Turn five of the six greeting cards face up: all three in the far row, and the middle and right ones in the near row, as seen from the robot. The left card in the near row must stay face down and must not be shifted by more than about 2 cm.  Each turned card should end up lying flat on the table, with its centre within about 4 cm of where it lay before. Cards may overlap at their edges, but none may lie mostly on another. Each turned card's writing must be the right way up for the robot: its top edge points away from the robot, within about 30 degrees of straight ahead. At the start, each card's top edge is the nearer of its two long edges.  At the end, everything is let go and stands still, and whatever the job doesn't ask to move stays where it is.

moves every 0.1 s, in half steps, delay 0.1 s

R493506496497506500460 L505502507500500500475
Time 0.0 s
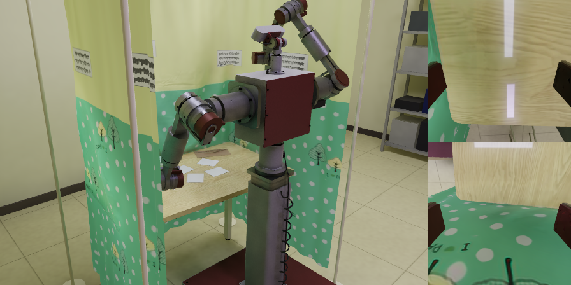C520 R575640758500600499435501576084e579508701 L406690647502600500577499564084e439666596

R485512493493512502460 L511502515503502500475
R475520487487522503460 L519502521504504501491
R467526483483532504460 L524502528504502501500
R458534478480542509464e510508563 L530504536507504501500
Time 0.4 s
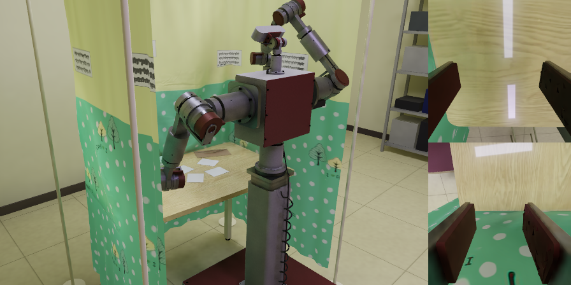C520 R570643756496600491448506585018e578510706 L410690651501600502578498562061e441667597

R452536476478550511482e519506571 L535504539509506502500
R448536475477554512500 L538504542507506501500
R448536475478554511500 L536504541507504501500
R449536473481552510500 L536502541509504502500
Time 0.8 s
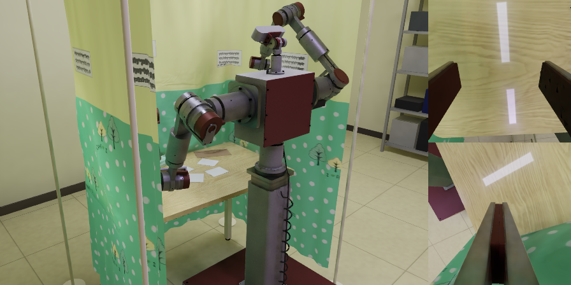C520 R559651751481596479486518597000e580512718 L417692659501600507581495558061e446669599

R449536473485550511500e514510546 L536502541510506501500
R448536475488546511500e515508541 L536502541508506499500
R448534475490540509500 L536502541507504501500
R449534473494534508500 L538502542507506501500
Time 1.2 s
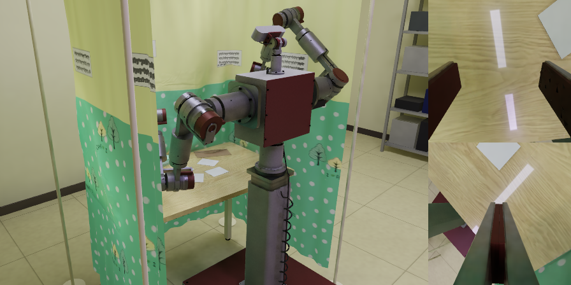C520 R547658746466592480518527595000e581515725 L425692667500599514584492554061e450670601

R451534475498526506500 L536502541507506501500e507502504
R451534475502516504500 L534502541509504502500e503502503
R451536472503510505500 L535502539509506502500
R453536472506502505500e491522524 L535502539507506501500
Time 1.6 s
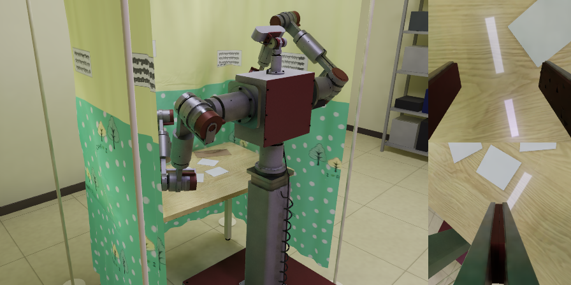C520 R536665741459590486530528591000e578519728 L432693676500598519586491549061e453670602

R452536473507496504500e490524525 L538502542507506501500
R451536472509490505500 L536502541507504501500
R452536470511488506500 L536502541507504501500e496498502
R452536470511486509500 L535504542509506502500e490498499
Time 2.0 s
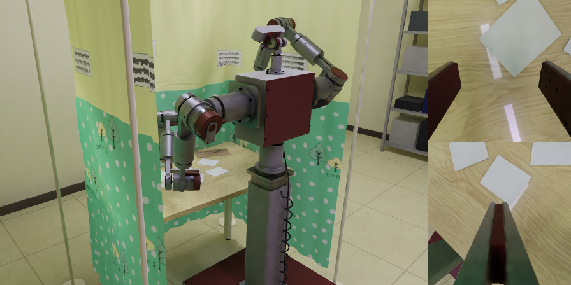C520 R525672735456589490522522595000e574525732 L441694684500597524588488545061e456671604

R452538470511486509500 L532504540509506502500
R453538472509488510500 L534502541507506501500
R453538469508488515500e448546478 L536504541507506501500
R455538470507492519500e447554476 L536504541509504502500e493496505
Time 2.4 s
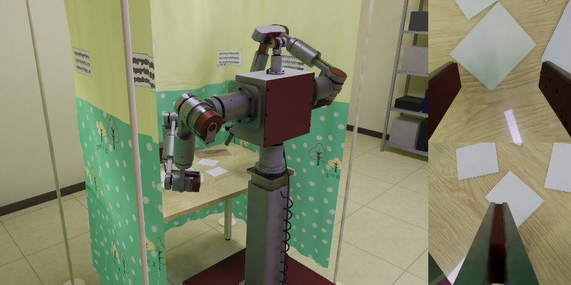C520 R514679730448585492510515598000e567534732 L447695692500596530591487540061e456671605

R455538470506494521500 L536504541509504502500e486494504
R455538470505496522500 L535506539507506501500
R454540467505496525500e461578504 L534506541507506501500
R456540469503498528500e473590527 L535506542509506502500
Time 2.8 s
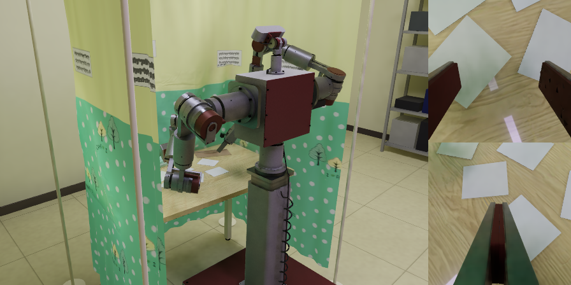C520 R504686724434575494502510599000e556548728 L455697701501594535592486536061e455670606

R459540471501502530500 L534506541509506502500e491494508
R459544468501500530500 L535510539507506501500e484492507
R460544467501496530500e497616547 L532512540507506501500
R463546469501492530500e513622563 L532514540509506502500
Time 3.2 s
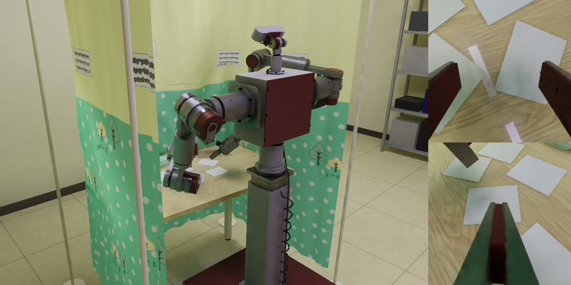C520 R493694718418557494498508600000e552569733 L462700709502592540594485530061e455670607

R466546475500492528500 L530516536509504502500
R475540477502490523500 L524516528504504501500e489494504
R482534477502490517500e518580528 L518514523504504501500e479492503
R490524484501492511500e525556536 L508508515
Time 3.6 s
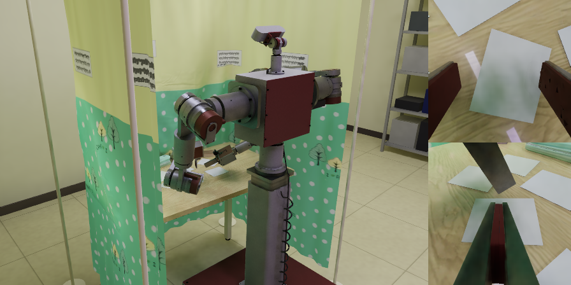C520 R488701715410543490492507599000e553588739 L468704714503590543595485526061e456669608

R497518495501496506500 L505506509
R499508494 L502500507
R501504496 L501498506
R501502496e505504507 L499496504
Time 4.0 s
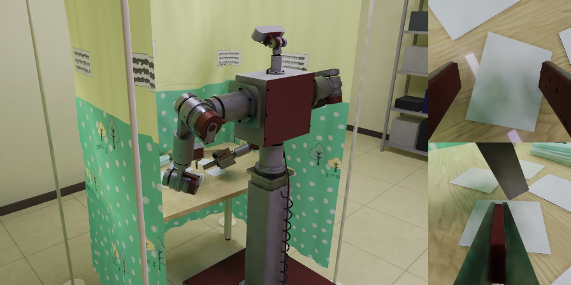C520 R486704714409539488489505599000e556594743 L468706715502590544596485526061e455669608

R501502496 L500496503
R503502497 L500496503
R501502496 L500496503
L500496503
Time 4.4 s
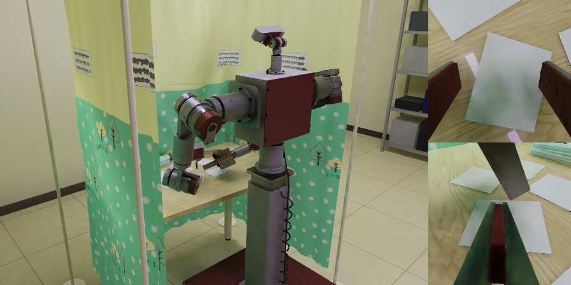C520 R486704714409539487489505599000e556595744 L468706716502590544595485526061e455669608

hold
hold
hold
R506520499 L500516503
R508540499 L498532506
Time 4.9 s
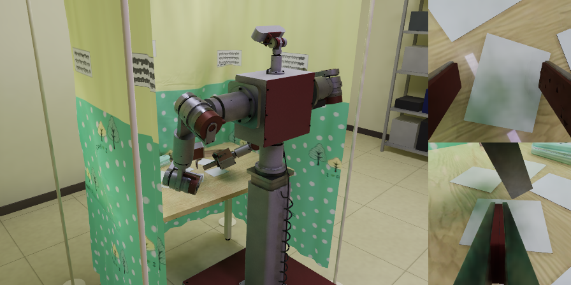C520 R487705713409539487488505599000e557597744 L469706716502590544595485526061e455669608

R510544498 L498536506
R508540499e520546517 L501532506
R506524499e519530518 L500518503
R502508501 L500504500e490498497
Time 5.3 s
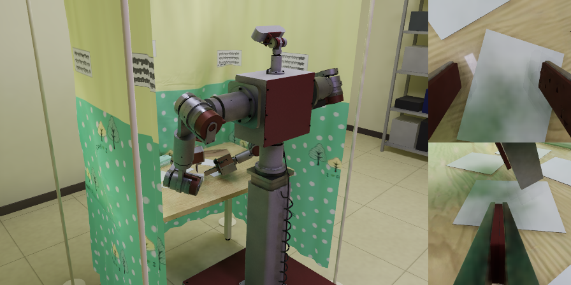C520 R489714713409539487488505599000e559604745 L469712717502590544595485526061e456670607

Le490498497
hold
hold
hold
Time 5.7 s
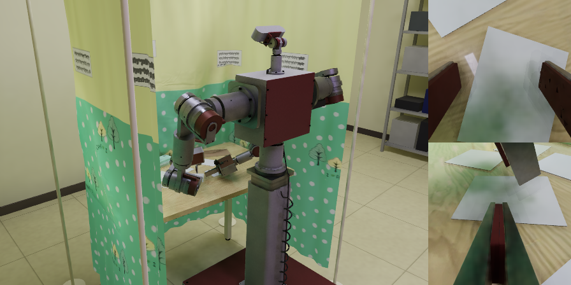C520 R488714713409539487489505599000e560605746 L468713717502590544595485526061e455670607

R500502500
R500504500 L500502500
R499504502
R497506500 L503502500
R498504499e514510514
R500504500e516508518 L500504500
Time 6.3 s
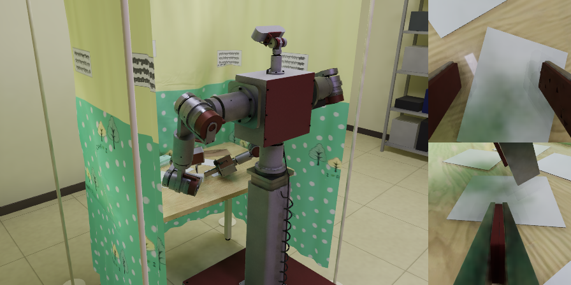C520 R488714713409539487488505599000e560606746 L468713717502590544595485526061e455670607

R499504504 L500504500
R499504502 L500504500
R497504500 L503504500
R497504500 L503506500
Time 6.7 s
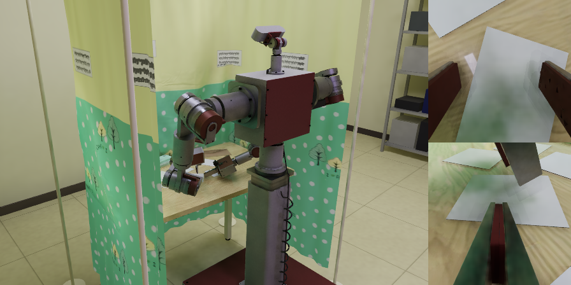C520 R487715714409539487488505599000e562607748 L469713717502590544595485526061e455670606

hold
Re511506512
R500502500e513508513 L500504500
R500506503 L500504500
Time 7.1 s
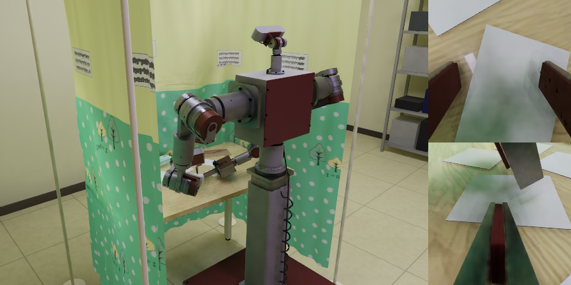C520 R487715714409539487488505599000e562608748 L469714717502590544595485526061e455670606

R500506500
hold
R500502500
R500504500
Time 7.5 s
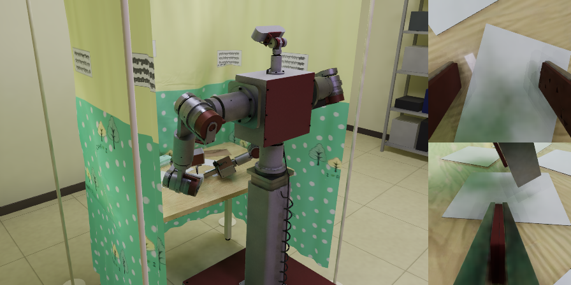C520 R487716714409539487488505599000e563608749 L469714717502590544595485526061e455670606

R500504500
R500500500
hold
hold
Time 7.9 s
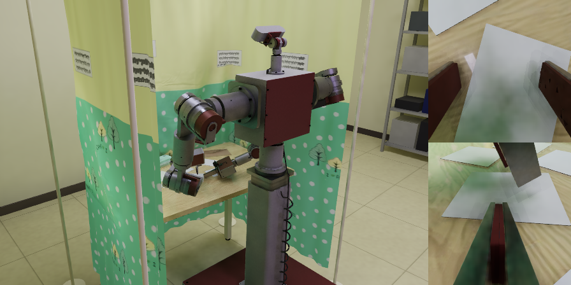C520 R487716714409539487488505599000e563609749 L469714717502590544595485526061e455670606

hold
hold
R500502500
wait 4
L500502500
L500504500
hold
L500504500
L500504500
L500504500
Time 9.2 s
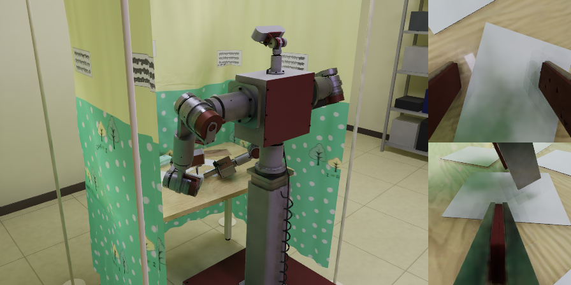C520 R487716714409539487488505599000e563609749 L469715717502590544595485526061e455670606

L500506500
L500506500
L500504500
L500500500
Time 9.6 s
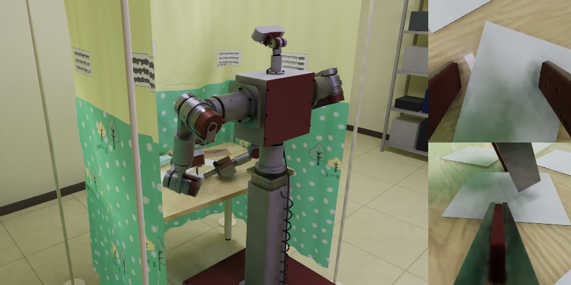C520 R487716714409539487488505599000e563609749 L469716717502590544595485526061e455670606

hold
L501500498
L501498498
hold
hold
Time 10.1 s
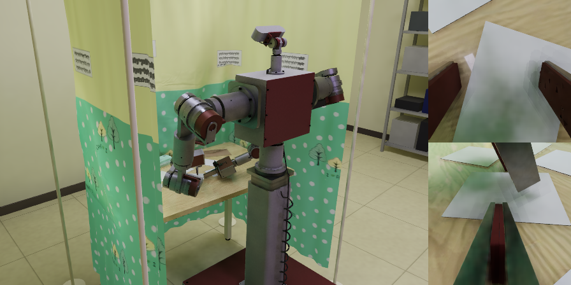C520 R487716714409539487488505599000e563609749 L469716717502589545595485526060e455670606

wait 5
L498502499500500500495
L498504499500500500495
L497504500500500500495
L498502499500500500495
L500502500500500500495
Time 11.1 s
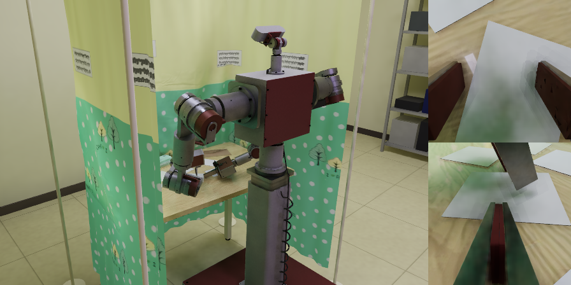C520 R487716714409539487488505599000e563609749 L468716717502590545595485526053e455670605

L501500498500500500495
L500498497500500500495
hold
L503500500
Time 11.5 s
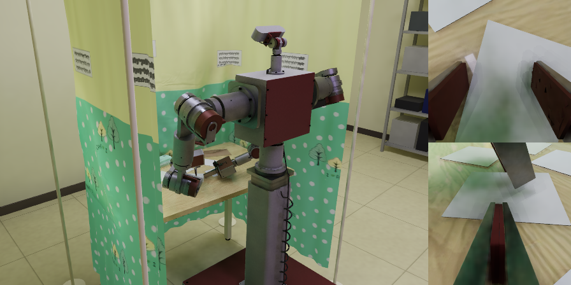C520 R487716714409539487488505599000e563609749 L468716717502589545595485526048e455670605

L506500499
L508502499
L506504499
L503502500
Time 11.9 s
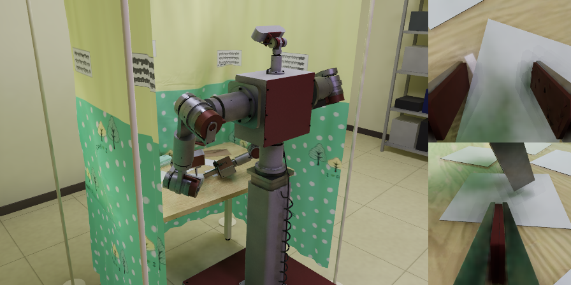C520 R487716714409539487488505599000e563609749 L469716717502589545595485526048e456671605

L506500499
L506500499
L506500499
L506502499
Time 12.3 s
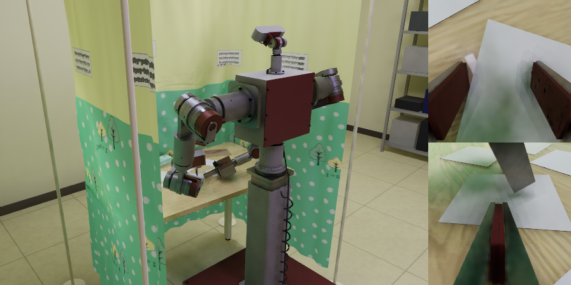C520 R487716714409539487488505599000e563609749 L470716717502589545595485526048e456671605

L504504501
L506502499
L507502498
L507502498
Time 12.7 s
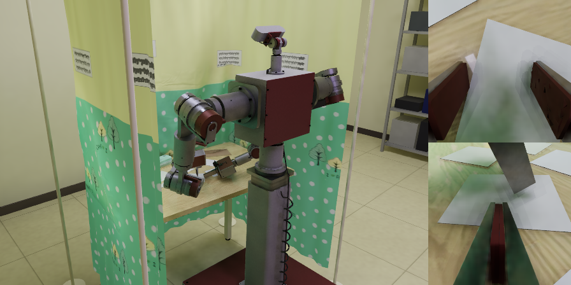C520 R487716714409539487488505599000e563609749 L470716717501589545596486526048e456671605

L508500499
L508500499
L508502499
L508502499
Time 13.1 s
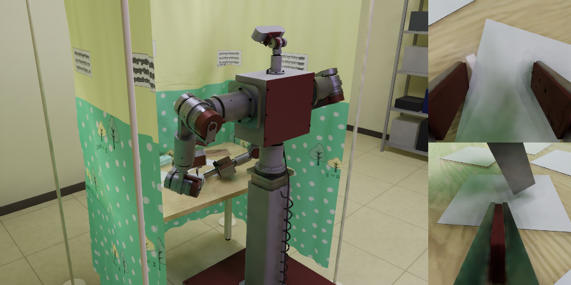C520 R487716714409539487488505599000e563609749 L471716717501589545596486526048e457671605

L506502499
L506500499
L506500499
L506502499
L506502499
L506500499
L507500498
L507502498
L506502499
L506500499
L506500499
R500502500500500500509 L501496498500498497495
L500490497500498497495
L503490505500514500495
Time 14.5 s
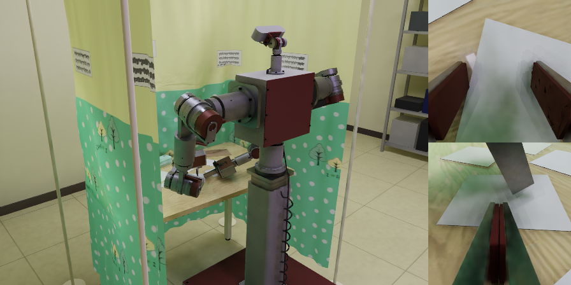C520 R487716714409539487488505599000e563609749 L470715716501590544595486527047e456670606

L507492514502530501509
L508492515502534501500
L510490516500536500500
L511492515500540500500
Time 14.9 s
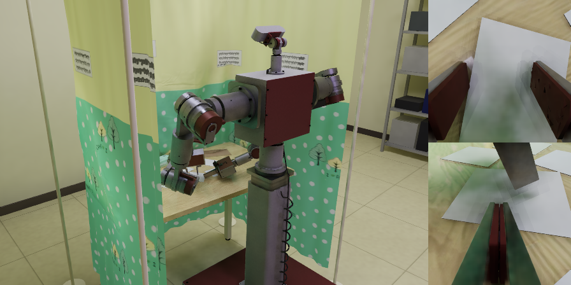C520 R487716714409539487488505599000e563609749 L471714719510590543599488502048e450666609

L511492515502540501500
Re511506512 L514492514503542500500
Re511506512 L516492516501546498500
L517490514500544500500e490470534
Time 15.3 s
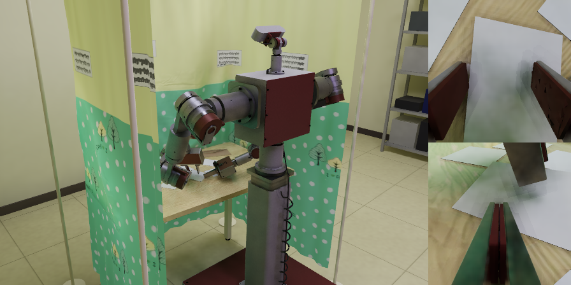C520 R487716714409539487488505599000e564609750 L473713722523590538594489468048e443660614

L517490511502542501500e499474533
L519492511503540500500
L518494507502538501500
L516492506502534501500
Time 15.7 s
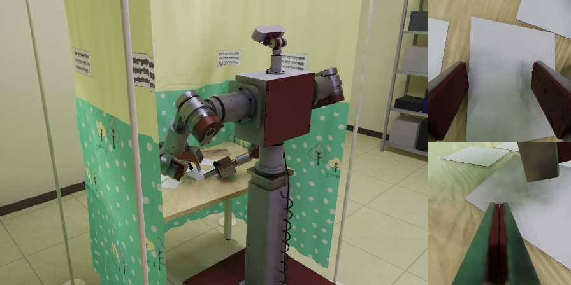C520 R487716714409539487488505599000e564609750 L475711725532589533582492443048e441654620

L517492504503532503500
L516494500503524503500
L514490499503518503500
L512490495505510504500
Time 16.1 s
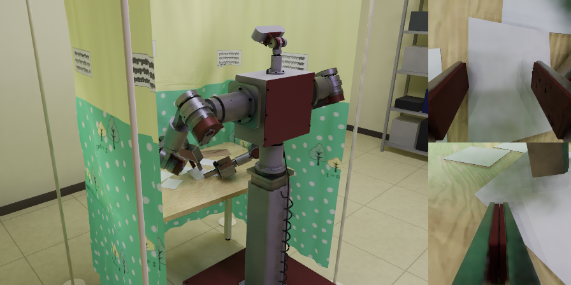C520 R487716713409539487488505599000e564609750 L478709726536589528567496426048e440649624

L509490492506502505500
R500500500 L500500500500500500500
L500500500500500500500
L502494501
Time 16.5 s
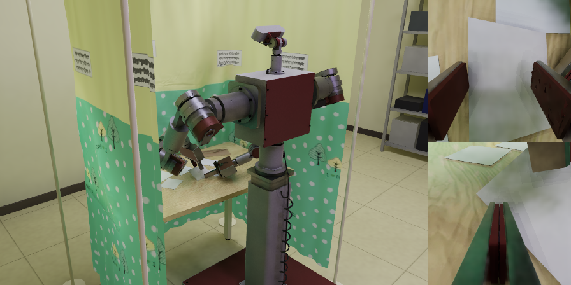C520 R488716713409539487488506599000e564609750 L479707726535589529566499425048e440649624

hold
hold
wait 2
Re483494480
Re465488458
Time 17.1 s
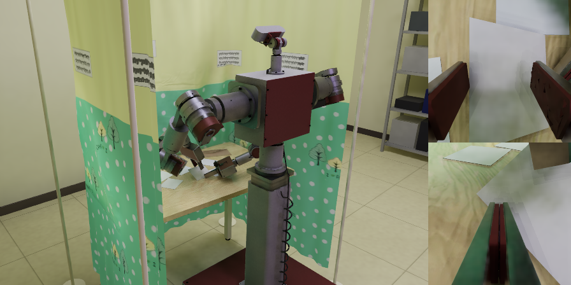C520 R488716713409539487488506599000e562608747 L479707726535589530566499425047e440649623

Re458486447
Re461488444
hold
hold
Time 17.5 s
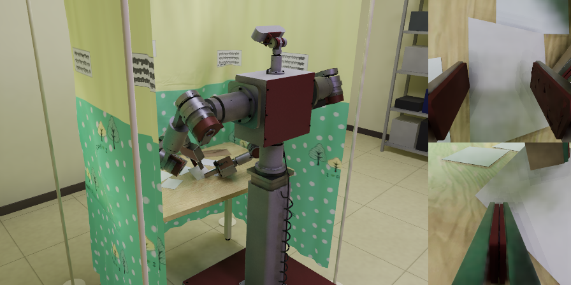C520 R488715713409539487488506599000e556605740 L479707726535589530566499425047e440649623

hold
hold
hold
hold
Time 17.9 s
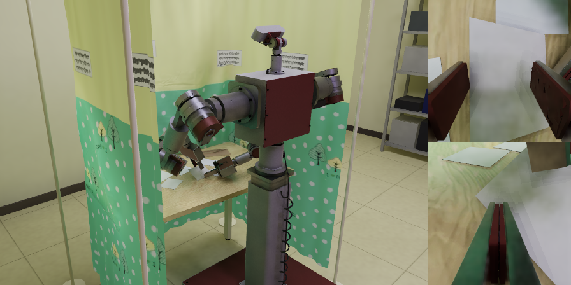C520 R488715713409539487488506599000e555605739 L479707726535589529566499425047e440651622

L505492491509502510500
L507486482522502521500
Re515508520 L509488479525502523500e519558446
Re519508527 L511488481525502523500e538564448
R502502504 L515486482525502523500
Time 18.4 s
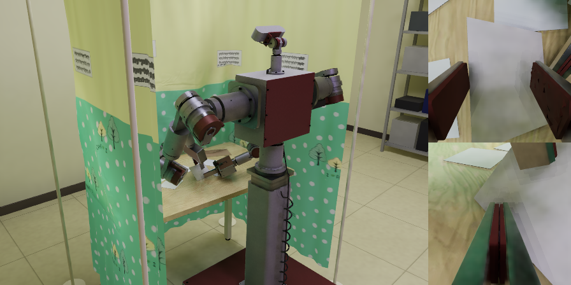C520 R487715713409539487488505599000e556605741 L481703722521587545563523426047e442659614

L515488482526502525500
L515492482526502525500e556560442
Re516508518 L514496480525502523500e572566438
Re518508523 L518500478523500519500
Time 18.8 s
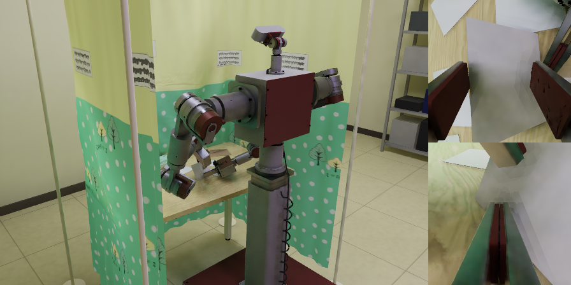C520 R487715713409539487488505599000e558606743 L485701719506579561556548432047e451670602

R503500503 L515498482522500521500
R503500500 L515502479522500521500e562544435
R503500500 L515502479522502521500e576546428
R506498499 L515504479518500515500
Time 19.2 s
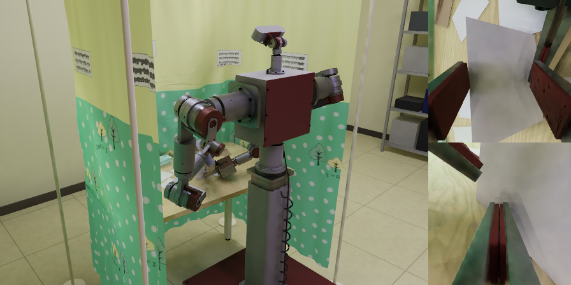C520 R488715713409539487488505599000e560606746 L488700715495567574546567442047e462679590

R510496501e516504518 L517504480517500514500
R513496500e518504523 L514506480513500513500e561524442
R513496500 L514506480511500512500e576522441
R513496497 L517506480509500508500
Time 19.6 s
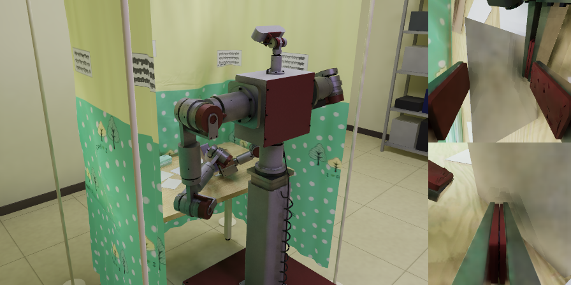C520 R490714714409539487488505599000e562607748 L491700712490559580539577449047e471683579

R514494496 L515508482509500508500
R508496499 L506506489505500504500e540506468
L501504496e534504484
L500504497
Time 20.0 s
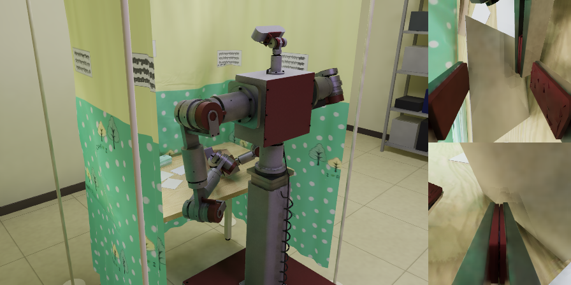C520 R492714713409539487488506599000e562606749 L493701709488554583536581452047e479685572

hold
hold
hold
hold
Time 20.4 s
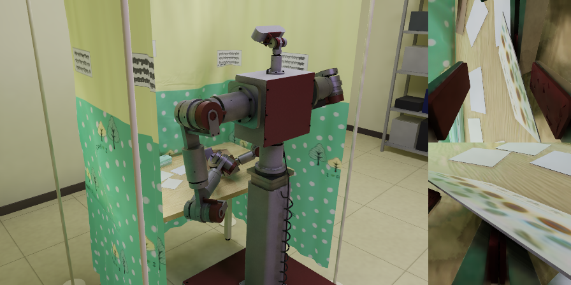C520 R492714713409539487488506599000e562606749 L493702709488555583536580452047e480685571

hold
R513492497502510501490 L504492495502500501514
R525484495502520501500 L506484492503500503513
R537484489497528500500 L503498497e545502483
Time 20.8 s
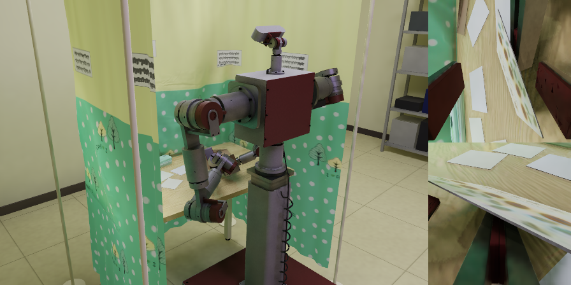C520 R493712713408538492493504600000e563607749 L493701708487554583535581453058e481685570

R542486483497534500500 L497514503e550502484
R549490476498538499500 L504522495501500498460
R551492473498538499500 L510524488500500500460
R543494473498534499500 L512522486499500502460e531500479
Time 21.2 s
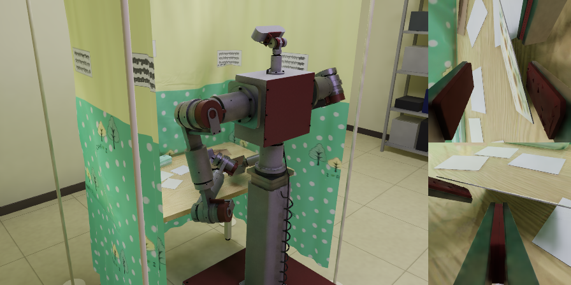C520 R504709709410538519523505597000e565617747 L494704707487554583535581453025e489686567

R534496478500526500500e514562480 L509514489500500500475e535498480
R524500481500516500500e516548490 L506508492500500497494
R515502489497510500500 L502502494
R507502495 L501500496
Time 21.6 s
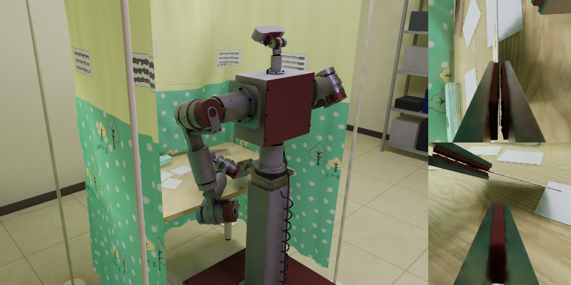C520 R510708705413538531536505593000e566627744 L495705706488553584535581454001e493686564

Le513498497
Le514498499
hold
hold
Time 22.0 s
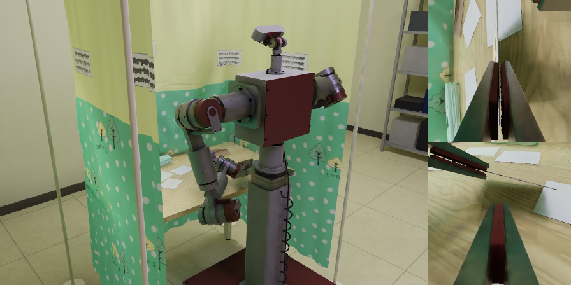C520 R510708705413538532536505593000e566627743 L496705706488553584535581454001e494685564

hold
L483488502500492500499
L466474506500486500499
L441486505500482500499
L421502504500478500500
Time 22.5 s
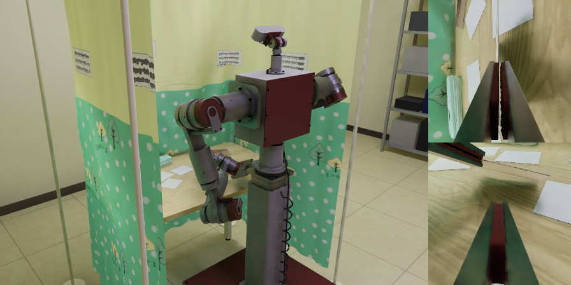C520 R510708705413538532536505593000e566628743 L491703706482554582538581456001e496685565

L438514506500482503500
L464520509502488501500
Re511508509 L482516506498494499540e478502511
Re512508510 L495506503497498497540e469502513
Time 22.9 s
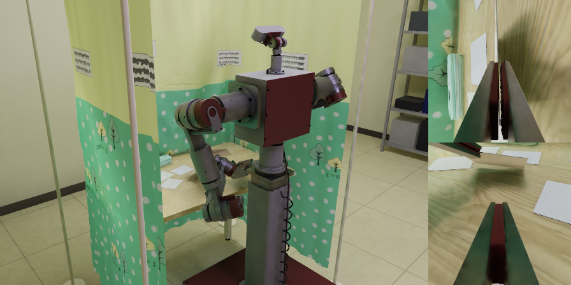C520 R510708705413538532536505593000e567628744 L479706707472554579543581460017e496685568

L500504500491500490525
L505508497483500480500
L511514493481500479500
L513518490483500480500e473498529
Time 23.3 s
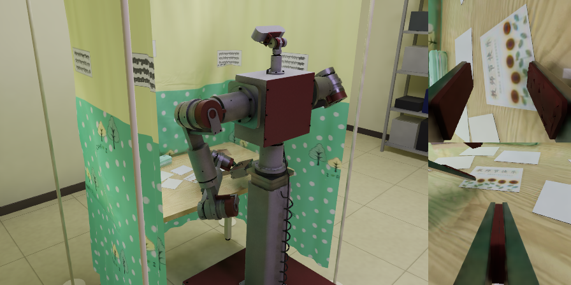C520 R510708705413538532536505593000e568628744 L480709706479565573552570452042e492685573

L517506486483500480500e470498530
L518492481483500483500
R492486504503498503500 L507476498489500485515
R485472506505494507500 L495468512494498485515
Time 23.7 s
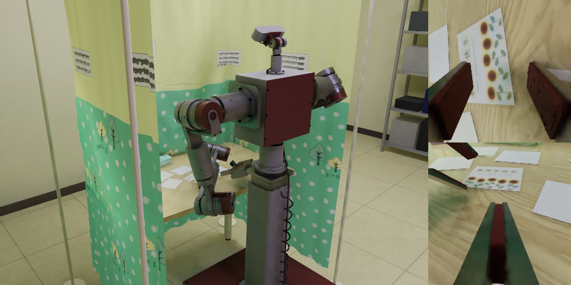C520 R510708705413538532536505593000e568628745 L483709703487575565560558445047e488684580

R461472519503492513500e502480517 L474468538493494481505e443482572
R439476533503494515500e502476517 L457472558488492474500e414470597
R419486544508484512500 L436478577484492469500
R406498547514474509500 L430488587482490462500
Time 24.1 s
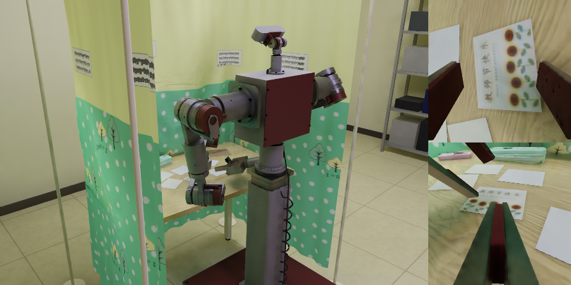C520 R497703711408529525527505596000e567621748 L475704714500583556573538443057e475677598

R403506554520464501500 L432496594482490462500e399424611
R407512555522458492500 L433502593482490462500e386412600
R411522556509468489500 L427512588481490463500
R416528555495478488500 L434518586484490463500
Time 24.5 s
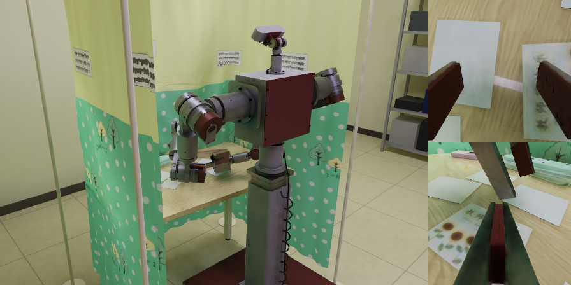C520 R477706723405530504502494600000e564610750 L459707732521588543584506446057e458660620

R434532544489486491500 L448524569487492471500e432388581
R453534531488488493500 L462524555489492475500e443382575
R473528519492492494500 L473520532492496485500
R487520510498494496500 L488508521496498492500
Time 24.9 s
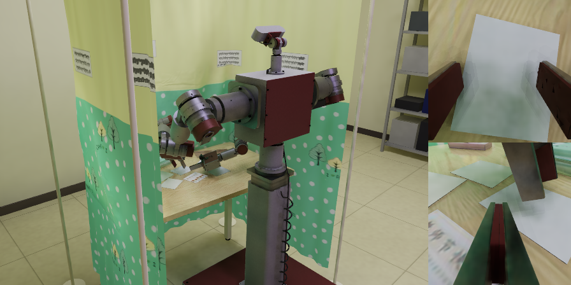C520 R466712731407536493493503600000e563608749 L451713743535586537586486451057e448640636

R496510502 L498504509
L500498503
hold
hold
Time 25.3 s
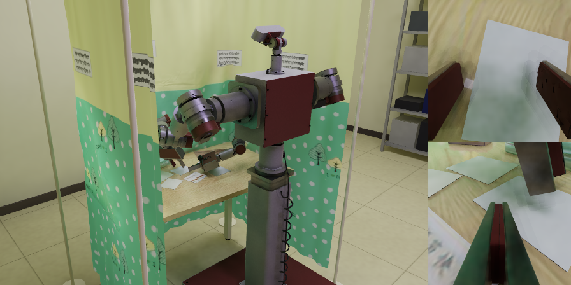C520 R466714731407536491492504600000e562609748 L450714744536586537586485451057e447633640

hold
Re481490479
Re462482455
R497498497e458482444
Re459486440
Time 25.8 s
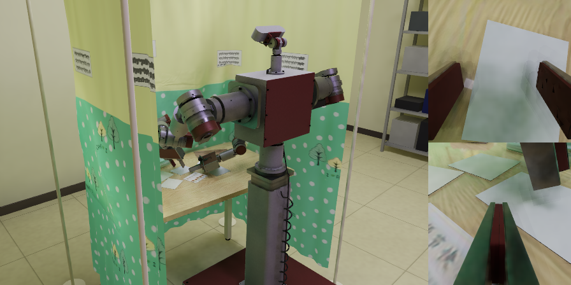C520 R466715730408537491492504600000e559608744 L450714744536586537586485451057e447634640

R494494501
R490488502
R495492506
R498496506
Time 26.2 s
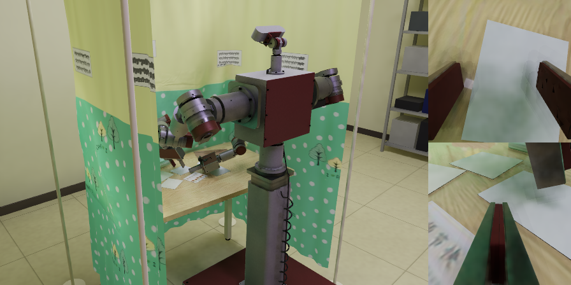C520 R466715730408537490491504600000e555607739 L450714744536586537586485451057e447634640

R497496503
hold
hold
hold
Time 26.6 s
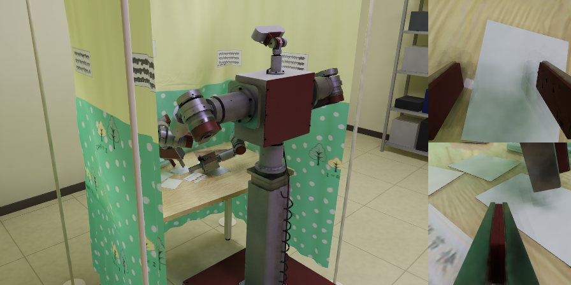C520 R466714730407537491491504600000e554606737 L450714744536586537586485451057e447634640

hold
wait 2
R500502500
R500504500 L502502501
R499504502 L503504500
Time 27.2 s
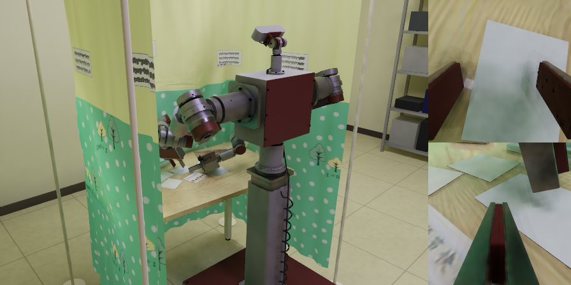C520 R466714731407536491491504600000e554607737 L450714744536586537586484451057e447634639

R500504503e513506522
R500504503e517506527 L501502498500498500500e485504493
R502504507 L503504500e484504492
R500502503 L501506498
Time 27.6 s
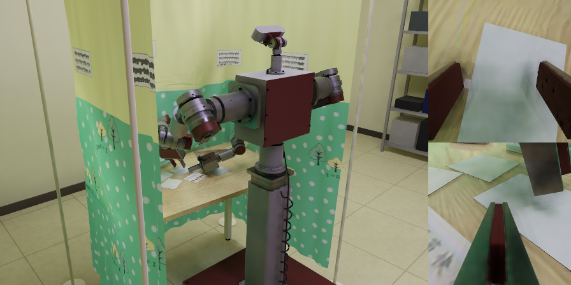C520 R465715731407536491491504600000e556608739 L451714744536586537586484452057e446634639

R499504502 L500504500
R500504500
R500504500e513506519
R500504500e515508520
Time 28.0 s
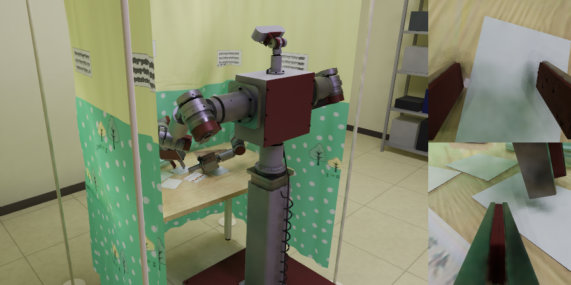C520 R465715731407536490491504600000e557608740 L451715744536586537586484452057e445634638

R502504504 Le484494497
R502504501 Le483492496
R500504500
R500504500
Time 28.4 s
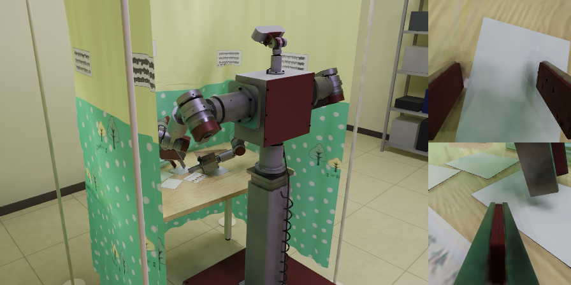C520 R465716731407536491491504600000e558610743 L451715744536586537586484452057e444633638

R500504500e510506513
R503506500e513508516
R502506501
R500500500
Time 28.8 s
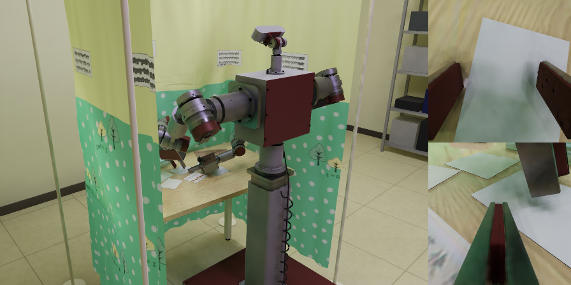C520 R465716731407536490491503600000e560610744 L452715744536586537586484452057e444633638

hold
hold
hold
R500502500
R500502500
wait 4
L499500502
L497500503
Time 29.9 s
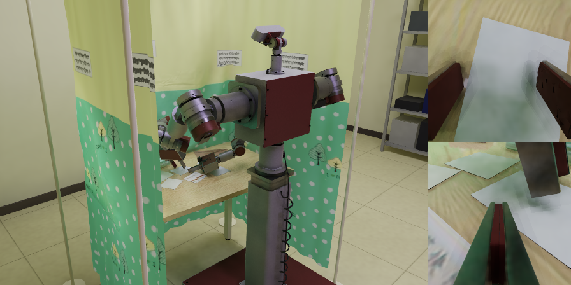C520 R465716731407536490491503600000e560610744 L451715744536586537586484452057e444633638

L497498503
L499500502
L500504500
L500506500
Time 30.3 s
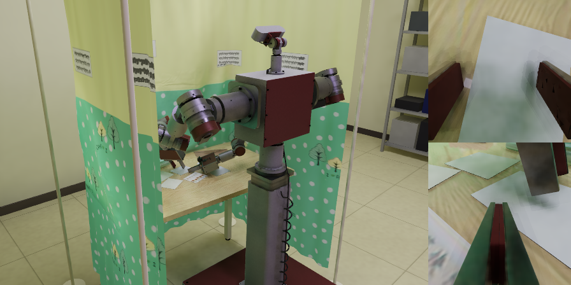C520 R465716731407536490491503600000e560610744 L451715744536586537586484452057e444632639

L500500500
L500500500
hold
hold
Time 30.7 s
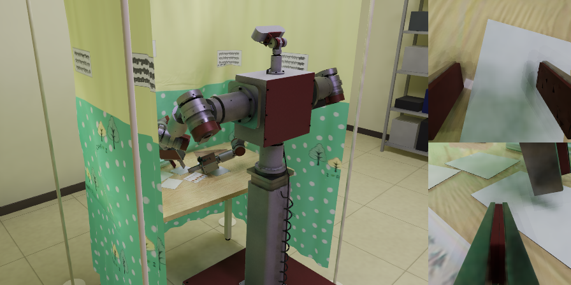C520 R465716731407536490491503600000e560610744 L451715744536586537586484452057e444632639

L503502497
L507504495
L504504495
hold
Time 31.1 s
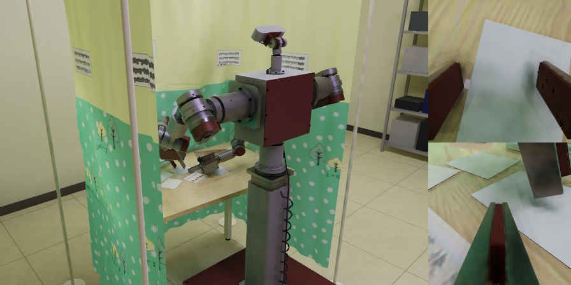C520 R465716731407536490491503600000e560610744 L452715744536585538586485452057e444633638

hold
hold
R500502500500500500509 L503504497500500500495
L504504495500500500495
L506504492500500500495
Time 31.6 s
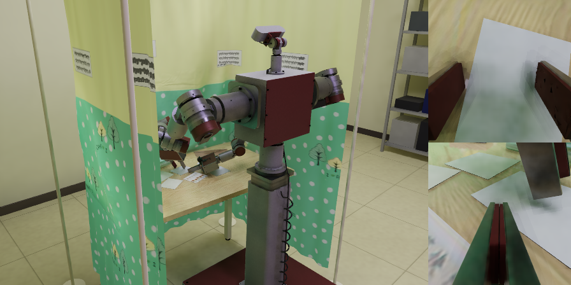C520 R465716731407536490491503600000e560611744 L452715744536585538586485452053e443634637

L509504492500502500495
L505504494498502499495e491500495
Re506504508 L503502497498500499495e491496498
Re506504508 L501502498500498500495
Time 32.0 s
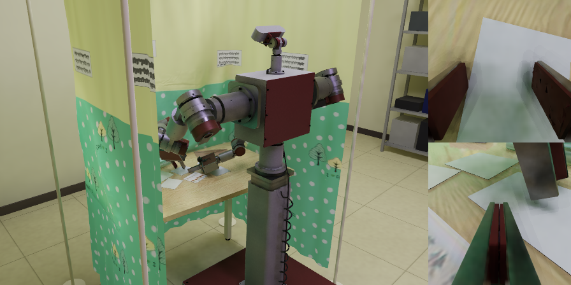C520 R465716731407536490491503600000e560611744 L452716743536585538586486451049e442636636

hold
L503502497
L503502497
hold
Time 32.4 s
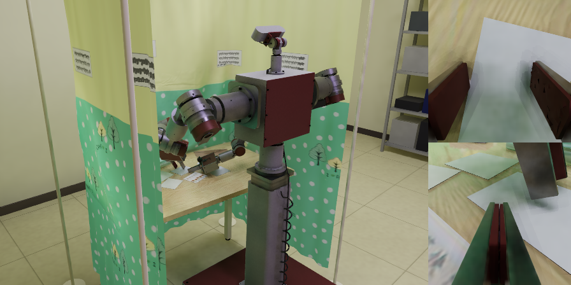C520 R465716731407536490491503600000e561611745 L452716743535585539586486452047e442636635

L503502497
L503496497498500499495
L501488498498500499509
L503482497502500501495
L505480497503502505495
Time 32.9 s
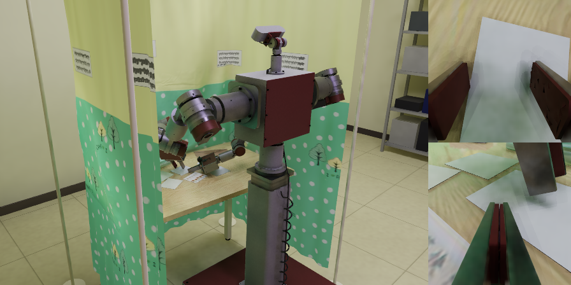C520 R465716731407536490491503600000e561611745 L452713743535585539586487452045e440637634

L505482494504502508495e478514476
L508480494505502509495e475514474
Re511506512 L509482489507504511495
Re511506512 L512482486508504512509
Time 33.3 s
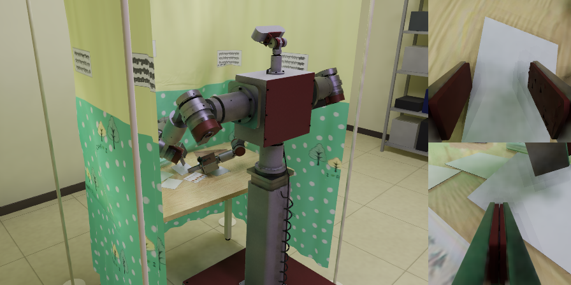C520 R464716731407536491491504600000e561611745 L454708742530586542586494449041e437641629

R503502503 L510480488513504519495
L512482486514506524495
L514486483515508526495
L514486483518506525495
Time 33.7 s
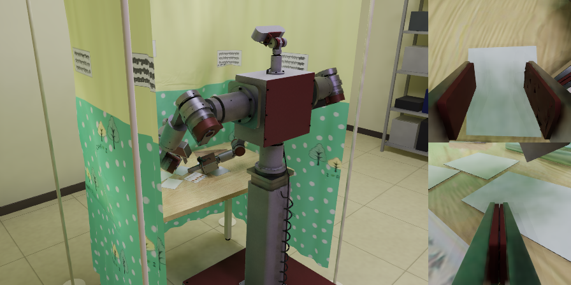C520 R465716731407536491491503600000e562612746 L457704739518585549583514446035e435649621

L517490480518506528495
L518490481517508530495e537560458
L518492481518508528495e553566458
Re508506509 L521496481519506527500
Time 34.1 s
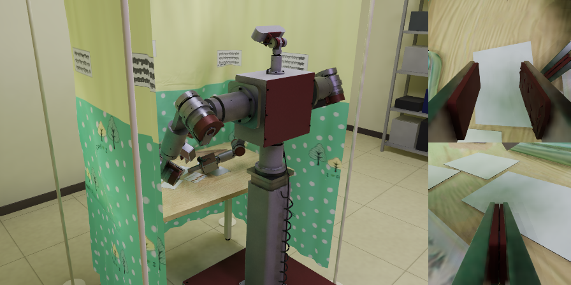C520 R465716731407536491491503600000e562612747 L461701736503579561575538446028e439658612

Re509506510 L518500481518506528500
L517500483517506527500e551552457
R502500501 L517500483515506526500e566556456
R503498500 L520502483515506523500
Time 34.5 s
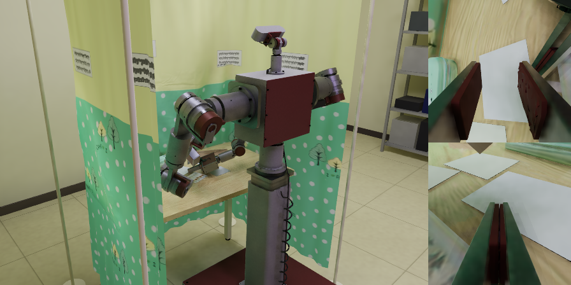C520 R465716731407536491491504600000e563612748 L464701732490570570562560449027e448669603

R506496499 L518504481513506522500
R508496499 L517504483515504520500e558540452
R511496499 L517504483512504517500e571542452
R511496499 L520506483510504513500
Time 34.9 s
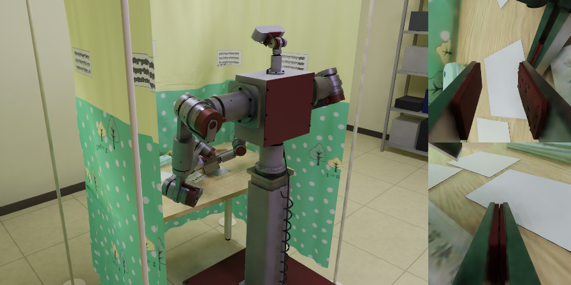C520 R467716731407536490491504600000e563611748 L467701729484562577551572453027e457676595

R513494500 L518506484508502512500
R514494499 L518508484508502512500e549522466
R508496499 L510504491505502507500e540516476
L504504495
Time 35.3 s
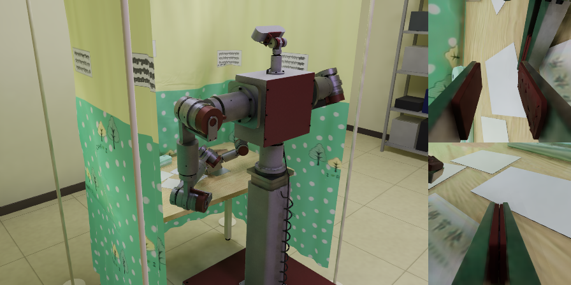C520 R470716730407537490491504600000e564610750 L471702726480555581543579456027e465680588

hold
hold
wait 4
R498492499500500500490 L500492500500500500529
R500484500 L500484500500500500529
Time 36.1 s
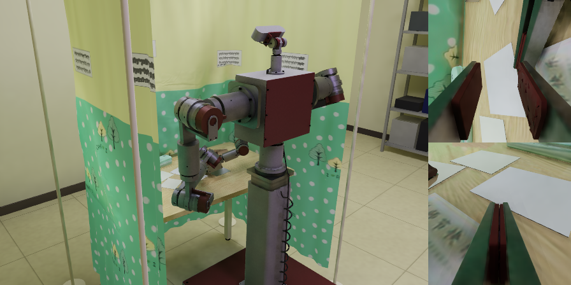C520 R470715730407536490491504600000e564609750 L471701726481555581543579457045e467681587

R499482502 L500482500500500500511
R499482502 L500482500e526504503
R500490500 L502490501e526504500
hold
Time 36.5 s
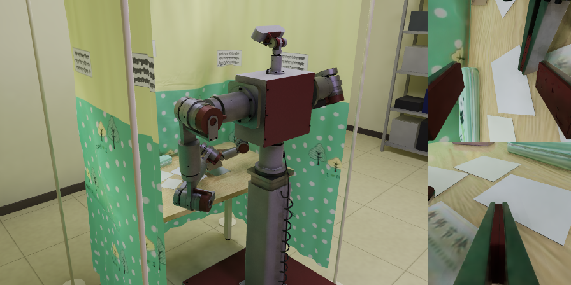C520 R470712730407537490491504600000e564607751 L471698726481555581542580457056e468681588

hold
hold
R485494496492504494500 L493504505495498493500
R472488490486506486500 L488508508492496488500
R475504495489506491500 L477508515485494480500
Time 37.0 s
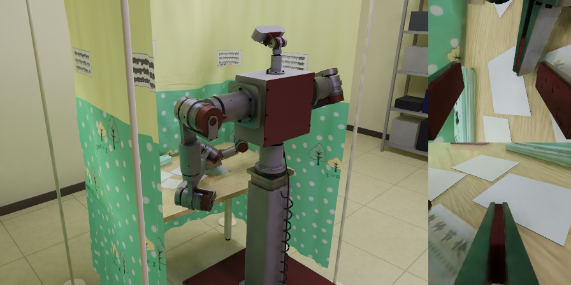C520 R468712730409540491494508599000e564606751 L470699726482557580546577455056e469680590

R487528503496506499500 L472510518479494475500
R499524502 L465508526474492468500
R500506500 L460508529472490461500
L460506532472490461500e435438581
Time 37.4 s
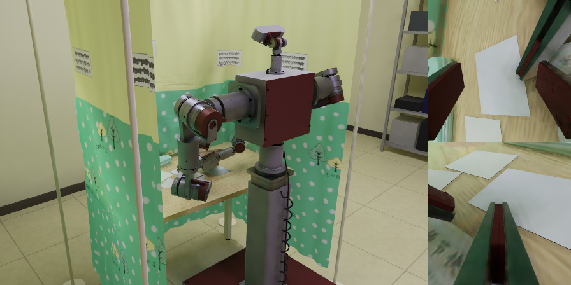C520 R466714730409541492497512599000e563607749 L462702731494575566566553446056e462672604

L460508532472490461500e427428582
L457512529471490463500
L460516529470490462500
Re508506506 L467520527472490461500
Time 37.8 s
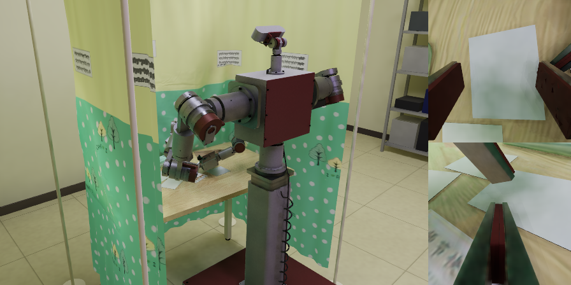C520 R466714730409541492497512599000e563607749 L455706736510586549579523444056e452659619

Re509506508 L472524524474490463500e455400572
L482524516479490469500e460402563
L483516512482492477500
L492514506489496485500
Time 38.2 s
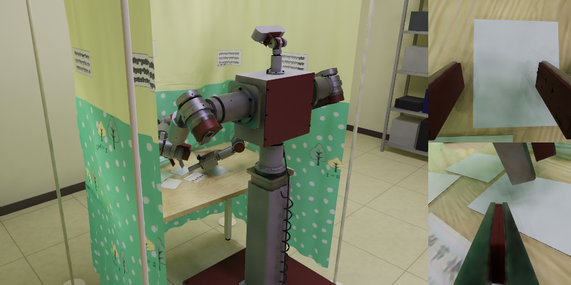C520 R465714730409541492497512599000e563607750 L449714739531589532585488449056e445640634

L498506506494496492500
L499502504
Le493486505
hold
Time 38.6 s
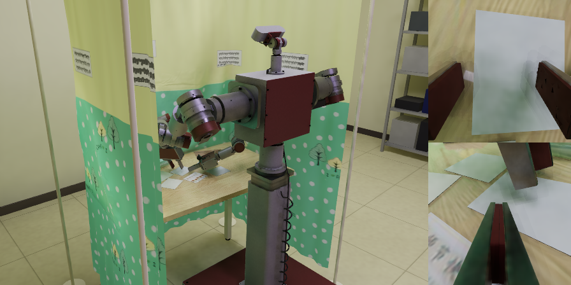C520 R465714730409541492497512599000e563607750 L449714740534589530585484450056e445631640

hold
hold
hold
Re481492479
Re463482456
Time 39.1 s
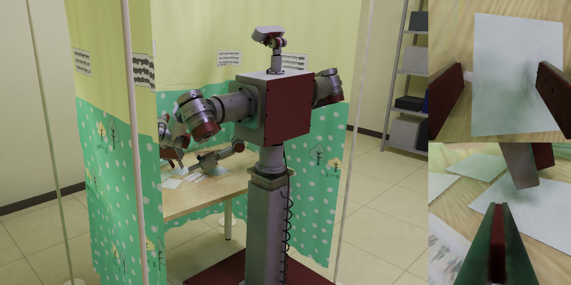C520 R466715731409542493497512599000e562606748 L449714740534589530585484450056e444631640

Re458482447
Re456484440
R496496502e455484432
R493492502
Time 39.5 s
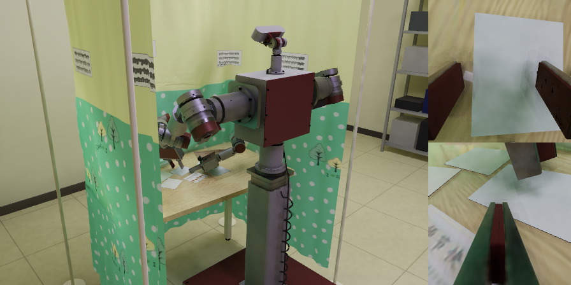C520 R466715730410542492497512599000e557604742 L449714740534589530585484450056e444631640

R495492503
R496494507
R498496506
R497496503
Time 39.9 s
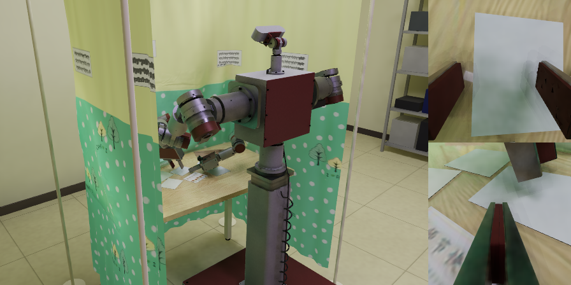C520 R466715730409541492497512599000e554603737 L449714740534589530585484450056e444631640

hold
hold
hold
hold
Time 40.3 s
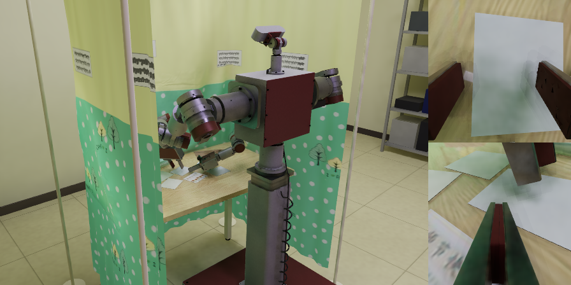C520 R466714730409541492497512599000e553603736 L449714740534589530585484450056e444631640

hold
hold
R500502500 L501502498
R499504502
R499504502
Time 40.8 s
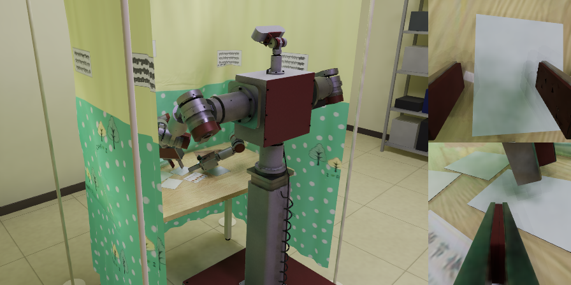C520 R465714730409541493497512599000e553603737 L449714741534589531585484450056e444631640

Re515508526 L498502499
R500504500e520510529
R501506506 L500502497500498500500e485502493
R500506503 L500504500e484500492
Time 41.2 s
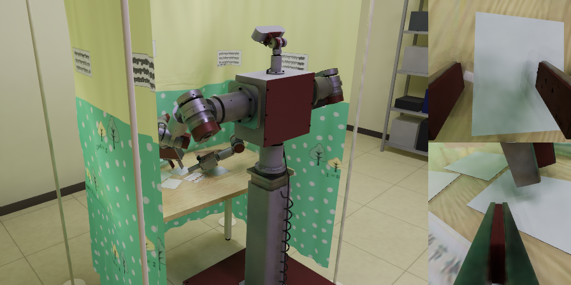C520 R465715730409541492497512599000e555604739 L449714740534589531586484451056e444631640

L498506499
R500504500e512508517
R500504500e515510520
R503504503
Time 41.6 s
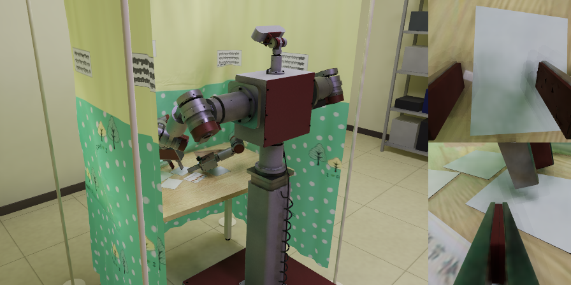C520 R465715730409541492497512599000e556605741 L449715740534589531586484451056e442631639

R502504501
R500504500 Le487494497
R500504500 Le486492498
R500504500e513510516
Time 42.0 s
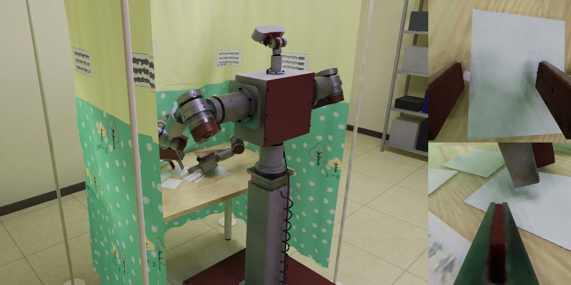C520 R465716730409541492497512599000e557606742 L449715740534589531586484451056e442630639

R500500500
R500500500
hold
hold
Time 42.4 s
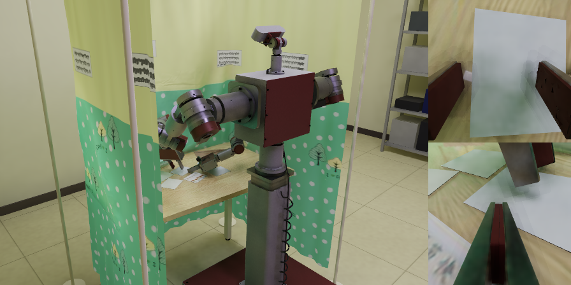C520 R465716730409541492497512599000e559607744 L449715740534589531586484451056e441630639

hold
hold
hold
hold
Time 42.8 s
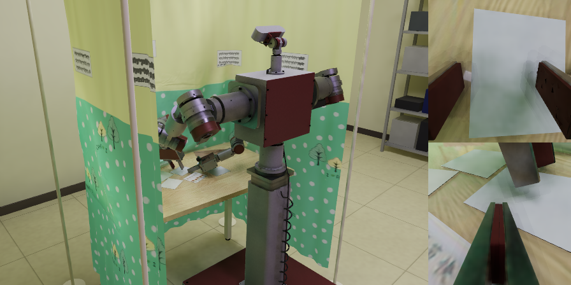C520 R465716730409541492497512599000e559607744 L449715740534589531586484451056e441630639

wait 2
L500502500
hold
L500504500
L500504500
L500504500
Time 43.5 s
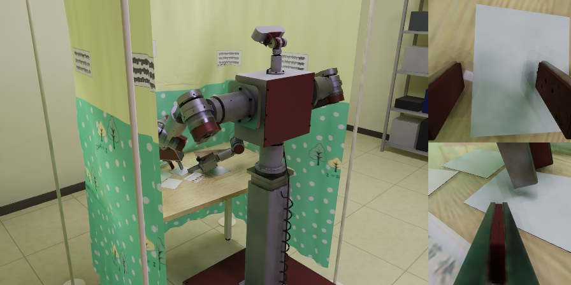C520 R465716730409541492497512599000e559607744 L449716740534589531586484451056e441630639

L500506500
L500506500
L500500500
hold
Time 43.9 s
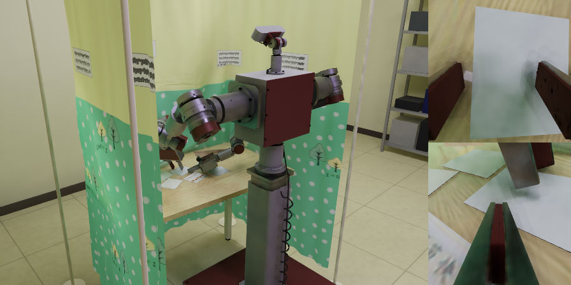C520 R465716730409541492497512599000e559607744 L449716740534589531586484451055e441630639

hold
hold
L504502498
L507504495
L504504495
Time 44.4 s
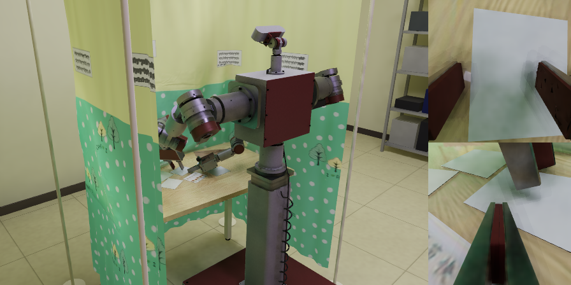C520 R465716730409541492497512599000e559607744 L450716740534589531586484451055e441630639

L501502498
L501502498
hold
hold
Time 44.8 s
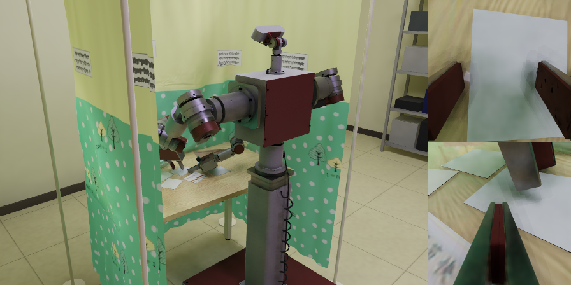C520 R465716730409541492497512599000e559607744 L450716740534589532586485451055e441631638

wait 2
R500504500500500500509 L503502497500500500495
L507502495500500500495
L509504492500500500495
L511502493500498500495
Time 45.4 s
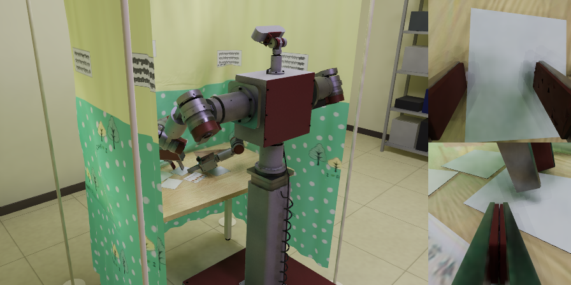C520 R464716730409541492497512599000e559607744 L450716740533589532586485451050e440633637

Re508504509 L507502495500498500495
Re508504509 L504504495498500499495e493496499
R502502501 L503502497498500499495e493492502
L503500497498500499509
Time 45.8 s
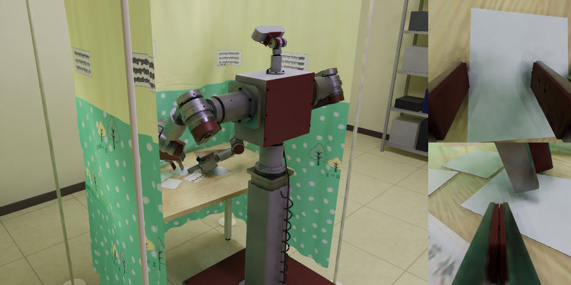C520 R464716730409541492497511599000e560608745 L450716739533589533586486452047e439634636

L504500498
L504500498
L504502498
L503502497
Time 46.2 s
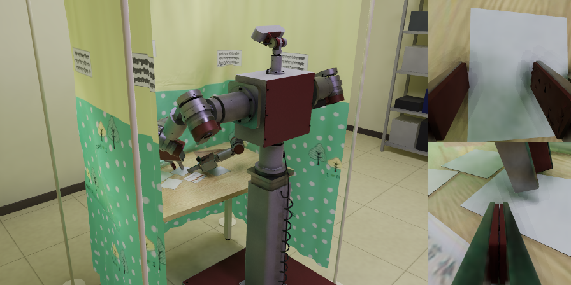C520 R464716730409541492497511599000e560608745 L450716739533589532586485452048e439633636

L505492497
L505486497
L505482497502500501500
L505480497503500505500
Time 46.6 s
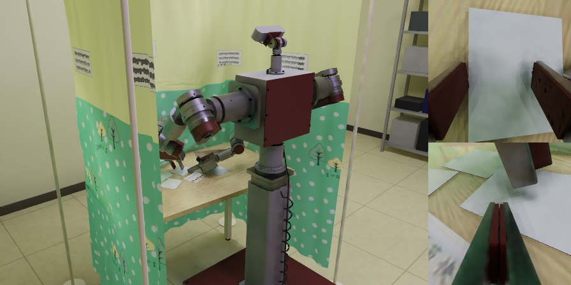C520 R464716730409541492497511599000e560608745 L450713739532589533587486452048e437634634

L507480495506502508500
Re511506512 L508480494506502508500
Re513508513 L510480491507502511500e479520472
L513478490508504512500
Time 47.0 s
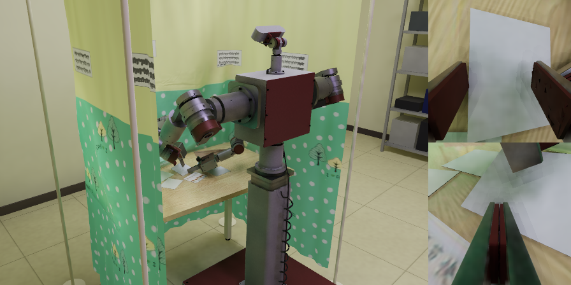C520 R464716730409541492496511599000e560608746 L452708738526589537587495450048e434639629

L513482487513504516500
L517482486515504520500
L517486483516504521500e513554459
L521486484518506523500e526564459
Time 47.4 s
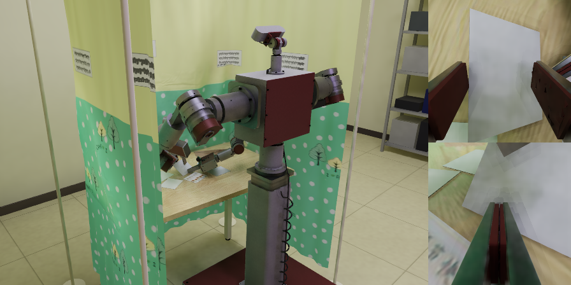C520 R464716730409541492496512599000e561608747 L455703736515588546584513448048e432645621

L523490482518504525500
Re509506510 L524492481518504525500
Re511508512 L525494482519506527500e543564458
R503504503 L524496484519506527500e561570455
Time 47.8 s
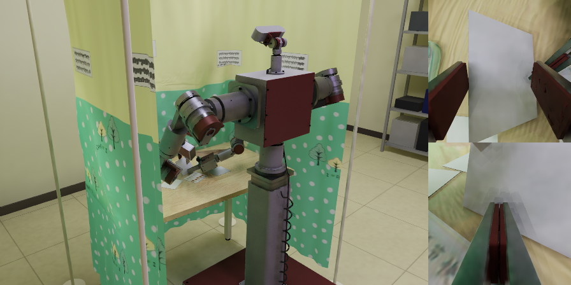C520 R464716730409541492497512599000e562609748 L459700733500581558577537448048e437656613

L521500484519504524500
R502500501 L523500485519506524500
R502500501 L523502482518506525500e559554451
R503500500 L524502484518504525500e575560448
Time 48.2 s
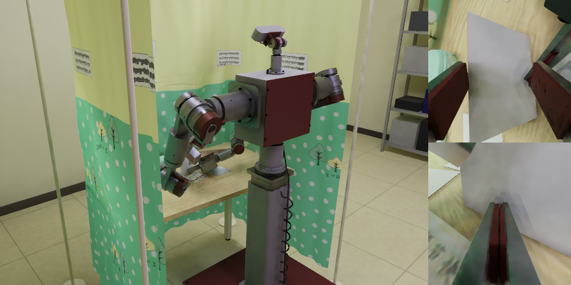C520 R465716730409541492496512599000e562609748 L463699731488571570565559452048e446667604

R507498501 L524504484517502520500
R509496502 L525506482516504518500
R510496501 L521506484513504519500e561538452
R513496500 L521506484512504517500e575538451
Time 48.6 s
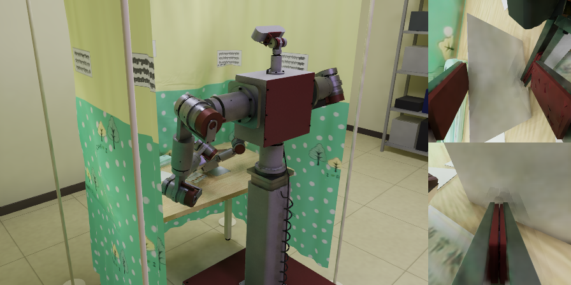C520 R466716729409541492497512599000e563608749 L468700729481560577555572457048e456675595

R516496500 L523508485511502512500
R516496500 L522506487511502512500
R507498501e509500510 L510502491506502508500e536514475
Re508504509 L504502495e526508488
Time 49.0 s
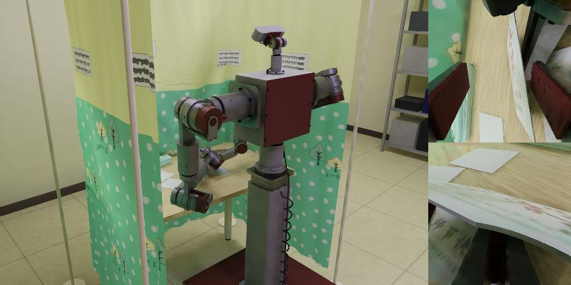C520 R469715729409541492497512599000e564607751 L472702725476553582546580462047e466681588

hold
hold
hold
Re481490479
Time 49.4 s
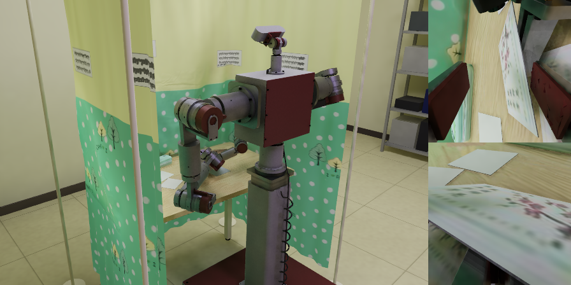C520 R469715730409541492497512599000e564607751 L472702725476553582546580462047e469681586

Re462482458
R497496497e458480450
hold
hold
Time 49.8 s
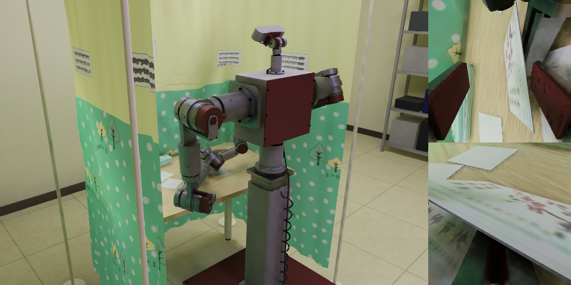C520 R469715729409541492497512599000e559605746 L472702725476552582546580462047e469681586

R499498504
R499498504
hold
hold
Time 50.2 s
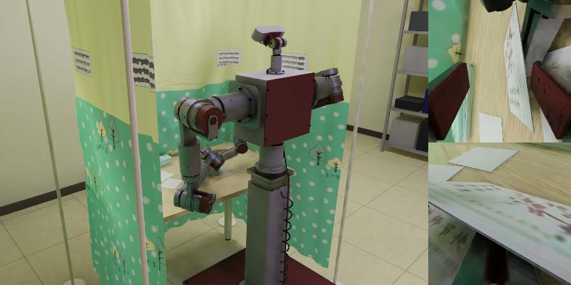C520 R470715730409541492497512599000e559605745 L472702725476552582546580462047e469681586

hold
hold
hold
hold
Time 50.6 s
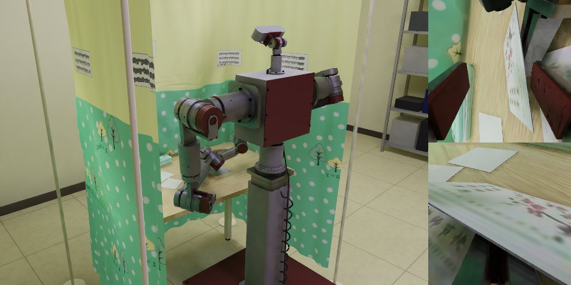C520 R470715730409541492497512599000e558604744 L472702725476552582546580462047e469681586

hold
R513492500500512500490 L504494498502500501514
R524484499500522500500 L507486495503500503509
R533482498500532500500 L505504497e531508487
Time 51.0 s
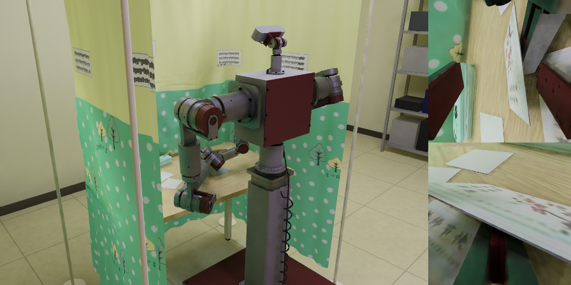C520 R471714730409541498503511599000e558604744 L472700725476551582546581463057e470682586

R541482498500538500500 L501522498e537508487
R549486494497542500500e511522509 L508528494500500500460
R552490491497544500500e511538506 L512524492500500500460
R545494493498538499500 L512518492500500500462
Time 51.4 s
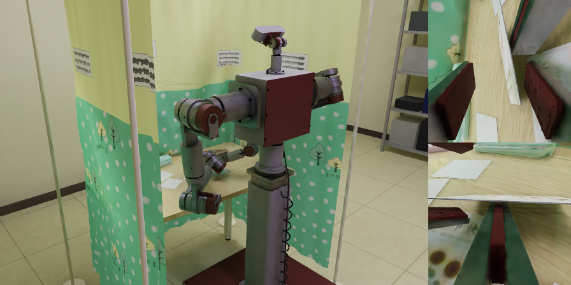C520 R480710729411540524530511595000e558605744 L473704724476551583545581463030e475683583

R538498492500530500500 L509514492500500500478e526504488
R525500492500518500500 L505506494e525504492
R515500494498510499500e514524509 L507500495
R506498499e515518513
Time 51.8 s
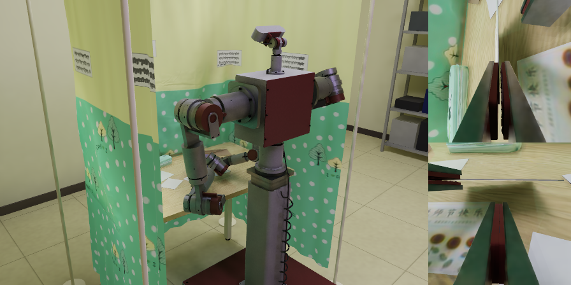C520 R486709728418540540548511587000e559611743 L476705723476550583545582464001e479684581

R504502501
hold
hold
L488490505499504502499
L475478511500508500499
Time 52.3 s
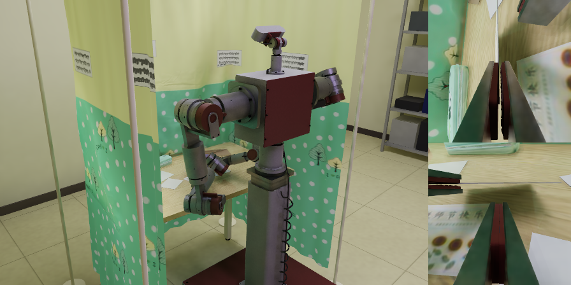C520 R487709728418541541549512586000e560612744 L475705723477551583544582463001e475683581

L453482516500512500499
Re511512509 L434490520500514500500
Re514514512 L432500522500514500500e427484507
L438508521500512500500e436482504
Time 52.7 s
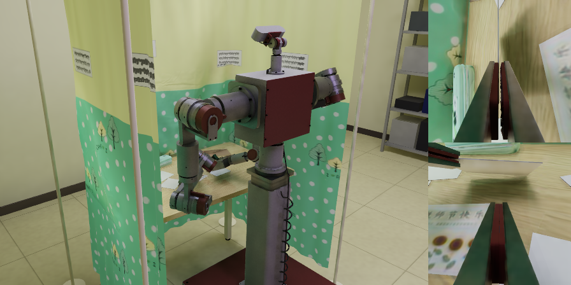C520 R487709728418541541549512586000e561613745 L465703726484551584541581459001e464681583

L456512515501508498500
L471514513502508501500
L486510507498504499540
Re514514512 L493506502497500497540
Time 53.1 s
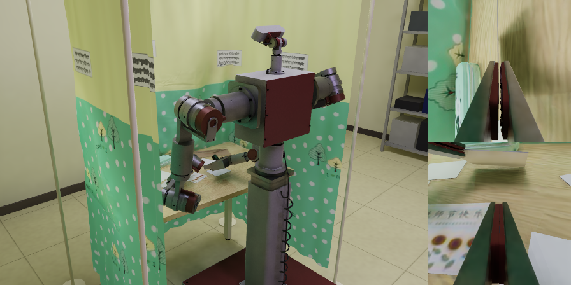C520 R487709728418541541549512586000e562614746 L457706729490551585539581456017e453678585

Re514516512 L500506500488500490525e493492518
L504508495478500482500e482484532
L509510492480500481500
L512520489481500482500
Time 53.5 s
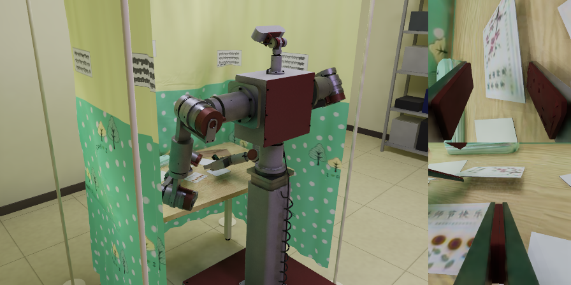C520 R487709728418541541549512586000e563614747 L458708728496562578547570447041e450675588

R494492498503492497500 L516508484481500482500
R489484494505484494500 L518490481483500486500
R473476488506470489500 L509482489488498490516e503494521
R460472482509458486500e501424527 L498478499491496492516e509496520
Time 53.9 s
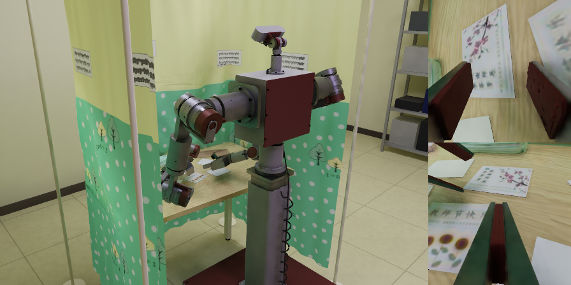C520 R486708726417543534541508591000e563610749 L460709725502571571554559439047e447673592

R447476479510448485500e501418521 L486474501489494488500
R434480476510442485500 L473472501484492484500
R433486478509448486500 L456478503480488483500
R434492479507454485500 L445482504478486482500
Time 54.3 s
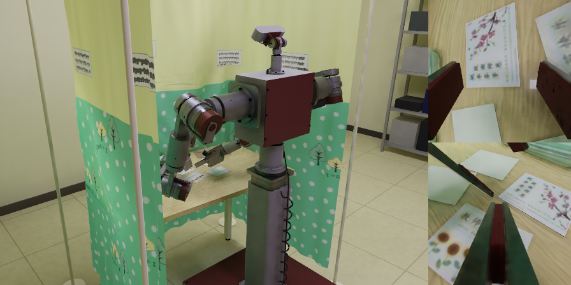C520 R472703721415553500500499600000e562593752 L455704724506579561564544436057e444668600

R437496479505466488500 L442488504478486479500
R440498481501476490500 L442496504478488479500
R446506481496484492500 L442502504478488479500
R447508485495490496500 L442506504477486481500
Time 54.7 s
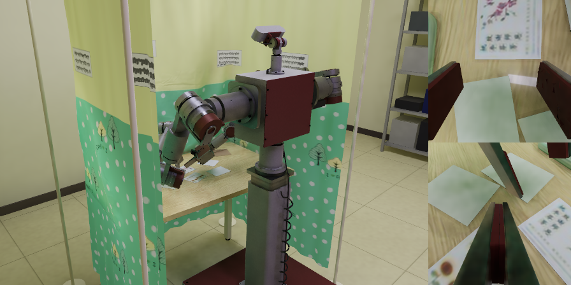C520 R459703716421560484480500598000e563593753 L442704724514587547575522438057e437658610

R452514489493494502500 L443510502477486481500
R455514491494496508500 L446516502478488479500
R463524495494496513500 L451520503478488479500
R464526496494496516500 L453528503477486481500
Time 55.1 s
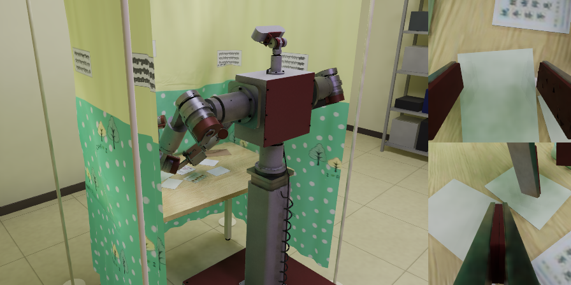C520 R449705714419555478476504597000e565607753 L430709724523591533583499444057e433647620

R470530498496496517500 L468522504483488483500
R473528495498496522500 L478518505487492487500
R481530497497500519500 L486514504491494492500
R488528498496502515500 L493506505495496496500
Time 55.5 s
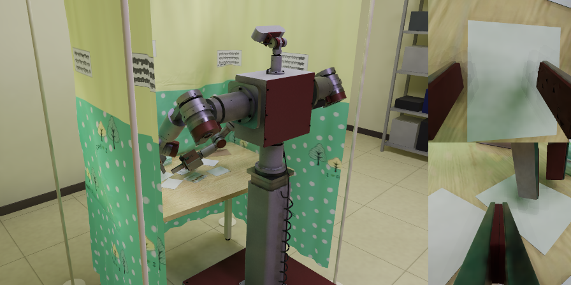C520 R443712714413543476475504597000e565620748 L425714724530592524586485450057e432635629

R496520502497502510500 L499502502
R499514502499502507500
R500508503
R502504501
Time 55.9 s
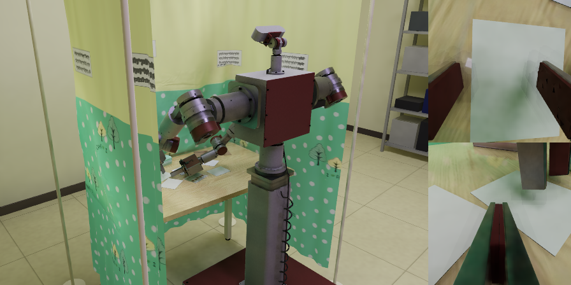C520 R442715714410537476476504597000e565626744 L425714724531592524586484451057e432632631

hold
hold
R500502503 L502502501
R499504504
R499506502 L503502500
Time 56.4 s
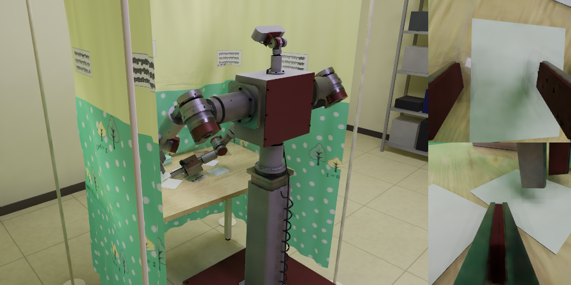C520 R442715715410537476476504597000e565627744 L425714724531592524586484451057e433632632

R499504502
R499502502 L500502500500498500500
R499504502 L503504500
L503504500
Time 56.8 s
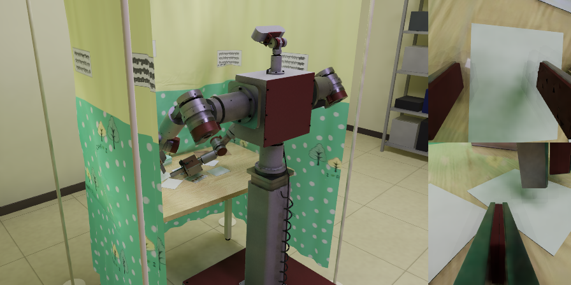C520 R442715715410537476476504597000e565627743 L426714725531592525586484451057e433633631

hold
R500502500 L500502500e491496495
R500504500 Le488496495
R500504500
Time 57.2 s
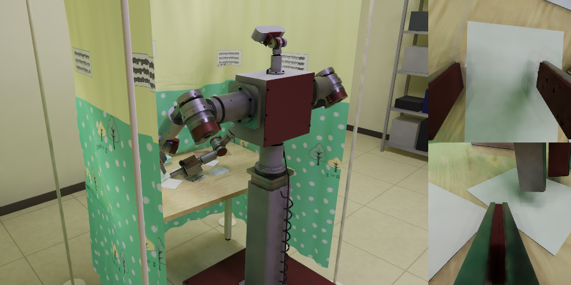C520 R442716715410537476476504597000e564627742 L426715724531592524586484451057e432633631

R500504500
R500504500
R500500500
hold
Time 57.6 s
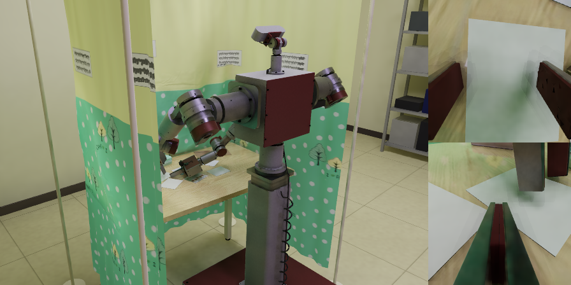C520 R441716715410537476476504597000e564628742 L426715724531592524586484451057e432633631

hold
hold
R500502500
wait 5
L499500502
L496500502
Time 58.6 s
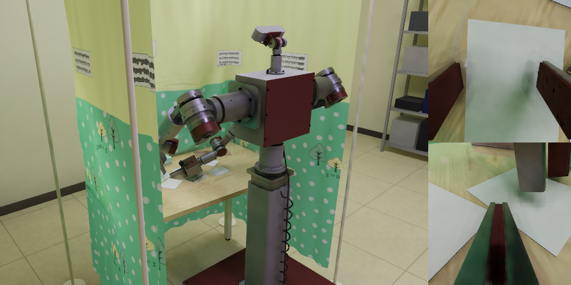C520 R441716715410537476476504597000e564628742 L425715724531592524586484452057e431632631

L496498502
hold
L499502502
L499504502
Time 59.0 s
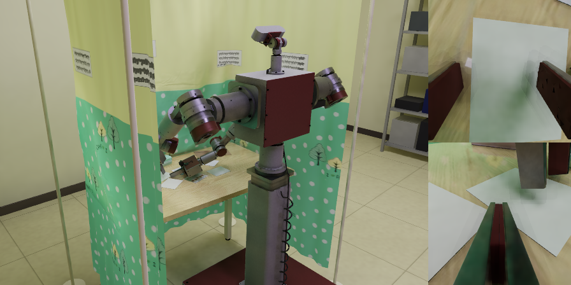C520 R441716715410537476476504597000e564628742 L425715724531592524586484452057e431632631

L500504500
L500506500
L500506500
L500504500
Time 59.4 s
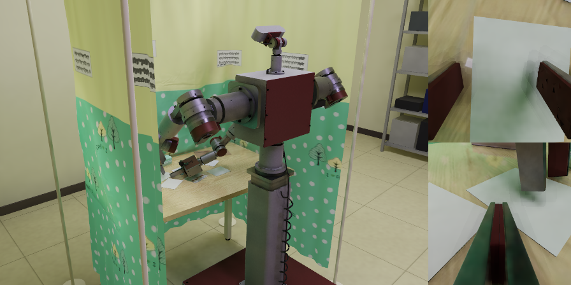C520 R441716715410537476476504597000e564628742 L424716724531592524586484452057e432631632

L500500500
hold
hold
hold
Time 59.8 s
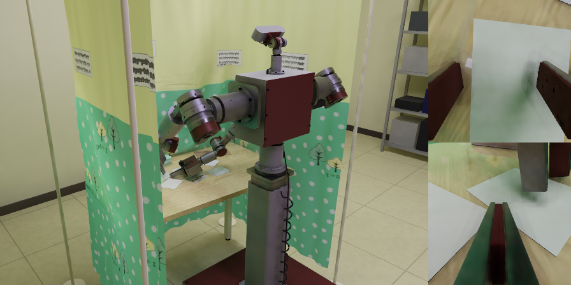C520 R441716715410537476476504597000e564628742 L425716725531592524586484452057e432631632

L503502497
L507504495
L505506497
hold
hold
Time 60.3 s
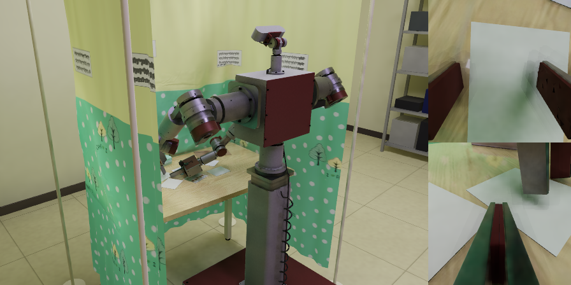C520 R441716715410537476476504597000e564628742 L425716725531592525586485451057e432633630

hold
R500502500500500500509 L504500495500500500495
L508500494500500500495
L509502492498500499495
L512500492498498499495
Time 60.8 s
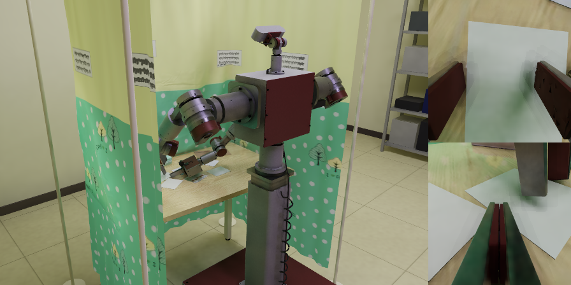C520 R441716715410537476476504597000e564628742 L427716724531592525586485451052e432635629

L507500495500498500495
L501504496500500500495
L501502498498500499495
L503500500498500499509
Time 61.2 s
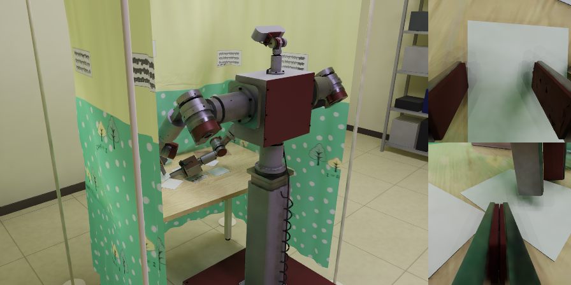C520 R441716715410537476476504597000e564628742 L426716723530592526587485452049e431637628

L506500499
L504500498
L503500500500500500495
L504500498500500500495
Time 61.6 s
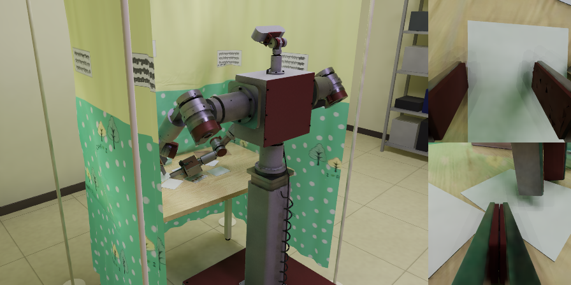C520 R441716715410537476476504597000e564628742 L426716724530592525587485452048e431636628

L503502497
L504502498
L504500498
L504500498498500499509
hold
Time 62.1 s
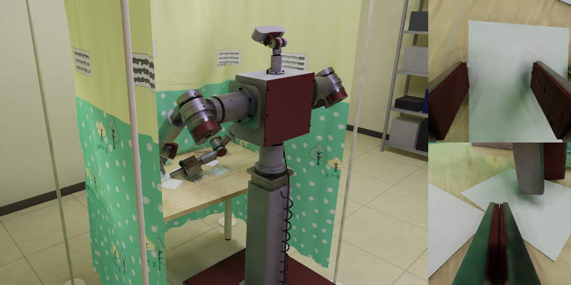C520 R441716715410537476476504597000e564628742 L426716723529592526587486452048e431637628

hold
hold
hold
L502494501
L499486502
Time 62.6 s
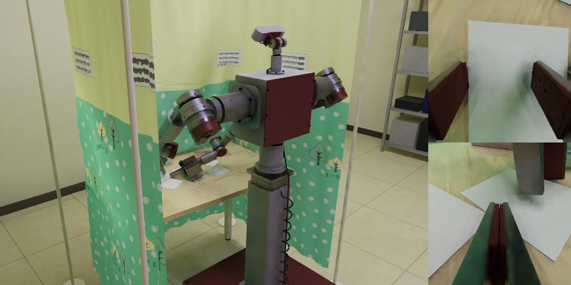C520 R441716715410537476476504597000e564628742 L426716723530592525587485452048e431637628

L503480500502500501500
L504480498503500505500
L504484495504500508500
L505482494504500511500
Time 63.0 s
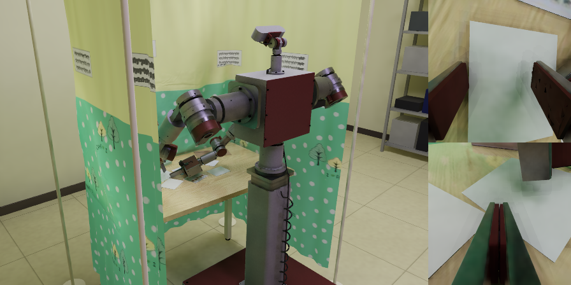C520 R441716715410537476476504597000e564628742 L427711724527592527587488452048e430639625

L509480492507502514500
L510480491507502516500
L513480490509500520500
L516482487511500525500
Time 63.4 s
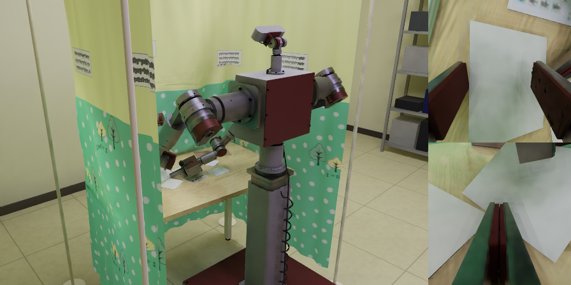C520 R441716715410537476476504597000e564628742 L429706723515593533587503452048e430647618

L517486486512500526500
L518488484512502526500
L521492484513502529500
L523492485514500530500
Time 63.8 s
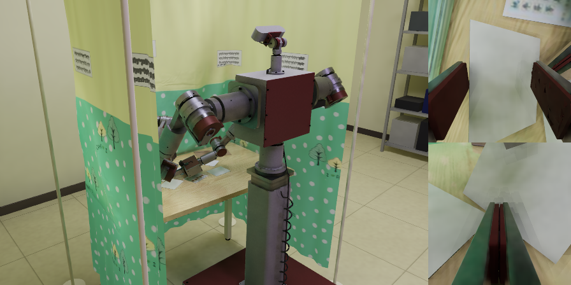C520 R441716715410537476476504597000e564628742 L433702721499591541585523452048e432654611

L520492485514500530500
L520496485514500530500
L520500485514500530500
L519498487513502529500
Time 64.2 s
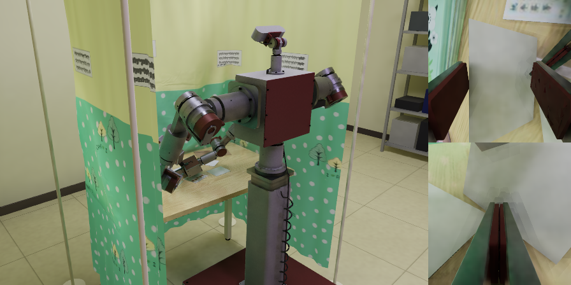C520 R441716715410537476476504597000e564628742 L437700718478583551577547456048e436662604

R503500500 L520502485511502527500e561552467
R504500501 L520502485512500526500e576558465
R506498502 L521504484512498523500
R509496502 L520504485511500522500
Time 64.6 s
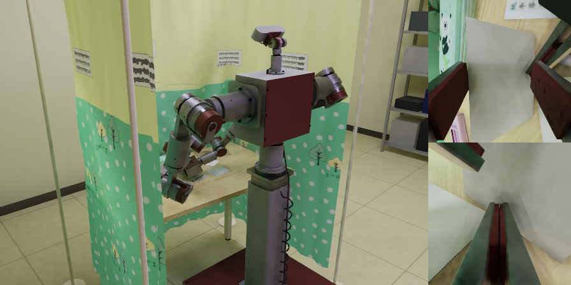C520 R442716714410537476476504597000e565628743 L442700715461571559564567462048e448672596

R512496502 L522504487509500520500e561536467
R512494502 L519504487509500518500e573538465
R514494502 L520508485507500514500
R516496503 L519508487505500512500
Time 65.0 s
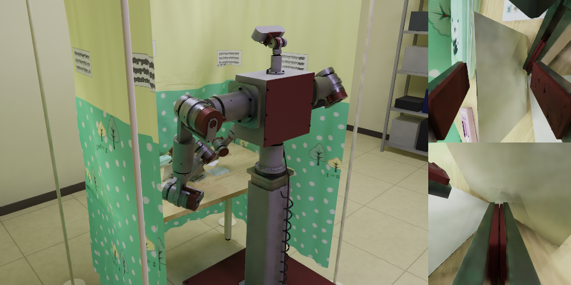C520 R445716714410537476475504597000e567627745 L445701712452561563554577466047e458678590

R509498502 L511504493502500507500e538516482
L504502498e532512490
hold
hold
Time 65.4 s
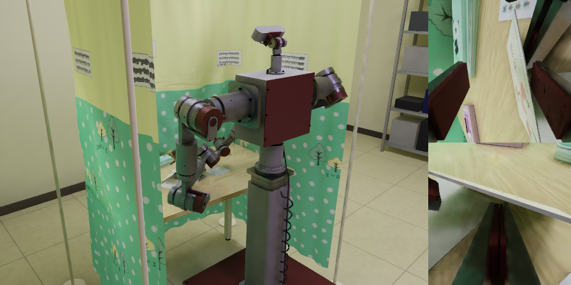C520 R446716714410537476476504597000e568627747 L447702711450559563552579467047e463680588

hold
R512492502500490500490 L503494497503500503514
R524484502500482500500 L507488495503500505510
R536484501502476501500 L503504497e539510488
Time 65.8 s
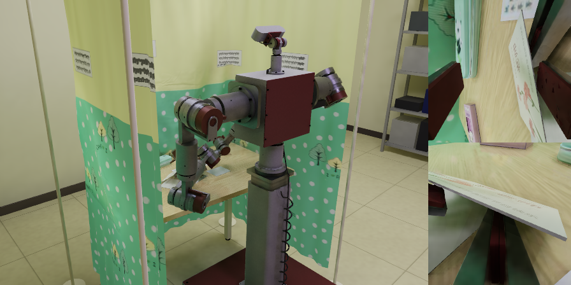C520 R448714715412537470470505595000e567624748 L448700711449557565550580468059e464680587

R543486499502472501500 L497520500e543512486
R548490498503468500500 L508526496500500497460
R552492497503466500500 L515524492498500499460
R545496496502470501500 L512520492500500500461
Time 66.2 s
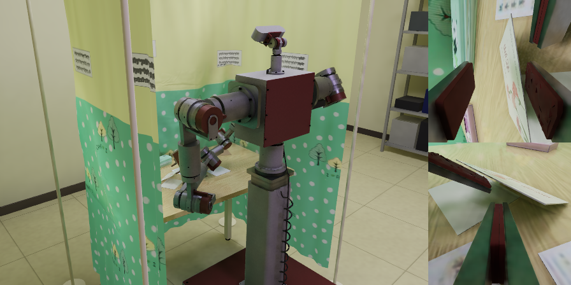C520 R459711714421537451448504585000e566618750 L448705710449558564550580468023e470682584

R534498494500476500500 L511514493500500500477e533508486
R522500495500484500500 L508506494e535506490
R513500497500492500500 L508502496
R507500498
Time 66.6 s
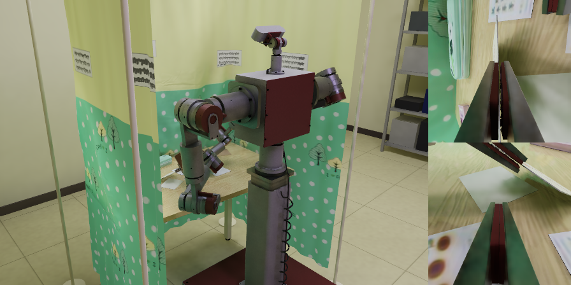C520 R464711714428537442439504579000e565617750 L450706709449557565550581468001e474683583

hold
hold
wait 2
L489488504500504500500
L478478508500508500500
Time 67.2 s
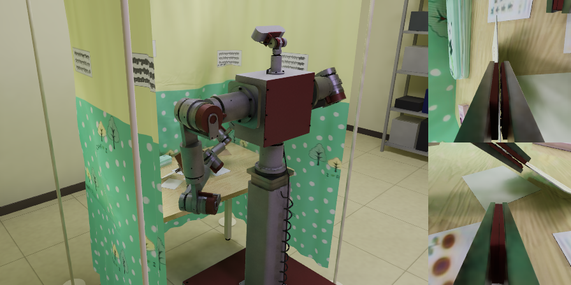C520 R464711713428537441438504578000e565617750 L451706709450558565550580467001e471683582

L453482516500512500500
L435488519500516500500
L433498517502516501500e438488487
L438508518502516501500e441486487
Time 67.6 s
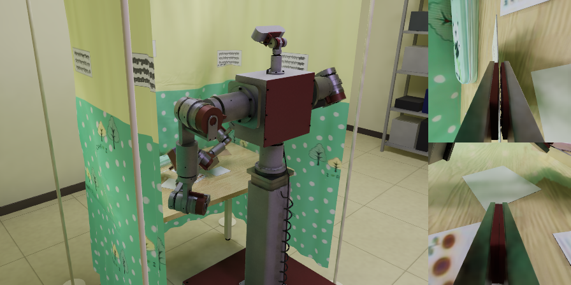C520 R464711713428537441438504578000e565617750 L438703713457557570546580462001e461681582

L456514513500510500500
L473514511500506500500
L488510508500504497540
L495506503497502497540
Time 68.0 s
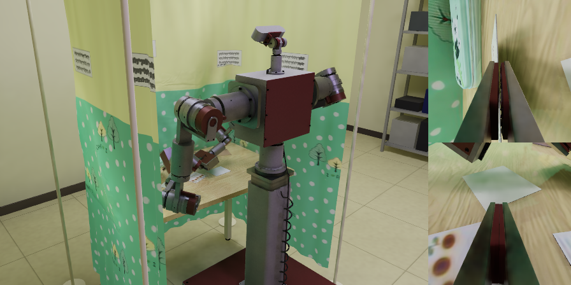C520 R464711713428537441438504578000e565617750 L433706715462558572544580459009e454679581

L500506500491500490525
L504508495484500482500
L509512492483500480500
L515520489483500480500
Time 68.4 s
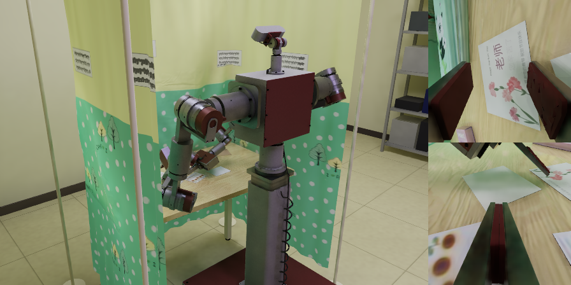C520 R464711713428537441438504578000e565617750 L433709714468567567551572452042e450677584

L517506486484500482500
L520492483486500483500
L512490492492500491500
L503496500
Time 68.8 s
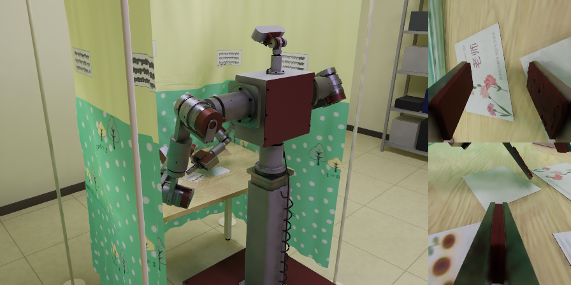C520 R464711713428537441438504578000e565616750 L437710711478578558559558445042e448674588

hold
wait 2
R500486500
R500474500
R499470504
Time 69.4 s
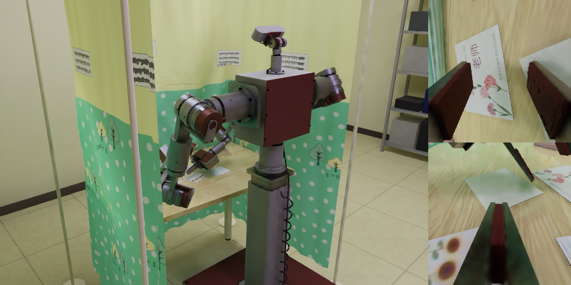C520 R464708713428537441438504578000e565614751 L437710711478578558559558445042e447674589

R500470503
R500484503
R499496502
hold
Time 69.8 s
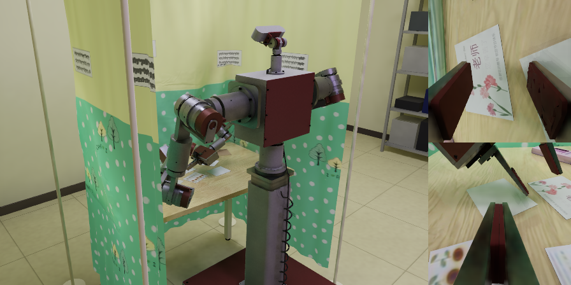C520 R464704713428537441438504578000e566610753 L437710711478578558559558445042e447674589

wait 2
R499500502e500500500
R495498506502502501500e498498499
R490496509502504501500e498496499
R483494514502508501500e497494500
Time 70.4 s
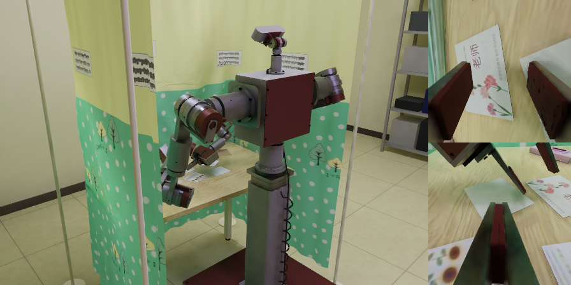C520 R464705714427537442439503579000e566610753 L437710711478578558559558445042e447674589

R478492520504510501500e496490499
R475492526506512502500e496488499
R472490531506516502500e494488498
R471492535504518501500e494486498
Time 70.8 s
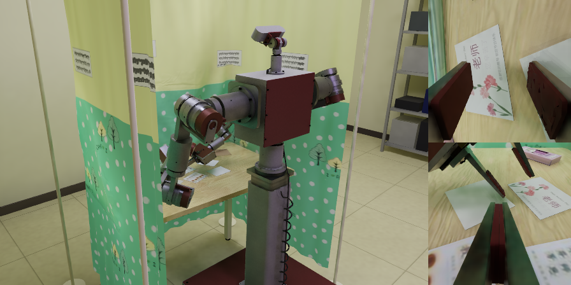C520 R458703720421538451447499585000e565607752 L437710711478578558559558445042e447674589

R470492543506520499500e494484498
R470492548508520499500e494482498
R472492552508522499500e493480496
R474496556508524496500e493478496
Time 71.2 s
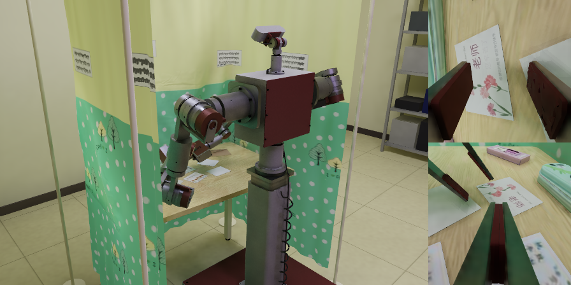C520 R452701730415540466461494592000e563604752 L437710711478578558559558445042e447674589

R477498562508526494500e493478496
R482498566509526492500e493476496
R491500568508526491500e493474496
R496504570509526489500e491474495
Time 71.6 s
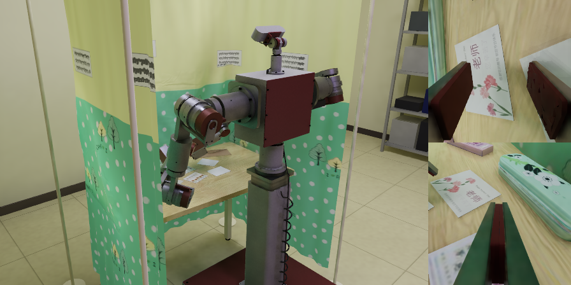C520 R448701744413547486479490597000e562599751 L437710711478578558559558445042e447674589

R502506569509526486500e492474494
R511508571507528485500e492472494
R519510571507528482500e492472494
R526512569504528480500e494472495
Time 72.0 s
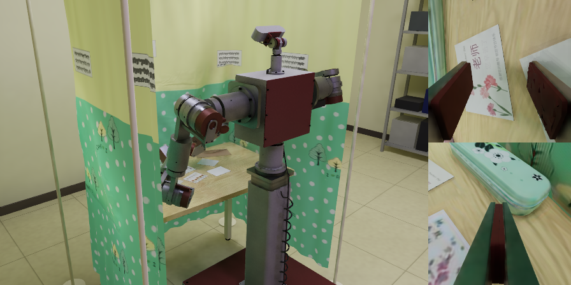C520 R451704760418557507498485599000e560593750 L437710711478578558559558445042e447674589

R533512564504526480500e492472494
R541514560502526478500e494472492
R545512553499524479500e494472492
R550512547497524479500e494470492
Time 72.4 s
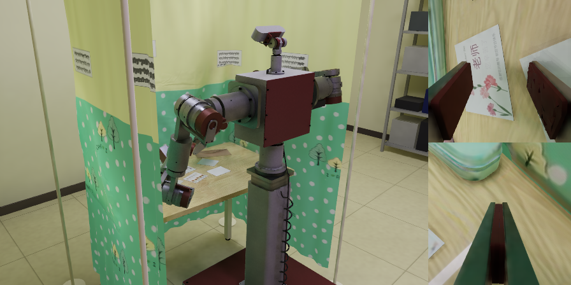C520 R458707771430568521513483598000e559588749 L437710711478578558559558445042e447674589

R555510540495522478500e494470492
R556508533494522476500e496470492
R555506528492520478500e496472492
R556504518490518481500e499474494
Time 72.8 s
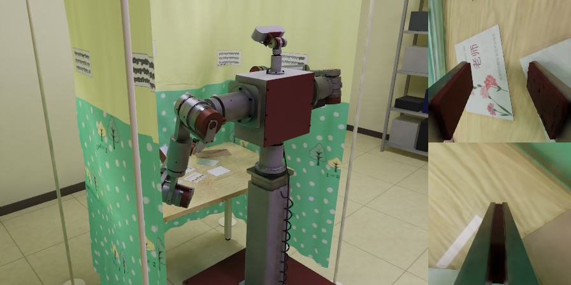C520 R472709780449581529527484595000e558581746 L437710711478578558559558445042e447674589

R554502511487518481500e496472492
R549498507486518483500e495474488
R544494500486518486500e495474488
R539492496485516487500e496476489
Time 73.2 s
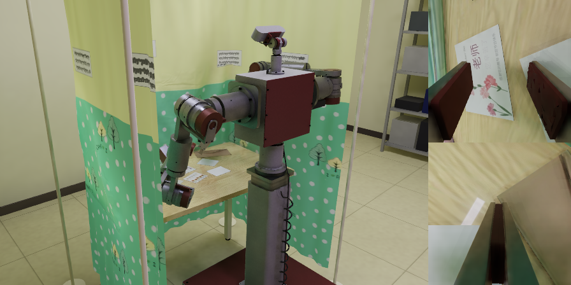C520 R483709782464589526537488592000e558576745 L437710711478578558559558445042e447674589

R535490493485514490500e498476490
R527486489484512494500e499478492
R523484488484510494500e499478492
R517482488484512497500e499482492
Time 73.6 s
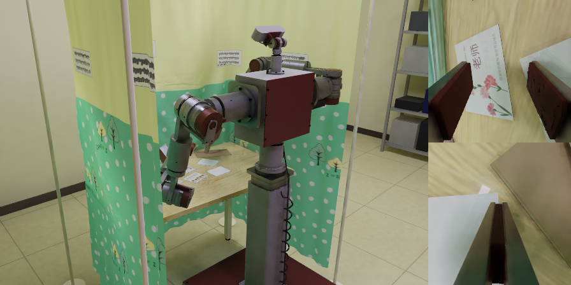C520 R490707779471594518545497589000e557571743 L437710711478578558559558445042e447674589

R512482486484510497500e499482492
R507480488486508498500e498484493
R503480490487506503500e499484494
R501480490487508503500e499486494
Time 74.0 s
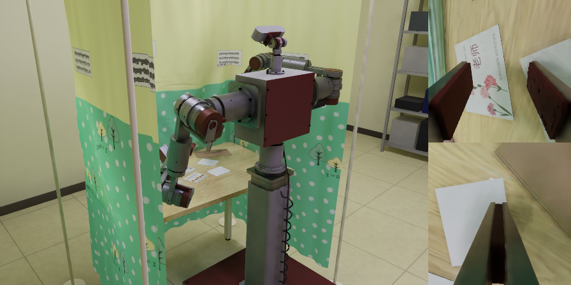C520 R492703777473596509550507586000e557567742 L437710711478578558559558445042e447674589

R499482489489508501500e499488494
R496482492492504504500e499490494
R497484495493502502500e499490494
R497488495493504502500e500494497
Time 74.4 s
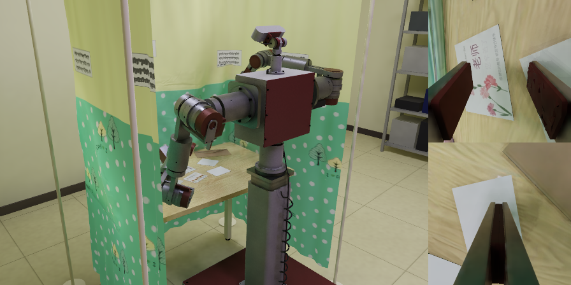C520 R492700775472596503553513584000e557565741 L437710711478578558559558445042e447674589

R495492496e500494497
R498494499e500496497
Re500498500
hold
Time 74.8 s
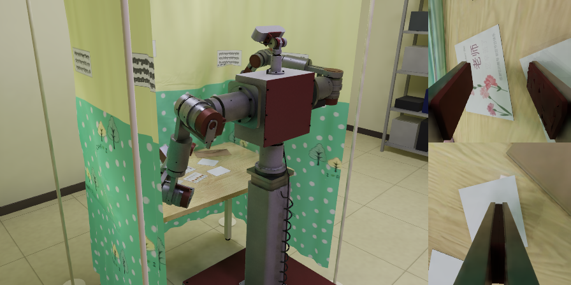C520 R491698775471596502554515583000e557564740 L437710711478578558559558445042e447674589

hold
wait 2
R498496499500500500540 L508486506501500493460
R498492499500500500540 L514472512504502485460
R500498500500500500540 L536470532508504475478
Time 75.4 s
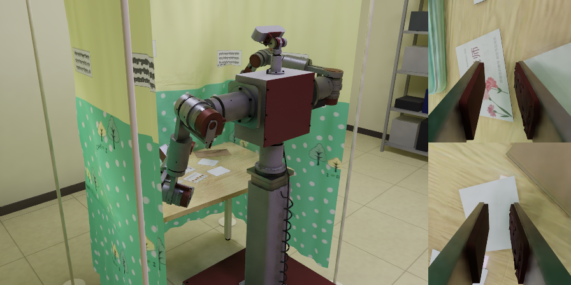C520 R491698775471596502554515583038e557564740 L438707712482578559562556445000e447673591

R500504500500500500520 L554474548508506468500
R500516500500500500507 L573480566510508459500
R500528500e506522518 L582488573513508453500
R501532498e506526521 L588494579514508452500
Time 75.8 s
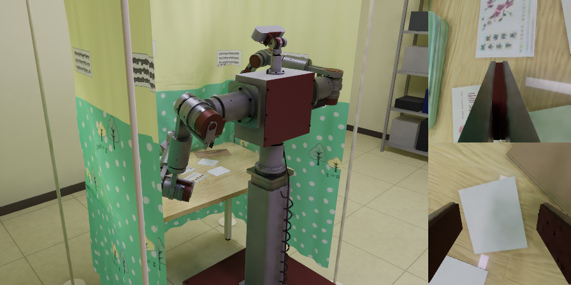C520 R491700774471596502554515583057e557566741 L453703724508575565573540445000e449671597

R502532501 L588500579513508453500
R500532500 L587506577511506452500
R501532498 L584512575511506452500
R501532498 L584516575514508452500e503472549
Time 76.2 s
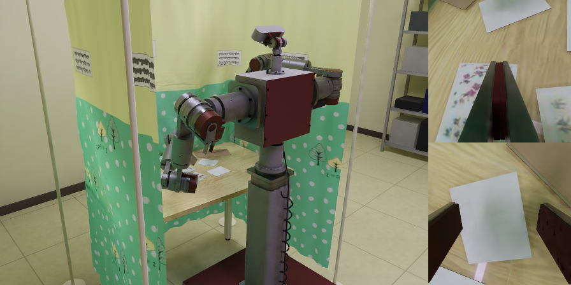C520 R491707774471596502554515583057e557571743 L471705741537561570580517443000e453668607

R500530500 L579522571513508453500e501464558
R500526500 L560526556509504461500
R501520498 L548522545506502468500
R500512500e508512512 L531518528504502480500
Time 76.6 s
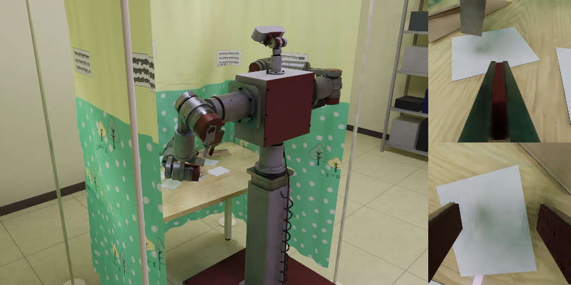C520 R491712774471596502554515583057e557576744 L485712752555542572580499440000e455662618

R500508500e508508512 L517508517503500487500e499472533
R502504501 L506504508501500493500e490484515
hold
hold
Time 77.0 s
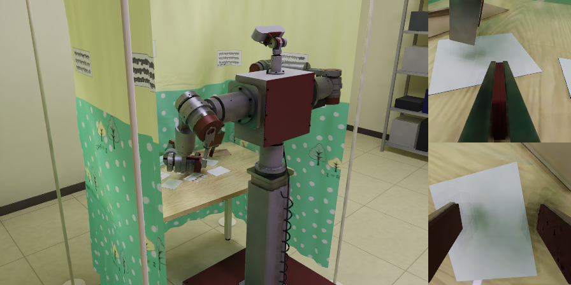C520 R491713774471596502554515583057e558577745 L487713755557538572580495440000e456658623

hold
hold
L500502500
R500502500 L500504500
R500502500499502502500 L502504501
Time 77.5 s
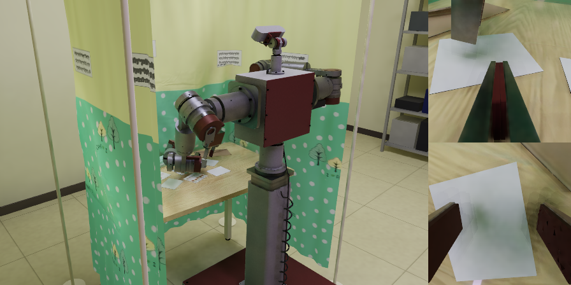C520 R491713774471596502554515583057e558577746 L487713755557538572580495440000e456657624

R501502498 L500504503
R503504500 L499504502e483490504
R501504498 L499504502e481490505
R500504500 L496504502
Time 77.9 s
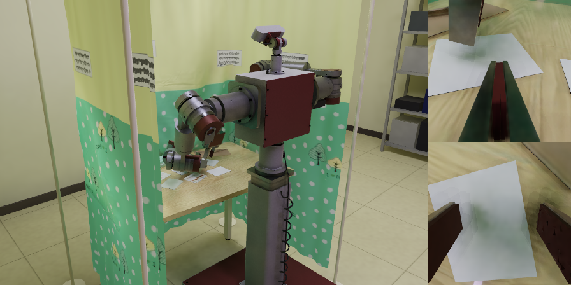C520 R491714774470595502554516582057e558577746 L487714755558538572579494440000e455656625

L499504502
R501504498 L500504503
R501504498
hold
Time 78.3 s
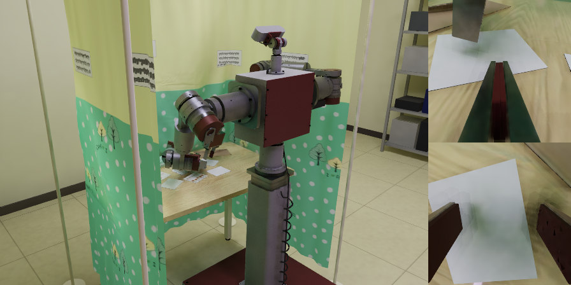C520 R491714774470595502554516582057e558578746 L487715756558538572580495440000e454655626

R500504500 L500502500e486492504
R500504500 L500504500e485490506
L497506500
hold
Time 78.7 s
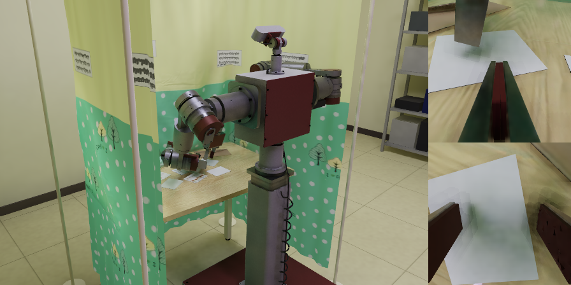C520 R492715774470595501554516582057e558578746 L487715756558538572579494440000e453654626

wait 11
R500502500
hold
hold
R500502500
hold
R500504500
hold
hold
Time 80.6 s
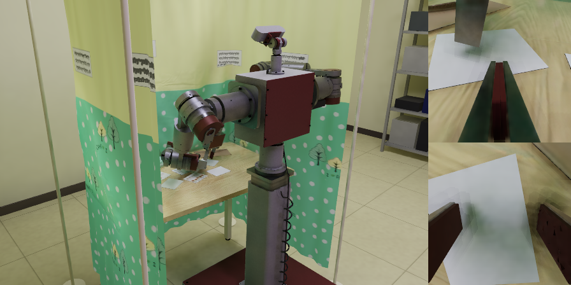C520 R492716774470595501555516582057e558579746 L487715756558538572579494440000e453654626

R500502500
hold
R500504500
hold
Re507502511
R500502500e507502511
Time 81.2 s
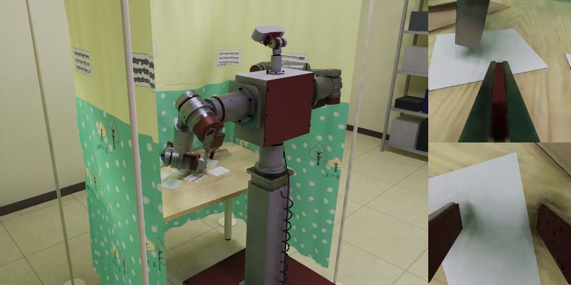C520 R491716774470595501554516582057e559580747 L487715756558538572579494440000e453654626

R502502501
R500504500
hold
hold
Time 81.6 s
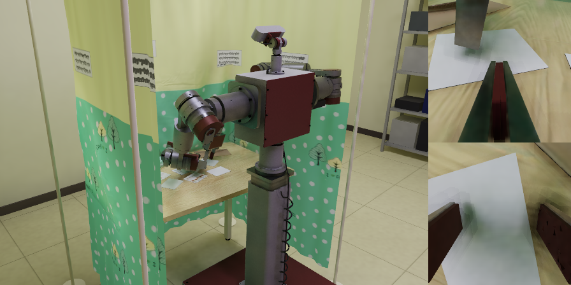C520 R491717774470595501555516582057e559580748 L487715756558538572579494440000e453654626

hold
R501498498
R503496500
hold
hold
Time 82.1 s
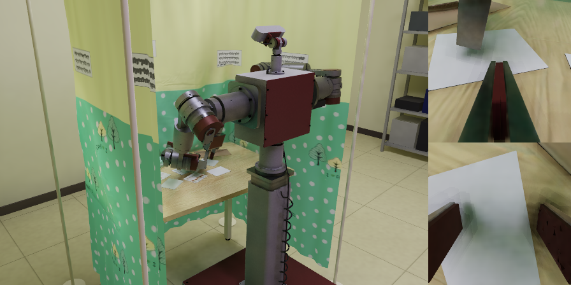C520 R492717774470595501554516583057e559580748 L487715756558538572579494440000e453654626

hold
hold
hold
hold
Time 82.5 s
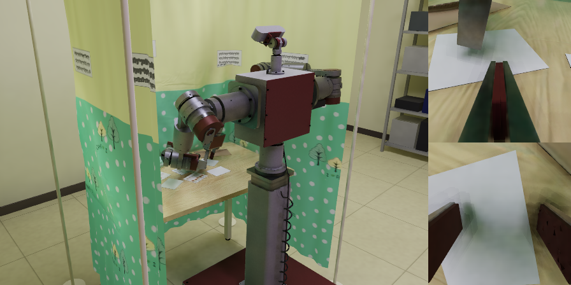C520 R492717774470595501554516582057e559580748 L487715756558538572580494440000e453654626

hold
hold
R500500500500500500495
R500502503500500500495
R500504503500500500495
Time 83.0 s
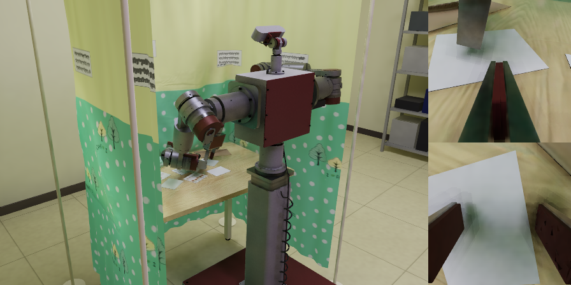C520 R492716774470595502554516582053e559580748 L487715756558538572580494440000e453654626

R500504500500500500495
R501502498500500500495
R500500500500500500495
hold
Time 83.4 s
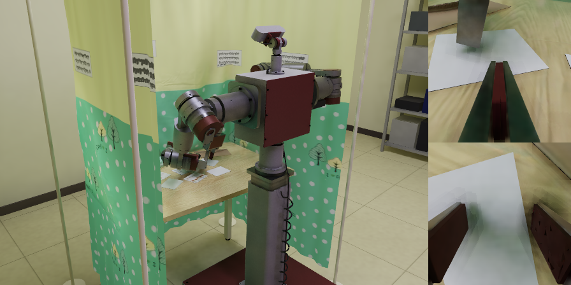C520 R492717774470595502555516582046e559580748 L487715756558538572580494440000e453654626

hold
R498500496
R498502493
R498502493
R498502496
R497500495
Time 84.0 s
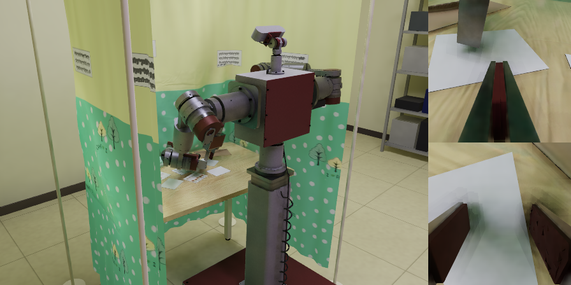C520 R492717774470595502555515582045e559580748 L487715756558538572580494440000e453654626

R498500493
R498500493
R494510476
R497504487
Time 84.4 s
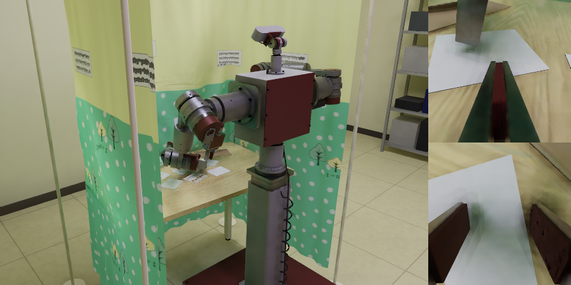C520 R491717773470595502555515582045e559579748 L487715756558538572580494440000e453654626

R498502493
R498500493
R498500493
R499500494
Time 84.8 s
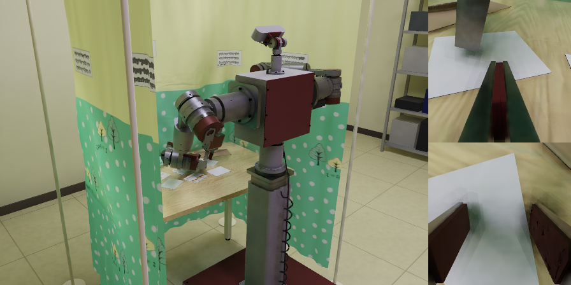C520 R491717773470595502554515582045e559580747 L487715756558538572580494440000e453654626

R499500494
R498502493
R498502493
R499500492e503500505
R501500493e505500507
R501500496
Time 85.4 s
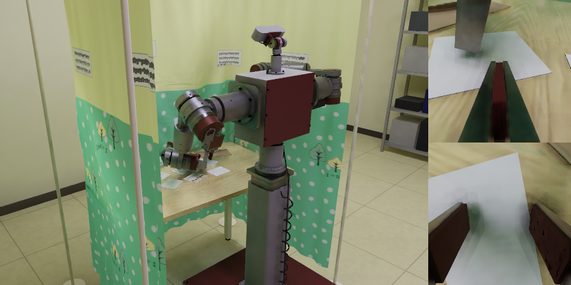C520 R490717772470595503554515583046e559579747 L487715756558538572580494440000e453654626

hold
hold
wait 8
R500492497498500499510 L500492500
R500482497498500499510 L500482500
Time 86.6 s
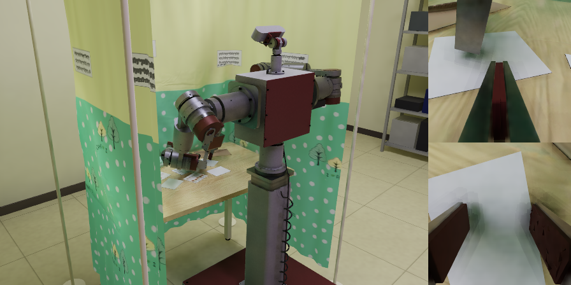C520 R490716771470595502555516582052e559578747 L487714756558538572580494440000e452654626

R498478499 L497478500
R500478500 L498480499
R500488500 L500488500
R499496502
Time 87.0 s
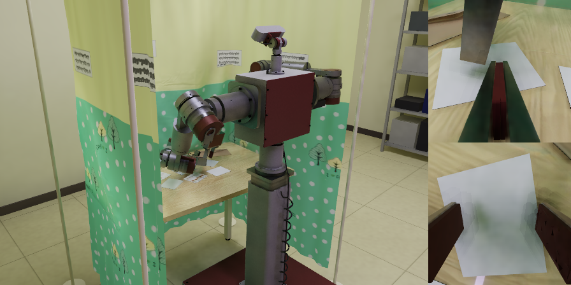C520 R491713770470596501555516582055e559576747 L487711756558538572579494440000e450655624

hold
hold
R504496508502502501500 L497500495500498500500
R506494515 L492500491500494500500
R505508512502504501500 L494514492
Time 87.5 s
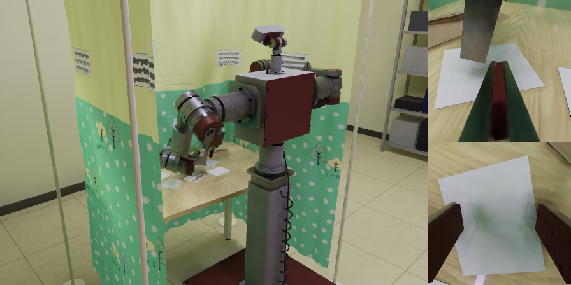C520 R491712771470595502555516582055e559576747 L486710755556538574581494441000e450656623

R504522508 L495526493500496500500
R502516504 L498514499
R502504501 L500504500
hold
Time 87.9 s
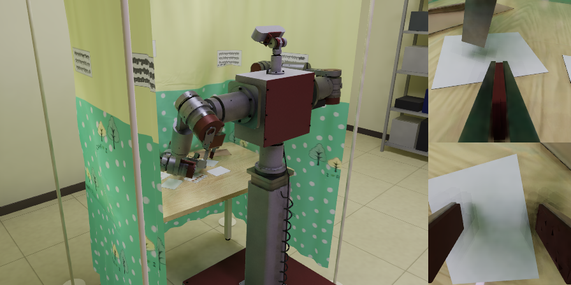C520 R491715772470595503556515581055e560577748 L486714754555538574582494443000e450658621

hold
L500502500
R500502500 L502504501
R500502500 L500502503
L502502501
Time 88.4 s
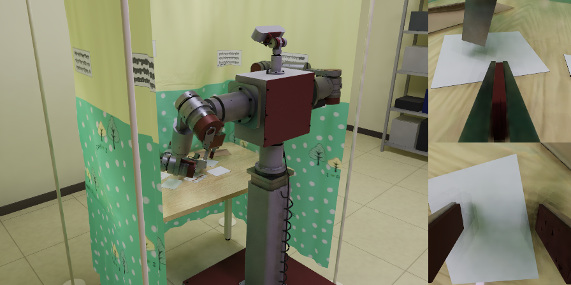C520 R491715772470595503556515581055e560577748 L486714754555538575582494443000e451658621

R502502501 L502502501
L500504503
Le489490507
R499502502 Le486490504
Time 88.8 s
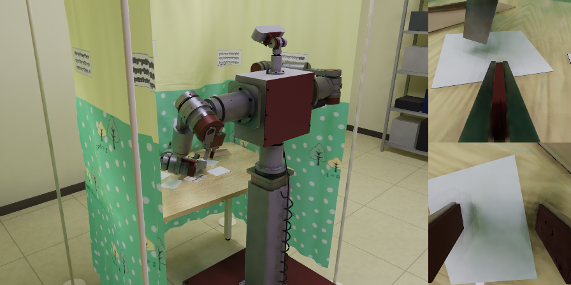C520 R492715773470595503556515581055e560577748 L487715755555538574582494443000e451657622

L499502502
L500504500
L498504499
L500504500
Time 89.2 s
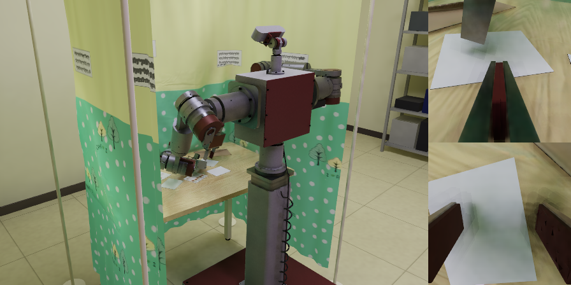C520 R491715773469595503556515581055e560578748 L486715755555538575582494443000e450656622

L502504501
L500504500
L500500500
hold
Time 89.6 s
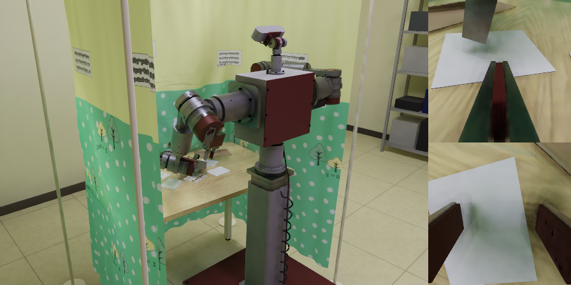C520 R491715773469595503556515581055e560578748 L486715755554538575582494443000e450656623

hold
hold
L500502500
hold
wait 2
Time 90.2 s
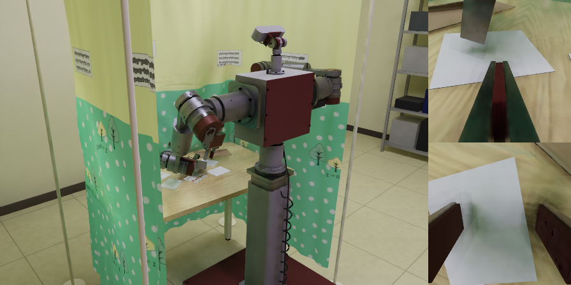C520 R491715773470595503556516581055e560578748 L486715755555538575582494443000e450656623

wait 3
R500502500
hold
hold
R500502500
hold
R500502500
R500504500
hold
hold
R500502500
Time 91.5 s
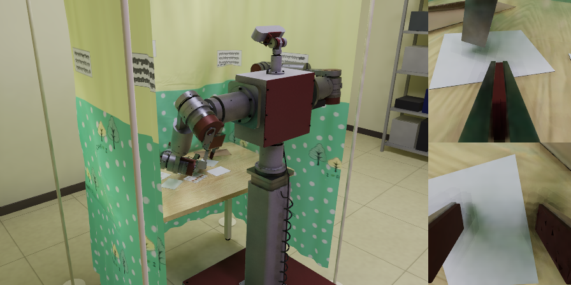C520 R491716773470595503556516581055e560579748 L486715755555538575582494443000e450656623

hold
R500504500
hold
hold
R500502500
hold
R500504500
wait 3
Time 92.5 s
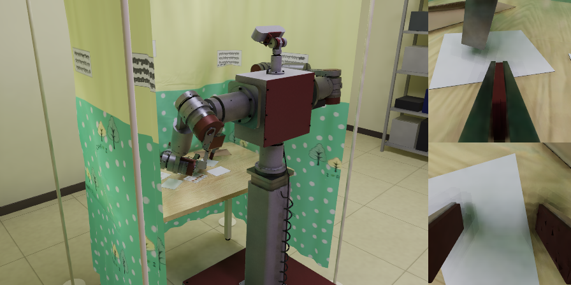C520 R491717773469595503556516581055e560579748 L486715755555538575582494443000e450656623

R501498498
R501496498
hold
hold
hold
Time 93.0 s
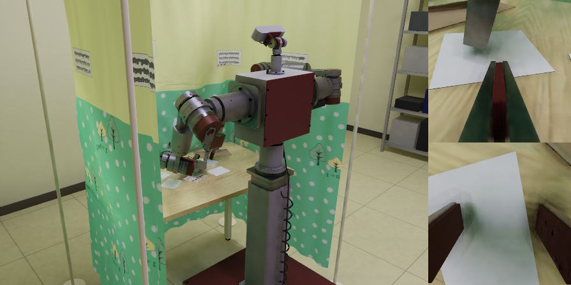C520 R491717773470595503556515582055e560579748 L486715755555538575582494443000e450656623

R500502497500500500495
R499502494500500500495
R498500496500500500495
R498498496500500500495
R498500496500500500495
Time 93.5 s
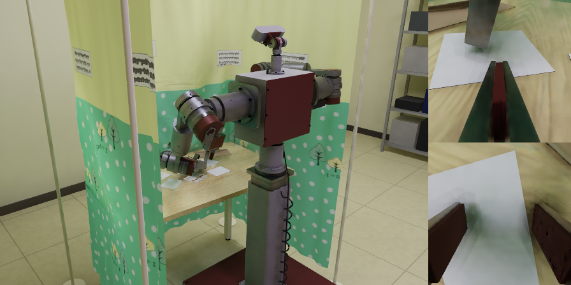C520 R492717772470595503556515581048e560579748 L486715755555538575582494443000e450656623

R498500496
R498500496
R498500496
R498500496
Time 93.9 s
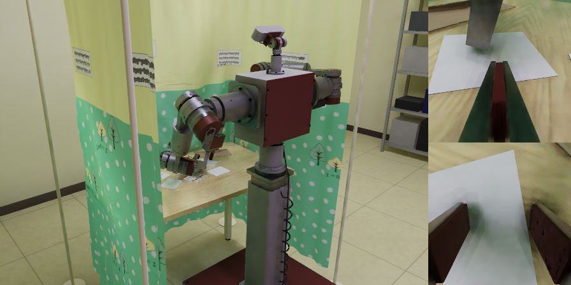C520 R491717772470595503556515581045e559579748 L486715755555538575582494443000e450656623

R498500496
R497500495
R497502495
R498502493
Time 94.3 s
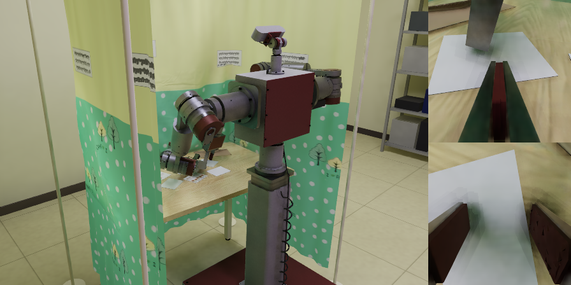C520 R491717772470595504556515582045e559579747 L486715755555538575582494443000e450656623

R498502493e505502507
R498502493e505502507
R498502496
R498502496
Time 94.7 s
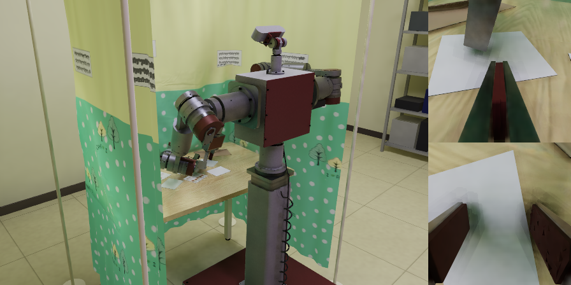C520 R491717772470595504556514582046e560579748 L486715755555538575582494443000e450656623

R498502496
R498500496
R498500496
R499500494
R498500496
R498500496
R498500496
R499500494
R498500496
R498500496
R501502496
R500496497499500502495 L500500500500500500508
R500488500499500502495
R493488499500488500495
R486492498503474500508
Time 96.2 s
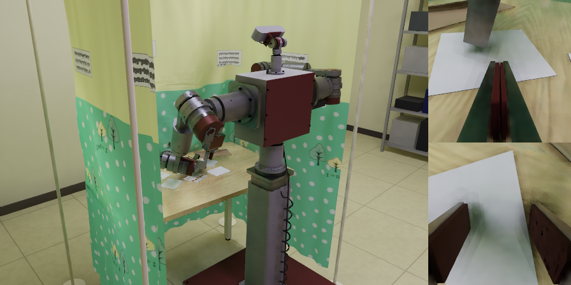C520 R490715772469595503552514584044e560579749 L486715755555538575582494443000e450656623

R484494497503468500500
R481494497500466500500
R481494495500464500500
R481494495502464501500 Le487492503
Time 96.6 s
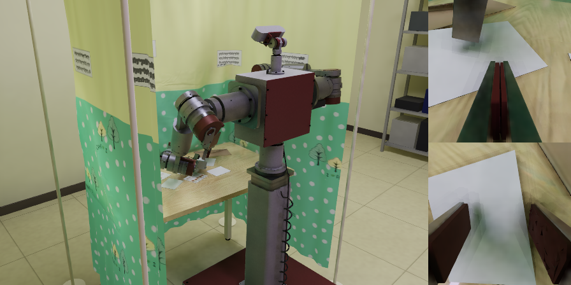C520 R487714772469595498532512594044e561581750 L486715755555538575582494443000e450656623

R481494492500462500500 Le487492503
R481496489501460498500
R482496487503460500500
R483496486502460501500
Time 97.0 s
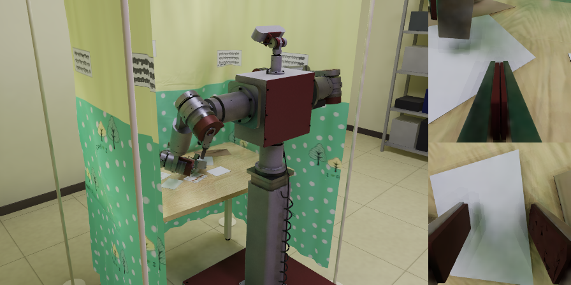C520 R483712772471595492502510600044e561586750 L486715755555538575582494443000e449655623

R486498486502462501500
R487498484502464501500
R488496483502468501500
R491496482503470500500
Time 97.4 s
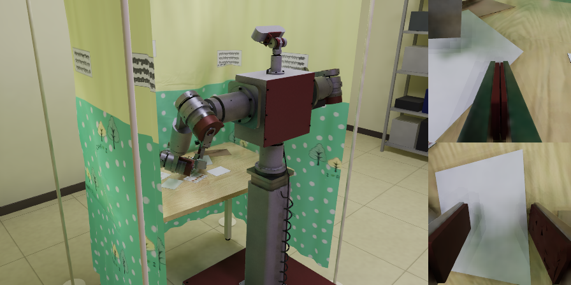C520 R479711770473595486471506596044e560592749 L486715755555538574582494443000e448655623

R496496483504476501500 Le490492502
R498494483503482503500 Le489492504
R502490486506492502500
R505490488507498504500
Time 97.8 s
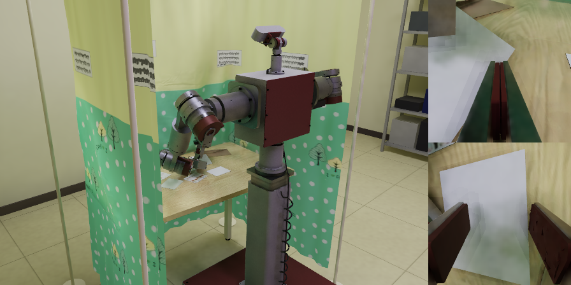C520 R478709768474595486459502591045e559591748 L486715755555537574582494442000e447654624

R507484485515498507500
R511482481522496511500
R512480479525496513500
R514480477525496513500
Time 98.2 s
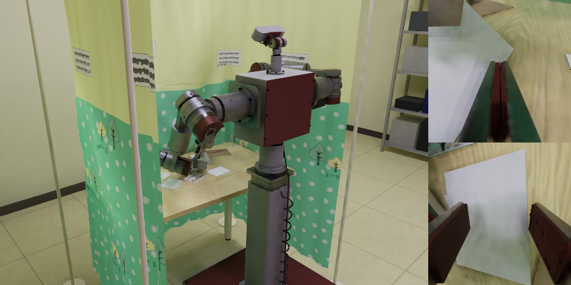C520 R479705766465594502458483589045e559575747 L487715755556538574581494442000e447654624

R514482477527496515500
R514484477530496514500
R510492485516498508500
R503498490
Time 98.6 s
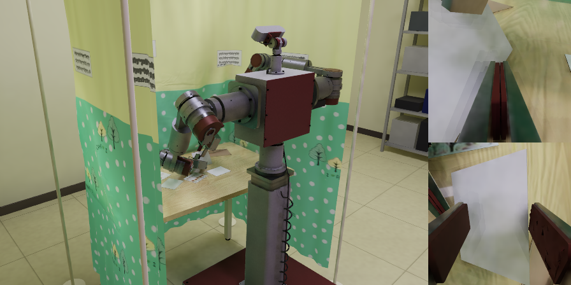C520 R481702762457589517458464583045e559566744 L487715755556538574581494442000e447654624

R503502497
R503504497
R503504497
R503502497
R501502496
R503502497
R509498489513498506500
R514496480527496512500
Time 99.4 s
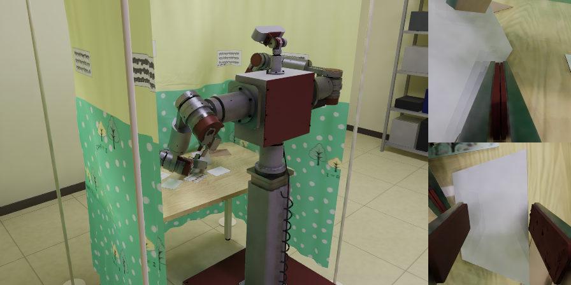C520 R482702761455587520459459582044e557565742 L487715755556538574581494442000e447654624

R513496475528494513500
R513498475527494515500 L497500500
R514500477525496513500 L496498499
R515502476527496512500
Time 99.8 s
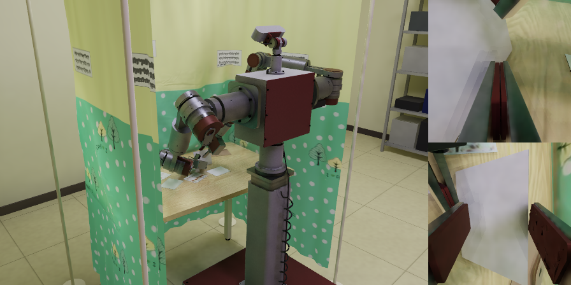C520 R484700757445575536462439569044e553566734 L487715755555538574581494442000e447654623

R515502476522496511500e488534493 L497498495
R515504476521496509500e497542513 L496496492
R517508480515500510500 L495496491
R516508477516498508500 L495496491
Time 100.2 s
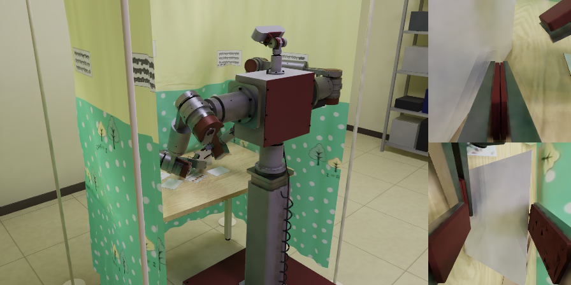C520 R487700753438563546466425557044e550572731 L486714754555538575582494443000e445655621

R515508476513498506500e498544509 L495496488
R514508477511498506500e507546526 L496496486
R510508491 L496500492
R504506495
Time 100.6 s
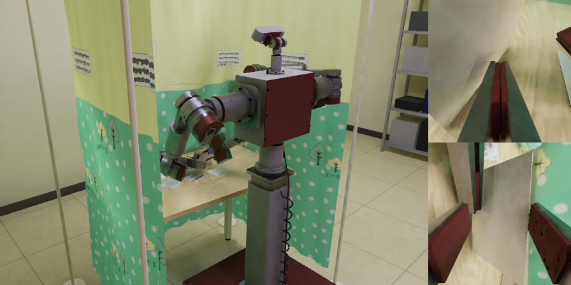C520 R489701749435557550468419550044e549579731 L485714752555538575582494443000e443656619

R501504498
R501504498
R501504498
R501504498
R503504497
R503504497
R505496494501500498514 L499492489500500500490
R508488491503500500514 L495486478
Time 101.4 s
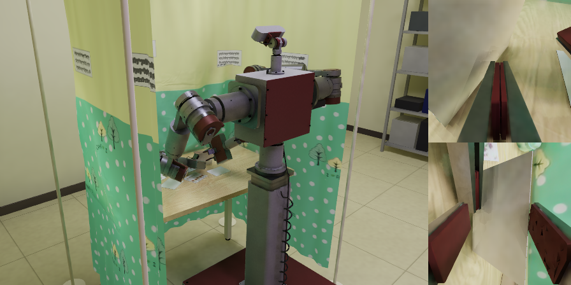C520 R490702748435557551468420550053e549580733 L485713751555538575582494443000e441656617

R504502495502500501505e514522533 L498490465
R500520500e523542548 L503492459
R507526495499502502460 L510498454e485526446
R507524488500500500460 L514502449e496534442
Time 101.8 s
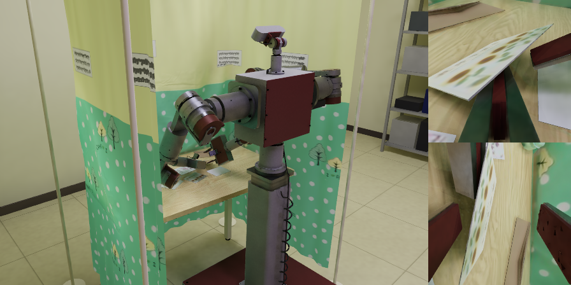C520 R491704747435556551469419549039e551585737 L486711742555538575582494443000e435658608

R507522488500500500460e515538526 L516504456
R506518489500500500477e522540536 L513504466
R508510494500502500495 L507504480e516524474
R505502494 L503504487e528528479
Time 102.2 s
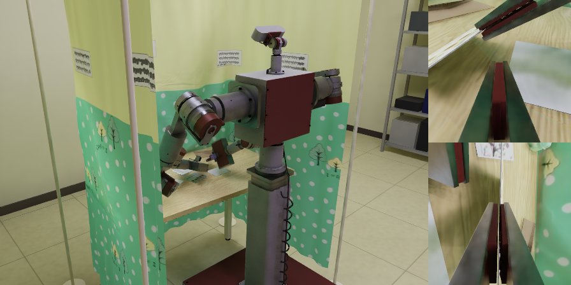C520 R491706745434555551469418549001e553591740 L488711736555538575582494443000e434662601

Re512508517 L502502494
Re512508517
R502502501
hold
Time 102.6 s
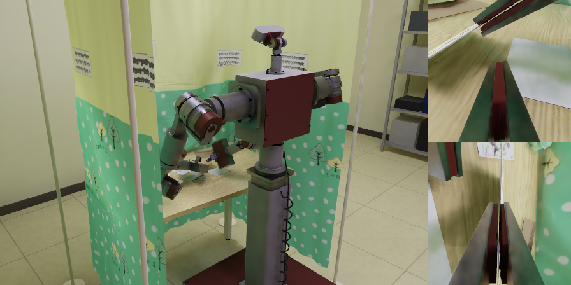C520 R492706745435555552469418549001e554592741 L489711734555538575582494443000e436665598

hold
Re487486481
Re473472457
Re469470446
Re469472443
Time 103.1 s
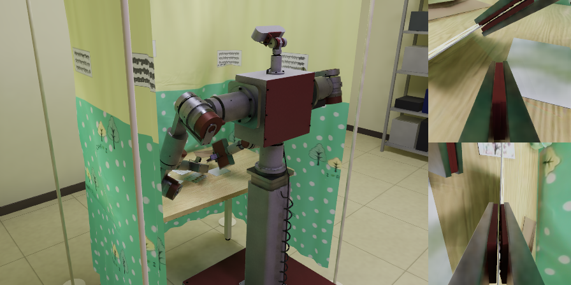C520 R492707745435556552469418549001e551589736 L489711734555538575582494443000e436665598

Re470474439
hold
hold
R502500504
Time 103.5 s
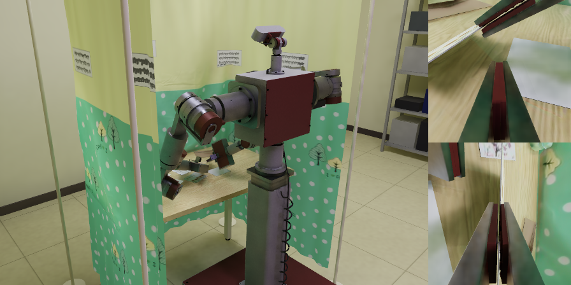C520 R492707744435556552469418549001e548587730 L489711734555538575582494443000e436665598

hold
hold
hold
hold
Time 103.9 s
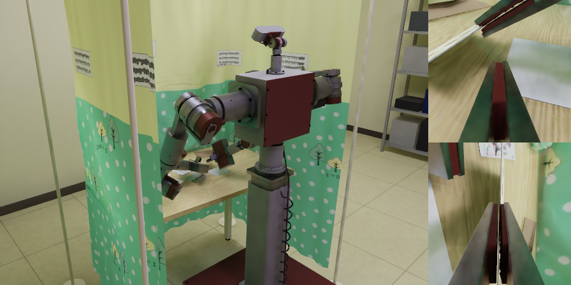C520 R492707745435556552469418549001e547586729 L489711734555538575582494443000e436665598

hold
hold
hold
R500488513500498500499
R501476524
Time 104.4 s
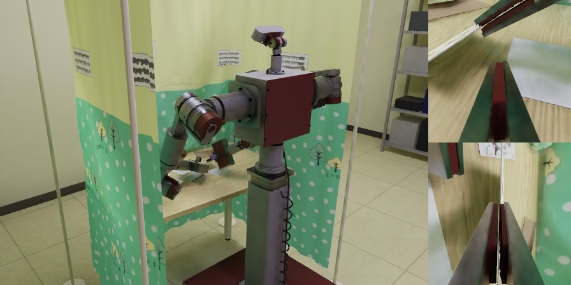C520 R492707745435556551469419549001e548586730 L489711734555538575582494443000e437665598

R508478546500496500499e538484570
R514486564e551494592 Le522514495
R516498571499498502499 Le525516495
R513508563
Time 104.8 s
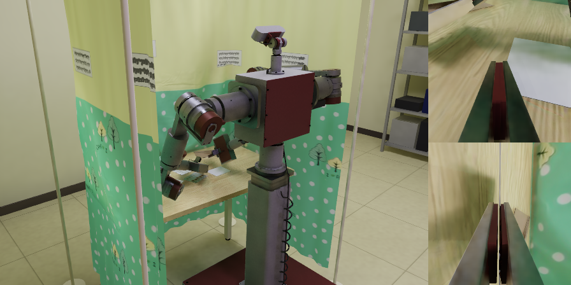C520 R495704756433556549467419548001e555583742 L489712734555538575582494443000e438666598

R507512545
R501516527500498500499e524518533
R498512514498498499540e523514532
R501508508497500497540 Le518512497
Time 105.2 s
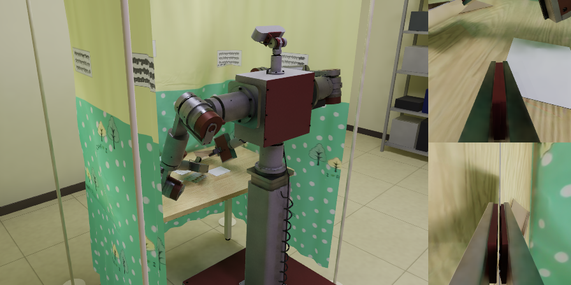C520 R495706764433557548466419548016e559584748 L489711734555538575582494443000e439667598

R502508501486506491525 L500494500e515510497
R504510495479512485500 L503488500
R506512492477514486500 L507482498499504502500
R512520486477514486500e509484510 L509478495
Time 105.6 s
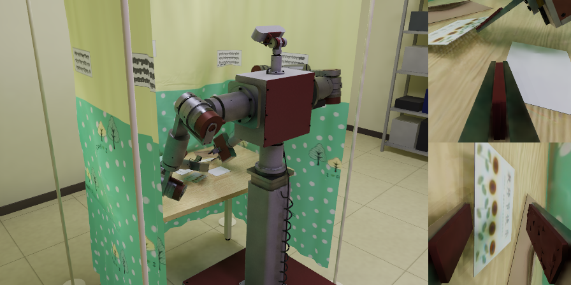C520 R496709762441568544463429560041e561580750 L490709734556538574581494442000e441668597

R516508484479514488500 L518478491500502503500
R517492480479514491500 L526482488499504504500e519514490
R507482485485506490515 L533488486499504504500e529520490
R498480493489496488515 L536492485499504502500
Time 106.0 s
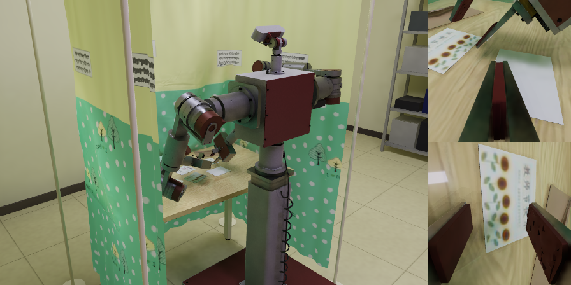C520 R500709758452579537463443573051e562573750 L495705732556540572580495440000e441669596

R493478484484488482500 L534500484497504503500
R492474472478482476500 L533502486
R492480460476486475500 L534508484500504503500e540524489
R493490452476492475500 L534512484499504504500e545524490
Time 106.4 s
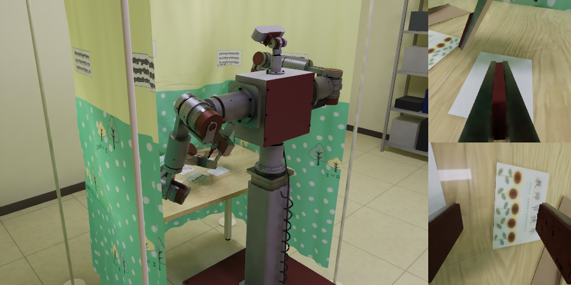C520 R499705753463591520447462576056e560563744 L503705728558541570578496438000e445671594

R494504448477500478500 L533514486497502503500
R500514453478508482500 L530518486499504502500
R505524460466506485500 L525522489499504502500
R508530465453500484500 L523526491e538516495
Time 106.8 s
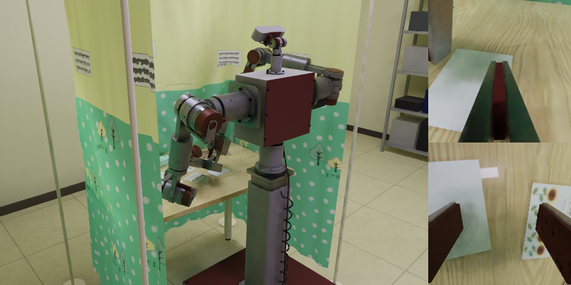C520 R498708742477597500445487582056e553562733 L510709725560543568576496435000e451674593

R513530482457500485500 L516524493497502503500e539516494
R513530487465498489500 L511522493
R509522492477500494500 L504514498
R507514498487502497500e516532531 L500510500
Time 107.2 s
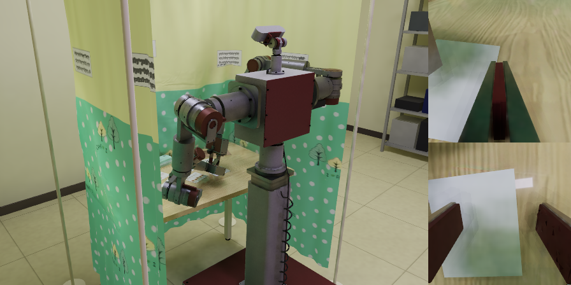C520 R500714738485595474444513582056e554572739 L513713724560545566575496434000e455676592

R503506500493500499500e512516523 L497504500
L497502500
hold
L496502502
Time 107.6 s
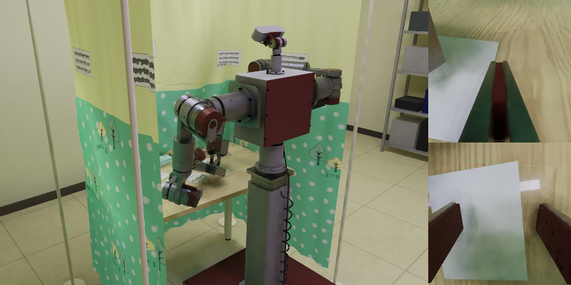C520 R501714739485595472445516582056e556575742 L513714724560545566575497434000e456676592

L496500502
L497500500
hold
hold
hold
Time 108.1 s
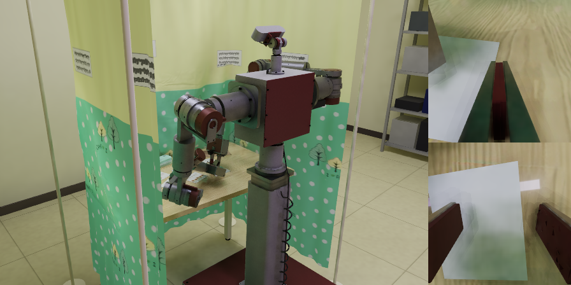C520 R501714739485595472445516582056e556575742 L513714724560545567576497435000e456676592

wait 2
R507502501500498500500 L504500501
R514504502500494500500 L512500502
R512506502 L512502502
R509508502500496500500 L509504502
R506504499 L504504501
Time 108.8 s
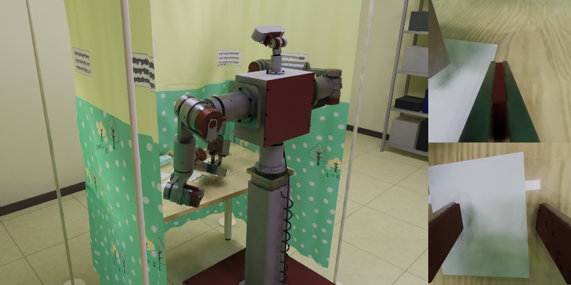C520 R503715739486595471442516580056e556575743 L515714725560545567576497435000e457677593

hold
hold
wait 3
R499500502 L500504500
hold
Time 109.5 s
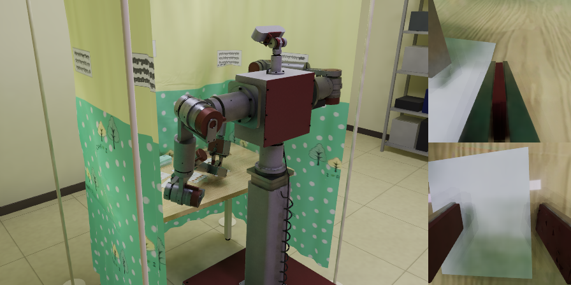C520 R503715739486595471442516580056e556575743 L515715724560545567576497435000e458677593

L500502500
L500502500
L500504500
hold
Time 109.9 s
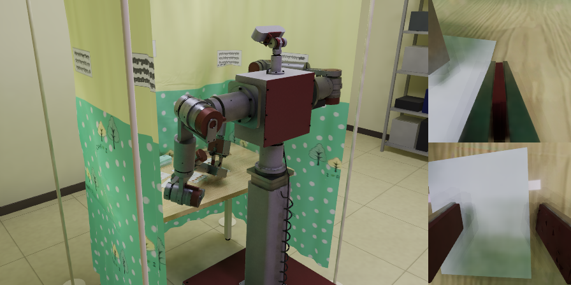C520 R503715739486595471441516580056e556575743 L515715724559545567576497435000e458677593

Re508502512 L500502500
Re510502513 L500504500e512502502
L500504500e512502502
L503502500
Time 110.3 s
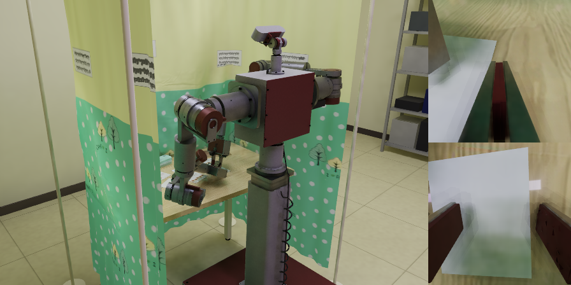C520 R503715739486595471441516579056e557576744 L515716725559544567576497435000e459677593

L500500500
L500500500
hold
L498500499
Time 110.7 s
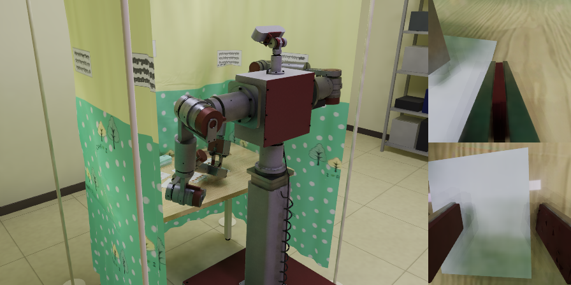C520 R503715739486595471441516579056e557576745 L515716725559544567576497435000e459677593

L500498497
hold
hold
hold
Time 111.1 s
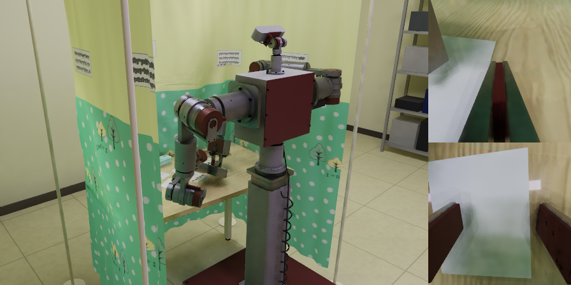C520 R503715739486595471441516579056e557576745 L515715725559544567576497435000e459677592

hold
hold
hold
hold
L500502500
L499504502
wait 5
R500502500
hold
hold
R500502500
hold
R500504500
Re507506511
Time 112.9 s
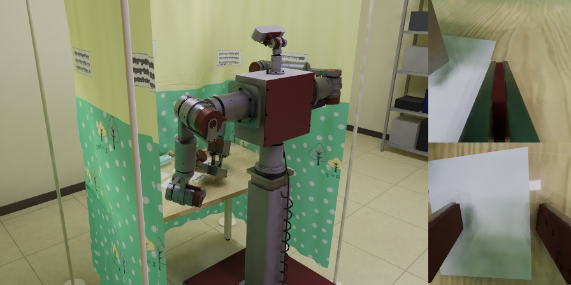C520 R503716739486595471441516579056e558576745 L515716725560544567576497435000e459677592

Re508504512
R500502500
hold
R500504500
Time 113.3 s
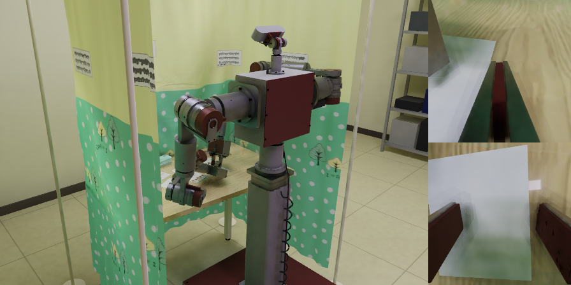C520 R503716739486595471442516580056e558577746 L515716725560544567576497435000e459677592

hold
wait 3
R500498500
R502496501
hold
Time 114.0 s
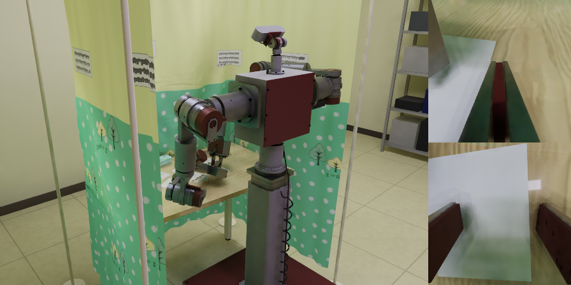C520 R503716739486595471442516580056e558577746 L515716725560544567576497435000e459677592

hold
hold
R500500500500500500495
R499502502500500500495
R500504500500500500495
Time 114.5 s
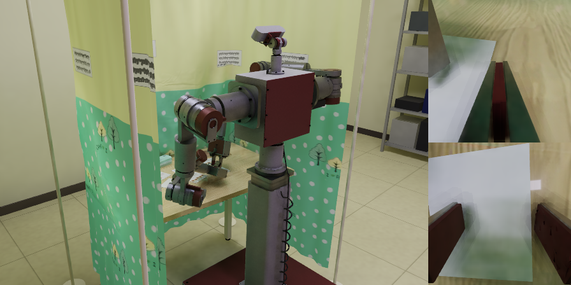C520 R503716739486595471441516579052e558577746 L515716725560544567576497435000e459677592

R500502500500500500495
R499500502500500500495
R500500500500500500495
hold
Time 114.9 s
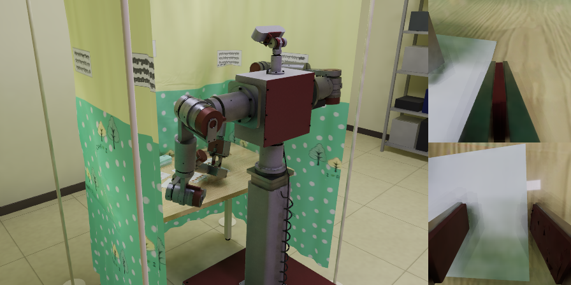C520 R503716739486595471441516579045e558577746 L515716725560544567576497435000e459677592

hold
R501500498
R504502495
R504504495
R504502495
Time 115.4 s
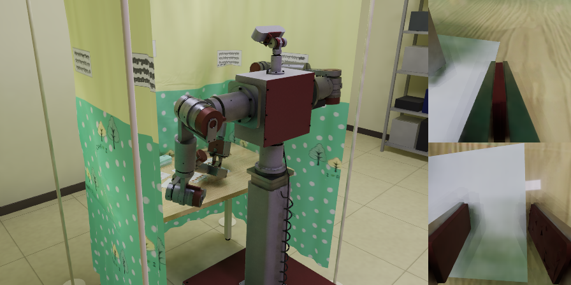C520 R503717739486595471441515580044e558577747 L515716725560544567576497435000e459677592

R501500496
R504500495
R505500494
R504500495
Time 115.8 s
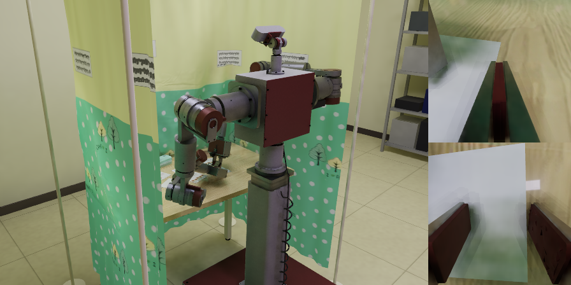C520 R504717739486595472441515579044e559577747 L515716725560544567576497435000e459677592

R504502495
R504502495e507502511
R505502494e507500511
R505502494
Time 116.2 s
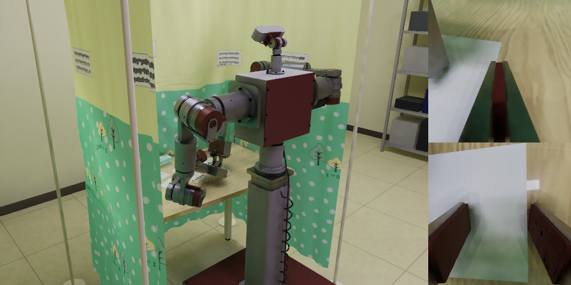C520 R504717739485595472441514580044e559576748 L515716725560544567576497435000e459677593

R505500494
R506500492
R506502492501500498500
R505502491
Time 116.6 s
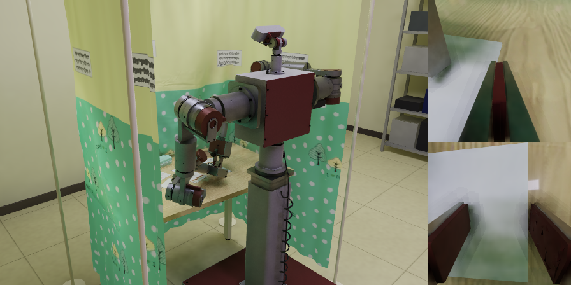C520 R504717739485595473442514580045e560576748 L515716725560544567576496435000e459677593

R504500493
R505500494e506502508
R505502494e506504508
R502502494
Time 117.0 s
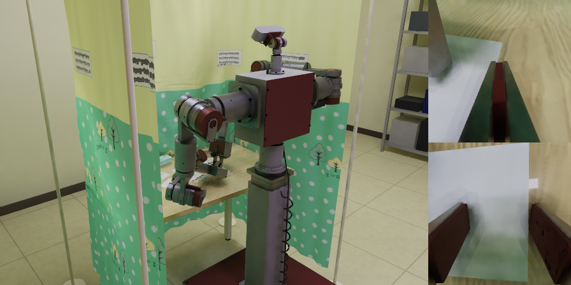C520 R505717739485595474442513580045e560576748 L515716725560544567576496435000e459677593

R502502494
R502502494
R502502494
R504500495
R505500494
R504500493
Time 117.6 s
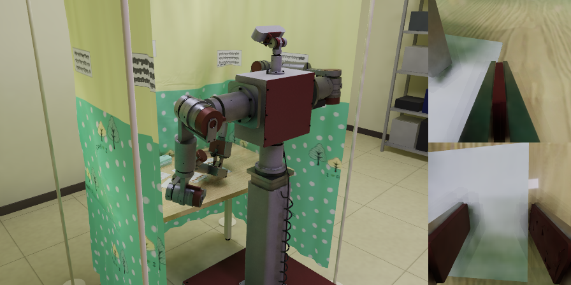C520 R505717739485595473442513580045e560576749 L515716725560544567576496435000e459677593

R502500494
R502500494
R501494496498500499495 L498502499500500500508
R500490497498500499495
R501484496502498501495
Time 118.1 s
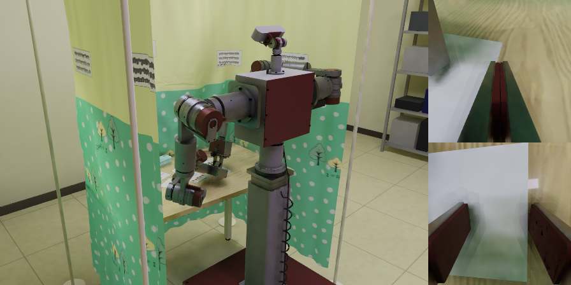C520 R504716739486595473442514580043e560574749 L516716724560544567576496435000e459677593

R504480495505498504508
R506478492506500505500
R508476491508500506500
R507474488509500508500
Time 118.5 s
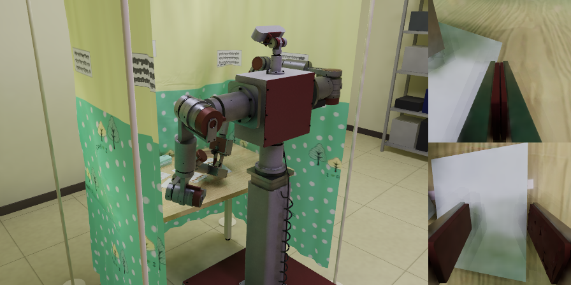C520 R505711738482596478441507580043e562568749 L516716724560544567576496435000e459677593

R509476486512498507500
R512478486515498510500
R514478483518498513500
R515478482521498515500
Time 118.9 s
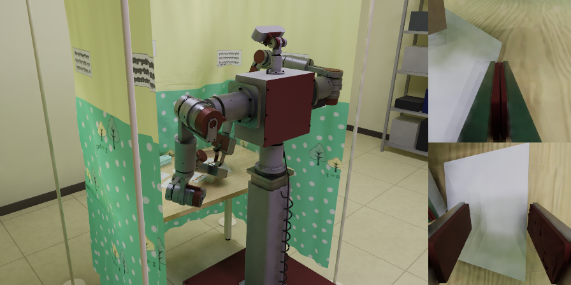C520 R507706736474596490440492579043e564561749 L516716724560544567575496434000e459677593

R517480480521498515500
R518484478523498516500
R519486477524498518500
R511492483512498510500
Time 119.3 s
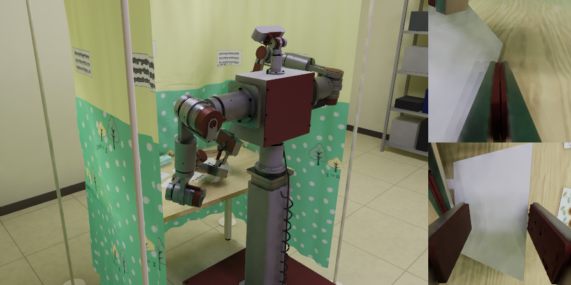C520 R510702732462592507441470575043e566558750 L516716724560544567575496434000e459677593

R506500489
R504502495
R504502495
R504502495
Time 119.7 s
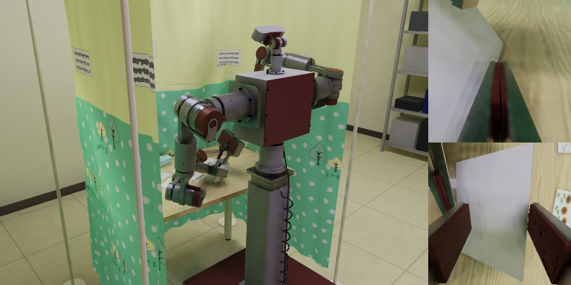C520 R510702732460591508441468574043e566559750 L516716724560544567575496434000e459677593

R504502495
R502502494
R502502494
R510496488509498508500
R515492482521498515500
R519494477523498516500
R518496478523496516500
R519498477523496516500 L498500499
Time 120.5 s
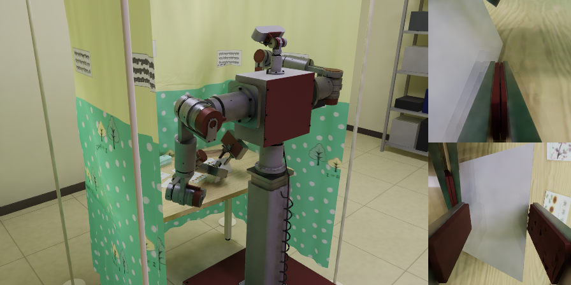C520 R513700728449583522445449566043e561564747 L516716724560544567575496434000e459677592

R519500477523498516500
R519504477523498514500 L498498496
R519504477521498512500e484576492 L496496492
R519504477517498511500e498582509 L495496491
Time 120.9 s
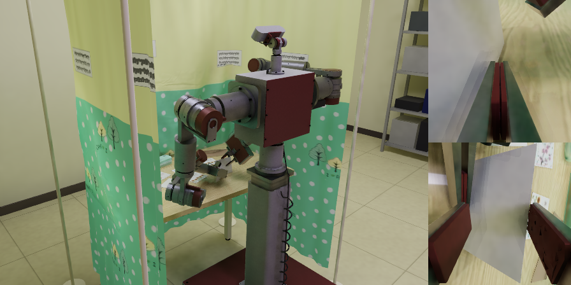C520 R516700724439572535451432554043e554575740 L515715724560544567576497435000e459677592

R522508480512500510500 L495496491
R519508480511498509500 L496494489
R518510478512498507500e503574500 L495494488
R512508486505500504500e511552512 L498498493
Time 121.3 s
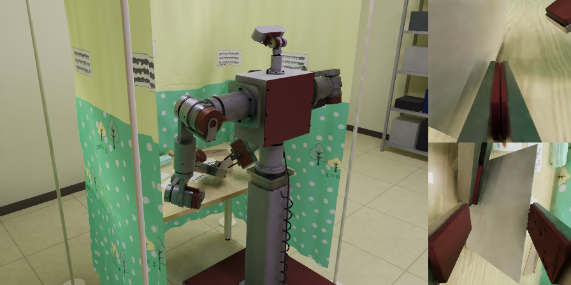C520 R519700721434564540455424547043e553587740 L514714722560544567576497435000e458678590

R500500500500500500500 L500500500
R500500500500500500500 L500500500
R504502498
R504500498
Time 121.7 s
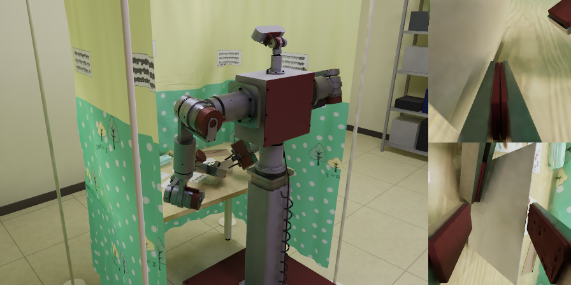C520 R519701720434563541456423546042e554591741 L514714721560544567576497435000e458678589

hold
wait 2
R503504500 L498500493
R506510499 L496498489
R506506499e511522515 L498500493
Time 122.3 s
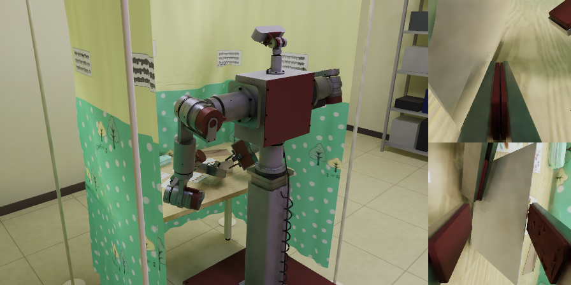C520 R520701720433563541456423546042e554592741 L514714720560544567576497435000e458678588

Re511518515
hold
hold
hold
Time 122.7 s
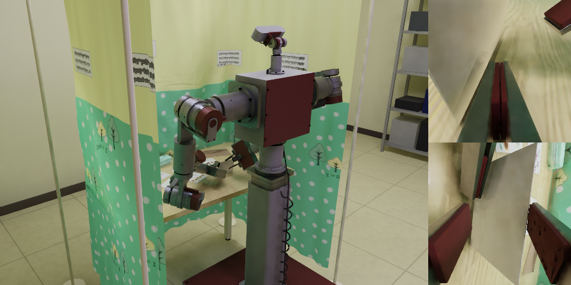C520 R520701720433562541456423546042e555594743 L514714720560544567576497435000e457678587

R505498497502502501514 L500490487500504500490
R508494494506502502514 L500480474500506500500
R501506498504500501505 L509480461500508500500
R495520503e522532526 L520484451500510500500
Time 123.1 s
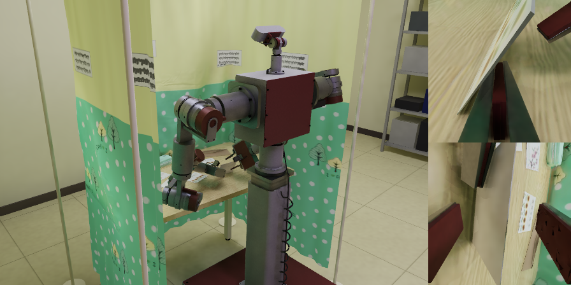C520 R521701720433561543457422545056e556597743 L514711715562544565573497432000e456679585

R501522498500500500460e527544530 L529490446500510500500e511512465
R512524492497502500460 L533490444500512500500e519514464
R512518489500500500462 L531494453500510500500
R510514491500500500479 L525496464500508500500
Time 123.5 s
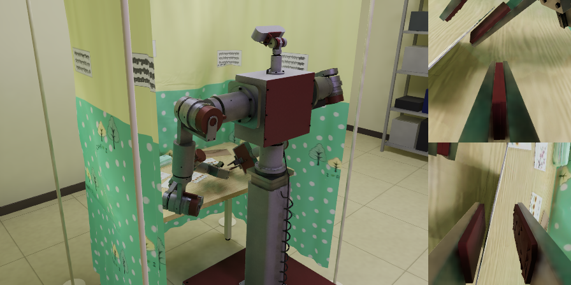C520 R522706719433561542457422545012e559603745 L520708705567544560568497427000e457680579

R506508492e515526513 L518500476
R505504494e519522518 L510500485
R504502498 L505500494e515504494
Le513504500
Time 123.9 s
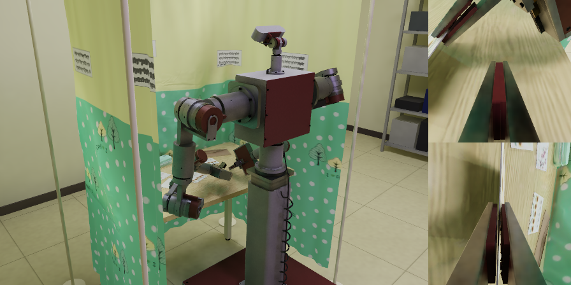C520 R522706718433561543458421546002e560608746 L523708700568544558566497425000e458681576

hold
hold
hold
Re481484482
Re464468462
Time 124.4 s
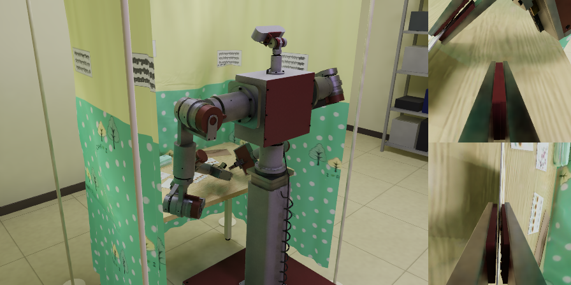C520 R523706718433561543458422546002e559606745 L523708701568544558566497425000e459681576

Re460464454
Re471474463
hold
hold
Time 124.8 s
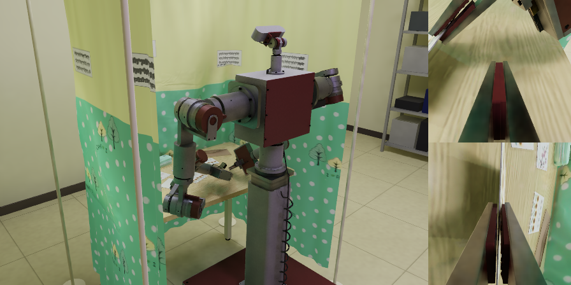C520 R523706718433561543458422546002e554601739 L523708701568544558566497425000e459681576

hold
hold
R492488509
R486476520
R472478539500502500498e527476546
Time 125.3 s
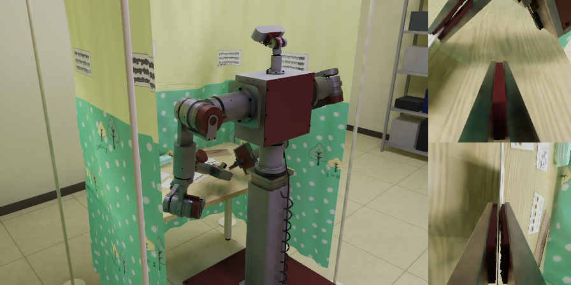C520 R522705719433562542457422546001e555598741 L523708701568544558566497425000e459681576

R461484553500504500499e535476555
R461496559500506500499
R464506553
R475512536500502500499 Le516504500
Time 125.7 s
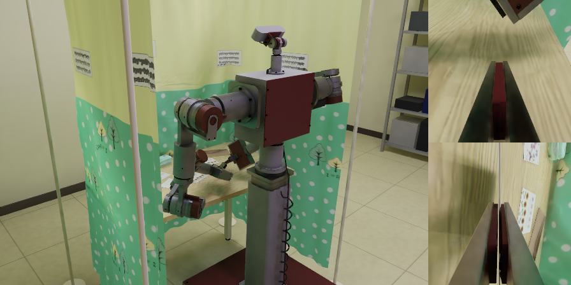C520 R514704730435562544458422547001e559594748 L523708701568544558566497425000e459681576

R484514523e514514517 Le516504500
R491512511498502499540e516514518
R498508506497502497540
R504510498494512495524
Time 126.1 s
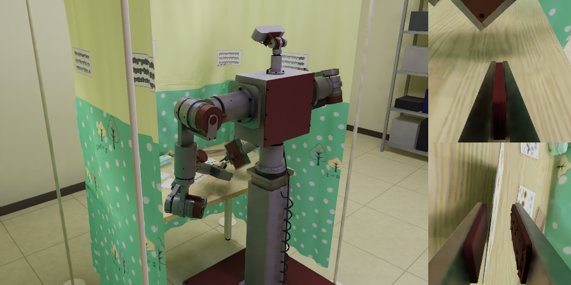C520 R511706734436563544458423548040e561594751 L523708700569544558566497425000e460682576

R509516495491524492500
R513522490483530489500
R516524487477532486500
R518508484479532488500e511502515
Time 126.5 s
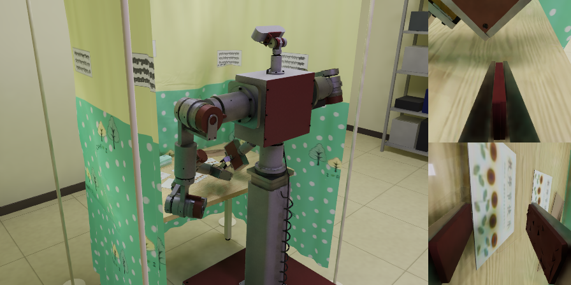C520 R513709733448571548463431562041e561595751 L523708701568544558566497425000e460682576

R523492482479532491500e513496516
R516474487487520494500 L497482497500506500500
R508460491 L494464498500512500500
R516436474 L478440498500520500500e457478542
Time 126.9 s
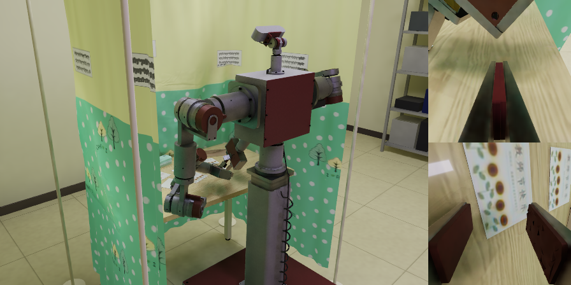C520 R517706729461579547471441576041e562592752 L523705700571544555563497422000e457680579

R529418456 L466420497500526500500e441468555
R535432443500500500529 L452426499500524500540
R537454440500500500529 L444440498500522500540
R529488456500498500511 L460476498500516500540
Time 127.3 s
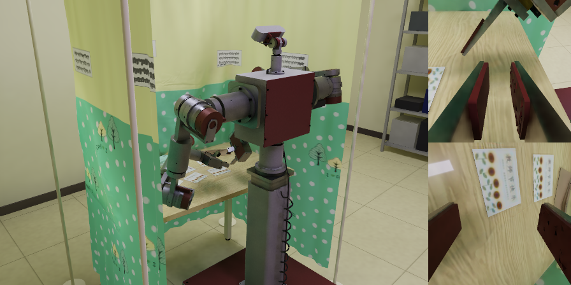C520 R525692719462579548472441576070e560586750 L514690699580544541547496412038e446674587

R515512476e495536493 L477504499500508500532
R506512489e502530501 L491508498500504500519
R503504497
hold
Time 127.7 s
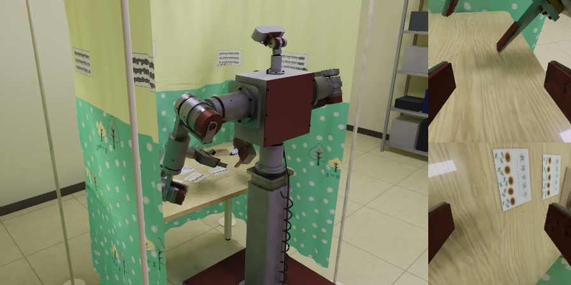C520 R527694715461579547471441576070e558590748 L511691699581544538543497410070e442671590

hold
hold
hold
hold
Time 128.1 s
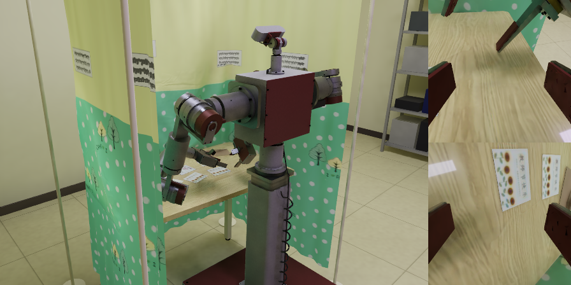C520 R527694715461579547471441576070e558590748 L511691699581544538543497410070e442671590

hold
hold
hold
hold
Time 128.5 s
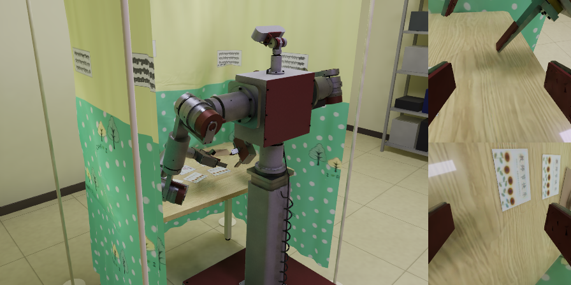C520 R527694715461579547471441576070e558590748 L511691699581544538543497410070e442671590

hold
hold
hold
hold
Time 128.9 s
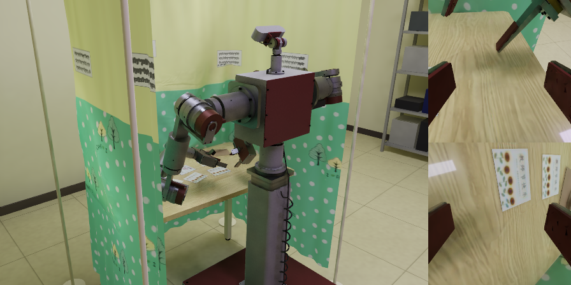C520 R527694715461579547471441576070e558590748 L511691699581544538543497410070e442671590

done
